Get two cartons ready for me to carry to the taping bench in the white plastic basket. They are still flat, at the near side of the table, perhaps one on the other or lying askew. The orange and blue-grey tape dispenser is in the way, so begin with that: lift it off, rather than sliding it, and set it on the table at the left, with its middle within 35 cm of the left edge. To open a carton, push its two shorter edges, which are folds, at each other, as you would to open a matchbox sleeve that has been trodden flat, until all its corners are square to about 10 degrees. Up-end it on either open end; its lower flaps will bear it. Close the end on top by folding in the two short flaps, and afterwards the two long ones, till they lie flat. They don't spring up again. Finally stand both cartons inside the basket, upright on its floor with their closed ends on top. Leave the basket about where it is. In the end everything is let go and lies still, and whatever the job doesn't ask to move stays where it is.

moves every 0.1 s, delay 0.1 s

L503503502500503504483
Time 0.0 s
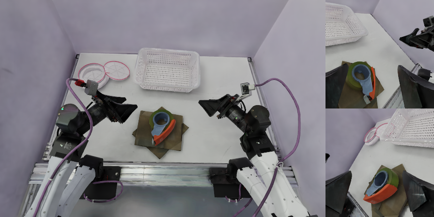C561 R547655350439502579561565546087 L473644340572497569559450437087

L506506504499505507483
L513512508499511515488
L519512509500516521500
L524509510503522526500
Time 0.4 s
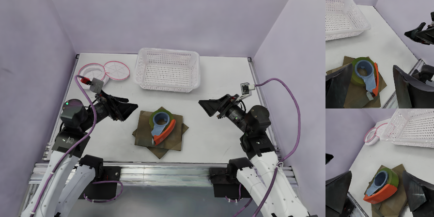C561 R547655350439502579561565546087 L475650343575509565561452437071

L526511509505525529500
L526514509505527531500
L526516507505528532500
L524517507504529532500
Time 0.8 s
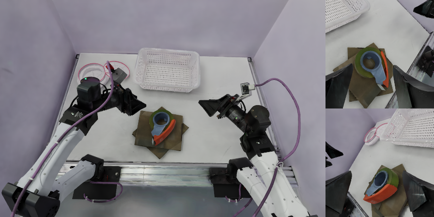C561 R547655350439502579561565546087 L483656349582531549558465426071

L522517506504529531500
L520518508504528532500
L519521509503527532500
L517522509502526533500
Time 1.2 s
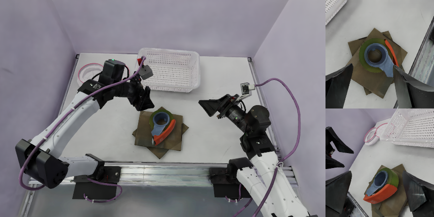C561 R547655350439502579561565546087 L494663354578559523540482410071

L514522509501526533500
L512526509501525534500
L511530508500526534500
L507543503500521529500
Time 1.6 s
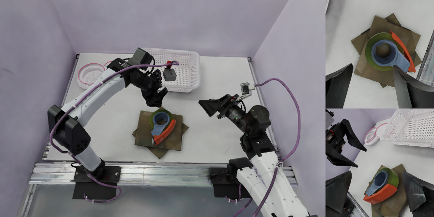C561 R547655350439502579561565546087 L502671359562578508523491403071

L503553500500517523500
L496548495500511514500
L495538497501507508500
L499520501503504502500
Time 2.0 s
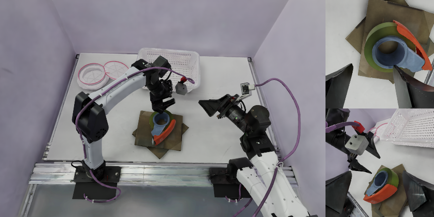C561 R547655350439502579561565546087 L504687358543590497509493401071

L503507503504503499500
L505499503504502498500
L504497502503502499500
L503497500
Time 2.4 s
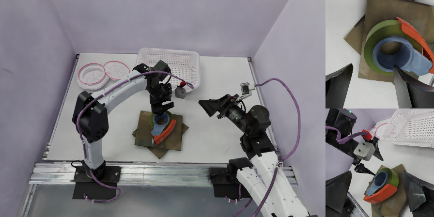C561 R547655350439502579561565546087 L503691359542591498508494401071

L502497499
L502497499
L501497499
L500497500
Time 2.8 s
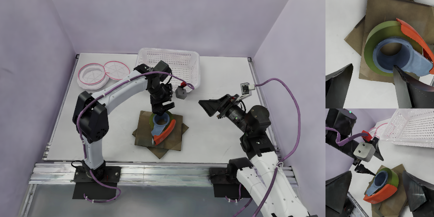C561 R547655350439502579561565546087 L504691359542591499507495400071

L500497500
L500497500
L500497500
L500497500
L500497500
L500497500
L500497500
L500497500
L501506500501500500500
L501515499503500501500
L502528499
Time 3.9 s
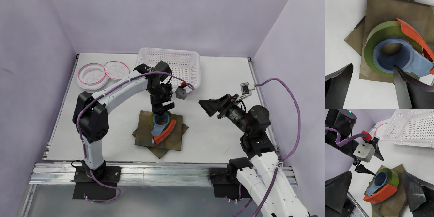C561 R547655350439502579561565546087 L504692359542591499506496400071

L502537499
L503535503
L504532506503499499500
L505521507503499499500
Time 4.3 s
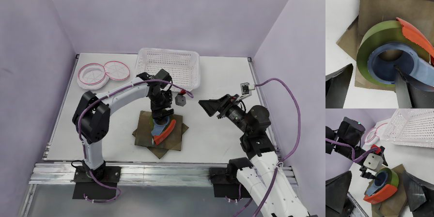C561 R547655350439502579561565546087 L504703357540592499505497400071

L504514506
L503509504
L501510501
L500510499
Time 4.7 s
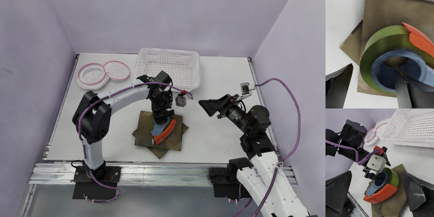C561 R547655350439502579561565546087 L505703359542591502505500400071

L499510499
L499510498
L499509499
L499508499
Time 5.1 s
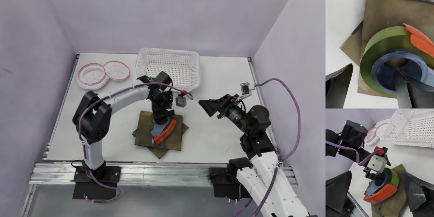C561 R547655350439502579561565546087 L505705359542591502505500400071

L499505499
L499502499
hold
hold
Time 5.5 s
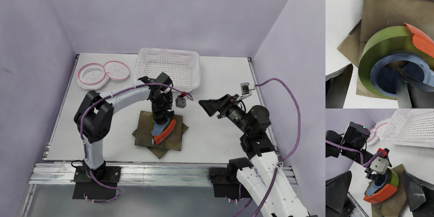C561 R547655350439502579561565546087 L505706359541591501506499400071

L500499500499499500460
L500499500499499500460
L500499500499500500460
L500499499499500500465
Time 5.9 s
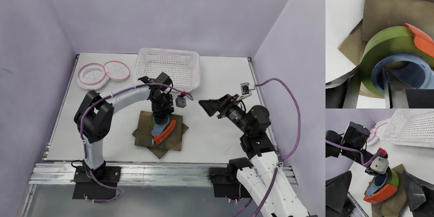C561 R547655350439502579561565546087 L505706359541591502506499400036

L500498499499500500465
L500498499499500500465
L500495499
L500492499
L500477499
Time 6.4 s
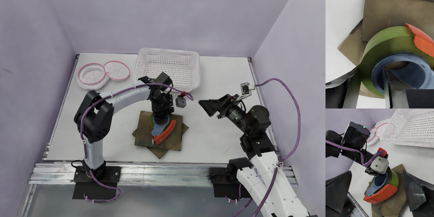C561 R547655350439502579561565546087 L505706359540591502506499400036

L500461499
L490445502500497499490
L480435506502494498490
L456449508501489498490
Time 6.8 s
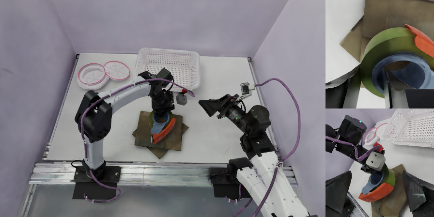C561 R547655350439502579561565546087 L504698359539592500507497400036

L434462510501484498490
L421471511502481498490
L420479509503481498490
L425484508503483498490
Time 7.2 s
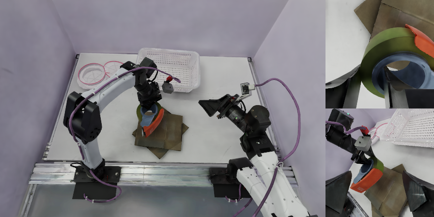C561 R547655350439502579561565546087 L482692365536593506529495404036

L428488509504484498490
L429489511504485499490
L429489511504485499490
L430488511505485499490
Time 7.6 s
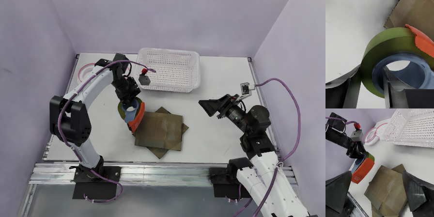C561 R547655350439502579561565546087 L461692370533593512547495412036

L429488510505485499490
L429489509504485499490
L430490510504486499490
L431490513504486499490
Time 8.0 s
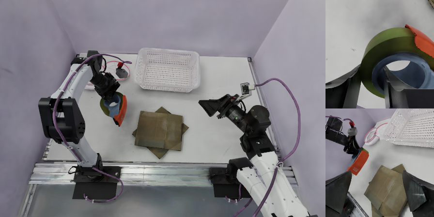C561 R547655350439502579561565546087 L434693375528594521567497426036

L431491517504486499490
L431492519504486499490
L431492519504486500490
L431492518503485500490
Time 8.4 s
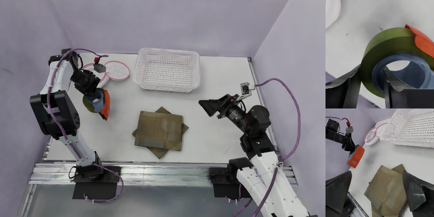C561 R547655350439502579561565546087 L413694380523594525579497439036

L431493517503485500490
L444512513503488500490
L457531508503491500490
L479541504502496500490
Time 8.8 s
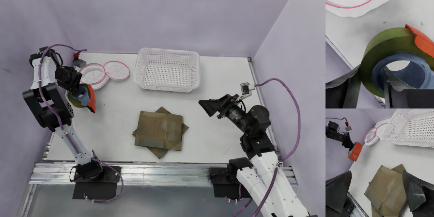C561 R547655350439502579561565546087 L392697386518594529588497453036

L491544505503499501490
L497533508505501502490
L496522509506501502490
L495507511507501503490
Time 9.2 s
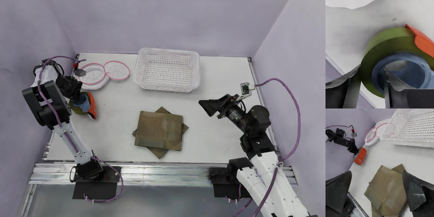C561 R547655350439502579561565546087 L389713383519595526590494457035

L495501512507501503490
L495501511507501503490
L495501511507501502490
L495501512507501502490
L495501512506501502490
L496501512506501502490
L495501512507501502490
L495501511507501502490
L495501512506501502490
L496501512507501502490
L496501512507501502490
L495501512507501502490
R500500500500500500462 L495501511506501502514
R500500500500500500462 L496501511506501502514
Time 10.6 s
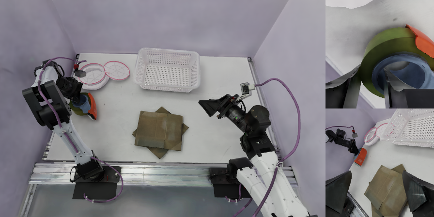C561 R547655350439502579561565546081 L389713383519595526590494457035

R500500500500500500473 L496501510506501502513
L496501510506501502500
L496501510506501502500
L496500509506501503500
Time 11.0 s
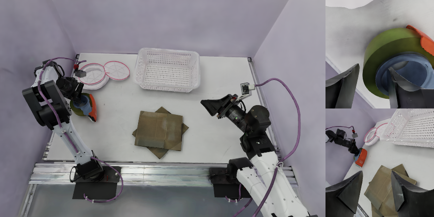C561 R547655350439502579561565546049 L389713383519595526590494457048

L496500509506501503500
L496500508506501503500
L496499509506501503500
L496498508505501502500
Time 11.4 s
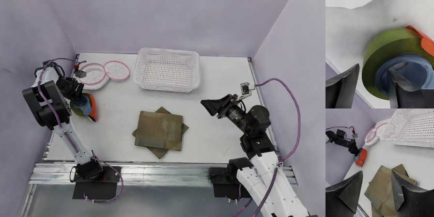C561 R547655350439502579561565546049 L389713383519594527590495456048

L496498508505501502500
L497498507505501502500
L497498506504501502500
L497498505503501502500
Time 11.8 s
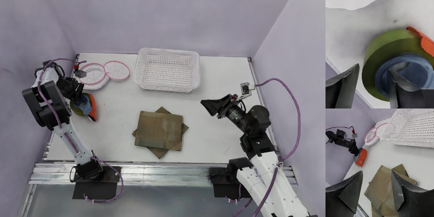C561 R547655350439502579561565546049 L389713384518594529590496456048

L497497504503501501500
L497496504503501501500
L498485504503501501500
L498475504503501501500
L499450504503501501500
R500501500 L500426503503502501500
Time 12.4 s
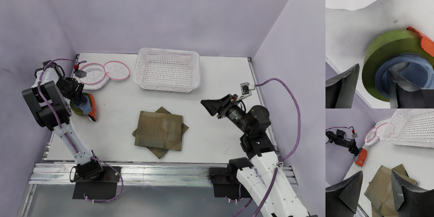C561 R547655350439502579561565546049 L389712384518594529590496456048

R496510497503492493500 L522418493506510497500
R493519494506485487500 L547425477506518491500
R488531491509476480500 L578454454504528484500
R487538489511471475500 L596476445503535479500
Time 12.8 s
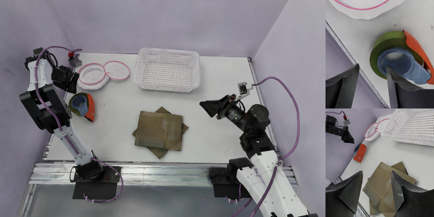C561 R545658349432506573561559553049 L393691386522590539585502447049

R485542486513467473500 L604494442504539477500
R484542483515465472500 L602499446506540476500
R485538482516464473500 L599498451508540477500
R486533482518464473500 L597495453510539477500
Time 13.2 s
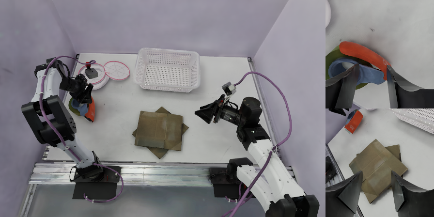C561 R541672347417522551556540573049 L421693370551581529559491419049

R485534481518463473500 L597493453511539476500
R485537478517462473500 L596493451510538476500
R487544478515463473500 L593496451510537476500
R489547478514464474500 L591500452510536476500
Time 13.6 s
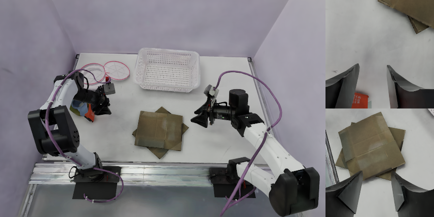C561 R536682345412538529538520590049 L445695358571569514526492404049

R491558482512471479500 L575517461508529479500
R493569486510478482500 L560532471506521482500
R497564492508487488500 L537536484504511487500
R498556496507492493500 L523534494502505491500
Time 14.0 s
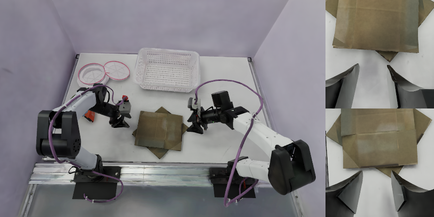C561 R532700339417555506513509599049 L467704345583556494494498400049

R499530503507496498500 L512518501501502494500
R497511506508498501500 L508505500499501495500
R497501505506498501500 L506496497497500496500
R499501501504499501500 L505495492494500496500
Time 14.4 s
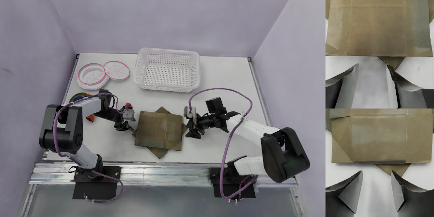C561 R532710339419558505510505599049 L470712347584554495491505400049

R500502498 L505495489492500496500
R500503497 L505495487491500496500
R501502496 L504496486491500497500
R500501497 L503497487492500498500
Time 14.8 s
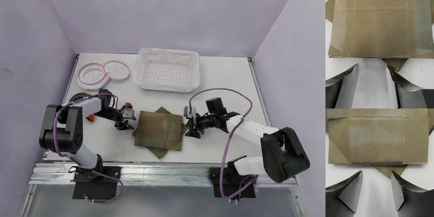C561 R531710339419558506509503600049 L471711347586551495491506401049

L501498490493500499500
L500499493495500500500
L500500496497500500500
hold
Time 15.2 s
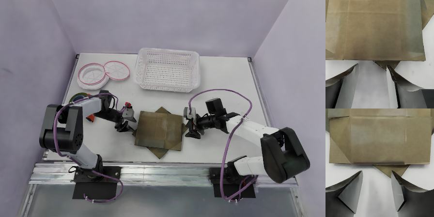C561 R531710339419558506509503600049 L471710344586550492491500400049

hold
L499499503
L499499503
L499499503
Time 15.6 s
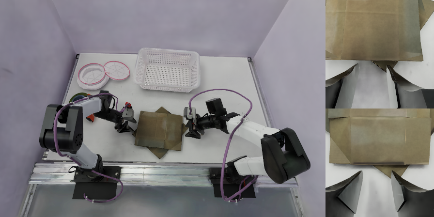C561 R531710339419558506509502600049 L471710343586550492491498400049

L500499503
L500499503
L500499503
L500500503
L500500502
L499500501
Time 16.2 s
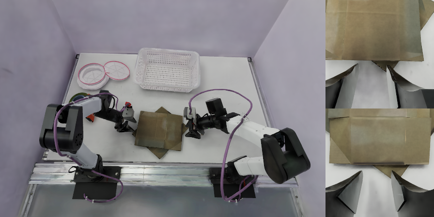C561 R531710339419558506509502600049 L471710344586550492491499400049

hold
R499508501 L500504501
R498517501 L501508502
R496523502 L501511502
R495526504 L501514501
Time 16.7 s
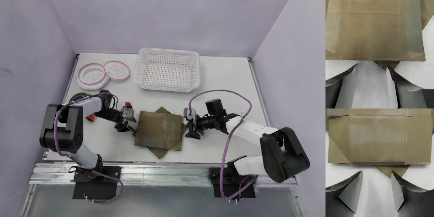C561 R531713338419558506509502600049 L471711345586550492491500400049

R495518506 L502513498
R495511507 L503512496
R497511504 L504510493
R498512501 L505509492
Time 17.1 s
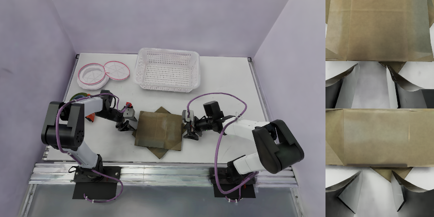C561 R530717340418557506507500600048 L472713347586550493491502400049

R497511499497501498500 L508509491496500501500
R497511497496502498500 L509507491496500501500
R498511495495502497500 L508506492497499501500
R498511495494502497500 L507505493497499501500
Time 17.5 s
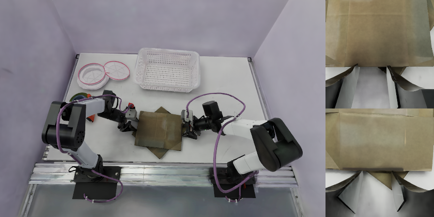C561 R528717341417556508507497600048 L475713346586550492490501400049

R500511494494501497500 L506504493
R500511493494501498500 L507501493
R500511493494500498500 L508498494
R500510492494500498500 L509496494501501501500
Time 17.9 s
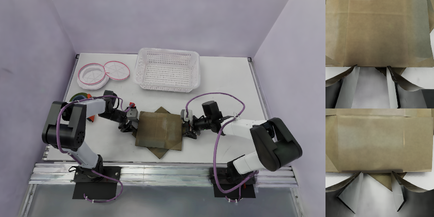C561 R528717342418556509508497600048 L475714346585551492492498400049

R500510492494500498500 L510491494501501503500
R500510492494500498500 L512487494501501504500
R500510492494500498500 L515480494501501507500
R500510492494500498500 L517474495501502509500
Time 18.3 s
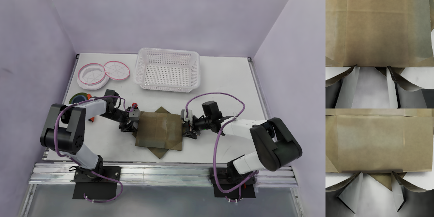C561 R528717342418556509508497600048 L475714345582557493493499400049

R500510492494500498500 L520468495500502511500
R500510492494500498500 L521466495500502510500
R500510492494500498500 L522466494500501510500
R500510492494500498500 L522468494500501510500
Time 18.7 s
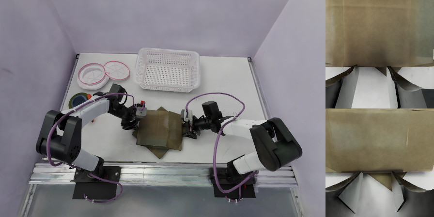C561 R528717342418556509508497600048 L478707345572570494492499400049

R499509492494500497500 L519474494500501510500
R499509492494501495500 L514481495499500510500
R499508492494501494500 L506488496499497511500
R500507492493501492500 L502491498499496511500
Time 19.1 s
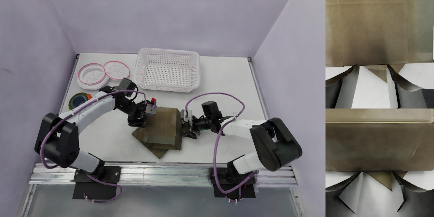C561 R528717342418557509508496600048 L486697344567574492488500401049

R501506492492501491500 L504494499499496510500
R501505492492501490500 L507496500499496509500
R502504492492501491500 L511502500499497505500
R502504492492501492500 L513507501500497502500
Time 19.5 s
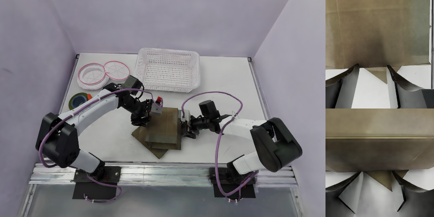C561 R527717342422561509508495600048 L489694342563577491488498401049

R503504493492502493500 L512510503501496497500
R503504493493502495500 L515512506502496492500
R503504494493502496500 L515514505501496490500
R503504494493502497500 L516514503500497489500
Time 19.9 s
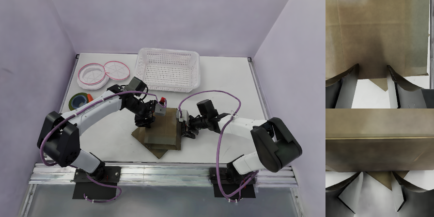C561 R527717341424564508507496600048 L494695342567574492490499401048

R503504494493502497500 L512515501500498492500
R503504494494502497500 L507518500499499496500
R505502495495501498500 L497521501499498500500
R507501495497500498500 L489523501499497502500
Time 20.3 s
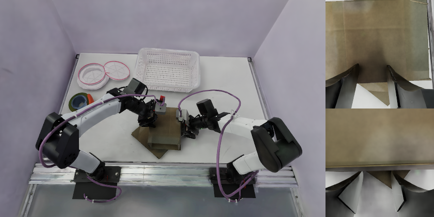C561 R527717341425566507509499600048 L499693342575565491488500401048

R511498496497500499500 L480526501499497501500
R514495496 L472528500498497500500
R513491496492499501500 L470532498498497503500
R511487498488499504500 L473534496498497506500
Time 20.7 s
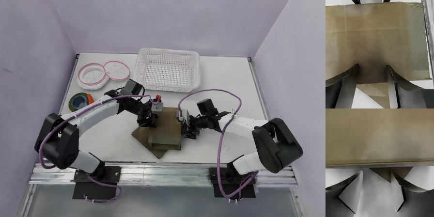C561 R530717339427568504510504599048 L497693343582557490488500401048

R505483501483498507500 L477538494499497509500
R500481501482497510500 L479540493499497510500
R497483499486496511500 L479541493498496512500
R497484497487496511500 L478544492498496514500
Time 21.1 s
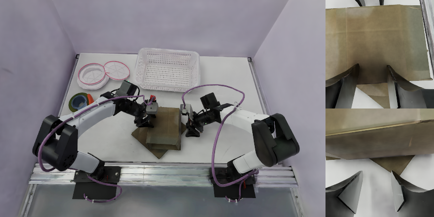C561 R532714340426567495513521597048 L496693342584553490487501401048

R497483497488496512500 L477547492497496515500
R497482501488497512500 L475549492497495515500
R496483503492497511500 L475550492497495516500
R496484502493497511500 L474552491497495517500
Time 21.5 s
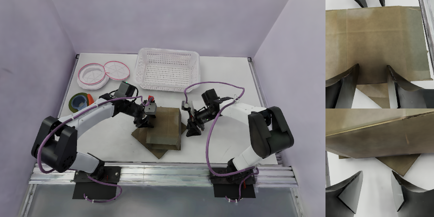C561 R533712339423562485511536593048 L496693342586550490487503401048

R496483502493498511500 L474554491496495518500
R497486504495498511500 L474554492496495519500
R497488504498499510500 L474554492495495520500
R496490504501499509500 L474554492495495521500
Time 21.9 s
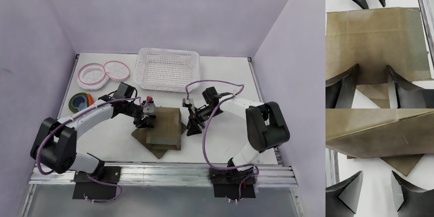C561 R533710339421557479509546588048 L496693342587548491487504401048

R496490504503499508500 L474554492495495521500
R496491506504499508500 L474554492495495521500
R496491507504499508500 L474554492495495521500
R496492507504499507500 L474554492495495521500
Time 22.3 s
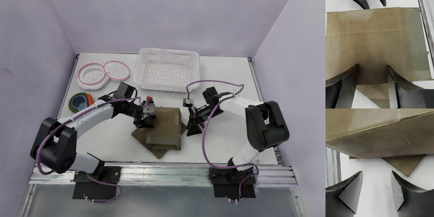C561 R533709338420556478508546588048 L496693342587548491487504401048

R497494505503499505500 L474553492496495520500
R497496503502499503500 L473553492496495520500
R498498502 L474553492496495521500
L473554492495495521500
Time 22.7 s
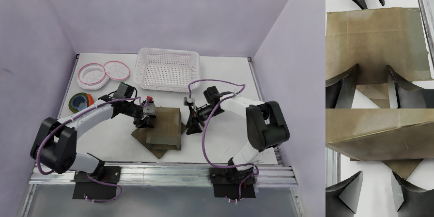C561 R532708339417552479505545589048 L496693342587548491487504401048

L473554492495495521500
L473554492495495521500
L474554492495495521500
L473554492495495521500
L473554492495495521500
L473554492495495521500
L473554492495495521500
L473554492495495521500
R500500500 L500500500500500500500
hold
L499502500
L498504500
L498504500
L498504500
R500501499503500499500 L498502500499498504500
R500502499507500498500 L498500500499498507500
R499504499515499496500 L498495500498496511500
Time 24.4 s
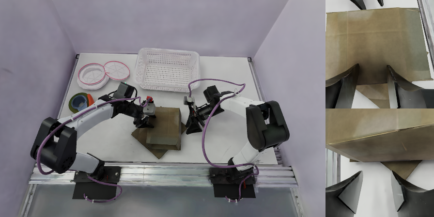C561 R532707340417552479505544590048 L496693341587548490486503401048

R499505499521499494500 L498491501499495515500
R498505499527498492500 L497489502499493518500
R498505503529499491500 L495489502498492520500
R498509506529500491500 L487491502497491518500
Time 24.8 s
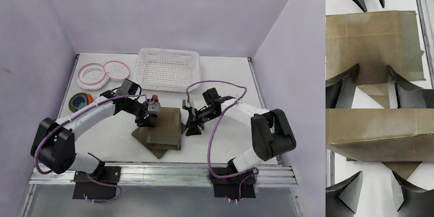C561 R531708338420558485504530595048 L498689341582557490487502401048

R498512508528501490500 L478494502497491515500
R496517510521502491500 L460507502497492504500
R495520512515502492500 L447516501498494494500
R495517513510503495500 L456528502500496488500
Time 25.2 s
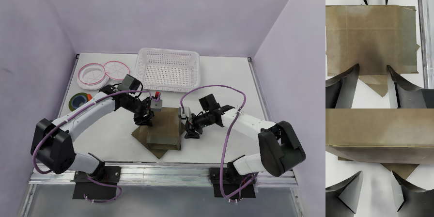C561 R530711336426567496503509600048 L492687342576564493493497400048

R496515511507503497500 L478536494502501486500
R497512507505502498500 L505531493504506487500
R496508505504502499500 L516523499507505489500
R496506504504501499500 L521511507508503491500
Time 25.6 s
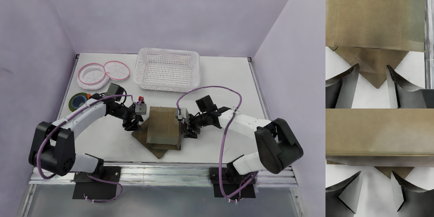C561 R528714338428569500505505600048 L482699340581558493498492400048

R497506503504501499500 L523505507507502494500
R498505503503501499500 L522501505504501496500
R499505503503501499500 L519502504502500498500
R499505503503501499500 L516504503
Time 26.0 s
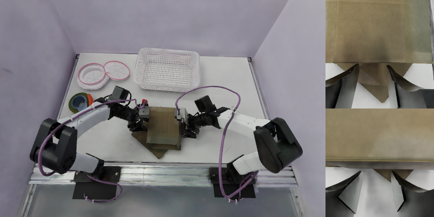C561 R527714339428570500505505600048 L488700341584554493494498400048

R499505503504501499500 L514506503501498501500
R499504503503500500500 L512506504501497502500
R499503502 L510507504502497503500
R498500502 L506507504502497503500
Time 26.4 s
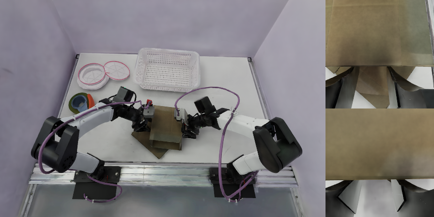C561 R528716339430571502506504600048 L493701340584554492493497400048

R497499502 L504506504502497502500
R498497501 L500506504502498502500
R500496501 L497506504502498502500
R505492501 L489507504502499504500
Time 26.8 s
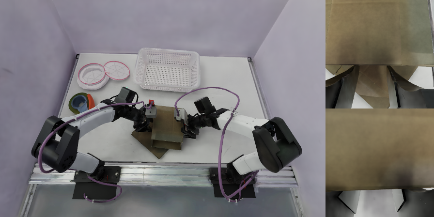C561 R528716339430571502506503600048 L494701340583555493494497400048

R510488500500500503500 L481507504502499506500
R511485500495500504500 L480509502502499507500
R510482498488500505500 L482509501502499507500
R507481495480499505500 L488509500503499507500
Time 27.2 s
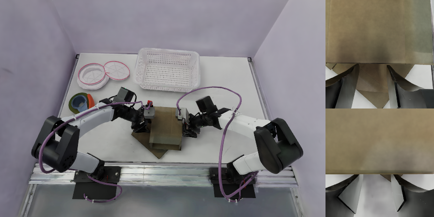C561 R529715340428570503507503600048 L491703340582557492494495400048

R503480494475498506500 L490510500504499507500
R502482491471498506500 L491511500504499507500
R504483486468498506500 L491512498504499507500
R503483484471498505500 L491512497503499507500
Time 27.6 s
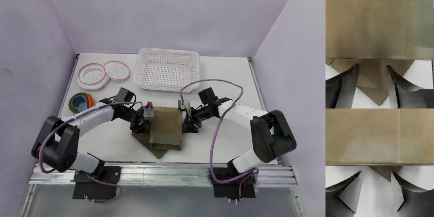C561 R530711344425565490508524597048 L489704340579561493494495400048

R503482483475499505500 L491512496503499506500
R503484483482499505500 L493509497503499505500
R503485484487499504500 L494507498503499504500
R503487488491499504500 L495505499504499503500
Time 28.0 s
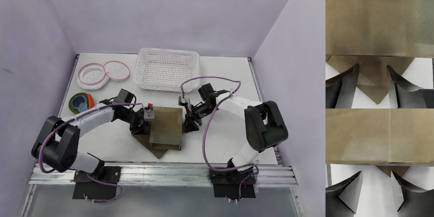C561 R530709342423561481507538592048 L488706339577563493495495400048

R502488492493500503500 L495504500504499503500
R502489494494500503500 L495504500504499503500
R502489495494500503500 L497502502504500502500
R502491495495500502500 L499501503503500501500
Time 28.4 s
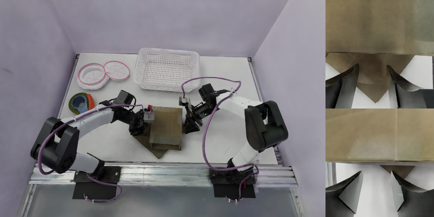C561 R530708341423560479506540591048 L487707338576565493495495400048

R502494494495500501500 L500501503
R502498493496500500500
R502499495
R501500498
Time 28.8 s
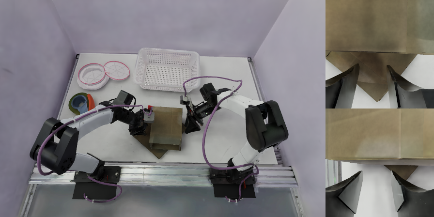C561 R530706340421557476505544590048 L487707339576565495496498400048

hold
hold
hold
R500500501501500500492 L501508497500500500492
R500501501501500500492 L503516495500501501492
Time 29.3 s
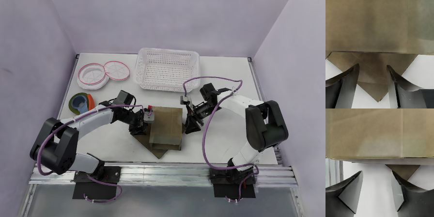C561 R530706340421557476505545589047 L487707339576565495495498400047

R500501501501500500494 L503521493499501501494
R500501500 L504522496
L503520500
L502518502
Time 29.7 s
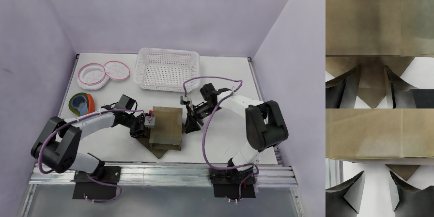C561 R530706340421557476505545589041 L487713336575566493493499400041

L501514504
L500512504
L498511502499498501500
L495510500498498502500
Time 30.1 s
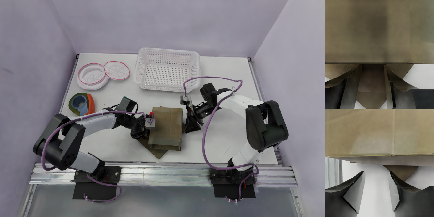C561 R530706340421557476505544590041 L488716336576565494492501400041

R497500499 L491509499497498502500
R493499499 L486509499497497503500
R481499498 L475509496497498503500
R470498497 L464509495496498503500
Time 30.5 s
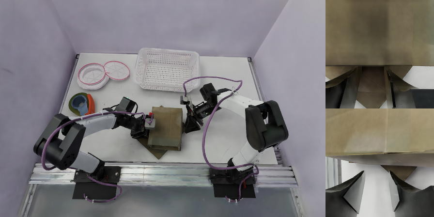C561 R529706340421557477506544590041 L488716337577564495491502400041

R461498496 L454508493496498504500
R458498497 L453507487495499503500
R458499501500503499500 L455504483495501502500
R458500504500504498500 L457502480495503501500
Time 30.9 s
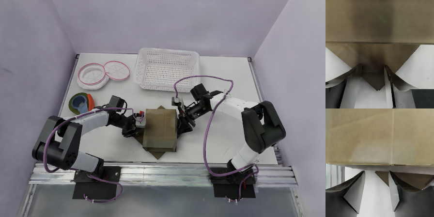C561 R518705337421556474502545589041 L474717340575566500497503400041

R461501506500504498500 L464501480495504500500
R464502509501505498500 L471498481495504498500
R473500511502505498500 L484496486496504497500
R480499512503504499500 L493494490496504496500
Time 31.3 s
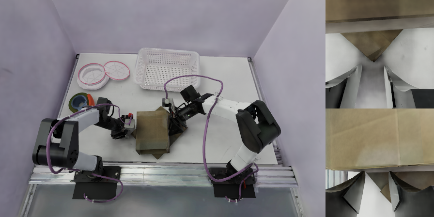C561 R509706336421556473503546589041 L463719337573569499497502400041

R485499512503503499500 L500493493496503496500
R487500511503503499500 L501493496496502496500
R488501509503502498500 L501493497496500496500
R489501508503502498500 L501492498496499496500
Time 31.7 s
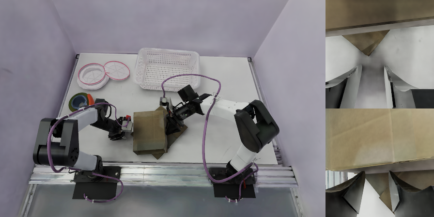C561 R507705337421556475504546588041 L461719335573569496492502400041

R490501508503501498500 L501484499495499496500
R491502509503502499500 L502477499495499496500
R492502509503501499500 L503475501491498497500
R492502509503501499500 L503477500485498498500
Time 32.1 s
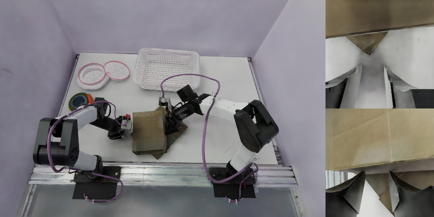C561 R506705337421556475505546589041 L461717336573569495492502400041

R493501507503501499500 L503483499478498499500
R496501505 L503490497470498500500
R498500502 L503495493466497502500
L503495491465498503500
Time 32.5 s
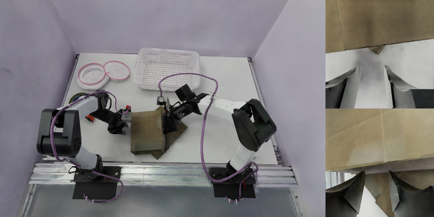C561 R504706339421557477506544589041 L461713340572568487492489401041

L501493490469498504500
L500492489473498504500
L499492487479497503500
L499492486484498503500
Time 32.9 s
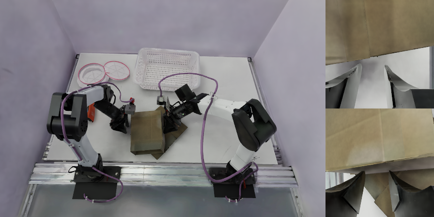C561 R504706339421558478507544590041 L462714341570566472493468405041

L499492488488498502500
L499493490490498502500
L499494492491498501500
L499494493491498501500
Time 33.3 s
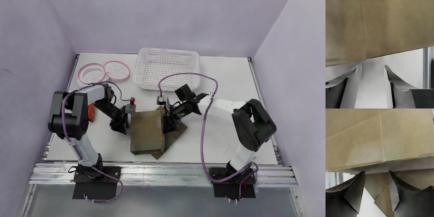C561 R504706339421557478506544590041 L462713340569565469494463407041

L499495493492499501500
L499496494494499501500
L499498495496499501500
L499499497
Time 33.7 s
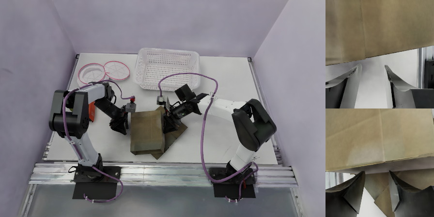C561 R504706339421557478506544590041 L462712339569564466495458410041

hold
hold
hold
hold
R508499506503498500500 L500500500501499498526
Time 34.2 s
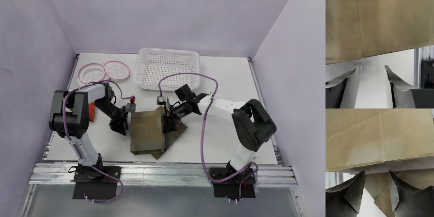C561 R504706339421557478506544590041 L462712338569564465496456410041

R515499512507496500500 L501499499501498496526
R529499524514493500500 L503498496501496493519
R540498534519491500500 L504497494501494490500
R549498540523489499500 L506495492501493487500
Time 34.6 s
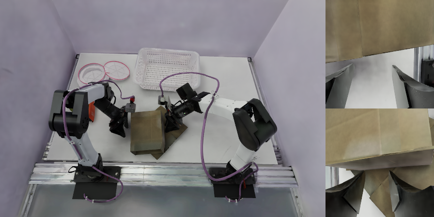C561 R507706342422559479503538593041 L462712337569563465497455411066

R552498540526486499500 L509492494503492485500
R553500537527484498500 L510490496505492484500
R554501536527483497500 L511489496506492484500
R545515527522485497500 L512490499507493485500
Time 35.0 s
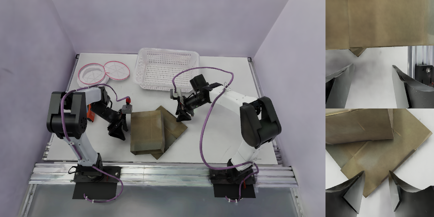C561 R522704356423562488495514599041 L462711334577556468499452413066

R536529519517487497500 L514492500507494487500
R521542505509490496500 L515493503507495490500
R513548496504494496500 L514494505506496492500
R506540492502496497500 L514494506506497494500
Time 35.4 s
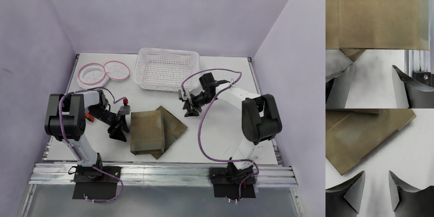C561 R531711361425566490484497599041 L464710333582550473500453412066

R501529493502498498500 L513495505505497494500
R499520492 L514495503504498495500
R497517487501501499500 L514496503503498495500
R498514479499503499500 L516496503503498495500
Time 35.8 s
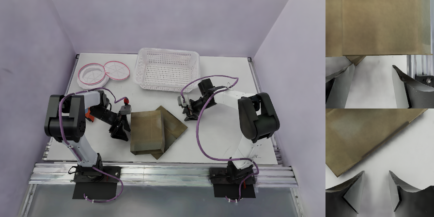C561 R531717360425566491483494598041 L465710333583550474500454411066

R500508476499506499500 L516496503503498495500
R502504474499507498500 L516495503503498495500
R504505472498509497500 L516494504503497495500
R504504473498510498500 L516494505503497495500
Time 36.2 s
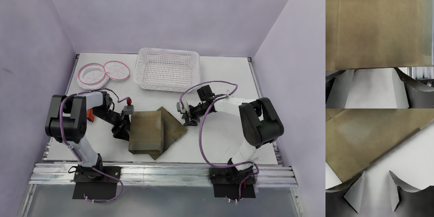C561 R529718352425566494487494599040 L469711333582550474499454411066

R505504474498510498500 L517495504503497495500
R503504474498511498500 L517495505503498495500
R502504475498511498500 L517495504503498494500
R500504476499511498500 L516494505503498494500
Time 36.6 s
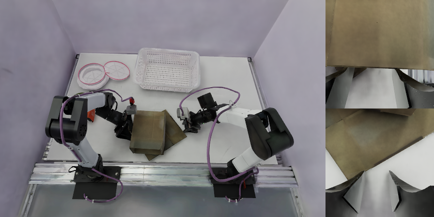C561 R529718345425566499493494600040 L471711334582551474500454411066

R500505475498511498500 L516494505503498494500
R500506475497512498500 L516494504503498494500
R501507475497512498500 L517493504503498494500
R500508476497513498500 L517493504503498494500
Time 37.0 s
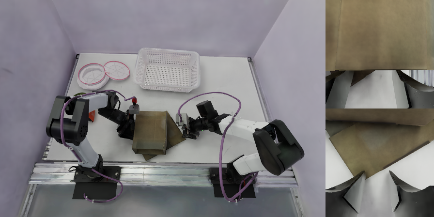C561 R527717338425566506501492600040 L474711334582551474501454411066

R499508476496513498500 L517493504504498494500
R498509476496513497500 L517493504503498493500
R498510477496513497500 L516493504503498493500
R499510480497513497500 L516493505503499493500
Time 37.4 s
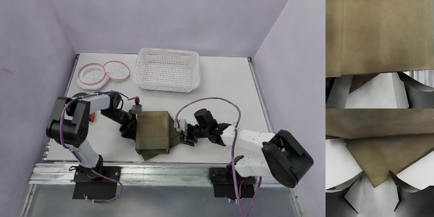C561 R524717330425566510507493599040 L477711335582551475501454411066

R499506487499513498500 L515493504503499493500
R500506491498512498500 L514494503504500494500
R502507494498510498500 L512494503504500494500
R505501497498509498500 L509494502504500494500
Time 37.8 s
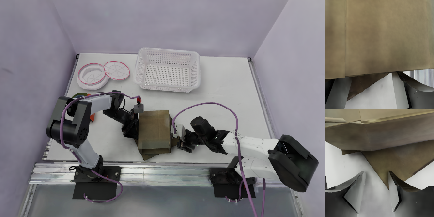C561 R522717324427567515515494599040 L479711335582551475502454411066

R508495498499507498500 L506494502504500494500
R510485501497504499500 L503494501504500495500
R512479505494502498500 L501495501504501496500
R508482512486497499500 L501496499503502500500
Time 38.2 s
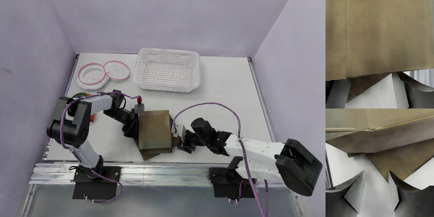C561 R522714323427566517518495598040 L479711335582551475502454411066

R503486517480493500500 L500498497503503503500
R501493516475488501500 L499499497503504506500
R499497510472485502500 L498500498504504509500
R499496505472483504500 L497500499504505510500
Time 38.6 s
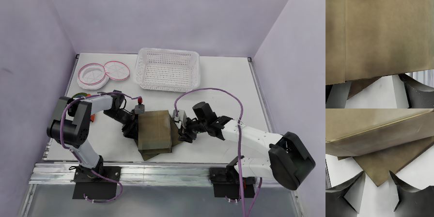C561 R523709333426567506518511598040 L479712334580553473502453412066

R498489505473483507500 L496501499503504511500
R499489501476485507500 L496501499502503510500
R501492497478488506500 L496501499502503509500
R503494489484491504500 L497501499502502507500
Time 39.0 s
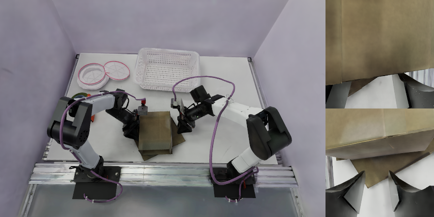C561 R521707340424562481505535594040 L478712334574561471502455411066

R504495486488494503500 L497501500502501505500
R505496487492496503500 L498500500502500503500
R504497491494498503500 L498500500502500502500
R503497494495499502500
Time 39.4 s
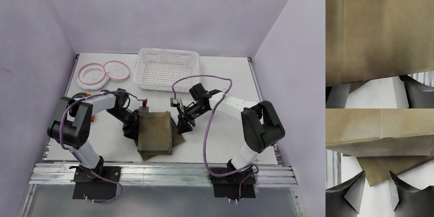C561 R521706338424560474501541591040 L478712334572563470502455411066

R503498496496499502500
R503499497496499502500
R501499498
hold
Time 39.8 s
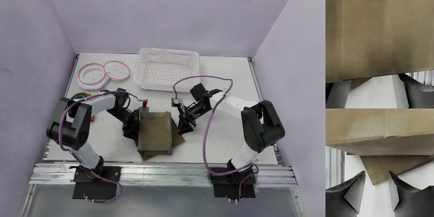C561 R522706337423557471499544590040 L477712334571565471503456410066

hold
hold
hold
hold
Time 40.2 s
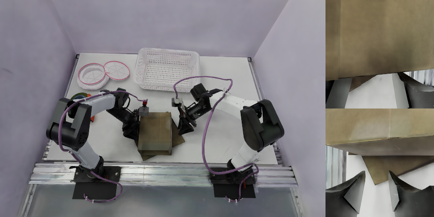C561 R522705337423556470498545589040 L477712334571565471503457410066

hold
hold
hold
hold
R498502500501501500522 L490497498501499497474
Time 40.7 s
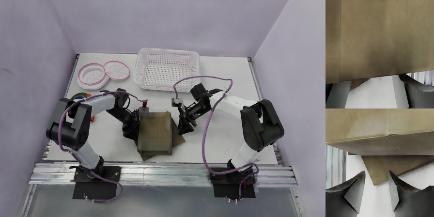C561 R522705337423556470498545589040 L477713333571565471503457410066

R496503500501502500522 L478496496502497494474
R492504500500503502516 L460493491504495489481
R490506500500504502500 L446489488505493485500
R487506497499503502500 L458498487505496486500
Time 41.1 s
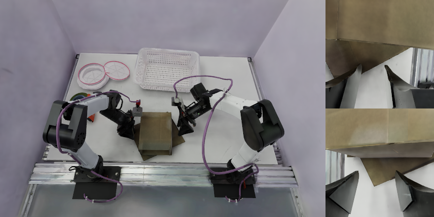C561 R521706338422556473500544590062 L466712334576562480509459409041

R485505495 L475508487504501488500
R486503496 L498512490503505491500
R489504496 L509513495500504493500
R492504496 L513509502500502495500
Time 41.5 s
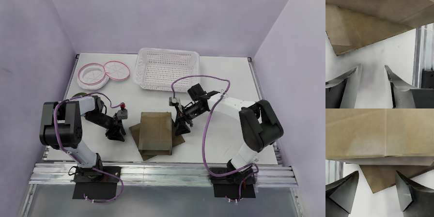C561 R517706338421555473500543590062 L460715332580557482507462408041

R493505496 L515506509501501496500
R494506495 L516504513501500496500
R494506496 L516503516500498497500
R495506496 L515502520501497497500
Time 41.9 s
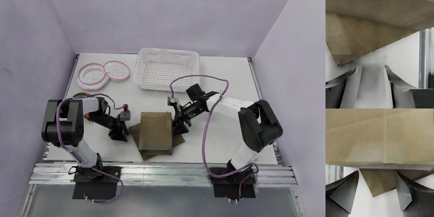C561 R515706338420555474500544590062 L464717333581556482503465406041

R495505497 L513502524503498498500
R495505498 L512502527504498499500
R495505498 L511503530506499499500
R495504499 L512503531506499499500
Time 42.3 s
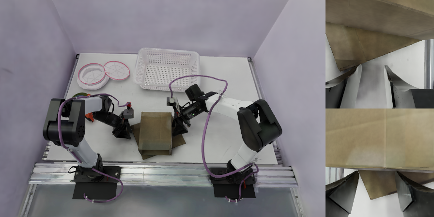C561 R515706338421554473500544590062 L467717337582555484503467406040

R494503499 L512503531507499500500
R494503500 L513504530507499500500
R494503501 L512504530507499500500
R494502502 L510504527505498501500
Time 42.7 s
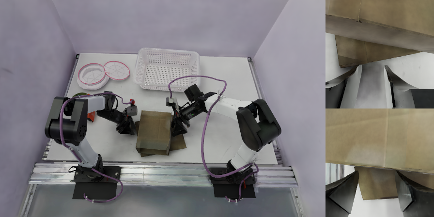C561 R514707338421554473500545589062 L472717343582555487503474404040

R495502502 L507504524504498501500
R495501502 L504504518503499501500
R495500502 L501503516
R497500502 L492500510
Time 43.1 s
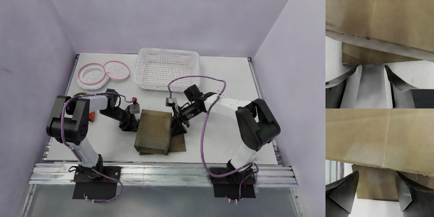C561 R514707338421554472500546589062 L474717346583555489503476403040

R500500502 L484498505499499502500
R503500500502503499500 L485495496495503505500
R505499498501505498500 L489492487490508508500
R506498496501507498500 L497490478486513512500
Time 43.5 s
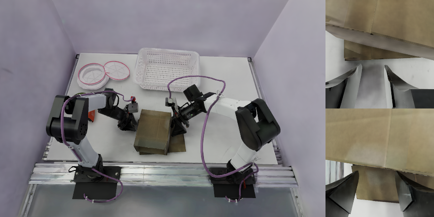C561 R513707338420554473501545589062 L472716347582556489503475403040

R509496493502508497500 L501491470482515514500
R508496494503507497500 L501494468482515514500
R507497496503507496500 L498496471483512513500
R505500498502505496500 L494499481487508510500
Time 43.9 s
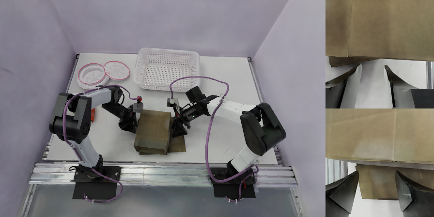C561 R514705336419554477505546589062 L474712341574561472494465406040

R506504499502504496500 L493500488491505507500
R506504499502503497500 L494501493494503505500
R505504499502503497500 L495501497496502504500
R505504499502502497500 L496502499498502503500
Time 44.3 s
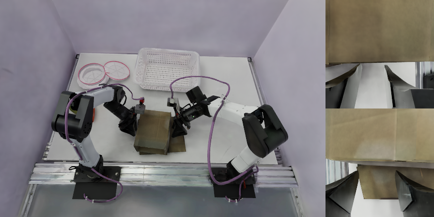C561 R514705336419555478508546588062 L473712337570563465492458409040

R505503499503502497500 L496502500498502503500
R504502499502501498500 L497502500498502502500
R503501500 L498501499
hold
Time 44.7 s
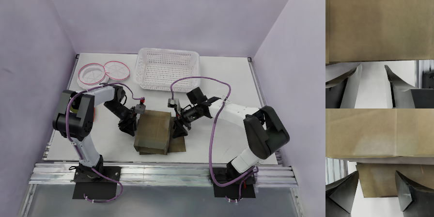C561 R515705335420557480510545589062 L472712337568564463492456410040

hold
hold
hold
hold
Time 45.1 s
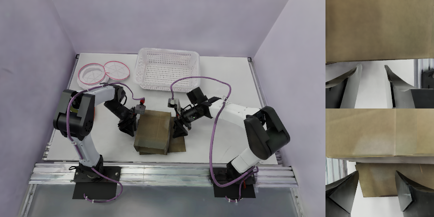C561 R516705336420557481510544589062 L472712337567564462491456411040

R496501498499501500478 L505500499
R491501496499501500478 L511501497500501500500
R488501495499502500484 L514501497
R486500495 L516501498499500500500
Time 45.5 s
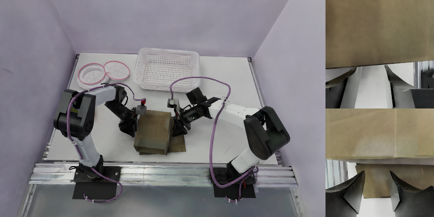C561 R514706334421557480510545589040 L474712335566564460489456411040

R489498499 L512500501
R491497503 L510499503499497499500
R493496504 L509498505500496499500
R491495505 L510497505500497498500
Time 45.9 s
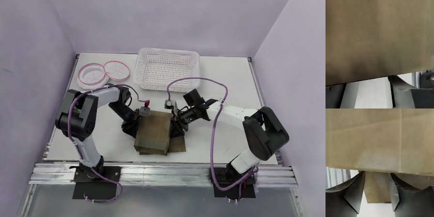C561 R512706333421558480512546588040 L476712334565564459489455412040

R490494506 L511496506501497498500
R489492507 L511495506501498498500
R489485508503499502500 L510488506502498497500
R489478509504499502500 L509481506503498497500
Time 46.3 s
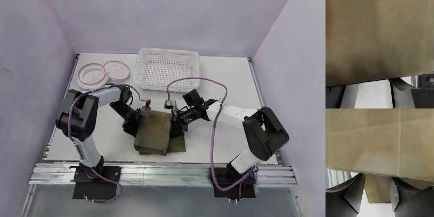C561 R512706333421559481514547587040 L477712335564565459490454412040

R490465509505499503500 L509468508504498497500
R491453509507498504500 L509456508506498497500
R493444512513497504500 L511446512511498496500
R495440515518497504500 L513442515516497494500
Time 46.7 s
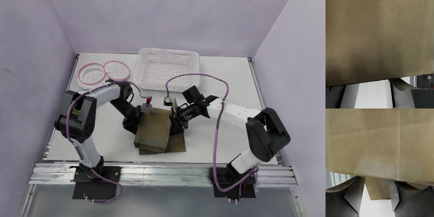C561 R512698336423561484516544588040 L477704338563568462490459410040

R496450518524496503500 L516452519521498493500
R498462520527495502500 L517463522524498493500
R498472522530495501500 L518473525525498493500
R498475526531495501500 L518478529527498493500
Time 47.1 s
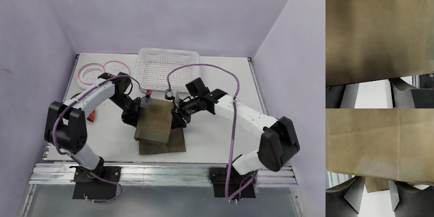C561 R514688339424565495515525596040 L479693342564573476489478403040

R498474529533495501500 L518479532529498492500
R497472530534495502500 L517480534531498492500
R496473531535495502500 L516482535532498493500
R496475531536495502500 L515483537532498493500
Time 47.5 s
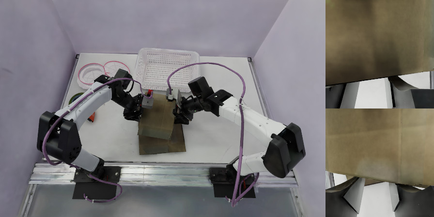C561 R516685344427567508513503599040 L482689347567574491488499401040

R496479531536495503500 L515486538533498493500
R496482531536495503500 L515488537533498494500
R495484531536495503500 L515489538533498494500
R495484533537495503500 L514488539535498494500
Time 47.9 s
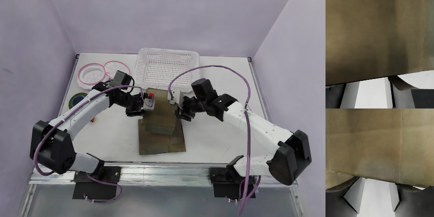C561 R519684350428566524511477597040 L484688354569572510488525404040

R494485534537495503500 L514488541535498494500
R494485534538495503500 L514488541537499494500
R494484534538495503500 L514486542538499494500
R494482535539495504500 L514484541539500494500
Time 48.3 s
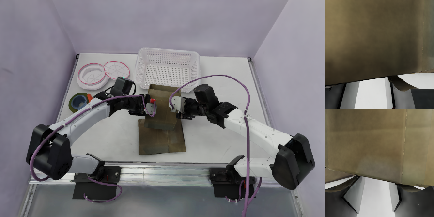C561 R521687356430560538506453588040 L486691361570566527489547412040

R494479536540495505500 L515481541540500494500
R495476537541495505500 L515478541541500493500
R495474537541496506500 L517477541541501493500
R495475536540496505500 L516477540541501493500
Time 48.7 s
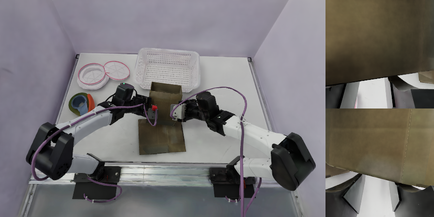C561 R523691362430550550502431572040 L488694368571556543489569428040

R495478535539496505500 L515478538540500493500
R494477534539495505500 L515477535540501493500
R493482528535495505500 L513482528535501493500
R491487522530495506500 L512487522530501493500
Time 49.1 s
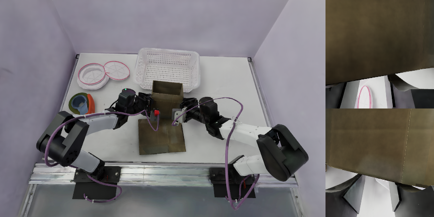C561 R526695370430539560499415553040 L491698377571543555490585448040

R489489514523495506500 L509490513524501493500
R488495507517495505500 L508495506518502494500
R489494502511495504500 L508492500513503495500
R489493499508494503500 L508491497510504496500
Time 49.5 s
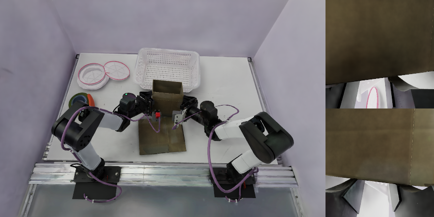C561 R526697375430525567501407536041 L492700383571530563493593463040

R490493497505494502500 L508490495507504496500
R490493497505494502500 L508489494506504496500
R490493497504494502500 L508489494505504496500
R490493497504494502500 L508489494505504496500
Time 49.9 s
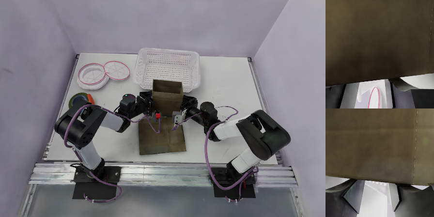C561 R526697375430524567501406535041 L492700383571529564493593465040

R490493497504495502500 L508489495505504496500
R491494497503495502500 L508489496504504497500
R492495497502495501500 L509489497504504497500
R492495496501496501500 L509490498504504497500
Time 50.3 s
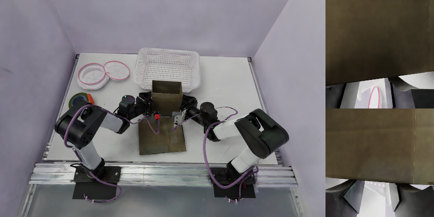C561 R525696376429522567501405533041 L491700382571528564494594466040

R492495496501496501500 L509490498503504497500
R493496496501496501500 L509491498503504498500
R493497496500496501500 L508492498502503498500
R493497496500496501500 L508492498502503498500
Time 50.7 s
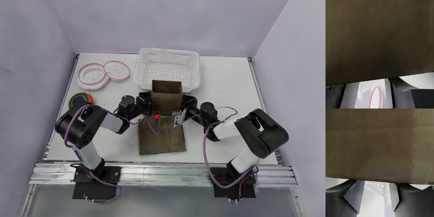C561 R525696376429522567501405532041 L491700382572527565495594467040

R493498496500496501500 L508493498502503498500
R493498496500496501500 L508493498502504498500
R493498496500496501500 L508493498502504498500
R493499496499496501500 L508495497501504499500
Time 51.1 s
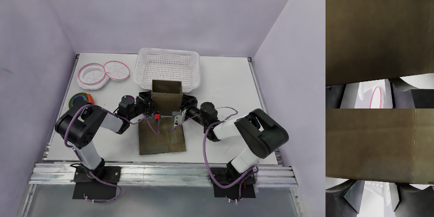C561 R525695376429521567501405531041 L491699382572526565495595468040

R493499495499496501500 L508495497501504499500
R493500495499496501500 L508496497501504499500
R493500495499496500500 L508496497501504499500
R493500495499496500500 L508496497501504499500
R493500495499496500500 L508496497501504499500
R493500495499496501500 L508496497501504499500
R493500495499496500500 L508496497501504499500
R493500495499496501500 L508496497501504499500
R493500495499496500500 L508496497501504499500
R493501494499499501500 L509497499501507499500
R493502492499502501500 L509498500500510499500
R493505492 L509502500500510499500
R493507493 L509503500501510499500
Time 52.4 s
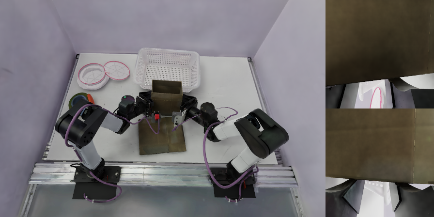C561 R525696375429521568501405531041 L491700382573526563495594467040

R497506497 L508502501501508499500
R500505500 L506500502501508499500
R503506501 L502501503500508499500
R506507502 L498502504500507500500
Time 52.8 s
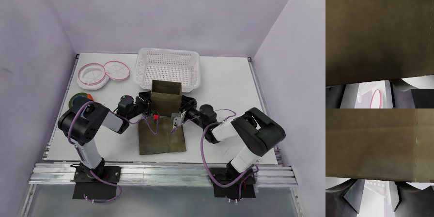C561 R525696375430520568502404529041 L491700383574524562495595469040

R517505502497501500500 L489500504499506500500
R528503502495502500500 L479497504497504500500
R528499502488502500500 L479493503490503499500
R526495504480503501500 L480488502484501499500
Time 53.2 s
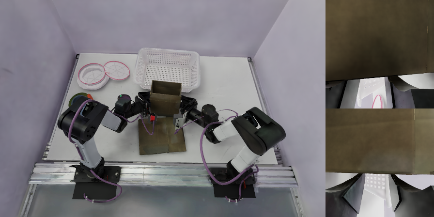C561 R526695373424518562502405530041 L491701381581523553493595468040

R523495506473505501500 L480482504479498498500
R520499508467506501500 L480482505475496498500
R521509506461507499500 L478491503469495499500
R522517503458507498500 L477500500465494500500
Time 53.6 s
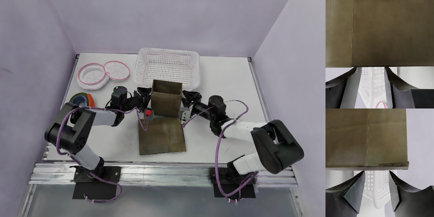C561 R526685374419520555505409540041 L491691381585525546494592461040

R524519501456507498500 L476503498463494500500
R524516499457507498500 L475502496463494500500
R524513498457506498500 L475499494464494500500
R523510496458506498500 L475496492464494500500
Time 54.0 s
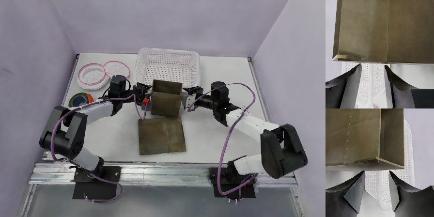C561 R527680375415532543506426567041 L491686381587535534493577437040

R523511495457506498500 L477494490465495500500
R523515493456505497500 L477494489465495500500
R522516491456505497500 L477496488464495500500
R522514489456505497500 L476500487462495501500
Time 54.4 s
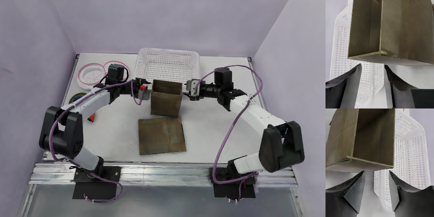C561 R528675377412538529505447584041 L490678381589539524493563423040

R521511488456504497500 L476503486461495501500
R521508487457504497500 L476502485461496501500
R521507486458504496500 L478500483462496501500
R520507483459503496500 L479498482463496501500
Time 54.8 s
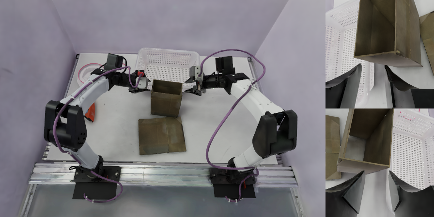C561 R529672378409540514503472596041 L489675381590543511491542409040

R516509482466504495500 L483502482470496502500
R512512483473505494500 L486505483477495503500
R510514483480505493500 L489507486482495503500
R508511488484506492500 L491505490485494503500
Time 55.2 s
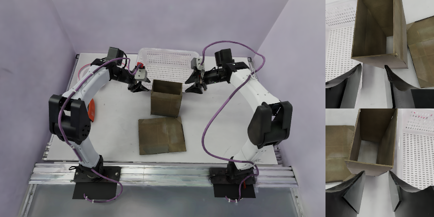C561 R529671376408539505501490599041 L489674378590544503490527404040

R506510492486506492500 L492503493487494503500
R505510493487506492500 L493503495488494504500
R507511494487506492500 L490503497490494504500
R511512495488506492500 L487503499491494504500
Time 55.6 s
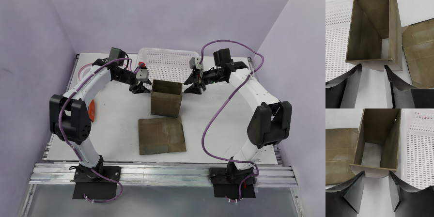C561 R527670375408539503500493600041 L491674377590544501490523403040

R513512497489507492500 L484504500492494504500
R513512496490507492500 L484504501492494504500
R513512496490506492500 L484503501493494504500
R513512496491506492500 L484503501493494504500
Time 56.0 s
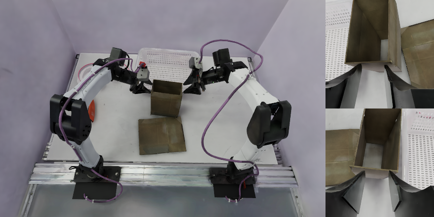C561 R527671375408539503501496600041 L492674377590544500490522403040

R512511497492505492500 L486504499493495504500
R510510498494504493500 L487505498493495504500
R508508499496503495500 L490506498495496504500
R506506500498502497500 L494506498497498503500
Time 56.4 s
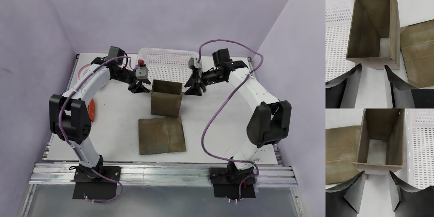C561 R528673373410544503504502600041 L489674376589545501493517402040

R504503501 L497504499
R502501501 L498503500
L499502501
hold
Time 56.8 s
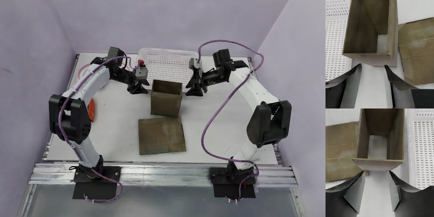C561 R530673374411546503506503600041 L488674376588547501494515401040

hold
hold
R499501500505500499494 L500503501504500501490
R499503499509501498494 L499505502506499503490
R500506498516502495495 L498510503512498506492
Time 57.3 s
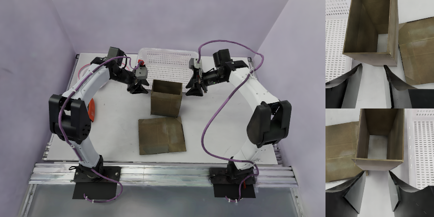C561 R530674374411546504506503600037 L488675376588547502494515401035

R501505497523502494500 L498511503517497508500
R500498500530503493500 L498508504522497509500
R497495502534502492500 L499502507526497510500
R496497505535502492500 L500500510528498510500
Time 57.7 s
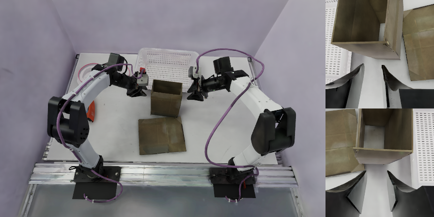C561 R532679370416552515509486599034 L486683376583555511496525403031

R497499508535503491500 L499503512529498511500
R499500509536503491500 L499504513529497511500
R499498510537503491500 L498504513529497511500
R496505511533503493500 L502509513526498508500
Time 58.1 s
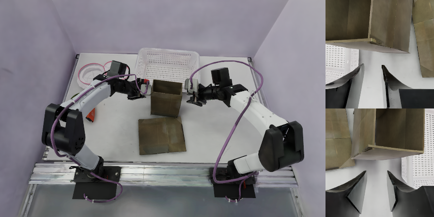C561 R532684369421556527507465593034 L485688377577560522494541409031

R492512513528502495500 L506515513522498506500
R487516514521502498500 L511518512517499503500
R484515514516501500500 L515517511513499501500
R482505514513501501500 L517508510511500500500
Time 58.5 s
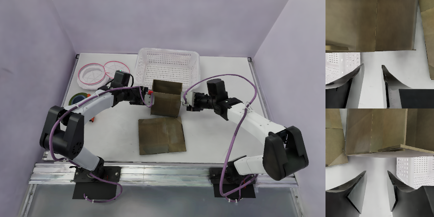C561 R531691368426556538505449586034 L486696377573561531492553416031

R481498512510501502500 L517504508508500499500
R483491508509501502500 L515497505506499499500
R486488505507501502500 L512494503505499498500
R488489503506501502500 L510495500503499499500
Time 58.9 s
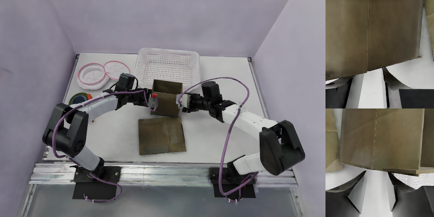C561 R527694370426554540504444583034 L490697378573559534491558419031

R489489503505501502500 L510496499
R489485503505500502500 L509493498
R488482502505500503500 L510489498
R488473504505499503500 L509480501503499498500
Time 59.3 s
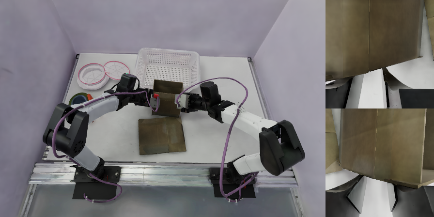C561 R527694370428555542505443582034 L491697378572560535491558419031

R488465507506498503500 L509471503504499498500
R489466516508497504500 L510472508506499498500
R490471525512495504500 L511474513509499498500
R490481525512494505500 L512483511509500498500
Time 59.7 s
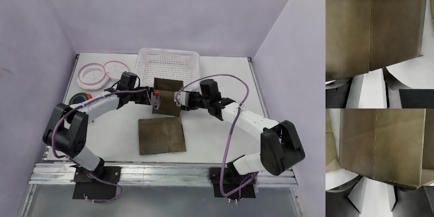C561 R526690373429555543505443582034 L491695380571560537493559419031

R490490521512494504500 L510490511509500498500
R491494515510495504500 L508495511508500498500
R491494510510496504500 L507500509507500498500
R492496507508496504500 L505505506506500498500
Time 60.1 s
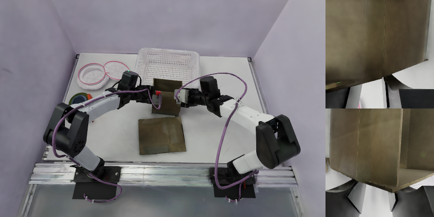C561 R526692377428554543504441580034 L492694382571558540493562422031

R493499504508496504500 L504508504504501498500
R496499504507496504500 L500509503503501499500
R500498504506496504500 L496508503
R504497505506496503500 L493508501
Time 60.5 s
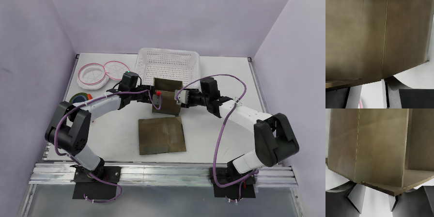C561 R527694378427552544504439579034 L492695384572556541494564423031

R508497505505496503500 L489506501
R512494502503496503500 L486500500501503497500
R514491500500496503500 L485495498499504496500
R510485497493495505500 L490486495493506493500
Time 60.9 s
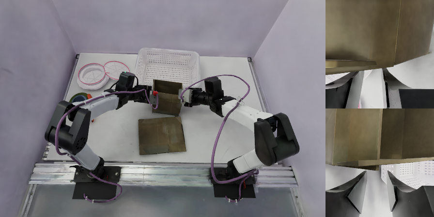C561 R532694380427551545506438579034 L486697386571557543496563423031

R504478495486494507500 L497479491488507491500
R498468496481493509500 L504468491485509489500
R495468495477493511500 L507464491483509487500
R496478489472493510500 L507470487479509487500
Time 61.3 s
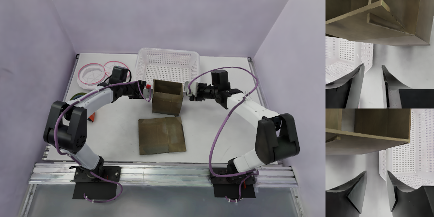C561 R534687382423551539507447584034 L483691386574556536497556417031

R498486483467494510500 L505477483476509487500
R498485481466494510500 L505479481474509487500
R498481481466494511500 L505477480473509486500
R497480481468494511500 L506475480475508486500
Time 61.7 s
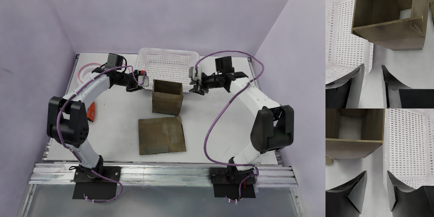C561 R536680384417552522508473596034 L483682387581555520498537407031

R496480480469494511500 L506475479476508486500
R487485479475495509500 L515481478481507489500
R478488480481496508500 L524485481486506491500
R480491481488497506500 L523491483491505493500
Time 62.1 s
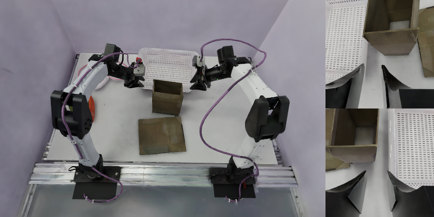C561 R535676383414550510508494599034 L483677386585552509498522402031

R483491486492497505500 L519491487494504494500
R486491490496497505500 L514491491496504494500
R489491492497497505500 L510492494497503495500
R490492493498497505500 L509492494497503495500
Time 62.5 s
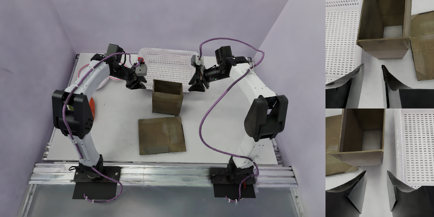C561 R533676381413549507509501600034 L485677383586551506496517402031

R490492493499496504500 L509492494498503495500
R491493494499497503500 L508492495498502495500
R493494496499498502500 L507494496499502497500
R497497498 L504496498
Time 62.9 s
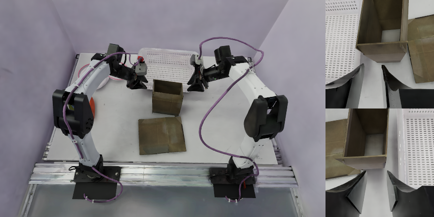C561 R531674380412547505506502600034 L487676382588548503495515401031

L502498499
hold
R501501501 L499502500
R501501501 L499502500
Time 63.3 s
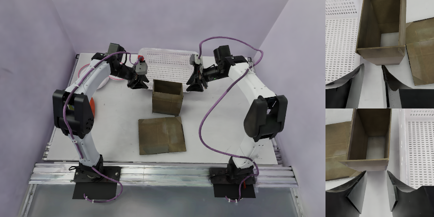C561 R531673379411546504505503600034 L488674382588547502494515401031

R501501501 L499502500
R501501501 L499502500
R501501501 L499502500
R501501501 L499502500
R501501501 L499502500
L499502500
R500501494 L500502497500499500469
R499502487 L501501494500499500469
R499502482501499500500 L502501492500499500481
R498500478 L503497492
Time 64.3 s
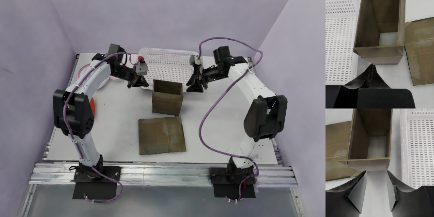C561 R531676377411546502506507600034 L488677381588547501495512401000

R496493485505499501500 L503492495504499500500
R496491491506499501500 L502490497505499500500
R492493497505500501500 L505490498505499500500
R490498498504500500500 L508493499505499500500
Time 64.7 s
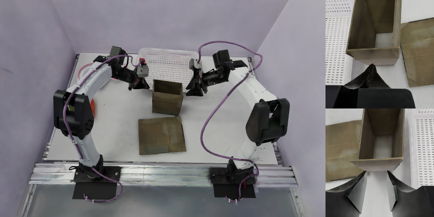C561 R530675374411546502505506600034 L489677379588547500495511401000

R485500498504500500500 L513495498505499500500
R482501499504500500500 L516496499505499501500
R481502501504501499500 L517495500505498501500
R481503503504501499500 L516495502506497501500
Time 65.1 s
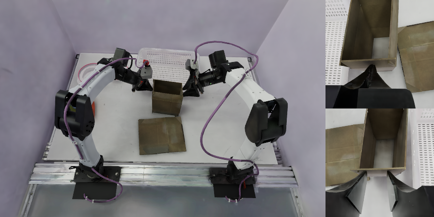C561 R525676373411545501504506600034 L494678378589546499493510401000

R481506504504501499500 L516499502506497501500
R482510505504502499500 L515502502506497501500
R488512505503502498500 L510500504505497501500
R492515505503502498500 L506503504505497501500
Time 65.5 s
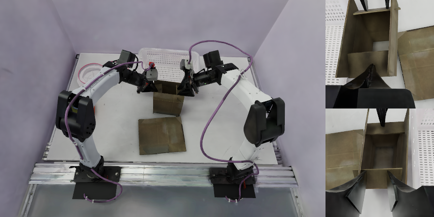C561 R519676374410544501503505600034 L500680376589546499493511401000

R495517505503502498500 L502503505505497501500
R497520504502502498500 L500506506505497501500
R497519503502502497500 L500505505505497502500
R498518503502502497500 L499505505505497502500
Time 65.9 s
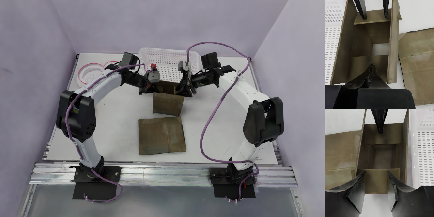C561 R518678374410543502504504600034 L501682377589545500494512401000

R498518502502501497500 L498508504504498502500
R499519502502501497500 L497511503504498503500
R500520502501501497500 L497513503503498503500
R500518501501501497500 L497513502503497503500
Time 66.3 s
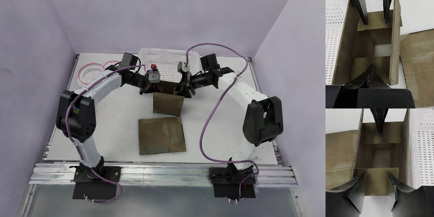C561 R518680375410543502504503600034 L501682377590544500494514401000

R500515500501501497500 L496513502502497504500
R500513500501501497500 L496513501501497504500
R500512500501501497500 L496513501500497505500
R500512500501501497500 L495513501500497505500
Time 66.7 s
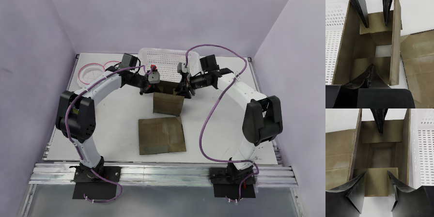C561 R518681375410543502504504600034 L502682377590543501494515401000

R500512500501501497500 L495513501500497505500
R500511500501501497500 L495513501500497505500
R501510499500501497500 L496512501499497505500
R501510498500501497500 L496512500499498505500
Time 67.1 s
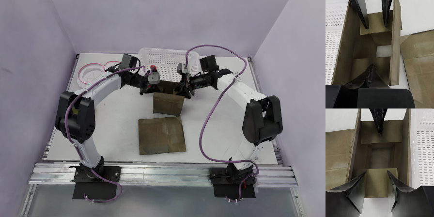C561 R517682375410543503504502600034 L502682377590543502494517402000

R502510498499501496500 L496512500498498504500
R502509498499501496500 L496511500498498504500
R502510498499501496500 L496511500498498504500
R502509497498501497500 L496511500498498504500
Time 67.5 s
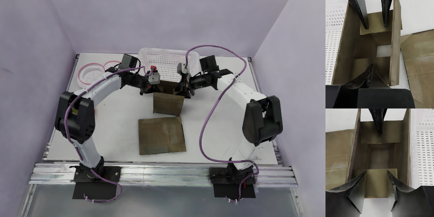C561 R517682375410543503504501600034 L502682377590544502494518402000

R502509497498501497500 L496511500497498504500
R502509497498501497500 L496511500497498504500
R502509498499501497500 L496511500497498504500
R502509498499501496500 L496511500497498504500
R502509498499501496500 L496511500497498504500
R503498498498503497500 L496501500497500504500
R505487498498505497500 L496491500497502504500
R514466498498507497500 L490470502498504503500
R523446498499510497500 L484451503498507502500
R538428496500511499500 L471433506500506500500
R548414493503511502500 L458424507501504499500
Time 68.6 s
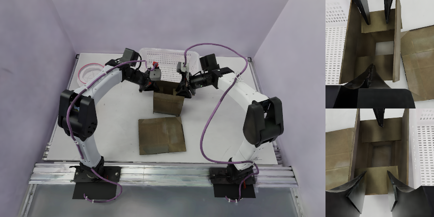C561 R519678375412547505508505600034 L500676379587550499491515401000

R536431487504521505500 L471447507497498500500
R516456478504529507500 L492472507494494502500
R495479472504535509500 L511493510491492504500
R484481481507539511500 L521497519492489506500
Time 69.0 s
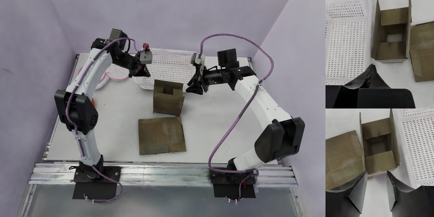C561 R529665369415547523528503596034 L491663385584554504495515401000

R482474497511544513500 L520493528495486506500
R485471506512548514500 L518490531497484506500
R486471509512551514500 L517488529499485505500
R488472511512552513500 L519488526499487504500
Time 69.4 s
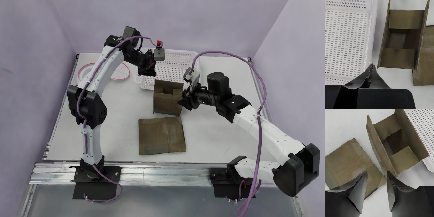C561 R520668358426545550556501583034 L498667391577564509505508400000

R489475514511554511500 L520492517499491501500
R492479517510556510500 L522495511500495499500
R492484518509557509500 L522496506500497497500
R492481517510557509500 L525493508503499496500
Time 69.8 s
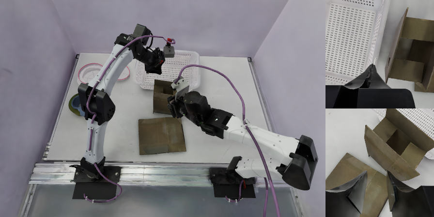C561 R510671355456542579586494551034 L504671395570570512513505401000

R495480518511554510500 L526493510504500494500
R500487517510551509500 L527494512506500494500
R510502520508544507500 L524497512506500494500
R515513520507536505500 L521501511506500494500
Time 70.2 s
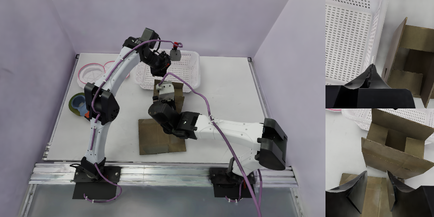C561 R502673358492536593599495510034 L511674395570571512513505401000

R519512520507525504500 L517507507505500497500
R517504521507517504500 L513506506505500499500
R512491519507511505500 L511494507506500497500
R511486516506508505500 L509485508506500495500
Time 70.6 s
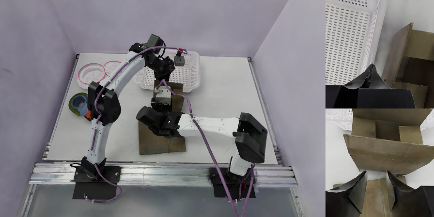C561 R504681360506535594600494496034 L513681394567573512513504401000

R510487513505507504500 L507483508505500494500
R509488511505506503500 L506483507505501494500
R509487511505506503500 L506482506505501494500
R509487511505506503500 L506482506505501494500
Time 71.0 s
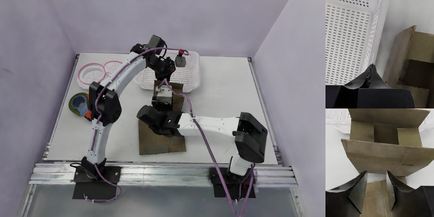C561 R505681361507534594600496494034 L514682395566574513514506401000

R508488509504505502500 L506483505504501494500
R505490506503504502500 L505484503503501495500
R502492502502502502500 L504486501502501495500
R500493501 L503487500502501496500
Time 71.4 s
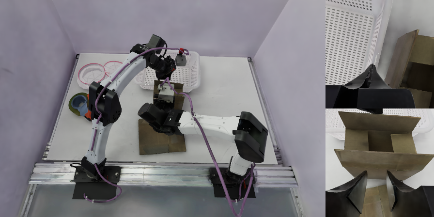C561 R507679364512531594599497489034 L515681396568572515514507401000

R499494500 L502488500502501497500
R498495500 L501489499
R498495500 L500490499
R498495500 L500490499
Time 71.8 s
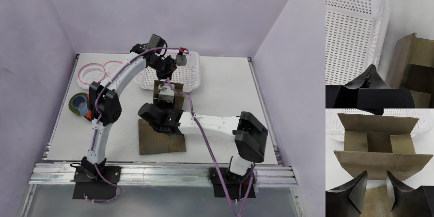C561 R508679364512530595599497488034 L516680396570570514513507401000

R498495500 L500491499
R499496500 L499494499
R500498499
L499503500
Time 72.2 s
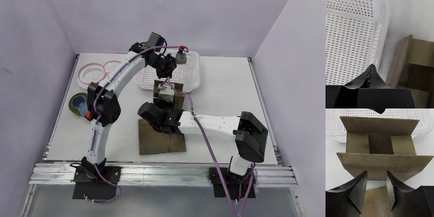C561 R507678364512530595599499488034 L516677396571569516513509401000

L500505500
L500505500
R500502499 L499505500
R500502499 L499506499
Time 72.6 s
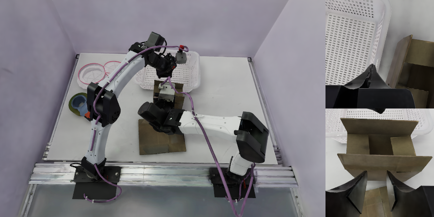C561 R507677364512530595599499488034 L516676396571569516513510401000

R500502499 L499506499
R500502499 L499506499
R500502499 L499506500
L499505500
R500502501 L499506493497504500500
R499501503 L499505487496507500500
R499501505499501499500 L500505479495512499500
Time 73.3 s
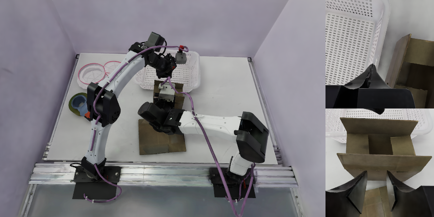C561 R507678364512530595599499488034 L516677395571569514512508401000

R498501508 L500504473495516499500
R498501508 L499503471495517499500
R499506506 L498502470495517499500
R499509503 L498501471495515499500
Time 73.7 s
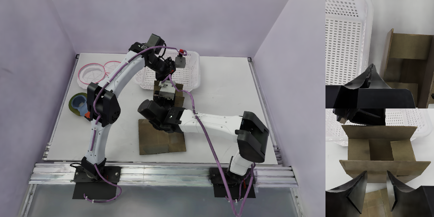C561 R507675365512529595599501487034 L515678389572570503501503400000

R498510502 L497500472495514499500
R498510502 L498500478496511499500
R498510502 L499499484497508500500
R498509502 L500499487498505501500
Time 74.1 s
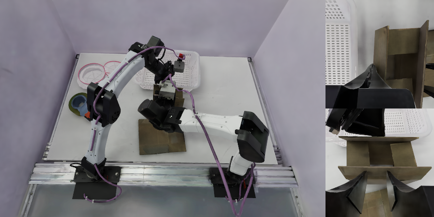C561 R507676365513529595599500487034 L514678383571570493490501401000

R498508502 L500500489498503502500
R499505502 L499503491498502503500
R499502501 L499503491498501503500
L499504491498501504500
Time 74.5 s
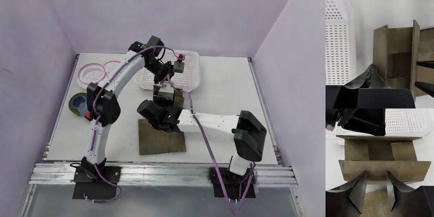C561 R507677366513530594599499486034 L514678383571570492489500401000

L499505491498501505500
L499508490498501507500
L499511491499501508500
L499515491498501508500
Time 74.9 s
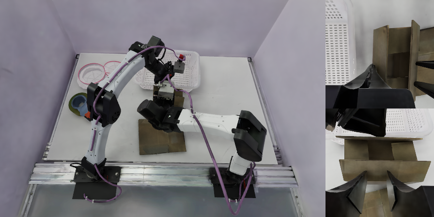C561 R507678366513530594599498487034 L514678382570571493489501401000

L498518492498501507500
L498520492497501507500
L496522492497501507500
L494523493497501507500
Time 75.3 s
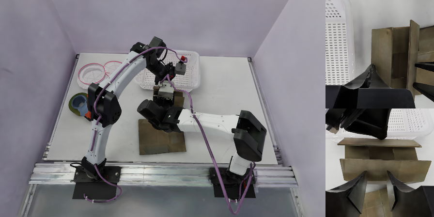C561 R507678366513531594599498487034 L515679382568573493489501401000

L493525494497501508500
L493523494498501507500
L494518496499501506500
L495515497499501505500
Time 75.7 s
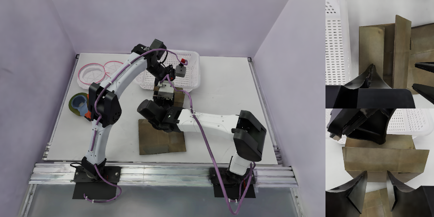C561 R507678366513531594599498487034 L514682380566574491488499401000

L495514499500501505500
L495514499500501505500
L495514498500501505500
L495514499499500505500
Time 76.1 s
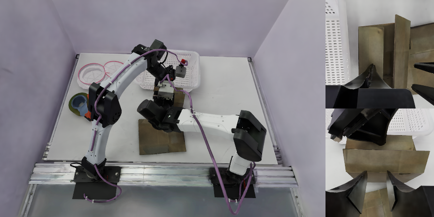C561 R507678366513531594599498487034 L514682380566574491488499401000

L495513499499500505500
L495513499498500505500
L496512498498500505500
L496512498498500504500
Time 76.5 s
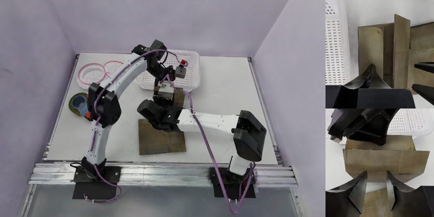C561 R507678366513531594599498487034 L514682380566574492487501401000

L496512498498499504500
L496512498497499504500
L496512498497499504500
L496512498497499504500
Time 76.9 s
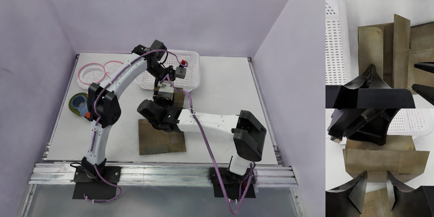C561 R507678366513531594599498487034 L514682380566575492487501401000

L496512498497499504500
L496512498497499504500
L496512498497499504500
R501497506 L495513499497499504500
R501494511 L495514498497499504500
R502495516 L495514498497499504500
R502496519 L495514499497499504500
R500501514 L495514499497499504500
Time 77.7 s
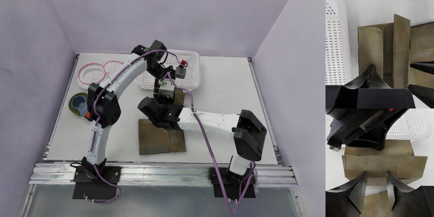C561 R508676369515530594599498485034 L514682380566575492487502401000

R497503509 L495514499497499504500
R496504505 L495514499497499504500
R496506504 L495514499497499504500
R497509504 L495514499497499504500
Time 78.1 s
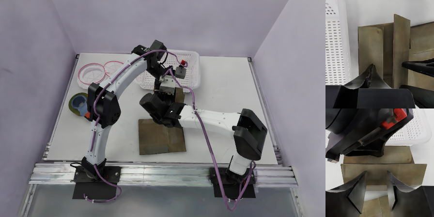C561 R508675371514529595599499486034 L514682380566575492487502401000

R498511505 L495514498496499504500
R498515504 L495514499496499504500
R499519503 L495514499496499504500
R500522501 L495513499497499504500
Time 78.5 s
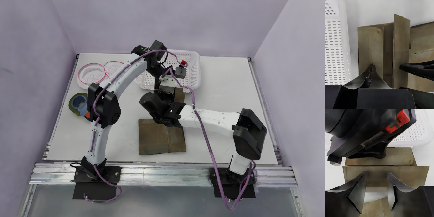C561 R507675372513529595599501486034 L514682380566575492487502401000

R501525500 L495513499497499504500
R501525500498499497500 L495503499496499504500
R502523500497499497500 L495496499496499504500
R502520499497499497500 L496490499497499504500
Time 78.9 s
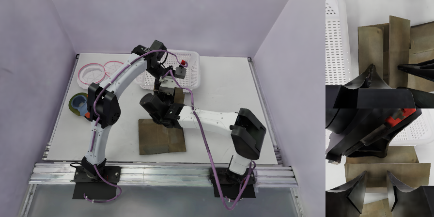C561 R507677372513528595599502486034 L513682380565575492487501401000

R503518499497499497500 L498489500497499502500
R503517499497499497500 L500485499
R503518499497499497500 L502483499
R503517498497499497500 L503484499
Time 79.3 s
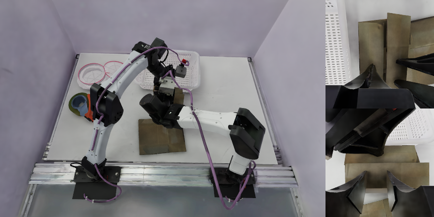C561 R507678372513528595599501486034 L512681380561578492488499401000

R502514499498499497500 L503485499
R502509499 L503486499
R502507499 L504486500
R502507499498500497500 L504487499
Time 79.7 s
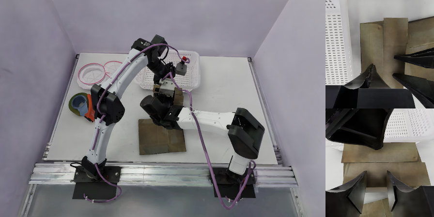C561 R507680372513528595599502486034 L512677380561579492488499401000

R503507498498500497500 L504490499
R503507498498500497500 L503493498
R503506499498500497500 L504494499
R502506499498500497500 L504494500
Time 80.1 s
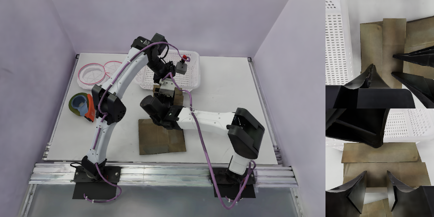C561 R507681372513528595599502486034 L511676380561579491488498401000

R502506498498500497500 L505494501500500497500
R502506499498500497500 L505493501500500497500
R502505499 L505494501500500497500
R502505499 L504496500
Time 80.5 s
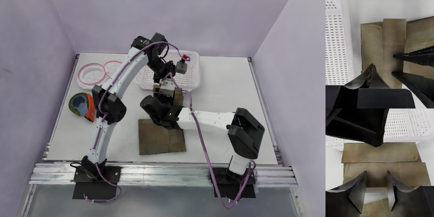C561 R507681372513529595599502486034 L512675381561579492488499401000

R502505499 L503498498
R502505499 L503499498
R502505499498500498500 L503499498
R502505499498500498500 L502499498
R502505499498499497500 L502499499
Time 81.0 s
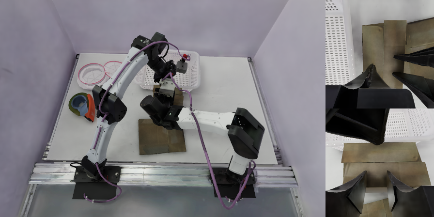C561 R507681372513529595599502486034 L512675381562578492488499401000

R502505499498499497500
R502505499498499497500
R502505499498499497500
R502505499498499497500
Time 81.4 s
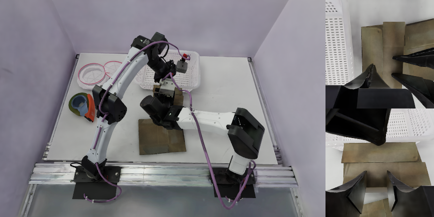C561 R507681372513529595599502486034 L513674380563577491487499401000

R502494499498499497500 L496498501500499498526
R501483499498499497500 L492496502501499496526
R502461499498499497500 L484491503501497493523
R502439499 L477480505504496489500
R507437501502488502500 L472468508509494488500
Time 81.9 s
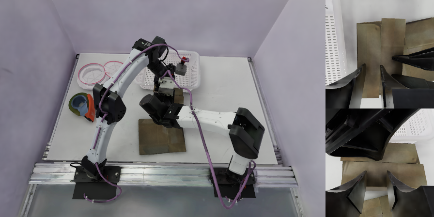C561 R508680371514533593599495487034 L511680379563577486488492401026

R511438502504477506500 L473464507512493488500
R519451500505467508500 L479469505512493490500
R513447503508461513500 L483478503511493493500
R501444505510457517500 L484484504510493494500
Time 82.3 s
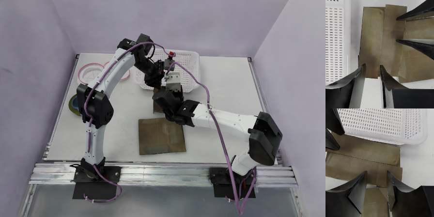C561 R517677370500542591599487506034 L503674380570572494496496400026

R494446504511454517500 L481487505509492495500
R492450503514453512500 L479487505513493496500
R492452500518453507500 L480486504518495496500
R491455499525457498500 L482487503526499497500
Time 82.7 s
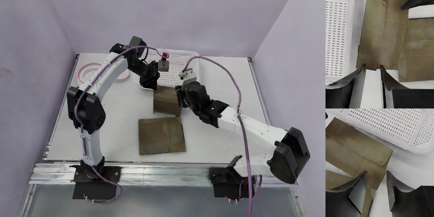C561 R526677370462548579589495545034 L497675379572569502502501400026

R490456499532462492500 L484488504534501498500
R491457500537466487500 L484490508540503500500
R495457504541470485500 L483491512544504501500
R500455508543473485500 L484490517546504502500
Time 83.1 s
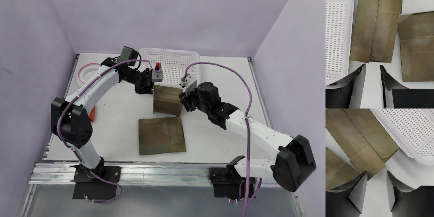C561 R527680368446548569569479569034 L493676374575565513500519402026

R504459509543475483500 L484490518546504503500
R507465509543476481500 L483489518546504503500
R508470509542476480500 L482488517547504503500
R508474508539478480500 L482487517546503503500
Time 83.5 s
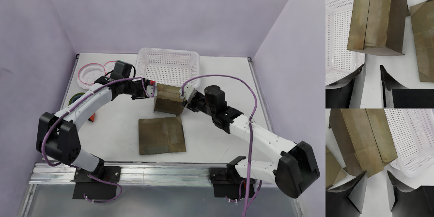C561 R531680368437542566543448574034 L490679372577557527494549413026

R508477506537479480500 L483485516544502503500
R504479504531482483500 L486482517539501503500
R502479502527484487500 L487481517534500502500
R497477501520488493500 L489480516526498502500
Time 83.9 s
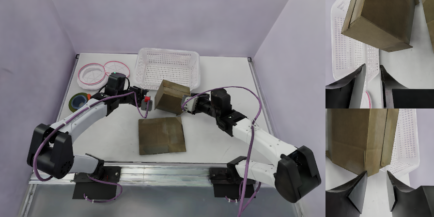C561 R536681369435541563512423563033 L487681372580546538489574434026

R494476500515492498500 L490482514519497502500
R492475500512495502500 L491483512514497501500
R493475500510496503500 L491487510511496501500
R493475501509497504500 L491489508509496502500
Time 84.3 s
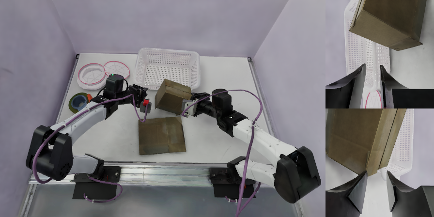C561 R536682369434542562505420559033 L487679374581542542489580441026

R493475500509497505500 L491491507508496502500
R494475501508498505500 L491493506507496502500
R496476502508499505500 L493496505505497501500
R496477504508500504500 L496499503502498501500
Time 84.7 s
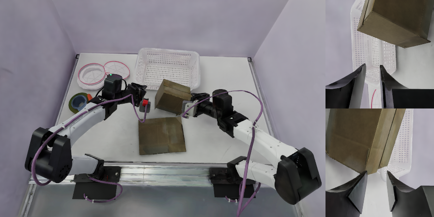C561 R536681368432540561504419558033 L486677376580539546490584446026

R497482505507500503500 L498500502
R497487505505500502500
R498491503503500501500
R499494502
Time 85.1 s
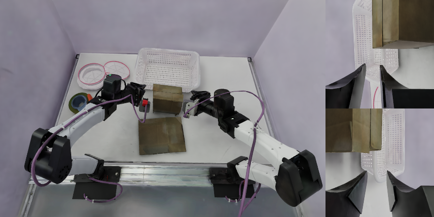C561 R535677369431536563506416554033 L485676376579539548490585448026

R499496502
R499497501
R499497501
R499497501
R500497502
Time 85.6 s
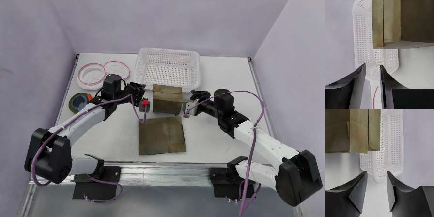C561 R535676369431535563506416554033 L485676376579539548490585448026

R500498502
hold
R501502500
R501503500
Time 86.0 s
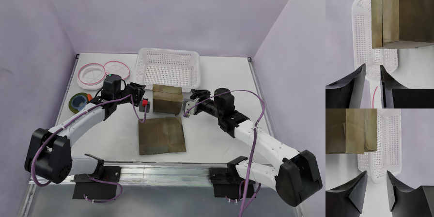C561 R534675369431534564507415553033 L484677376579539547490584447026

R501503500
R501503500 L501498500
R498512503499498500493 L503509504501497500500
R495521506499495500493 L505520508501494500500
R491532510499491500495 L507534512501490500500
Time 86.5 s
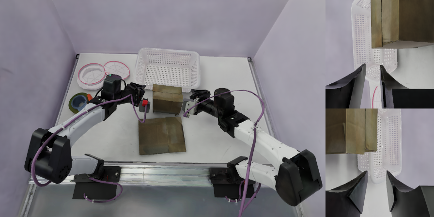C561 R534676370430534563506415553030 L484677377578539548490585448026

R488540510499487500500 L508549514499487499500
R488540509500487501500 L509549513499486499500
R485534506501488501500 L508538515501486498500
R483519501503490502500 L511518512504489497500
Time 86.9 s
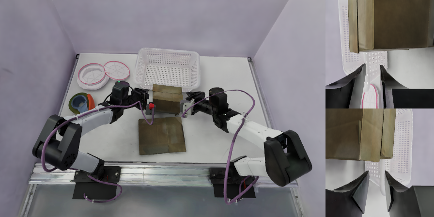C561 R531688374426538555500417556027 L487691379573543553492582444026

R482507497503493503500 L513505509505492497500
R486500494503496503500 L511499503504494497500
R487499491501497502500 L508498500503496497500
R491502491 L506499499501496498500
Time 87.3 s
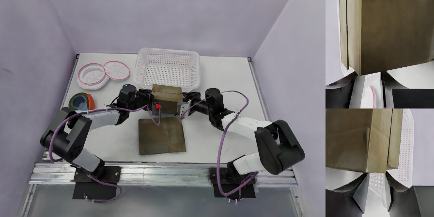C561 R526690375422535552498415553027 L491694382570541558495584446026

R494504492 L506500497501497498500
R496503492 L509500495
R495502492 L510499494
R495500491498499502500 L510496494
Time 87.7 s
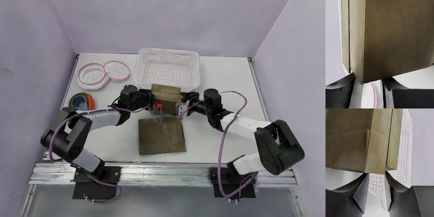C561 R525689375423535553498415552027 L491694382568541561497585447026

R494498490498498502500 L510494494500501497500
R494488491498498502500 L510485493500502497500
R494479491498498502500 L511475493500502497500
R494459490498500502500 L511455491500505497500
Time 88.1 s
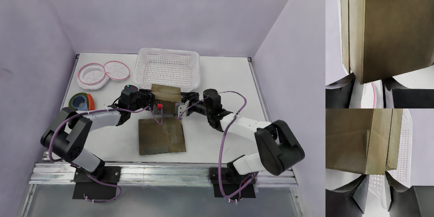C561 R525689375424535554498415552027 L491694382567542561497584446026

R494442491498502503500 L512435490501508496500
R493430489498505503500 L513422488501511496500
R493429487496506502500 L513420484500514497500
R494436490494507501500 L515428484498517498500
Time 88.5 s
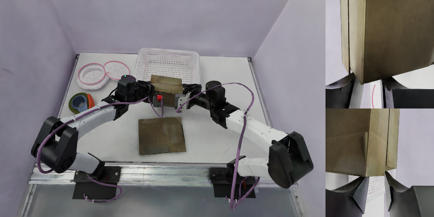C561 R524666376427530561503412547027 L491670384568538563498587450026

R495442495492508500500 L517436484495519499500
R497464518491506499500 L519457505494519499500
R498483539491504499500 L521476525494518499500
R499509559490502498500 L523504545493516500500
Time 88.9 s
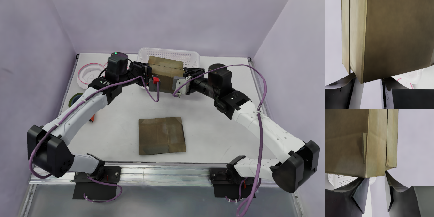C561 R523645379430528566508411545027 L489649388571536561496588452026

R499525567490499498500 L525519552492515500500
R497520566492496500500 L524516554494513499500
R494506564497494501500 L521503555498511497500
R492498564499493502500 L519495557501510496500
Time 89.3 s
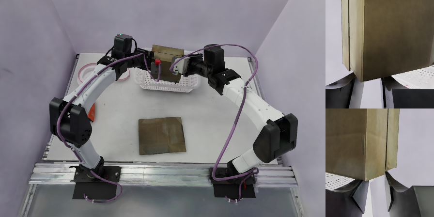C561 R526650406436536568509415552027 L492654412573542554492584446026

R493498563499493502500 L518495558501510496500
R492508561498492502500 L519504557499509497500
R493517559497491501500 L520514555498508497500
R493537541496489500500 L519535537496505498500
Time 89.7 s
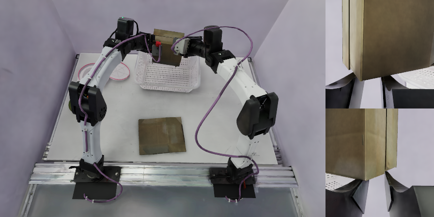C561 R527648427435532569510414549027 L493652433574539556493586449026

R492552525495487500500 L518551521496503498500
R492561509495488500500 L517559508495503498500
R491557506498489502500 L516553509499503497500
R491554507500491503500 L516549511502503497500
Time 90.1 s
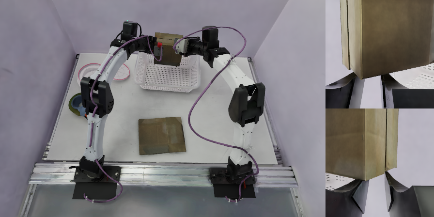C561 R528663437433537564506416554027 L494667442573543554492583445026

R491552508501492503500 L515550512503503497500
R491545505501493503500 L514545510503503497500
R492539502501494503500 L513538508503503497500
R492531499501494503500 L513530504503504497500
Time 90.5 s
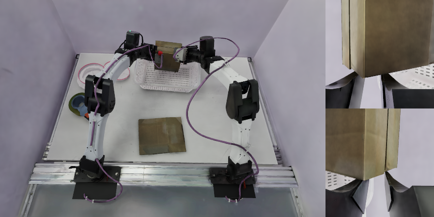C561 R528680441432538563505417555027 L494684446572543554492583444026

R493526498502494503500 L512525502503504497500
R494524497501494503500 L512522500503504497500
R495524496500494503500 L512522499502504497500
R497523496499494502500 L512521498501504497500
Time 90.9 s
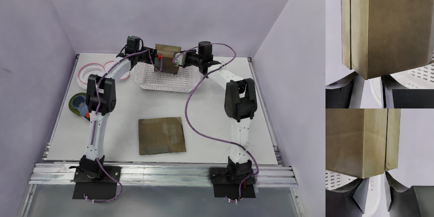C561 R528686442431535563505415553027 L494689447572542555493584446026

R498521496499495502500 L511520498501504497500
R501519496499495502500 L508517498501504497500
R505517496498495502500 L504515499500504497500
R509516497498496501500 L500513500500504497500
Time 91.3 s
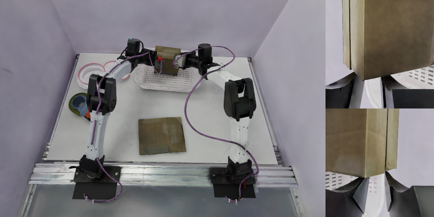C561 R528688442430534562505415552027 L494692448572541555493584446026

R512515497498496501500 L499511499500505498500
R519509497498497501500 L492504499500504498500
R525504496497498501500 L485498500500503499500
R530489495497498500500 L481482500
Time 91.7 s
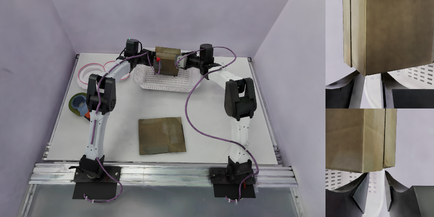C561 R530688443428533561504414551027 L491692448574540554494584447026

R531472493497498500500 L480467499499503499500
R526462491497498500500 L485457497500503499500
R520447491 L490454495500504499500
R512449491501497502500 L497470492499504499500
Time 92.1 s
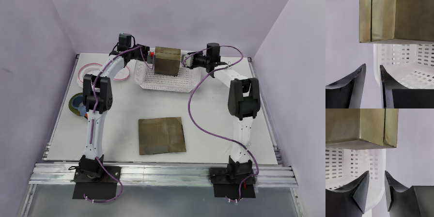C561 R538687443429536560504416555027 L484685451574539555494584447026

R507463490500497502500 L503480490499504499500
R505480489498498501500 L505489491499503499500
R505492490497498501500 L505491491499503499500
R506492492497499501500 L505489493
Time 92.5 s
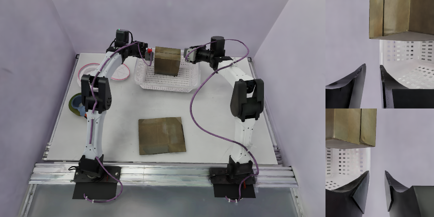C561 R539678443428534560504415553027 L483682451574540554494584446026

R506490493 L505488493501503499500
R506490493 L505487494
R504488495 L504487496
R502491497 L503488497
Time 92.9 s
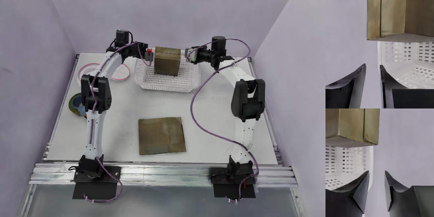C561 R540677442427535559504416555027 L484681450575541552493583445026

R499498498 L502493498
R499506499
R499509500 L500504500
R499508500 L500506500
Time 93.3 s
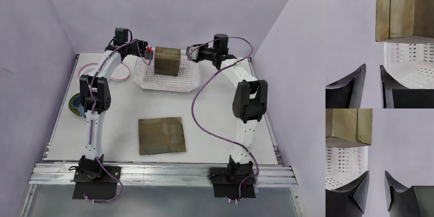C561 R540674441427533559504415553027 L484677449576539552493585447026

R499508500 L499506500
R499508500 L500506500
R499508500 L499505500
R500508500 L500503501
R500507501 L499503501
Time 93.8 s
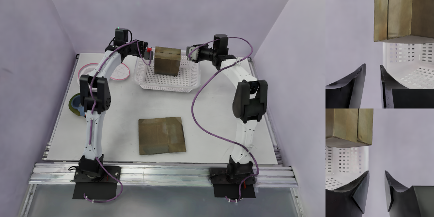C561 R540674441427534559504416554027 L484678449576539552493584446026

R500505501 L500502501
R499504501 L500502501
R499504501 L500502501
R500504502 L499502501
R501504502 L499502501
R501503502 L499502501
R500503501 L499502501
R500503501
R500503501
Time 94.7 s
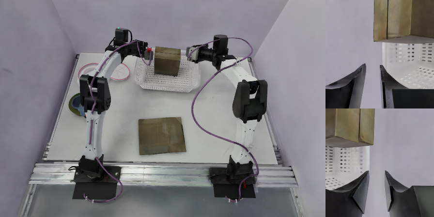C561 R540675441427534559504416554027 L484678449576539552493584446026

R500502501
hold
hold
hold
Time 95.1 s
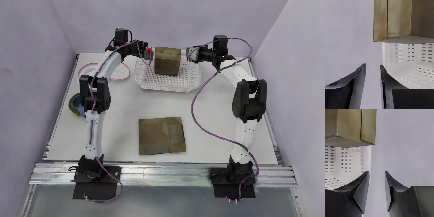C561 R540676441427535559504416554027 L484678449576539552493584446026

hold
R501498501
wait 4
R501498490498500500522 L500501489496500500522
R501498478494500501522 L499500477493500499522
R503497455487500501515 L497498454486501499516
R505487435483500502500 L496484435483502498500
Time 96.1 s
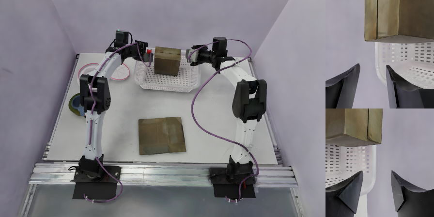C561 R541682437427539556504421561049 L483686444575545548492579439047

R506472419480500503500 L495467419481503496500
R506465410479500504500 L497461410478503495500
R504474405475499504500 L498470403474504494500
R502489401471498504500 L498485400470504494500
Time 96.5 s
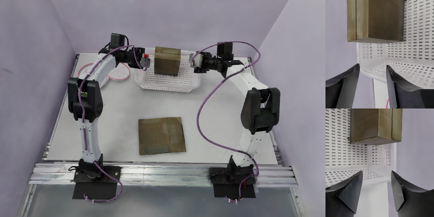C561 R544674415428547551508432573049 L480675422576552540491569428047

R499505400468496504500 L497502396466503493500
R496514399466494504500 L496511395465502492500
R491521402468492504500 L495517396467499491500
R488523405470491505500 L495518398470497490500
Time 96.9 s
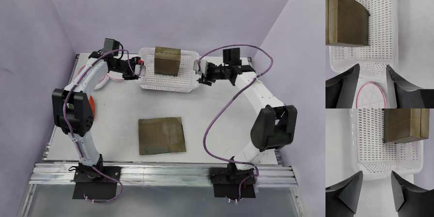C561 R544675390427557537509453588049 L477678393578559523491546412047

R486528409472489505500 L495522402473495489500
R485529413474489505500 L496523407476494488500
R484529417476488506500 L497525411477493488500
R484528418477488506500 L497525415478492488500
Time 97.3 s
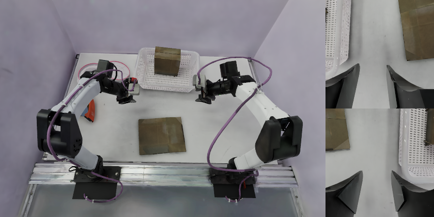C561 R541686367424562518503476597049 L473687363579560513498524403047

R483530422478488506500 L499528421480492488500
R483533425479489507500 L500532424480492488500
R483543438482491507500 L504544440484494489500
R484551452486493507500 L506553456486495490500
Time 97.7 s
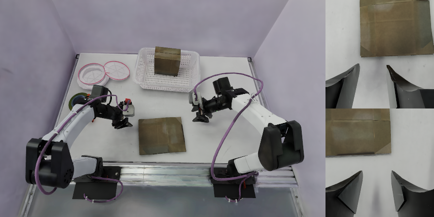C561 R538700346422563497494497600049 L470699339581557509506507400047

R484544474493495507500 L508549478491497491500
R484536489497497507500 L509540493496498493500
R486517498500498507500 L509518504500499493500
R488503500501498507500 L509504505501500494500
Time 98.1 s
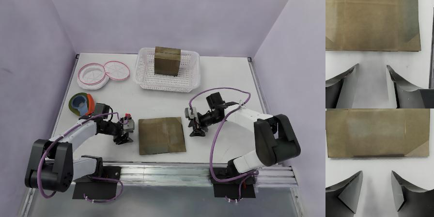C561 R536715340422562492492504600049 L469715333582557508510499401047

R490494498501498507500 L507496503500500494500
R492494494499497506500 L507496498498500494500
R493494491498497506500 L507497495496501495500
R493495489497497505500 L506498493496501495500
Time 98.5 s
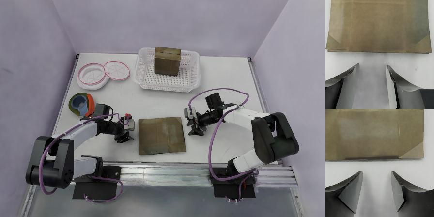C561 R535715342421561494493500600049 L470714335583555511511503401047

R494496490497497505500 L505499493496501496500
R496496492498498503500 L504500494496501497500
R498497496 L502501495497501498500
R500498498 L501501497
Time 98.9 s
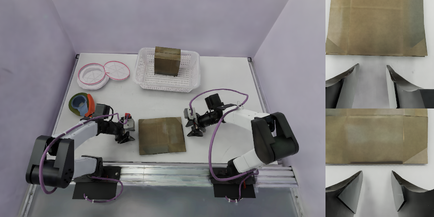C561 R533714340419558491491502600049 L471714334585552509510499401047

L500501498
hold
hold
hold
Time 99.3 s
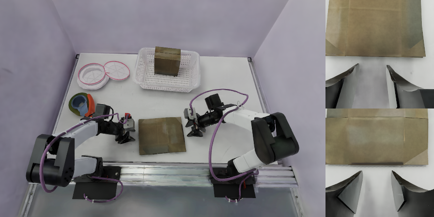C561 R533714340419557491490502600049 L471714334585552508510499401047

hold
hold
hold
hold
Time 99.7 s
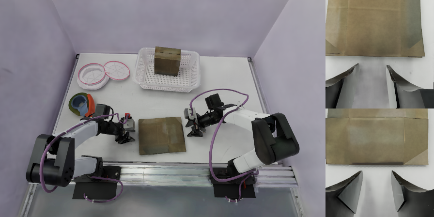C561 R533713339419557491490502600049 L471714333585552508510498401047

hold
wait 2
R498509501 L502508500
R497517501 L504515501500499501500
R496521501500499500500 L506518502
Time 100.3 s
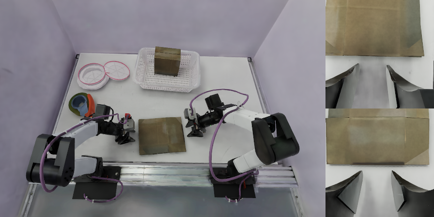C561 R533714339419557491490502599049 L472716332585552506509496400047

R496523502 L506515507503498501500
R496518504 L504508512505497501500
R496514505 L501509509502496502500
R497512503 L501509507500496503500
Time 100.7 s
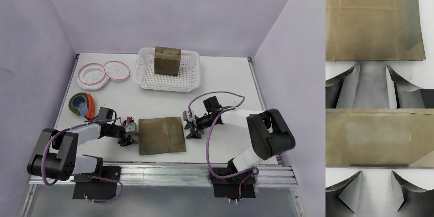C561 R532718339418557490489502599049 L474718332587549506508499400047

R497512501 L503509506499496504500
R497512499 L504509505498496505500
R497512498499501497500 L503508504498495505500
R498512498498501497500 L502507504497495505500
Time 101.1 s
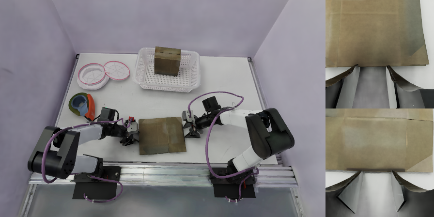C561 R530718340417555490489501599048 L477718333587548506507500400047

R499512498499501497500 L501507504498495505500
R499512498499500497500 L502506504499496505500
R499512497499500497500 L503504503499496505500
R499512497499500497500 L503501503499497506500
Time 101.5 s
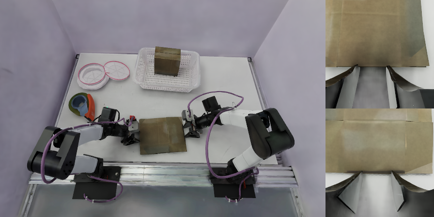C561 R530718340417555491490501599048 L477718333587549507509499400047

R499512496499500497500 L504498503499497507500
R499512496499499497500 L506491504499498510500
R499512495499499497500 L508485504498498512500
R500512495499499497500 L510477505497498514500
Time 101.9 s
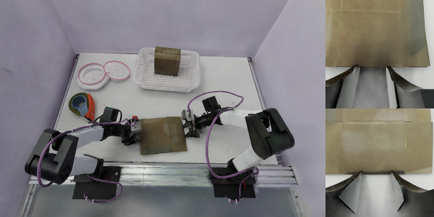C561 R530718340417556492490501600048 L478718333583555508510499401047

R500512495499499497500 L512470506498498513500
R500512495499499497500 L514464508499499513500
R500512495499499497500 L517461509500499512500
R500512495499499497500 L519460509501500511500
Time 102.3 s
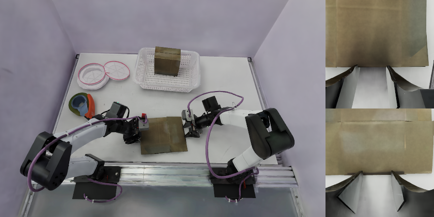C561 R530718340417556492490501600048 L479714333570571505511496401047

R500512495499499497500 L522460510502500509500
R499511495499499494500 L524465511502500506500
R499510495500499492500 L526471512502500504500
R499509495500499489500 L530476512503501500500
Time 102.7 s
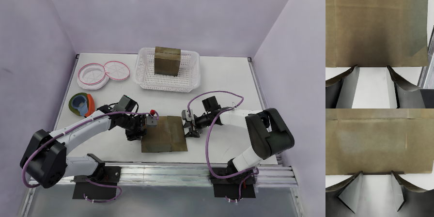C561 R530718340418556492490501600048 L480708333557582503512496401047

R499508495500499487500 L534477513504501498500
R499507495500499486500 L540478514506501493500
R499506495499500486500 L546478516507502488500
R499506495499500489500 L552480518508502480500
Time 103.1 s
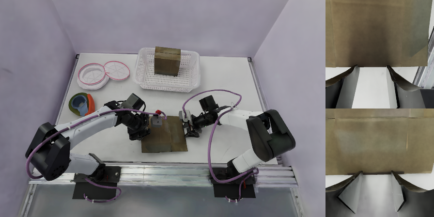C561 R530718340424565492490500599048 L480708332544590501515494401048

R499506496498500492500 L558480521510503473500
R499506496498500496500 L562480523512504468500
R498506496498499497500 L566480524513505464500
R497506497 L566474525514505465500
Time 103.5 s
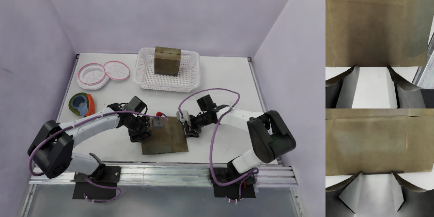C561 R531718340428569493490501600048 L480713330544590502518493402048

R497506497 L566466526513506466500
R497506497 L564462527513507467500
R496506497 L564460527514507468500
R496506497 L564460527514508468500
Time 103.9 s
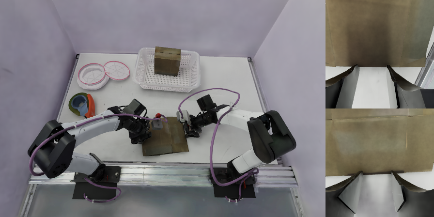C561 R531718340428569493491501600048 L480715330545589502519492402048

R496506497 L564460527514508468500
R496506497 L564460527514509468500
R496506497 L563460527514509468500
R496506497 L563460527514509468500
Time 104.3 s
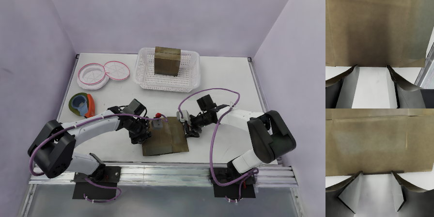C561 R531718340428569493491501600048 L481715330545589502520492402048

R496506497 L563460527515509468500
R496506497 L563460527515509468500
R496506497 L563460527514509468500
R496506497 L563460527514509468500
R500500500500500500500 L500500500500500500500
hold
L502499500
L503499501
L503499501
L503499502
R502495500 L498498501501500497500
R505490501500500501500 L493496500502500496500
R507489501499499505500 L491495500505501489500
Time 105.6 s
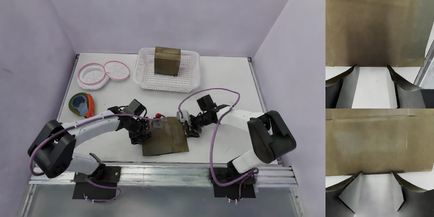C561 R531718339429570492491502600048 L480716329546589500519490402048

R508488503499498509500 L492492504509500483500
R508488506499497514500 L493489507513501474500
R508488505499496518500 L497487511516502467500
R507488503499494519500 L499485512518503465500
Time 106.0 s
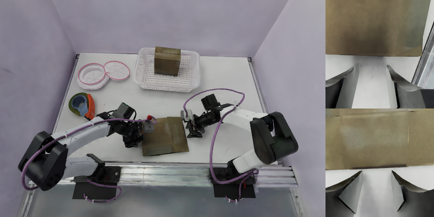C561 R534716339424565491490503599048 L475716327558581503521489403048

R506490501498494519500 L501483512519505465500
R504492500498494517500 L505482512518506470500
R501490502499495515500 L506482511517506475500
R499491503500496511500 L507483509514506483500
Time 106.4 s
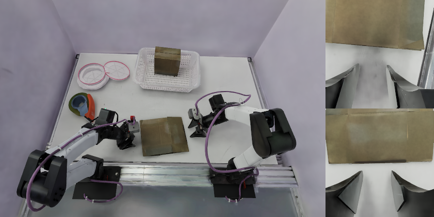C561 R537714339415551486486505599048 L472715328581557511520491402048

R498492503501497508500 L507485509511505490500
R499494503501499506500 L505487509509504494500
R500495504500500504500 L503490508507502496500
R500496505500500503500 L502492508506501498500
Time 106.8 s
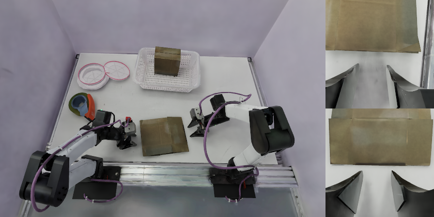C561 R536713339413548484483502599048 L474714328586551510515494401048

R500498504 L501493508505500498500
R500499503 L500494508505499499500
L500495506504499499500
L500496505
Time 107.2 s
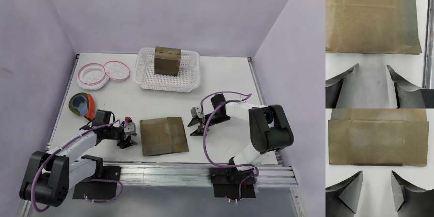C561 R537712340412545484483502599048 L474712329587548512515498401048

L500498502
hold
hold
hold
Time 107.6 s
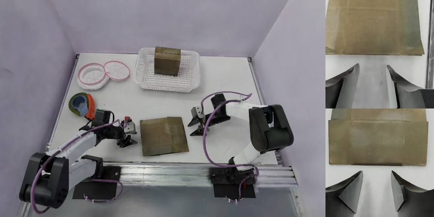C561 R537712340412545484483502599048 L474711330587548513515500401048

R498508500 L502504501
R497516500 L505508503498500501500
R496521499 L506511503
R495523498 L506513502497499502500
R496519497 L505511501498499502500
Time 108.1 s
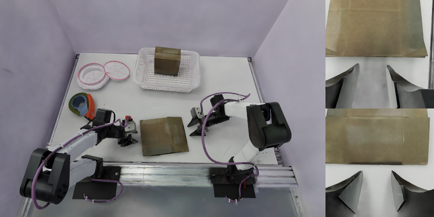C561 R536717340412545484484503599048 L476713331587547512514500401048

R495514497 L503509501498498502500
R494511496 L502510501498498503500
R495512494 L501510500498498503500
R495512493 L502510499498498504500
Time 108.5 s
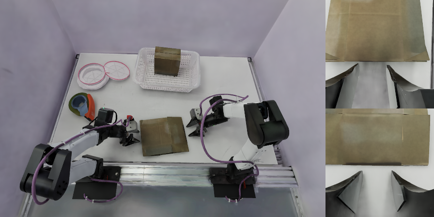C561 R535718342411543486484500599048 L477712332588546512513500401048

R496511492498500497500 L503510499497497504500
R497511491498500497500 L505509500497497505500
R499512491499500496500 L506508501497497505500
R500512491499500496500 L506508502497496506500
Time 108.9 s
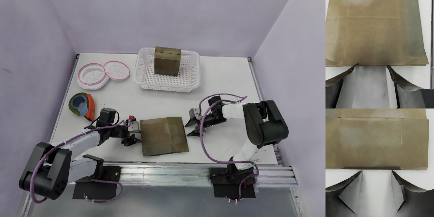C561 R534718342410542486484500599048 L480713331588546511512500401048

R500512491499500495500 L506507503498496506500
R501512492499500495500 L505502505498496506500
R501512492499500494500 L505498506498496506500
R502511492499500494500 L505493507499496506500
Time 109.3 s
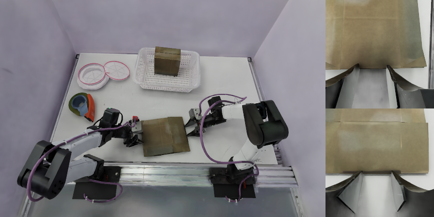C561 R533718342410541486485500599048 L481714331586550511513498401048

R502512492499500494500 L507489507499497506500
R502511492499500494500 L509485507501498506500
R502511492499499493500 L510483508501499506500
R503511492499499493500 L510483508501499506500
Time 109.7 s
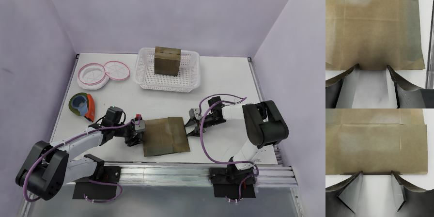C561 R533718341410540486485500599048 L483711331584553510514497401048

R504511493499500492500 L505488507499497508500
R506510495499501492500 L503492505498496510500
R506509496499501492500 L503494504497495511500
R506509496500501491500 L503493505498495511500
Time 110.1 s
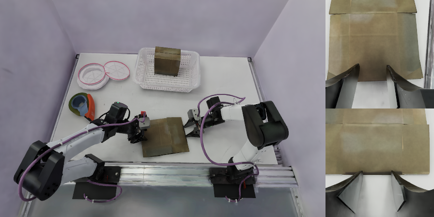C561 R532718341410541485484500599048 L487706332583556509511499401048

R507508497500501491500 L503494505498495512500
R506508497500501489500 L502495505497495513500
R506508497500501488500 L503496505496495515500
R506507498500501486500 L503497505496495516500
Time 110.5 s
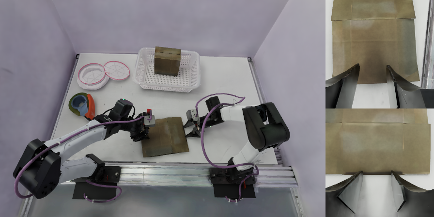C561 R531718340412545486484500599048 L490702332579561508511499401048

R506506498501501485500 L504497505497495516500
R506506499501501483500 L505499505497495516500
R506505499501501482500 L506501506498495515500
R506505499501502482500 L509504507499495511500
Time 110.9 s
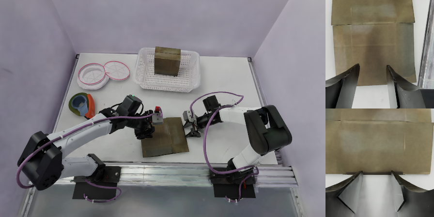C561 R531718340418556487483499599048 L494700333571570506511498401048

R507504499500502483500 L510507507500495507500
R508504499500502485500 L511509508501495502500
R508504499499502487500 L514507510503495497500
R508503499499502490500 L515506512504495494500
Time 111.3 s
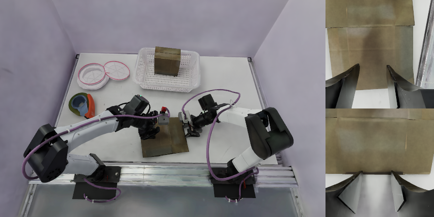C561 R530718340425565488483499598048 L497702333568573505512496401048

R508503499498502492500 L515508510504496494500
R507503499498502494500 L511509507503497496500
R507503499498502495500 L510507505502498498500
R509501499498501496500 L503505502502498498500
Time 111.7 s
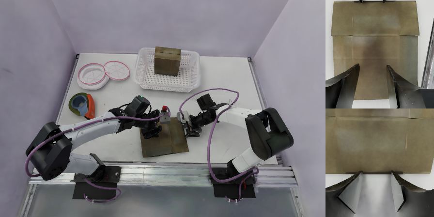C561 R531719340427568488484499599048 L501703335573568509514498401048

R511499500498501496500 L497506500501498498500
R514496501 L489508498501498497500
R516493501498501499500 L484505497501499496500
R515489502493501500500 L487504498497499495500
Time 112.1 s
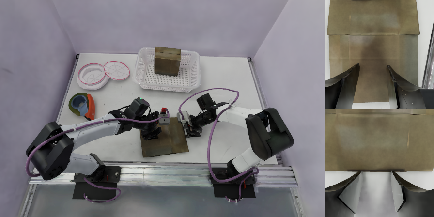C561 R532719339430570487483501599048 L499706334573568508514497401048

R512485502488501501500 L493505499492500496500
R506481503482501503500 L499512497485502497500
R499478505480500505500 L501518495481502499500
R495478504483500507500 L502515495483502500500
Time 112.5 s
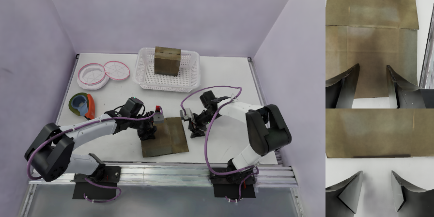C561 R538718339434572480487515598048 L496708334575566503516487402048

R492477501485500510500 L504508496486502499500
R491477499486501511500 L504503497487502498500
R490476501486502512500 L503504497487501499500
R489477505488502512500 L502507496486501500500
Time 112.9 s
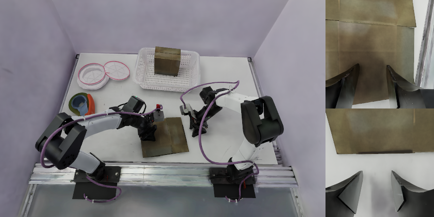C561 R539716339436570468487531594048 L496712333576565493514472405048

R489477505488503512500 L501508495486501501500
R489476505488503512500 L501508495485501501500
R489478506491503512500 L500506495488501501500
R489481506495503512500 L500506494492500502500
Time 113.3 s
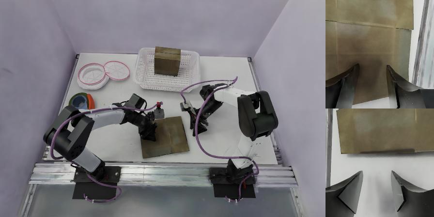C561 R539713339435565459488544589048 L497713333576562484513460409048

R489484506498503512500 L499506493495500503500
R488485507500504512500 L498506494496500503500
R488486509500504512500 L498506495496500503500
R488486510501504512500 L497507495496500503500
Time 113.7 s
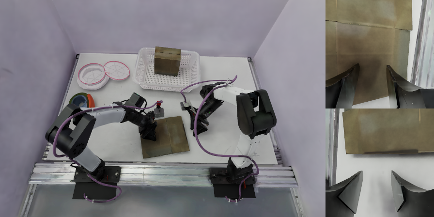C561 R539712338435563458487546588048 L497713333577562483513459410048

R488487509501503511500 L498506494496500503500
R489489507501503509500 L497506495496500503500
R491492503500502507500 L497506495497500503500
R494495501499501504500 L497506495497500503500
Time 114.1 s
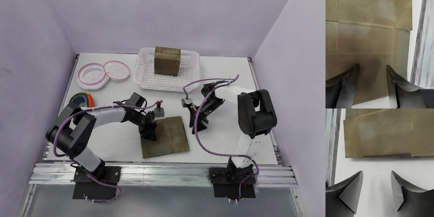C561 R538710340430559460486544589048 L497713333577562483513459410048

R497497501 L497506495497500502500
R499499501 L497506495497500502500
L497506495497500502500
L497506495498500503500
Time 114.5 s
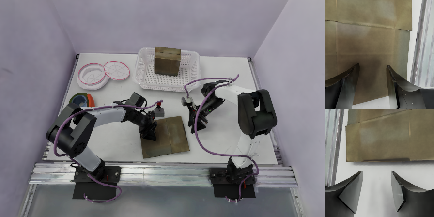C561 R536708341427556461485543589048 L497713333577562483513458410048

R501502499 L497506495498500503500
L497506495498500503500
R501502500 L497506495498500503500
L497506495498500503500
L497506495498500503500
L497506495498500502500
L498506496
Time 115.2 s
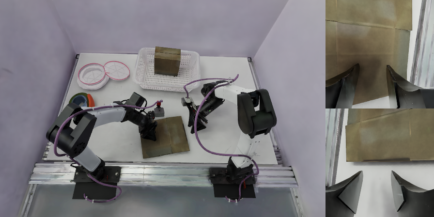C561 R536709341427556460486544589048 L497713333577562483513458410048

L498505496
R501500500504500502500 L496496495
R501499499508500504500 L494486495498500502500
R501499499515500508500 L486472494502499501500
R500498499522500512500 L479460494507499499500
R497496503527500514500 L467463497522497494500
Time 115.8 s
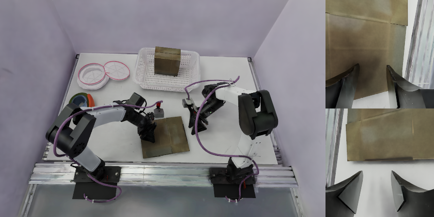C561 R538710338426557463485539591048 L494711329574564479515454413048

R494495507528500516500 L456474499533496490500
R492497509526500515500 L450492496537495489500
R492499509524500515500 L452499499539496490500
R491504508520500512500 L471506507535499491500
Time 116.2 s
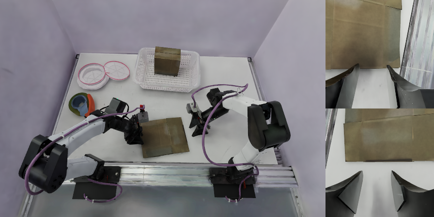C561 R538709337421556474483520596048 L480707326580561499520472406048

R490508508516500511500 L486511510530503492500
R489510509512500508500 L501516511521505494500
R489511508509500507500 L507516513516505495500
R491506506507500505500 L507505516515503495500
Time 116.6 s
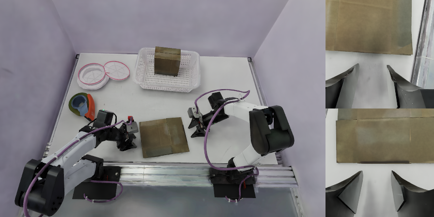C561 R537713338418554481482508598048 L474714325582556510520488403048

R493504503504500504500 L507495517515502495500
R494502501502500504500 L506487517515502495500
R494501499501500503500 L506486515513502495500
R494501498500500503500 L505488511511502496500
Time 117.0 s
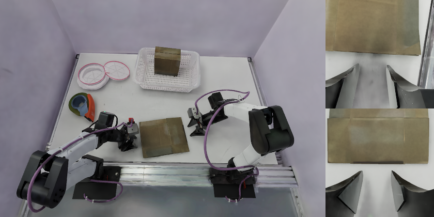C561 R536714340417554484482503598048 L474717326583555512520490403048

R495501497 L505489510510502496500
R495501497 L504490508508502497500
R496500498 L503494505506502498500
R497499499 L501497502503501499500
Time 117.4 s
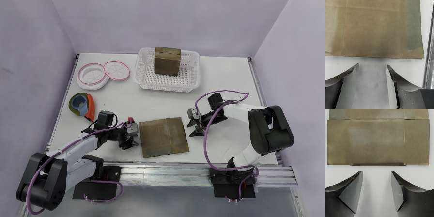C561 R535714340416552484483503598048 L475714329584552515519497402048

hold
hold
hold
L499502499
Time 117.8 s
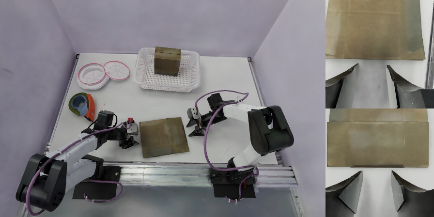C561 R535714340416551484482502598048 L476714329585550515518499402048

L499502499
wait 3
R499508499 L501507500500500498500
R497515499 L503513501500500496500
R497518500 L504515502500500495500
R496517503 L505509505502500495500
R497512506 L505502509504499496500
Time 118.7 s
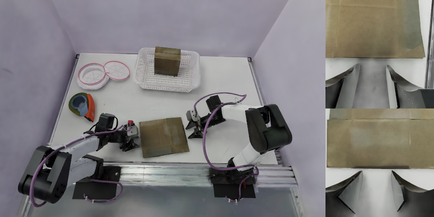C561 R534717338416551482482504598048 L476718328587548513516497401048

R498510506 L503503506501498498500
R500510503 L504503505
R501511502 L505503504498497500500
R501511500500501497500 L507503503498497501500
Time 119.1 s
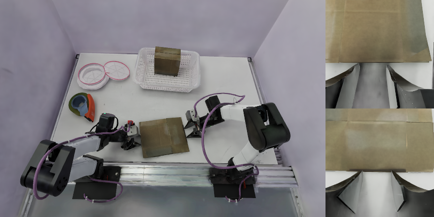C561 R533718339414549483482501598048 L478718329588545514516500401048

R501510500500501496500 L508503503498497501500
R501510499499501496500 L507503506498496502500
R502510499499501495500 L506503507498496502500
R502510499499501495500 L506503507499497503500
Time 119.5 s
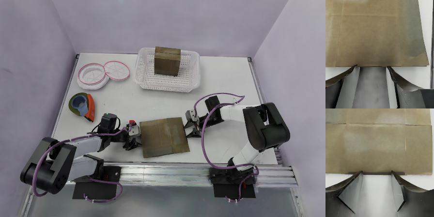C561 R532718340414548484482501598048 L480718329589544513516498401048

R501511498500500495500 L507502507500497503500
R501511497499500495500 L507499507501498502500
R501511497499499496500 L508497507
R500500500500500500500 L500500500500500500500
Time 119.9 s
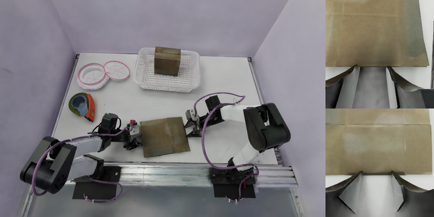C561 R532718340414549485483501599048 L481718329589544514516499401048

L500500500
L497504499
L498504498
L497504498
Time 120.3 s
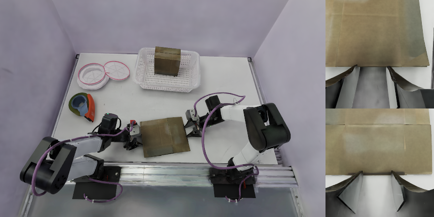C561 R532718340414549485483501599048 L481718329589544514516499401048

L498503498
L498503498
L498503498
R500502500 L499503498
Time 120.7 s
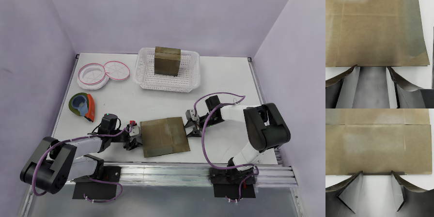C561 R532718340414549485483501599048 L480718329589544514516500401048

R500503500 L500502499
R499504500499499499500 L500502499
R499506500 L501501500
R499507500 L501501500498499500500
R499508500499499498500 L502501500
R499509500 L502498501499498499500
R499509500499499498500 L503495502499498498500
R499509500499499497500 L503492503499498497500
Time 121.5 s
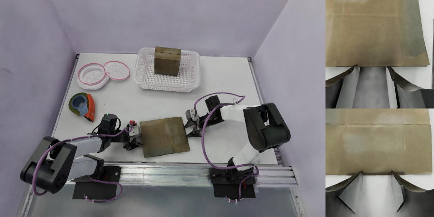C561 R532718340414548485483501599048 L480718329589543514516500401048

R499509500 L504489504499498496500
R499509500 L505486505500499496500
R499509500 L507483505501499495500
R499509500 L508480506502500495500
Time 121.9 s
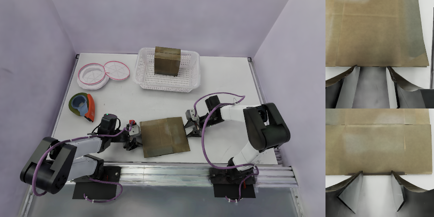C561 R532718340414548485483501599048 L480718329589543515517497402048

R499509500499499497500 L509478508502500496500
R499509500500499497500 L509475509503500496500
R500509500500499497500 L511473510503501497500
R500509500500499497500 L511471513504501497500
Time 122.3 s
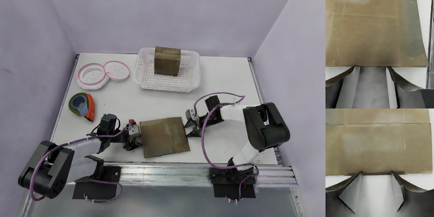C561 R532718340414548485483501599048 L481716328589543514518495402048

R500509500500499497500 L512470514505501497500
R500509500500499497500 L512469516506500497500
R500509500500499497500 L513467517507500497500
R500509500500499497500 L514466518507500498500
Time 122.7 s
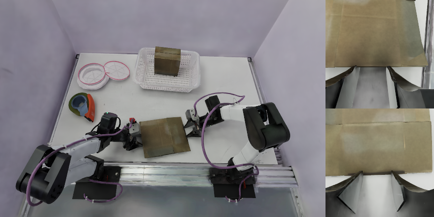C561 R532718340414548485483501599048 L481715328589544513518492402048

R500509500500499497500 L515465519508500498500
R500509500500499497500 L516465519508501498500
R500509500500499497500 L517463520509501497500
R500509500500499497500 L518462521510501497500
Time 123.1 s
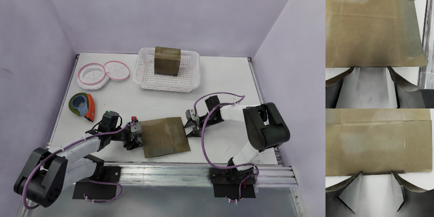C561 R532718340414548485483501599048 L481713327587548512519490402048

R500509500500499497500 L519461522511501497500
R500509500500499497500 L520460522511501497500
R500509500500499497500 L522458523512501496500
R500509500500499497500 L521459523512501494500
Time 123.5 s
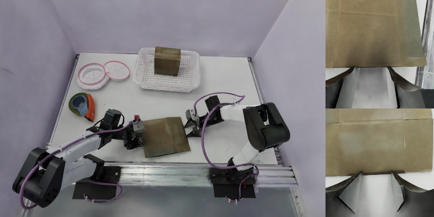C561 R532718340414548485483501599048 L482712327583554510519488403048

R500509500500499497500 L521460523513501492500
R500509499500499497500 L520461523514502491500
R500509499500499497500 L519463523514501491500
R500509500500499497500 L518464523514501491500
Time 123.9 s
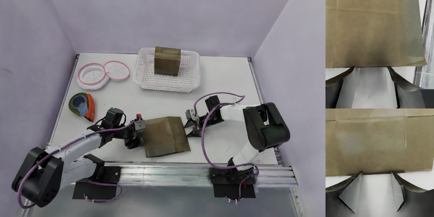C561 R532718340414548485483501599048 L483711327583555509519488403048

R500509499500499497500 L517465522514501492500
R500509499500499497500 L515468521513501492500
R500509500500499497500 L509478516510500494500
R501509500499499497500 L502494506504499498500
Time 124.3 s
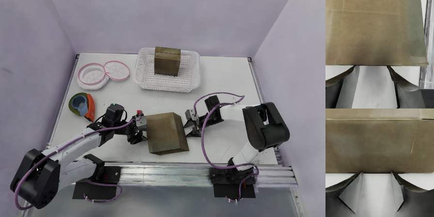C561 R531718340413547484482501598048 L488701333588546514516499401048

R503509499499500496500 L497506499
R504509499499500495500 L496509497497499503500
R504509499499500495500 L495510497497499503500
R505509499499500495500 L495510497497499503500
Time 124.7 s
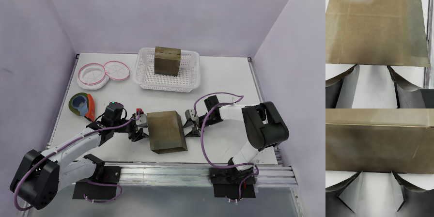C561 R531718340413546484482500598048 L489700333588544515517501401048

R505509499499500495500 L496510496497499503500
R505509499499500495500 L496510496497499503500
R505509499499500495500 L496509496497499503500
R505508499499501495500 L496509497497499502500
R505508499499501494500 L497507498498499502500
R506508499499501494500 L498505499
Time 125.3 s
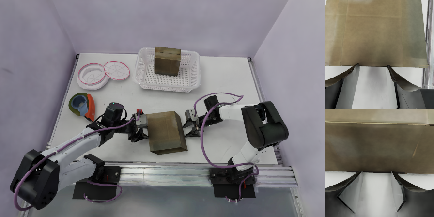C561 R530718340413546483481500598048 L488701333588545515517499401048

R506509500499501494500 L498504498
R506509499499501494500 L498504499
R506508500499501494500 L498504499
R506508500499501494500 L499503499
R506508500499501494500 L499503499
R506508500499501495500 L499502499
R505508501499501495500 L499502499
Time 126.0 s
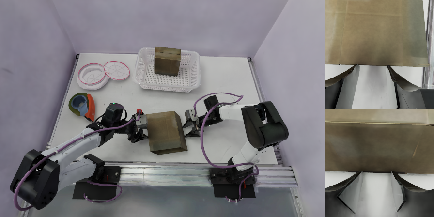C561 R530718340413546483481500598048 L488702333587546515517499402048

R505508501499501495500
R505508501500501495500 L501497501
R506508501500501494500 L503494503
R506508500499501494500 L503494503502501498500
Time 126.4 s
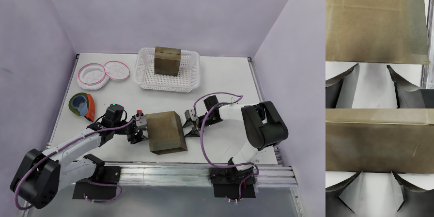C561 R530718340413546483481500598048 L487704332586548514518497402048

R508507500499501493500 L500495502501501502500
R509505501500501491500 L496497502501501505500
R511502502501502488500 L491500501499501510500
R513499503501502486500 L487500502499501513500
R513498503502502487500 L489500501499500512500
R513498503502503485500 L491502500498500515500
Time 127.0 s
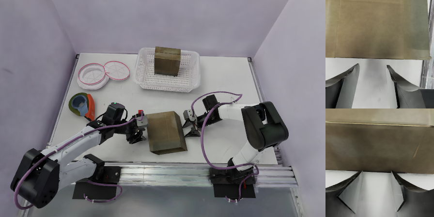C561 R531718340416552482480501598048 L484705332581557513517497402048

R511497503503503484500 L493503499497500519500
R509497504503503483500 L497500501497501519500
R508496504502504484500 L498499503498500518500
R506496504501504488500 L499499503498499514500
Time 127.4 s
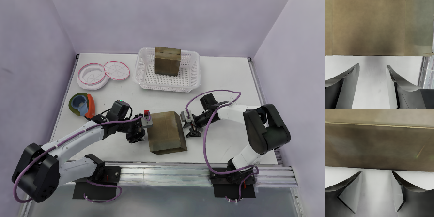C561 R531718340424562483478500598048 L484706331571570510516497401048

R505496504501504490500 L502498503499498510500
R505496504501504493500 L502496504500498506500
R505496504501504495500 L505493505500498504500
R504496504501504496500 L507491505500498502500
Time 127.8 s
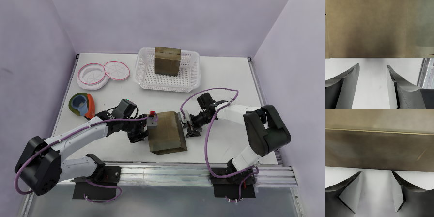C561 R531719340427567483479501598048 L484707331565576509515498401048

R503496504500504496500 L508491505
R503496504500504497500 L506492504
R504496503500504497500 L504493504
R504496503500503498500 L504492504
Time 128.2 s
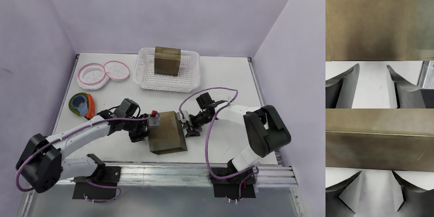C561 R531719340428568484479502598048 L485706332563577509515499401048

R504496503500503498500 L504492504
R504496503500503498500 L504493503
R504496503501503498500 L502496501
R503496504
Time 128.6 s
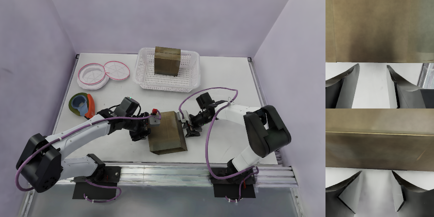C561 R531719340429569484481503598048 L486705333564576510517499401048

R502497503
R500497503
R499497503
R498497503
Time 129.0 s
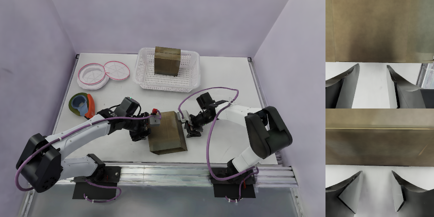C561 R532718339431571485482503598048 L486705332564577510517498401048

R498497502
R497497502
R497497502
R498498502
R498498502
R498498502
R497498501
R496500501 L504498501500500501500
R494502500 L507497502
R494503501 L510496503
R494504500 L510497503499499502500
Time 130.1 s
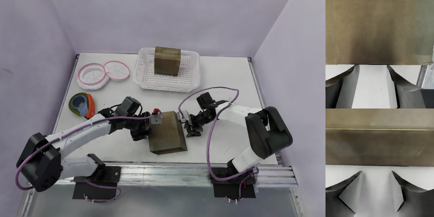C561 R532718340430570486482502598048 L488703333564576510516499401048

R495504498 L510497503
R496505497 L511496503
R497505496 L512497503499498500500
R497505495 L514497504500498498500
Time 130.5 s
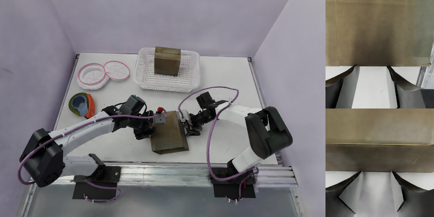C561 R531718341430570487482500598048 L491702333562578509516499401048

R497505495 L517498505500499496500
R497505495 L519500506501499494500
R497505495 L520502507502499492500
R497504495 L521503507502500491500
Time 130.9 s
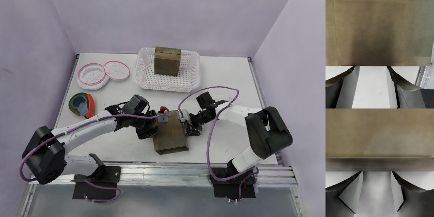C561 R531718341430570488483500599048 L494702334563577510517498401048

R498504495 L517504505502500492500
R500504495 L514505503501500493500
R503502496 L507506499500501494500
R505499498 L502507497500501495500
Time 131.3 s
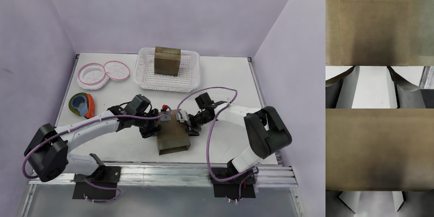C561 R530719341430570487482500598048 L497702335566575512518500402048

R509495499497500501500 L495507496500501495500
R513492500497500501500 L489506495500501495500
R514488501493500501500 L488504493495502494500
R514485503489501500500 L490502493491502493500
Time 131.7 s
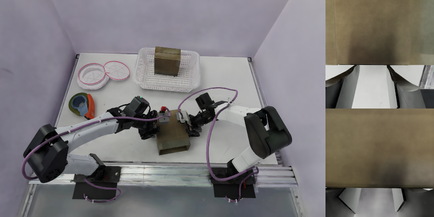C561 R531718339429569485482503598048 L495703335566574512519499402048

R510481505483501500500 L495504491484503492500
R508480503480501500500 L499507487479504493500
R508484499481501499500 L501507487480505494500
R509484495482501499500 L504503489482505493500
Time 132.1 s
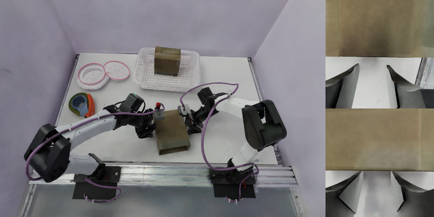C561 R532715342428566477483516597048 L493705335569572504520486403048

R509484493482501499500 L504499489483504492500
R509482496481501499500 L503499490482504492500
R508484498486501500500 L503499490485504494500
R508484497486501500500 L502499490486504494500
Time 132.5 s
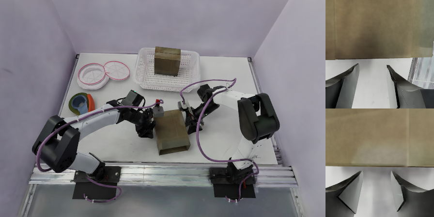C561 R533713342429561466484533593048 L493706334572569491519468407048

R508484496486502500500 L502498489486504494500
R507485498489502500500 L502498491489503494500
R507488499493502500500 L501498492492503495500
R507489498496501500500 L501497492495503495500
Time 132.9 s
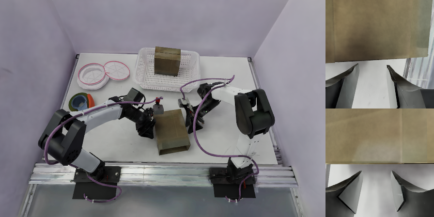C561 R533711341429558461485542589048 L494706333572567485518460410048

R507489500 L501497493496502495500
R506490502 L501497494497502496500
R506490503 L500498495497502496500
R505492503 L500498495497502497500
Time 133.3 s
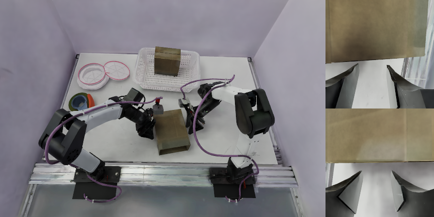C561 R534710341428557460485543589048 L494706332573566483516459410048

R504495500 L500499496498501498500
R502497498 L500501496
R501498498 L500502498
R500499500 L499502498
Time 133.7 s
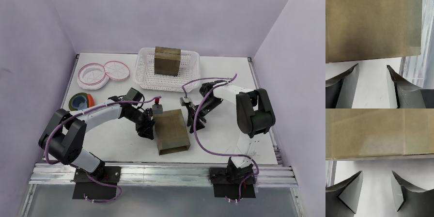C561 R535709341428557460485544588048 L494705332575563481514457411048

L499502499
L499503499
L499503499
L499502499
L499502499
L499502499
L499502499
L499502499
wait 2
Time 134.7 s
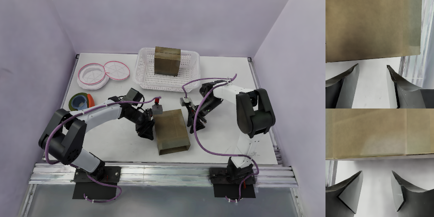C561 R535709341428556459485544588048 L494705331575563481514456411048

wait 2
R497500501501499500492 L500510500500499500492
R494500501501499500492 L500520500500499500492
R492500501500498500494 L500529500500498500494
R491501500 L502532503
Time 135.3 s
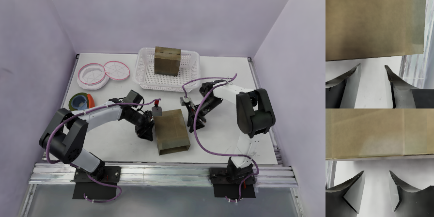C561 R535709342428557460485543589040 L493709330574564480515455412041

R487502497 L508522508503498499500
R484504493 L514511512504498498500
R485503493497499499500 L515500514505498498500
R488502495 L513496512504498499500
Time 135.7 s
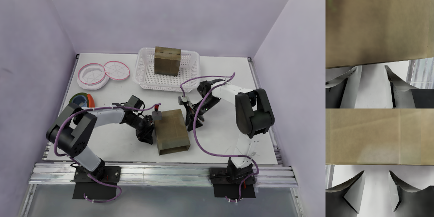C561 R532708342428557460483542589040 L494717329574564479516454413040

R491501496 L510496511503498500500
R492500497 L509495511503498500500
R491499497 L510494513503498500500
R491499497 L510493513504498500500
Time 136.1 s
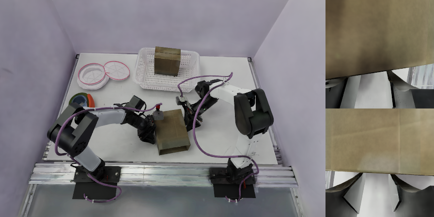C561 R530708342428557460484543589040 L495717330575563480516454413040

R491493498500499500500 L510486514505499500500
R492486498 L509479513505499500500
R492473499503499501500 L508465514507500500500
R494461498504499501500 L507454513508500501500
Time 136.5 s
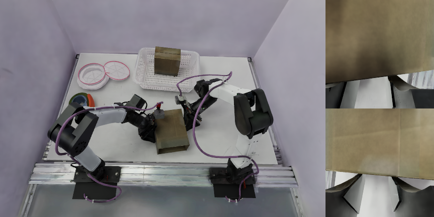C561 R529706343428558460485543589040 L496716331574564481517454413040

R494452499508500502500 L506442517514501501500
R494449501513500503500 L506436521520503500500
R494459503517501504500 L506444525525505500500
R494469505520501504500 L505454528529506501500
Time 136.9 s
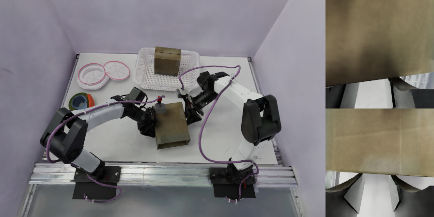C561 R529693345427560468486532594040 L496704334572568486519462410040

R493479508522502504500 L505462530532506502500
R492486511524502504500 L504465533534505502500
R491490514525502503500 L504464534535506502500
R491490518527502503500 L504463536536506502500
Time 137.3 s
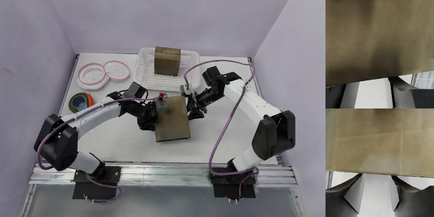C561 R529683346424563484487510599040 L495697340569572498515483403040

R491491522528503503500 L505463538538506501500
R492493524529503503500 L506464538538506501500
R491495526530503503500 L506466538539505500500
R490496527531504503500 L507468538539505500500
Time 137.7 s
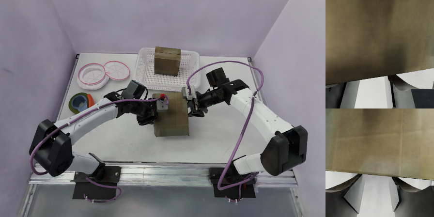C561 R529679350422562503490482598040 L494692348566573516510512401040

R490500528531504503500 L507472537539505499500
R490501529532504503500 L508473537539506498500
R490502531533504503500 L508474538539506497500
R490502532534505503500 L509474538540506497500
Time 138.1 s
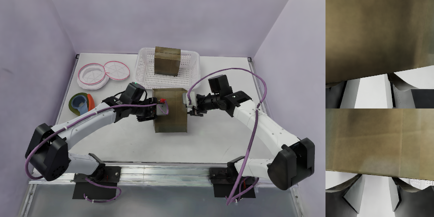C561 R529680353421559518492462592040 L494692354566570529504535406040

R490500533535505503500 L509474539540505497500
R490498534537505503500 L509471539541505496500
R490495535538505503500 L509469540542505495500
R490493535539505504500 L510467540542505495500
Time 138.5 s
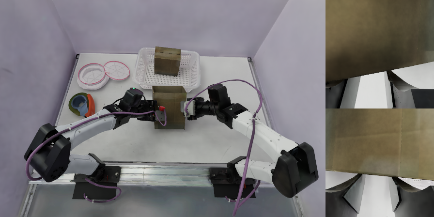C561 R528686358423552536494438578040 L493696361567560544497560420040

R490490533539505504500 L510466541542505494500
R490489532539504505500 L510466541542505495500
R490489530538504505500 L509467539541505495500
R490489529538504505500 L509466536541505495500
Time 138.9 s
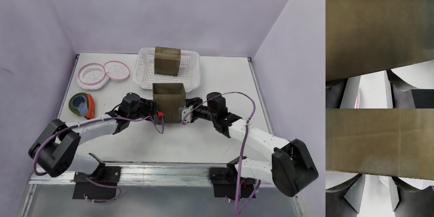C561 R528690365424541550496419559040 L493698369569547555494579439040

R490494523533503505500 L510472530536505494500
R491498517528503505500 L511477524531505493500
R492500511522502505500 L512480517525504492500
R493501505517501505500 L512484510519504493500
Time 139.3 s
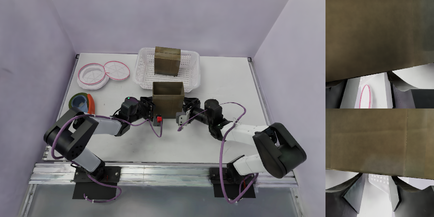C561 R527695371425529560497409541040 L493702376570535562493590458040

R493499500511500504500 L512483505514504494500
R494498497508499503500 L511481502510504495500
R494498495505499502500 L511481501508504495500
R494498495504499502500 L511481500507504496500
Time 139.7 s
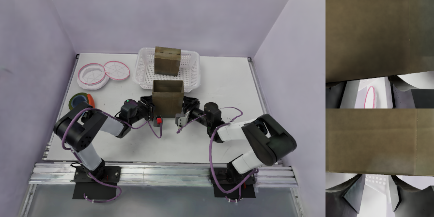C561 R527695372426524562499406535040 L493702377571530564494593463040

R494498495504499501500 L511481500507504496500
R494498495504499501500 L511481500507504496500
R494498495503499501500 L510482500507504496500
R494497496503498501500 L510483500506504496500
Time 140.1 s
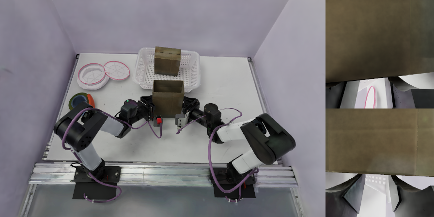C561 R527695372426522564500406533040 L493701377571528564495593464040

R494497497502497501500 L509485500505504497500
R494499497501497501500 L509488499504504497500
R494501496500496500500 L508490499503503497500
R494502495499496500500 L508492499503503498500
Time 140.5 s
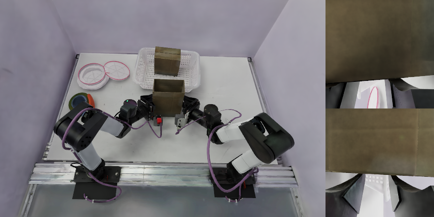C561 R527694372427520565501405530040 L493700377571526565496594467040

R494503494498496500500 L508493498502503498500
R494504494498496499500 L508494498502503498500
R494504494497496499500 L508494498501503498500
R494505494497496499500 L508494498501503498500
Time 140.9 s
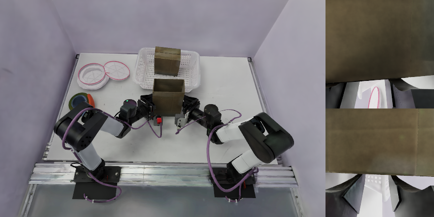C561 R527694373427519566502404529040 L493699378572525565496594467040

R494505494497496499500 L508494498501503498500
R494505494497496499500 L507494498501503498500
R494505494497496499500 L507494498501503498500
R494505493497495499500 L507494498501503498500
R494505493497495499500 L507494498501503498500
R493505493497495499500 L506494498501503498500
R493505493497495499500 L507494498501503498500
R494505493497495499500 L507494498501503498500
R494505493497495499500 L507494498501503498500
R493505493497495499500 L507494498501503498500
R493506493501496499500 L507495499505503498500
R494507493505496499500 L507496499509504498500
R493510493506496499500 L506498498510504499500
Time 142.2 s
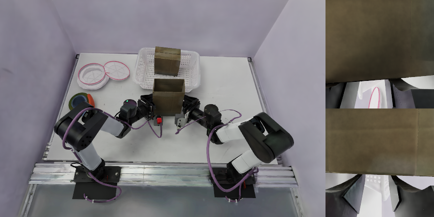C561 R528693373428518567502404528040 L494699378572524565497595469040

R493511492506496499500 L506499498510504499500
R493506494505496500500 L505494499509503498500
R495505495503496500500 L504494500507503498500
R498504497501495500500 L501494501505503498500
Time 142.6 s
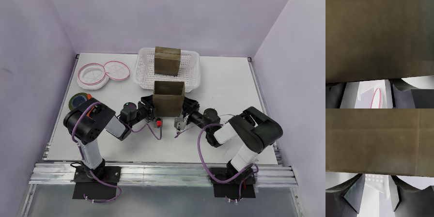C561 R528697372428515568501402522040 L494702378572520566496597474040

R501505499499495500500 L497495502503503498500
R507505500498495500500 L491495503502503498500
R512506501497495499500 L485496504501503499500
R518505500491496499500 L479494503496502498500
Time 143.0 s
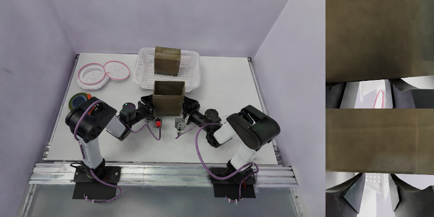C561 R528696372426512566501402519040 L494700378575517564497598478040

R523501502486498500500 L472494503491500498500
R521494503479499501500 L473492502483498498500
R519491505474501502500 L473496502475496499500
R515496508467502502500 L475507502466495500500
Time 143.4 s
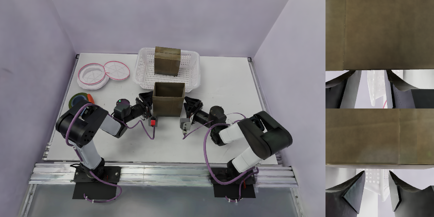C561 R530690370420515558501403526040 L493689376583511555500598480040

R515503508462503501500 L475515505461495501500
R518510506458504500500 L474523504457494502500
R520512503457504499500 L473527501456494503500
R520509501458504500500 L473527498455494503500
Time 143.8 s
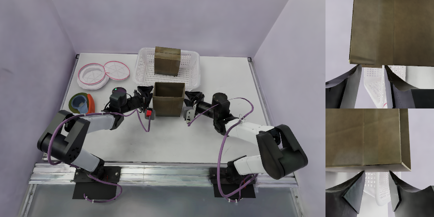C561 R529685373417526549502413550040 L493682378587520546500592460040

R519505499459504500500 L473523496456494503500
R519502497459504500500 L472519495456494503500
R519500496459504500500 L473517492457494502500
R519502496459504500500 L473516490457494502500
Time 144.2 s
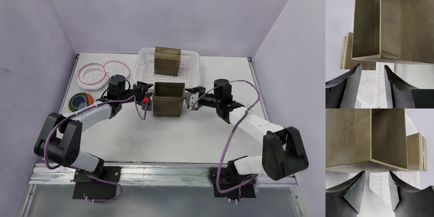C561 R529681374415535539502428569040 L493679378588529537498581441040

R520505494458504500500 L473517488456494503500
R520504492458503500500 L474518488456495503500
R520500491458503500500 L474520487455495503500
R519496490459503501500 L473522485454496504500
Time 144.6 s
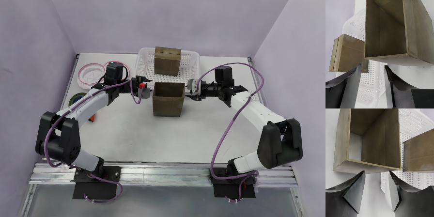C561 R530678376413542525501451587040 L492673379591534525496565425040

R519494487459503501500 L474519483454496504500
R518494485460503501500 L475516482455496504500
R517493485461502501500 L476515479457497504500
R514496484468503500500 L480518479464496505500
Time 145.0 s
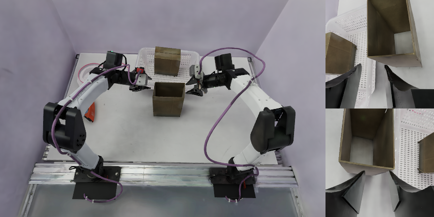C561 R530674377411545511500477597040 L491670380592538512493544410040

R511498484476504499500 L483520479471495505500
R510500484482505498500 L486521480476494506500
R507497488486505499500 L488518485480494506500
R505495492488505499500 L489517488481493506500
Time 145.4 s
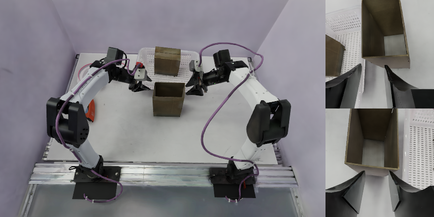C561 R530674375411545503500493600040 L491670378592539505492531405040

R504495494490504499500 L490516489482493506500
R506495495491504499500 L488516491483493507500
R508496497492504499500 L485516493484493507500
R510497497492505499500 L483516494485492507500
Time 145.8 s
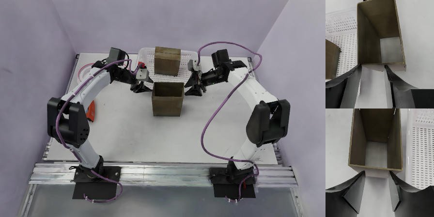C561 R528674374411545502500496600040 L493670376592539503491528404040

R510497497492505499500 L482517494485492507500
R510497497493504499500 L482518494485492507500
R510497497493504499500 L482517494486493507500
R510497498494504499500 L483517493486493507500
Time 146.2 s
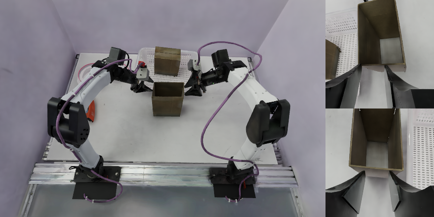C561 R528674374411545501500498600040 L493670376592539502491526404040

R508498497495503499500 L485516494488494507500
R507499498496502499500 L487513495491495506500
R505499499 L491509495493497504500
R503499500 L495505495496499503500
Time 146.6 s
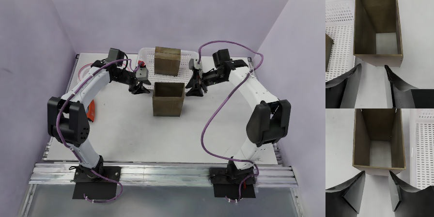C561 R530673373411546501502502600040 L490673376590544503495518402040

L498502496
hold
hold
hold
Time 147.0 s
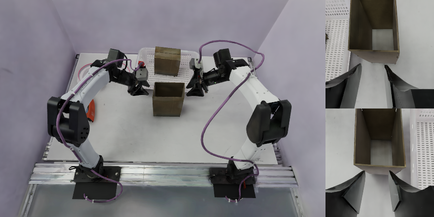C561 R530673373411546501503504600040 L489675374589546503496514401040

L501498501
L501498501
L501498501
L501498501
L501499501
L501499501
L501499501
R497502502501501500494 L507500500501501499460
R495504503501502500494 L514502499501502499460
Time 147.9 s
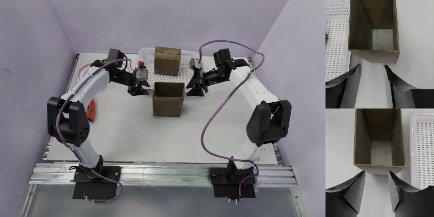C561 R530673373411546501503503600040 L489675374589546503495515401033

R490505503 L519504499500502499474
R485507501 L523506498
R481507500 L524509498
R477507498 L522512499497499500500
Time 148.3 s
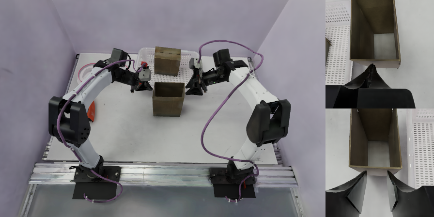C561 R528674374410544503504502600035 L494674375589545502492518402000

R477510498 L520517500496498501500
R479513499500502498500 L519521500496498501500
R485512500500503497500 L514520499496498502500
R490514501500503497500 L509522499496497502500
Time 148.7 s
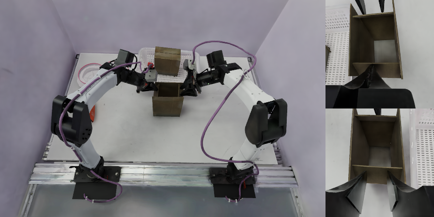C561 R522676374410543501503503600035 L500675375590544501492519402000

R493515501500503497500 L505522499496497502500
R494517501500503497500 L504523498496498502500
R494516500500502497500 L504521497496498502500
R495515501500502496500 L503522497496498502500
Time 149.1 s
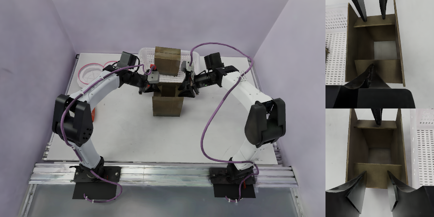C561 R521678374410543502503503600035 L501677375590544502493519402000

R496516501500502496500 L502523497496498502500
R497518500500502496500 L501524496496498502500
R497521500500502496500 L501524496495498502500
R498519500499502496500 L501521496495498502500
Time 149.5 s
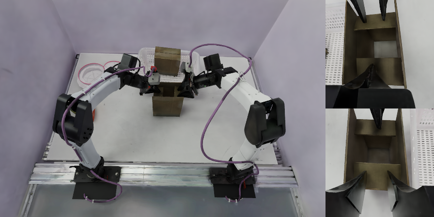C561 R520679374410543502503501600035 L502680375590544502493520402000

R498515500499502496500 L501518496495498502500
R498513500499502496500 L500516495495499502500
R498512499499502496500 L500515495496499502500
R498512499499502496500 L500515495496499502500
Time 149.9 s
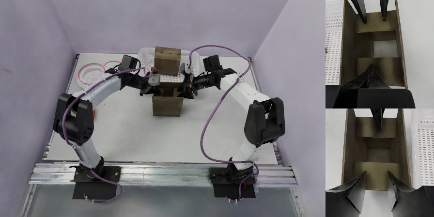C561 R520680374410543502503501600035 L502681376590544502493519402000

R498512499499502496500 L500515494496499502500
R498510499499502496500 L500513495496499502500
R499509499499502497500 L500513495496499503500
R500508498498502497500 L499512494496499503500
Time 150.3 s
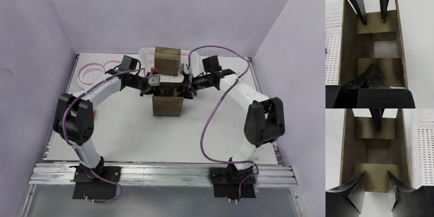C561 R520681374410543503504501600035 L502682376590543503494519402000

R502508498498502497500 L499512495496499503500
R502508497498501497500 L499512495496499503500
R502507497498501497500 L498512495496499503500
R502507497498501497500 L498511494496499503500
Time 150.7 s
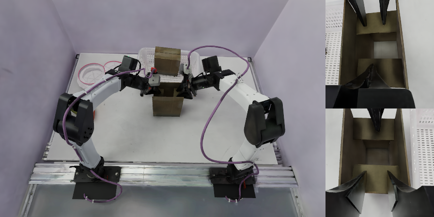C561 R519681375410543504505501600035 L502682376590542503494519402000

R502507497498500497500 L498511494496499504500
R502507497498500497500 L498512494496499504500
R502507497498500497500 L498511494496499504500
R502507497498500497500 L498511494496499504500
R502496497498499497500 L497501494496498504500
R503485497498498497500 L497490494496497504500
R510464497498497497500 L489469494496496504500
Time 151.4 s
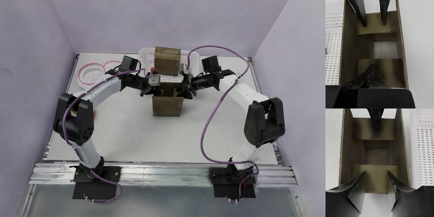C561 R519681375410544504505501600035 L502682376591542503494519402000

R518444498498495499500 L481448495496495503500
R531429497501499502500 L466432497497494503500
R544426494502503504500 L456420500500495501500
R534450481500515507500 L466438508500491504500
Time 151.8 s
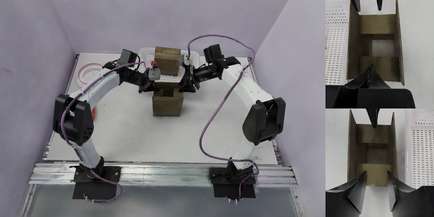C561 R523670376413549503505501600035 L499673376588547504497513401000

R514462471502524511500 L485460511498490506500
R494469466506531513500 L503484513495489508500
R482463478512536514500 L512495520493487510500
R479460496515540516500 L512499528493484510500
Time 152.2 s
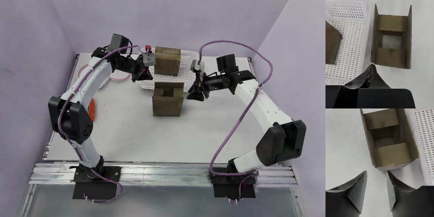C561 R529668363415549520527507596035 L494662382585552512506512401000

R482465504514544516500 L510497532495483510500
R484470507512547515500 L510494528497484509500
R485470508512549514500 L511492524498486507500
R485471511512551512500 L514494517499490504500
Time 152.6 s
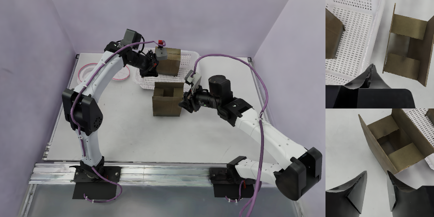C561 R520668355428543554560501580035 L500666391575563519519507402000

R487474513511553510500 L516495512500494502500
R489478515510554509500 L518496509501496500500
R491482515509555508500 L520494510503498499500
R493482518510553510500 L520494510504499498500
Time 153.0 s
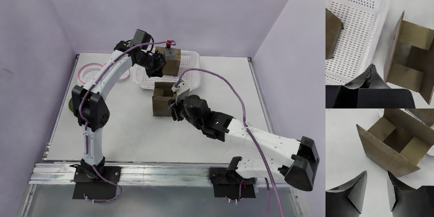C561 R512672352452542577583495555035 L505671392572567519522504403000

R496483519511550511500 L521493513506499497500
R504495522509542510500 L519496513507499497500
R509505523508535508500 L517498512507498498500
R511505524506524507500 L513502509507498499500
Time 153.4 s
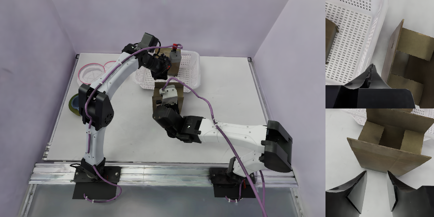C561 R507676355486536592598493518035 L511675392571568518522503403000

R507499523506516507500 L510507506505498501500
R504488520505510508500 L506503506505498501500
R502482517505507508500 L503493508506499499500
R502481514505506507500 L502490508505499498500
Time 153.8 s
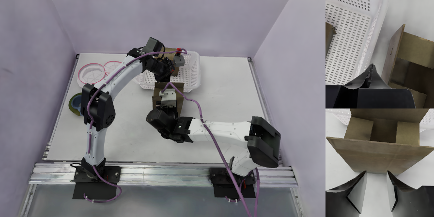C561 R509682358498534594600493505035 L514679392569570520523505403000

R501481512505505506500 L501489507504499498500
R501482512504504506500 L501489507504499498500
R501483511504504505500 L501489507504499498500
R501484510503503505500 L501489506504500498500
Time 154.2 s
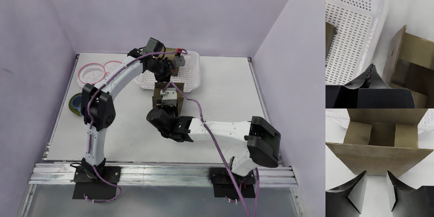C561 R509681359499533594600495503034 L514680392569570521524506403000

R500486507503502504500 L501489505504500498500
R498488504502501503500 L500490504503500498500
R499492501 L500491503503500499500
R500495500 L500492502
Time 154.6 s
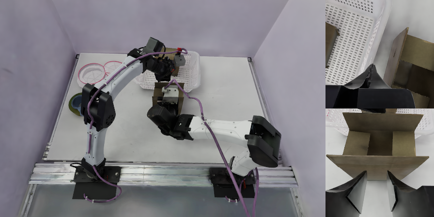C561 R509678361500530595600499500034 L514679393569569522524507403000

R501498499 L501492501
L500493501
L500494501
L499497500
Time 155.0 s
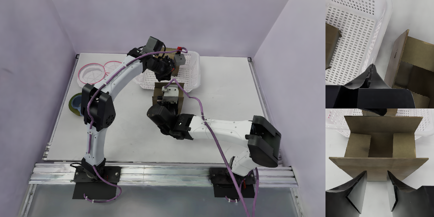C561 R509678361500530595600499500034 L514678394570568523524508403000

L499497499
L499498499
L499498499
L499498499
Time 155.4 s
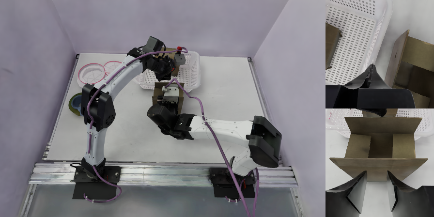C561 R509677361500530595600500500034 L514678394570568523524508403000

R501502499 L499498499
R501502499 L500498499
R501502499 L500498499
R501502499 L500498499
R500502500
hold
R500501501 L499499492498504499500
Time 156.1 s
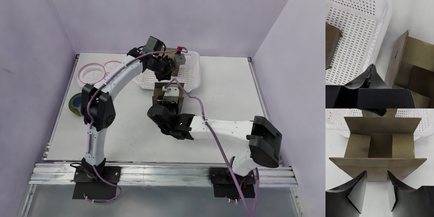C561 R509677361500530595600499500034 L514678394570568523524508403000

R500501503 L499498486497507499500
R499501504 L500498477495512498500
R499501506 L502496470494516497500
R498501505 L503496466493518496500
R497501504 L503496465493518496500
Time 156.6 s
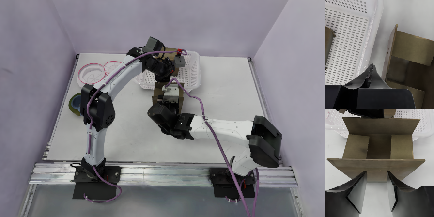C561 R510677362501530595600497499034 L514678389571569514514505401000

R495501503 L502498467493516497500
R495501502 L502500469493514498500
R495501502 L502501475494510499500
R495501502 L503501481495507499500
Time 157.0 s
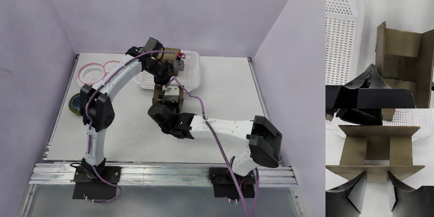C561 R510677362501530595600497500034 L514677383572569505504503400000

R495501502 L502500485495504500500
R496501502 L502501486495503500500
R496501502 L503501486495503501500
R497501501 L503503487495502502500
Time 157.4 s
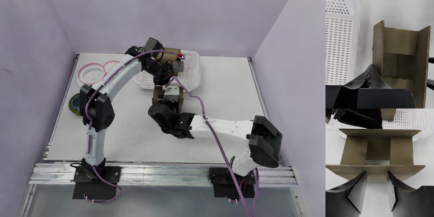C561 R510677363501530595600498500034 L513677382571570503502502400000

R497502501 L503505487495502503500
R498502500 L503508487496502504500
L503513488495501504500
L502517488495501505500
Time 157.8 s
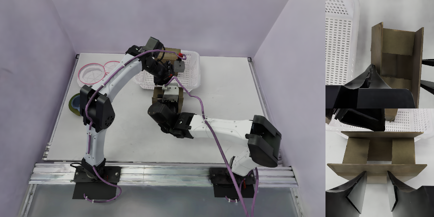C561 R509677363500530595600499500034 L513676381571571503502503400000

L501520489495501504500
L500523490495501504500
L500525490494501504500
L499526491495501504500
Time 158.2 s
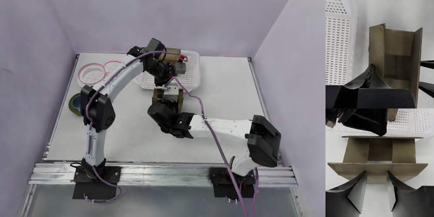C561 R509677363500530595600499500034 L514678381569572503501503400000

L498525492495501504500
L497526493495501504500
L497523493496501504500
L498520494496501504500
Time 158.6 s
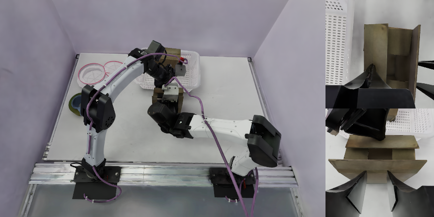C561 R509677363500530595600499500034 L513680380568573502501501400000

L498519495497501503500
L499517495497501503500
L499517494497501503500
L499517494496501503500
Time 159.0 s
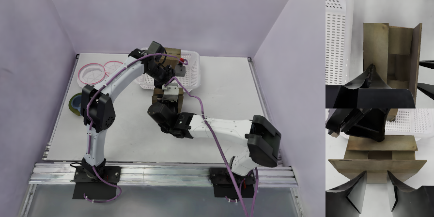C561 R509677363500530595600499500034 L513681380567574502501502400000

L499515495497501502500
L499512495497501502500
L499512495497501502500
L499512495496501502500
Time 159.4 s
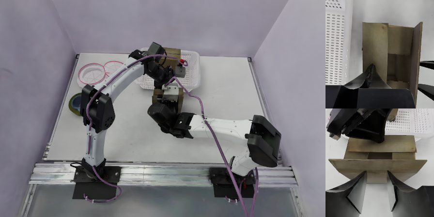C561 R509677363500530595600499500034 L513682380567574502501502400000

L499512495496501502500
L498511495496500502500
L498511495496500502500
L498511495495500503500
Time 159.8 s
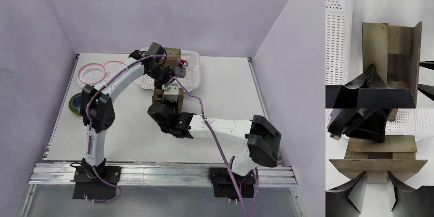C561 R509677363500530595600499500034 L513682380568574503500503400000

L498511495495500503500
L498511495495500503500
L498511496496500502500
L498511496496500502500
L498511496495500503500
L498511496495500503500
L498510496496500502500
L498510496496500502500
L498510496496500502500
L498510496496500502500
L498510496496500502500
L498510497496500502500
R500497506 L498511496496500502500
R500494512 L497512497496500502500
R500494517 L497512497496500502500
R499497521 L497512496496500502500
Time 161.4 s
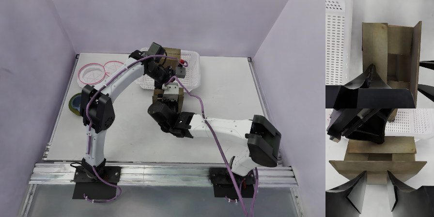C561 R509677364501530595600499500034 L513682380568573502500503400000

R497501516 L497512496495499502500
R496501512 L497512496495499502500
R496500509 L497512497495499502500
R496499507 L497512496495499502500
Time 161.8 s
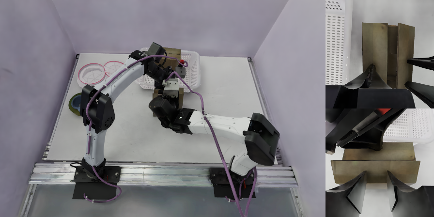C561 R510677368502531595600497499034 L514682380568573502500503400000

R496500507 L497512497496499502500
R496502507 L497512496495499502500
R496506506 L497512497496499503500
R496509506 L497512496496499503500
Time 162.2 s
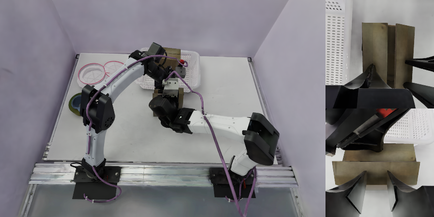C561 R510677368502531595600497499034 L514682380568573502500503400000

R497513504 L497511497496499503500
R499516503 L497511497495499503500
R500516502 L497501497495499503500
R501515501 L497494497496499503500
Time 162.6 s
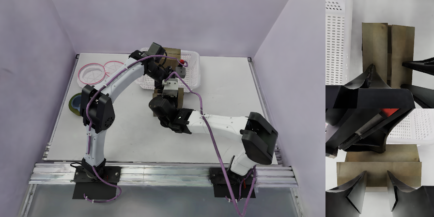C561 R509678369501529596600499499034 L514682380568573502500503400000

R501513501 L496489497496499502500
R501512501 L496487497497499502500
R501512501 L497483497
R501512501 L498480498
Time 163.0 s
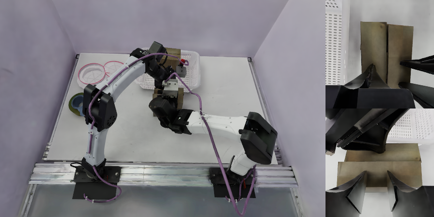C561 R509679369501529596600500499034 L513682379565576498499498400000

R502511500 L499477500
R502509500 L500474502503499498500
R502507499 L501471505504499497500
R502507499 L503468508506499495500
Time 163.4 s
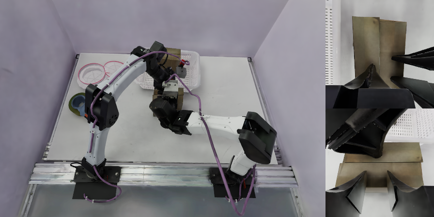C561 R509680370500529596600501500034 L511682376562578494500493400000

R502507499 L505466510508499494500
R502507499498499498500 L505468511509499494500
R502507499498499498500 L506469512509499494500
R502506499 L506471513509499494500
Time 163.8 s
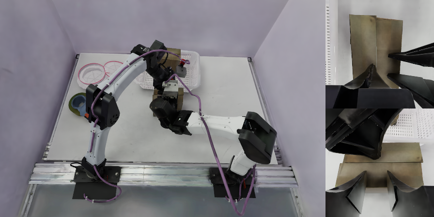C561 R509680370500528596600501500034 L511681376561579493500491400000

R502506499498500498500 L506472513509499493500
R502506499498500498500 L506473512509499493500
R502506499 L506473512509499493500
R502506498 L506474512509499493500
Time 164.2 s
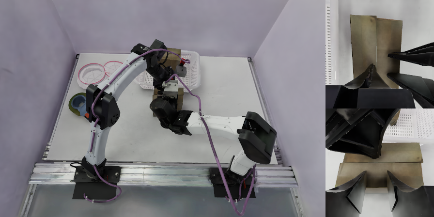C561 R509680370500528596600501500034 L511680376561579493500491400000

R502506498 L506476511508499494500
R502506498 L504482507506499495500
R502506499 L502486503504500497500
R502506499 L500491500
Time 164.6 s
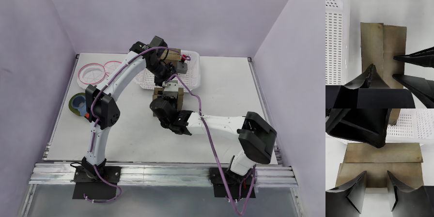C561 R509680370500528596600501500034 L513676379564577498499498400000

R502506498 L500492498
R502506498 L500493498
R502506498 L500495498
R502506498 L500498499
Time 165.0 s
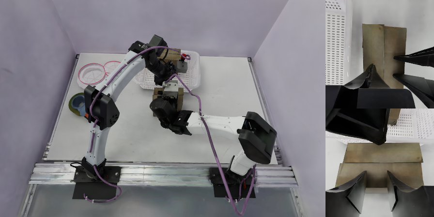C561 R509680370500528596600501500034 L513674379565576499499499400000

R502506498
R502506498 L500501498
R502505498 L500502498
R502505499 L500502499
R502506498
R502506498 L500502499
R502506498 L500501498
R502506498 L500502498
R502505498
R502495498 L496500499499499498526
R502484498 L492498499500498497526
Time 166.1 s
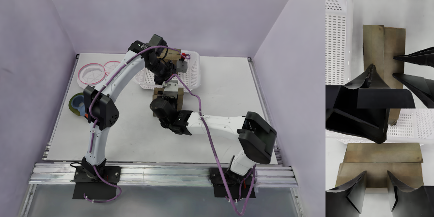C561 R509680370500528596600501500034 L513673379566575499499500400001

R502460498 L484494498501497494523
R502437498499499499500 L476489501502496491500
R508435499501487501500 L474489503504494491500
R513437501504476506500 L477492504505493492500
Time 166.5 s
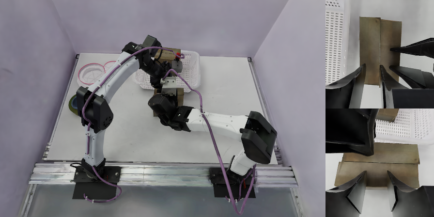C561 R509678370499535594600493503034 L508672377569573500503498400026

R520447501505467508500 L482498502505493495500
R515454502506461510500 L486502502505493496500
R503457502508456511500 L485504504505492497500
R497459501509452511500 L483504505505491498500
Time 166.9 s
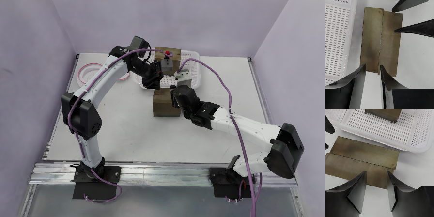C561 R521673370477542588596495528034 L501669376572568508509502400026

R495461499512451507500 L482505505508493499500
R494459498516451504500 L481506505512495501500
R492462497523454497500 L482509504518499503500
R493466496528457491500 L482511505523501505500
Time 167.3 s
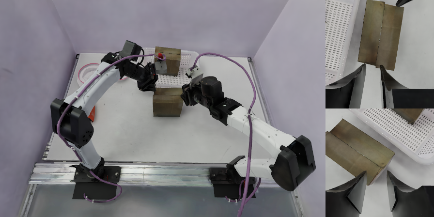C561 R528674371442545568576498565034 L496669373574565516514507401026

R496471497532460486500 L482512507528504507500
R500474499535463483500 L482512509531505508500
R505478502535465481500 L483512511533505509500
R507482503535466480500 L483512512533505509500
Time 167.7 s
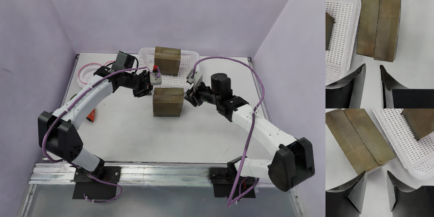C561 R531676370428545553546474585034 L491672369574562525508529405026

R508485504534468480500 L484510513532505509500
R507486505533469481500 L485509513531505509500
R503483506529474484500 L487507514527504508500
R500478507526478488500 L488507514523502507500
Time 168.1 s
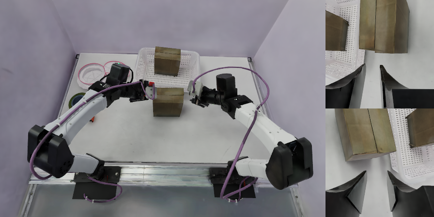C561 R537681369425552541515452586034 L488674368575557535500552415026

R495472508521485494500 L491505515517500506500
R493467510518490498500 L492506515511499505500
R492465510515494501500 L493506514507498505500
R491465511514496503500 L493508512505497504500
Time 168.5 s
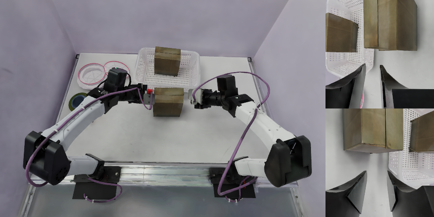C561 R538683368425555537500445584034 L487673369575553539498561421026

R491465512513497504500 L493509511504497504500
R491465512512498504500 L493509511503497504500
R492467511511498504500 L493510509502497504500
R494475508509499503500 L495509506501497503500
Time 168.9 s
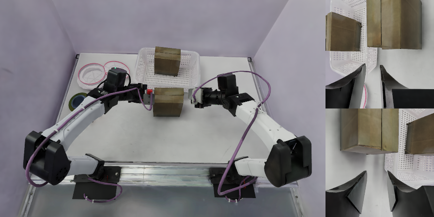C561 R537678370424552538500441581034 L486673370574553542498564423026

R496484504506499502500 L498509504
R498492501504500501500 L499507502
R499495501 L501504501
R499498500
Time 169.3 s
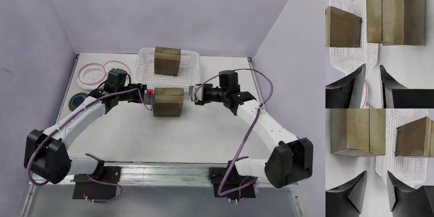C561 R536674371423549541501436577034 L485676372572554543498564423026

L502499498
R500503499 L502499498
R500503499 L501499498
R500503499
R500503499
R501503499
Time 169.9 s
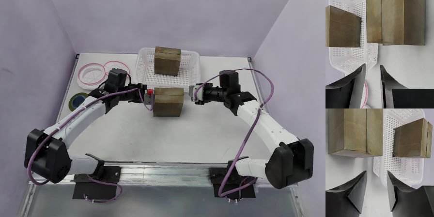C561 R536674371423548541500435576034 L485676372572554544498564423026

R501503500
R501503500
R501503500
R499511501499502500492 L503510502499502500500
R496520502499503500492 L506520505499503500500
R493531504498505500494 L509534509499505500500
R492538506498506500500 L513544512499507499500
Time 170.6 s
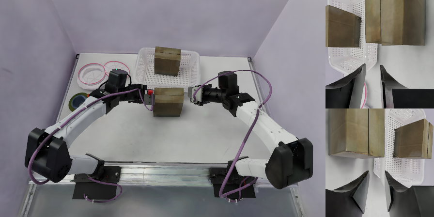C561 R535676371423548541500435576027 L485679372572555543497564423026

R491539510499507500500 L515545514501508499500
R491538512500508500500 L516539515503508498500
R488527512501507500500 L519522513505507497500
R485516511501506501500 L523510509505505496500
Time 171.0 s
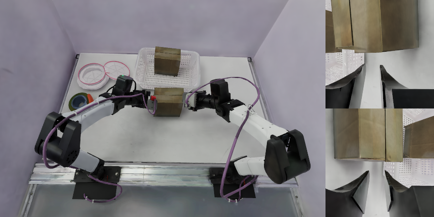C561 R531689371425551543502437578026 L488696375572558537492560421026

R486505509501505502500 L522498504505504496500
R490502507501504501500 L520495501504503497500
R494501505500504501500 L514496499
R495501503499503500500 L510498498
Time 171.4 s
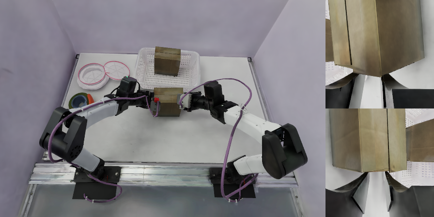C561 R527689372426549546504436576026 L493695376575555537491565424026

R494501502 L508498498
R492499501 L509498497
R492498501 L509496497
R491496500 L510494497
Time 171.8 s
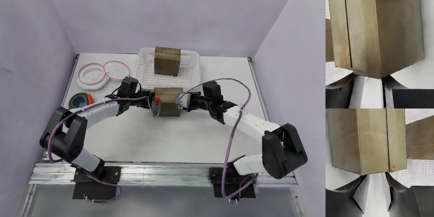C561 R528690373428550548505436576026 L493695376574555539491565424026

R491490500 L510489496
R491484500 L510482496
R491469499499498503500 L510467495
R491454499500497503500 L510451495499501498500
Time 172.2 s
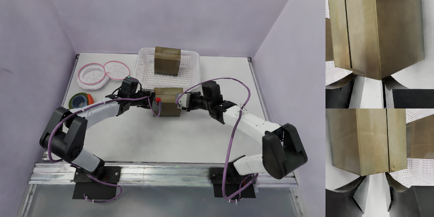C561 R528690372429552547505437577026 L493695376573556539492564424026

R491434497501495504500 L510430495500499497500
R491420494502493504500 L510417493501498497500
R492416490501491504500 L511413489500498497500
R493419487499489503500 L512416486498498498500
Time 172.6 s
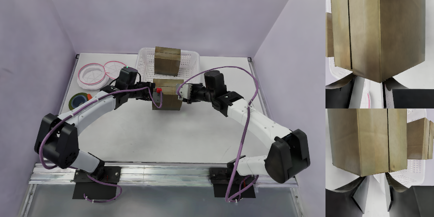C561 R527668374429550549506435576026 L493673379571554545496567426026

R491434500498489502500 L511431501496500498500
R489447514496488502500 L510444516494501498500
R485476537494490502500 L508472539493503499500
R483501551492491501500 L508497554492505499500
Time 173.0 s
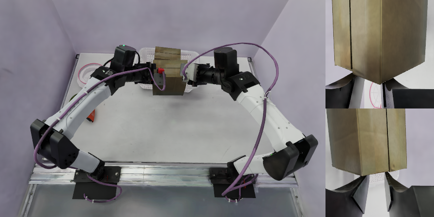C561 R528646379428547551506431572026 L494651383569552550500569428026

R483515556492492501500 L509511561493507499500
R482512557494492502500 L510509563495509498500
R484509556497493504500 L512505561499511497500
R485509555499494505500 L513506558500512496500
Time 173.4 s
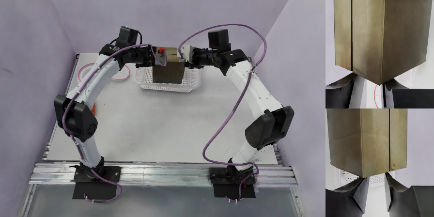C561 R527650401430552548505436576026 L493655406567557547500564423026

R486523543499495505500 L514521543500513496500
R487536534498496505500 L516534531499513496500
R488546518498496504500 L516545512498512497500
R489548511501495505500 L516544505501510496500
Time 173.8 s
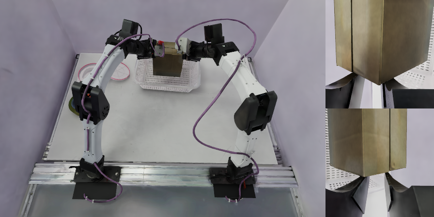C561 R527661416431553548506437578026 L493666423569558542496562422026

R489548505502495505500 L516544499502509495500
R490544504503495506500 L516540498504508494500
R490528505506495507500 L515522499507507494500
R490519507507496507500 L514509501508507494500
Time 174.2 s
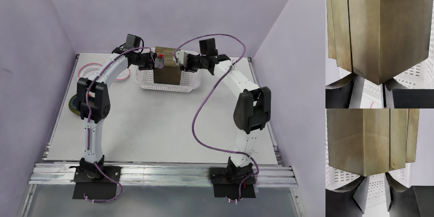C561 R527679415431557546505441581026 L493686422569561538493557418026

R490513507507496507500 L514500501508507494500
R491511506506496507500 L513499501508507494500
R492511505505496506500 L513501499506506494500
R493512504503496506500 L513501497505506494500
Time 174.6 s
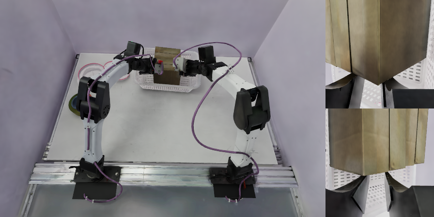C561 R527685416431554548506438579026 L493693422570560539493560420026

R494511505503495506500 L512498498504506494500
R495511504502496505500 L510499497503506495500
R498511504501495505500 L506499497502506496500
R501511503500496504500 L502500498501506496500
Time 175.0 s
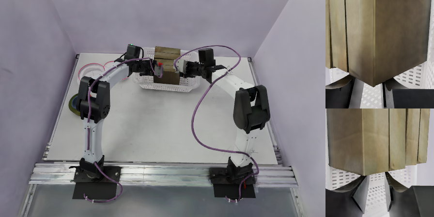C561 R527687417430552549507436577026 L493695423571557541494563423026

R505511503500496504500 L499500498500505496500
R509513502499496503500 L496501499500505496500
R517507501499497502500 L492496498500505497500
R523500501499497501500 L484491499500504497500
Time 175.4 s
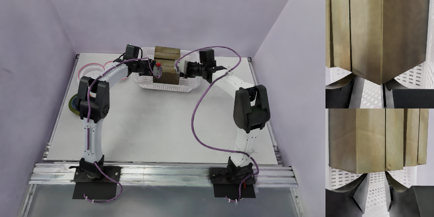C561 R528687417427549548507435576026 L493694423573555539493564423026

R527486499 L478476499499503498500
R528471496498498501500 L476461498499503498500
R524459495498498501500 L481449498500504498500
R520447496501497502500 L487443497501504498500
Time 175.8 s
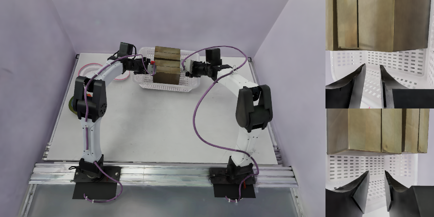C561 R534687418428551547507437578026 L485692425573556539494563422026

R512456494501497502500 L494458493500504498500
R508474492500497501500 L499473489499504498500
R505491491498497501500 L501484489499504498500
R505497493497498501500 L501484491500503498500
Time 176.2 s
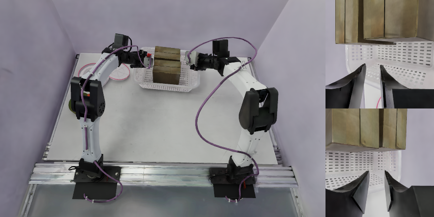C561 R537675418427549548507435576026 L483683426574556539493563423026

R504496495 L501482493501503498500
R504495496 L501482494501502498500
R504494497 L501481495502502498500
R503493499 L500481498503501498500
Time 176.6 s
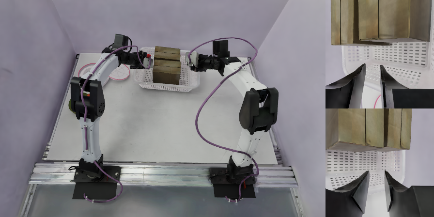C561 R538677417426550546506438578026 L483683424575556536492561421026

R501492500 L500484500503501499500
R500492500 L500492501
R499493500
R500496500 L500507500
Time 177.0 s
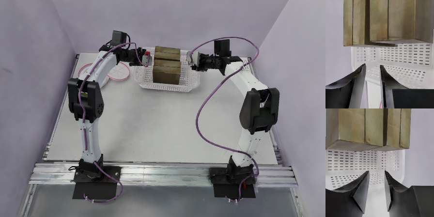C561 R538675417426549545506437578026 L483677424576553537492564424026

L500507500
L500507500
R500502501 L500507501
R500502500 L500507501
R500502500 L500506501
R500502500 L500506501
R500502500 L500506501
R500502501 L500506501
R500502501 L500506501
R500502500 L500506501
R500502500 L500506501
R500502500 L500505501
R500502500 L500505501
L500505500
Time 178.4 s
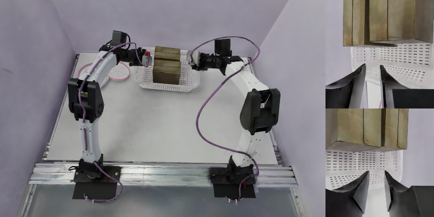C561 R538674417426549546506437577026 L483678424576554537492564424026

R500502500 L500503500
hold
R500502500
R506500492500501498540 L494498492500499500540
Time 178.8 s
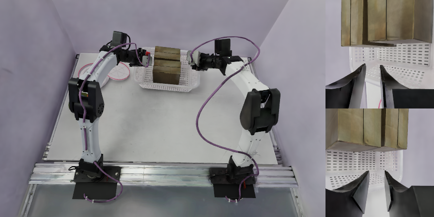C561 R538674417426549546506437577026 L483679424576554537492564423026

R511499483500502497540 L489496483500499501540
R522496464499504496540 L480491465500498502540
R532490451500505494522 L471474453503497503522
R541485441500507492517 L462455443507497503518
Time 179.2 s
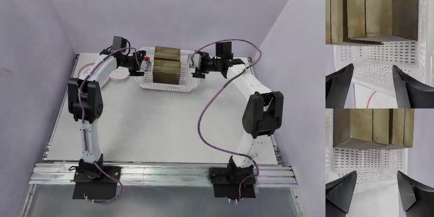C561 R541675410427551546506438578074 L480686417574558533491557418074

R546484436500508491506 L459446439509497503507
R545492435498508490500 L460455437507498504500
R543501436495508490500 L463470437503498504500
R535509449494507491500 L472484447500499504500
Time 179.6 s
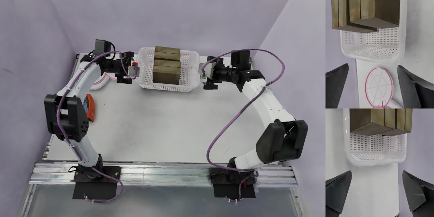C561 R552665390433552553507434574086 L467672401571558540493563423086

R529514459492506492500 L479492456499500503500
R519518476492504494500 L489496472
R512520487492503496500 L495499482
R507520494493502497500 L498499489
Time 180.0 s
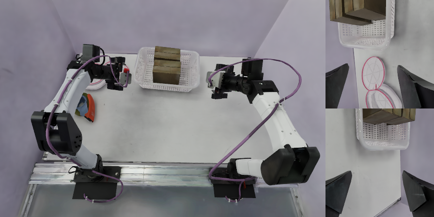C561 R559662378438555556508434574086 L460668390569560541491563423086

R506519496494501497500 L499499491
R505516497495501497500 L499498492
R505515498495501497500 L499498493
R504513499495502498500 L500496494
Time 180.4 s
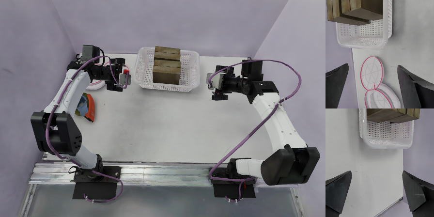C561 R559664377439557555507435576086 L460669389569561540491562422086

R503510500496501499500 L500495496
R502508501 L501496497
R501505501 L501499498
R500502500 L502501499
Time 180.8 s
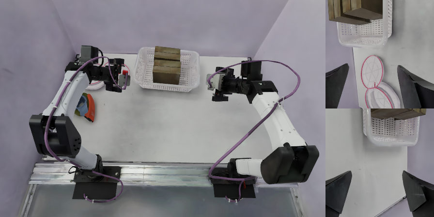C561 R561667377440560553507438578086 L460668388568560541491563423086

L502501500
hold
hold
hold
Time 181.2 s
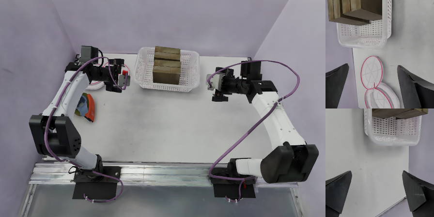C561 R561667377440560553507438578086 L460668388569560541491563423086

hold
hold
hold
hold
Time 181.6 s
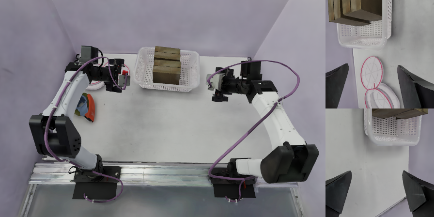C561 R561667377440560553507438578086 L460668388569560540491563423086

hold
hold
hold
hold
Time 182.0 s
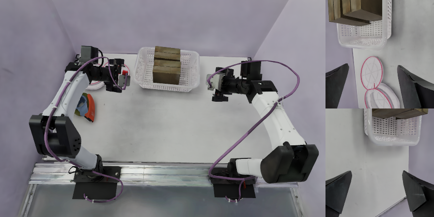C561 R561667377440560553507438578086 L460668388569560540491563423086

hold
hold
hold
hold
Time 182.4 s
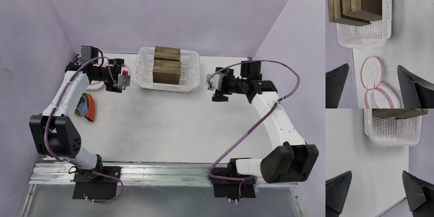C561 R561667377440560553507438578086 L460668388569560540491563423086

done
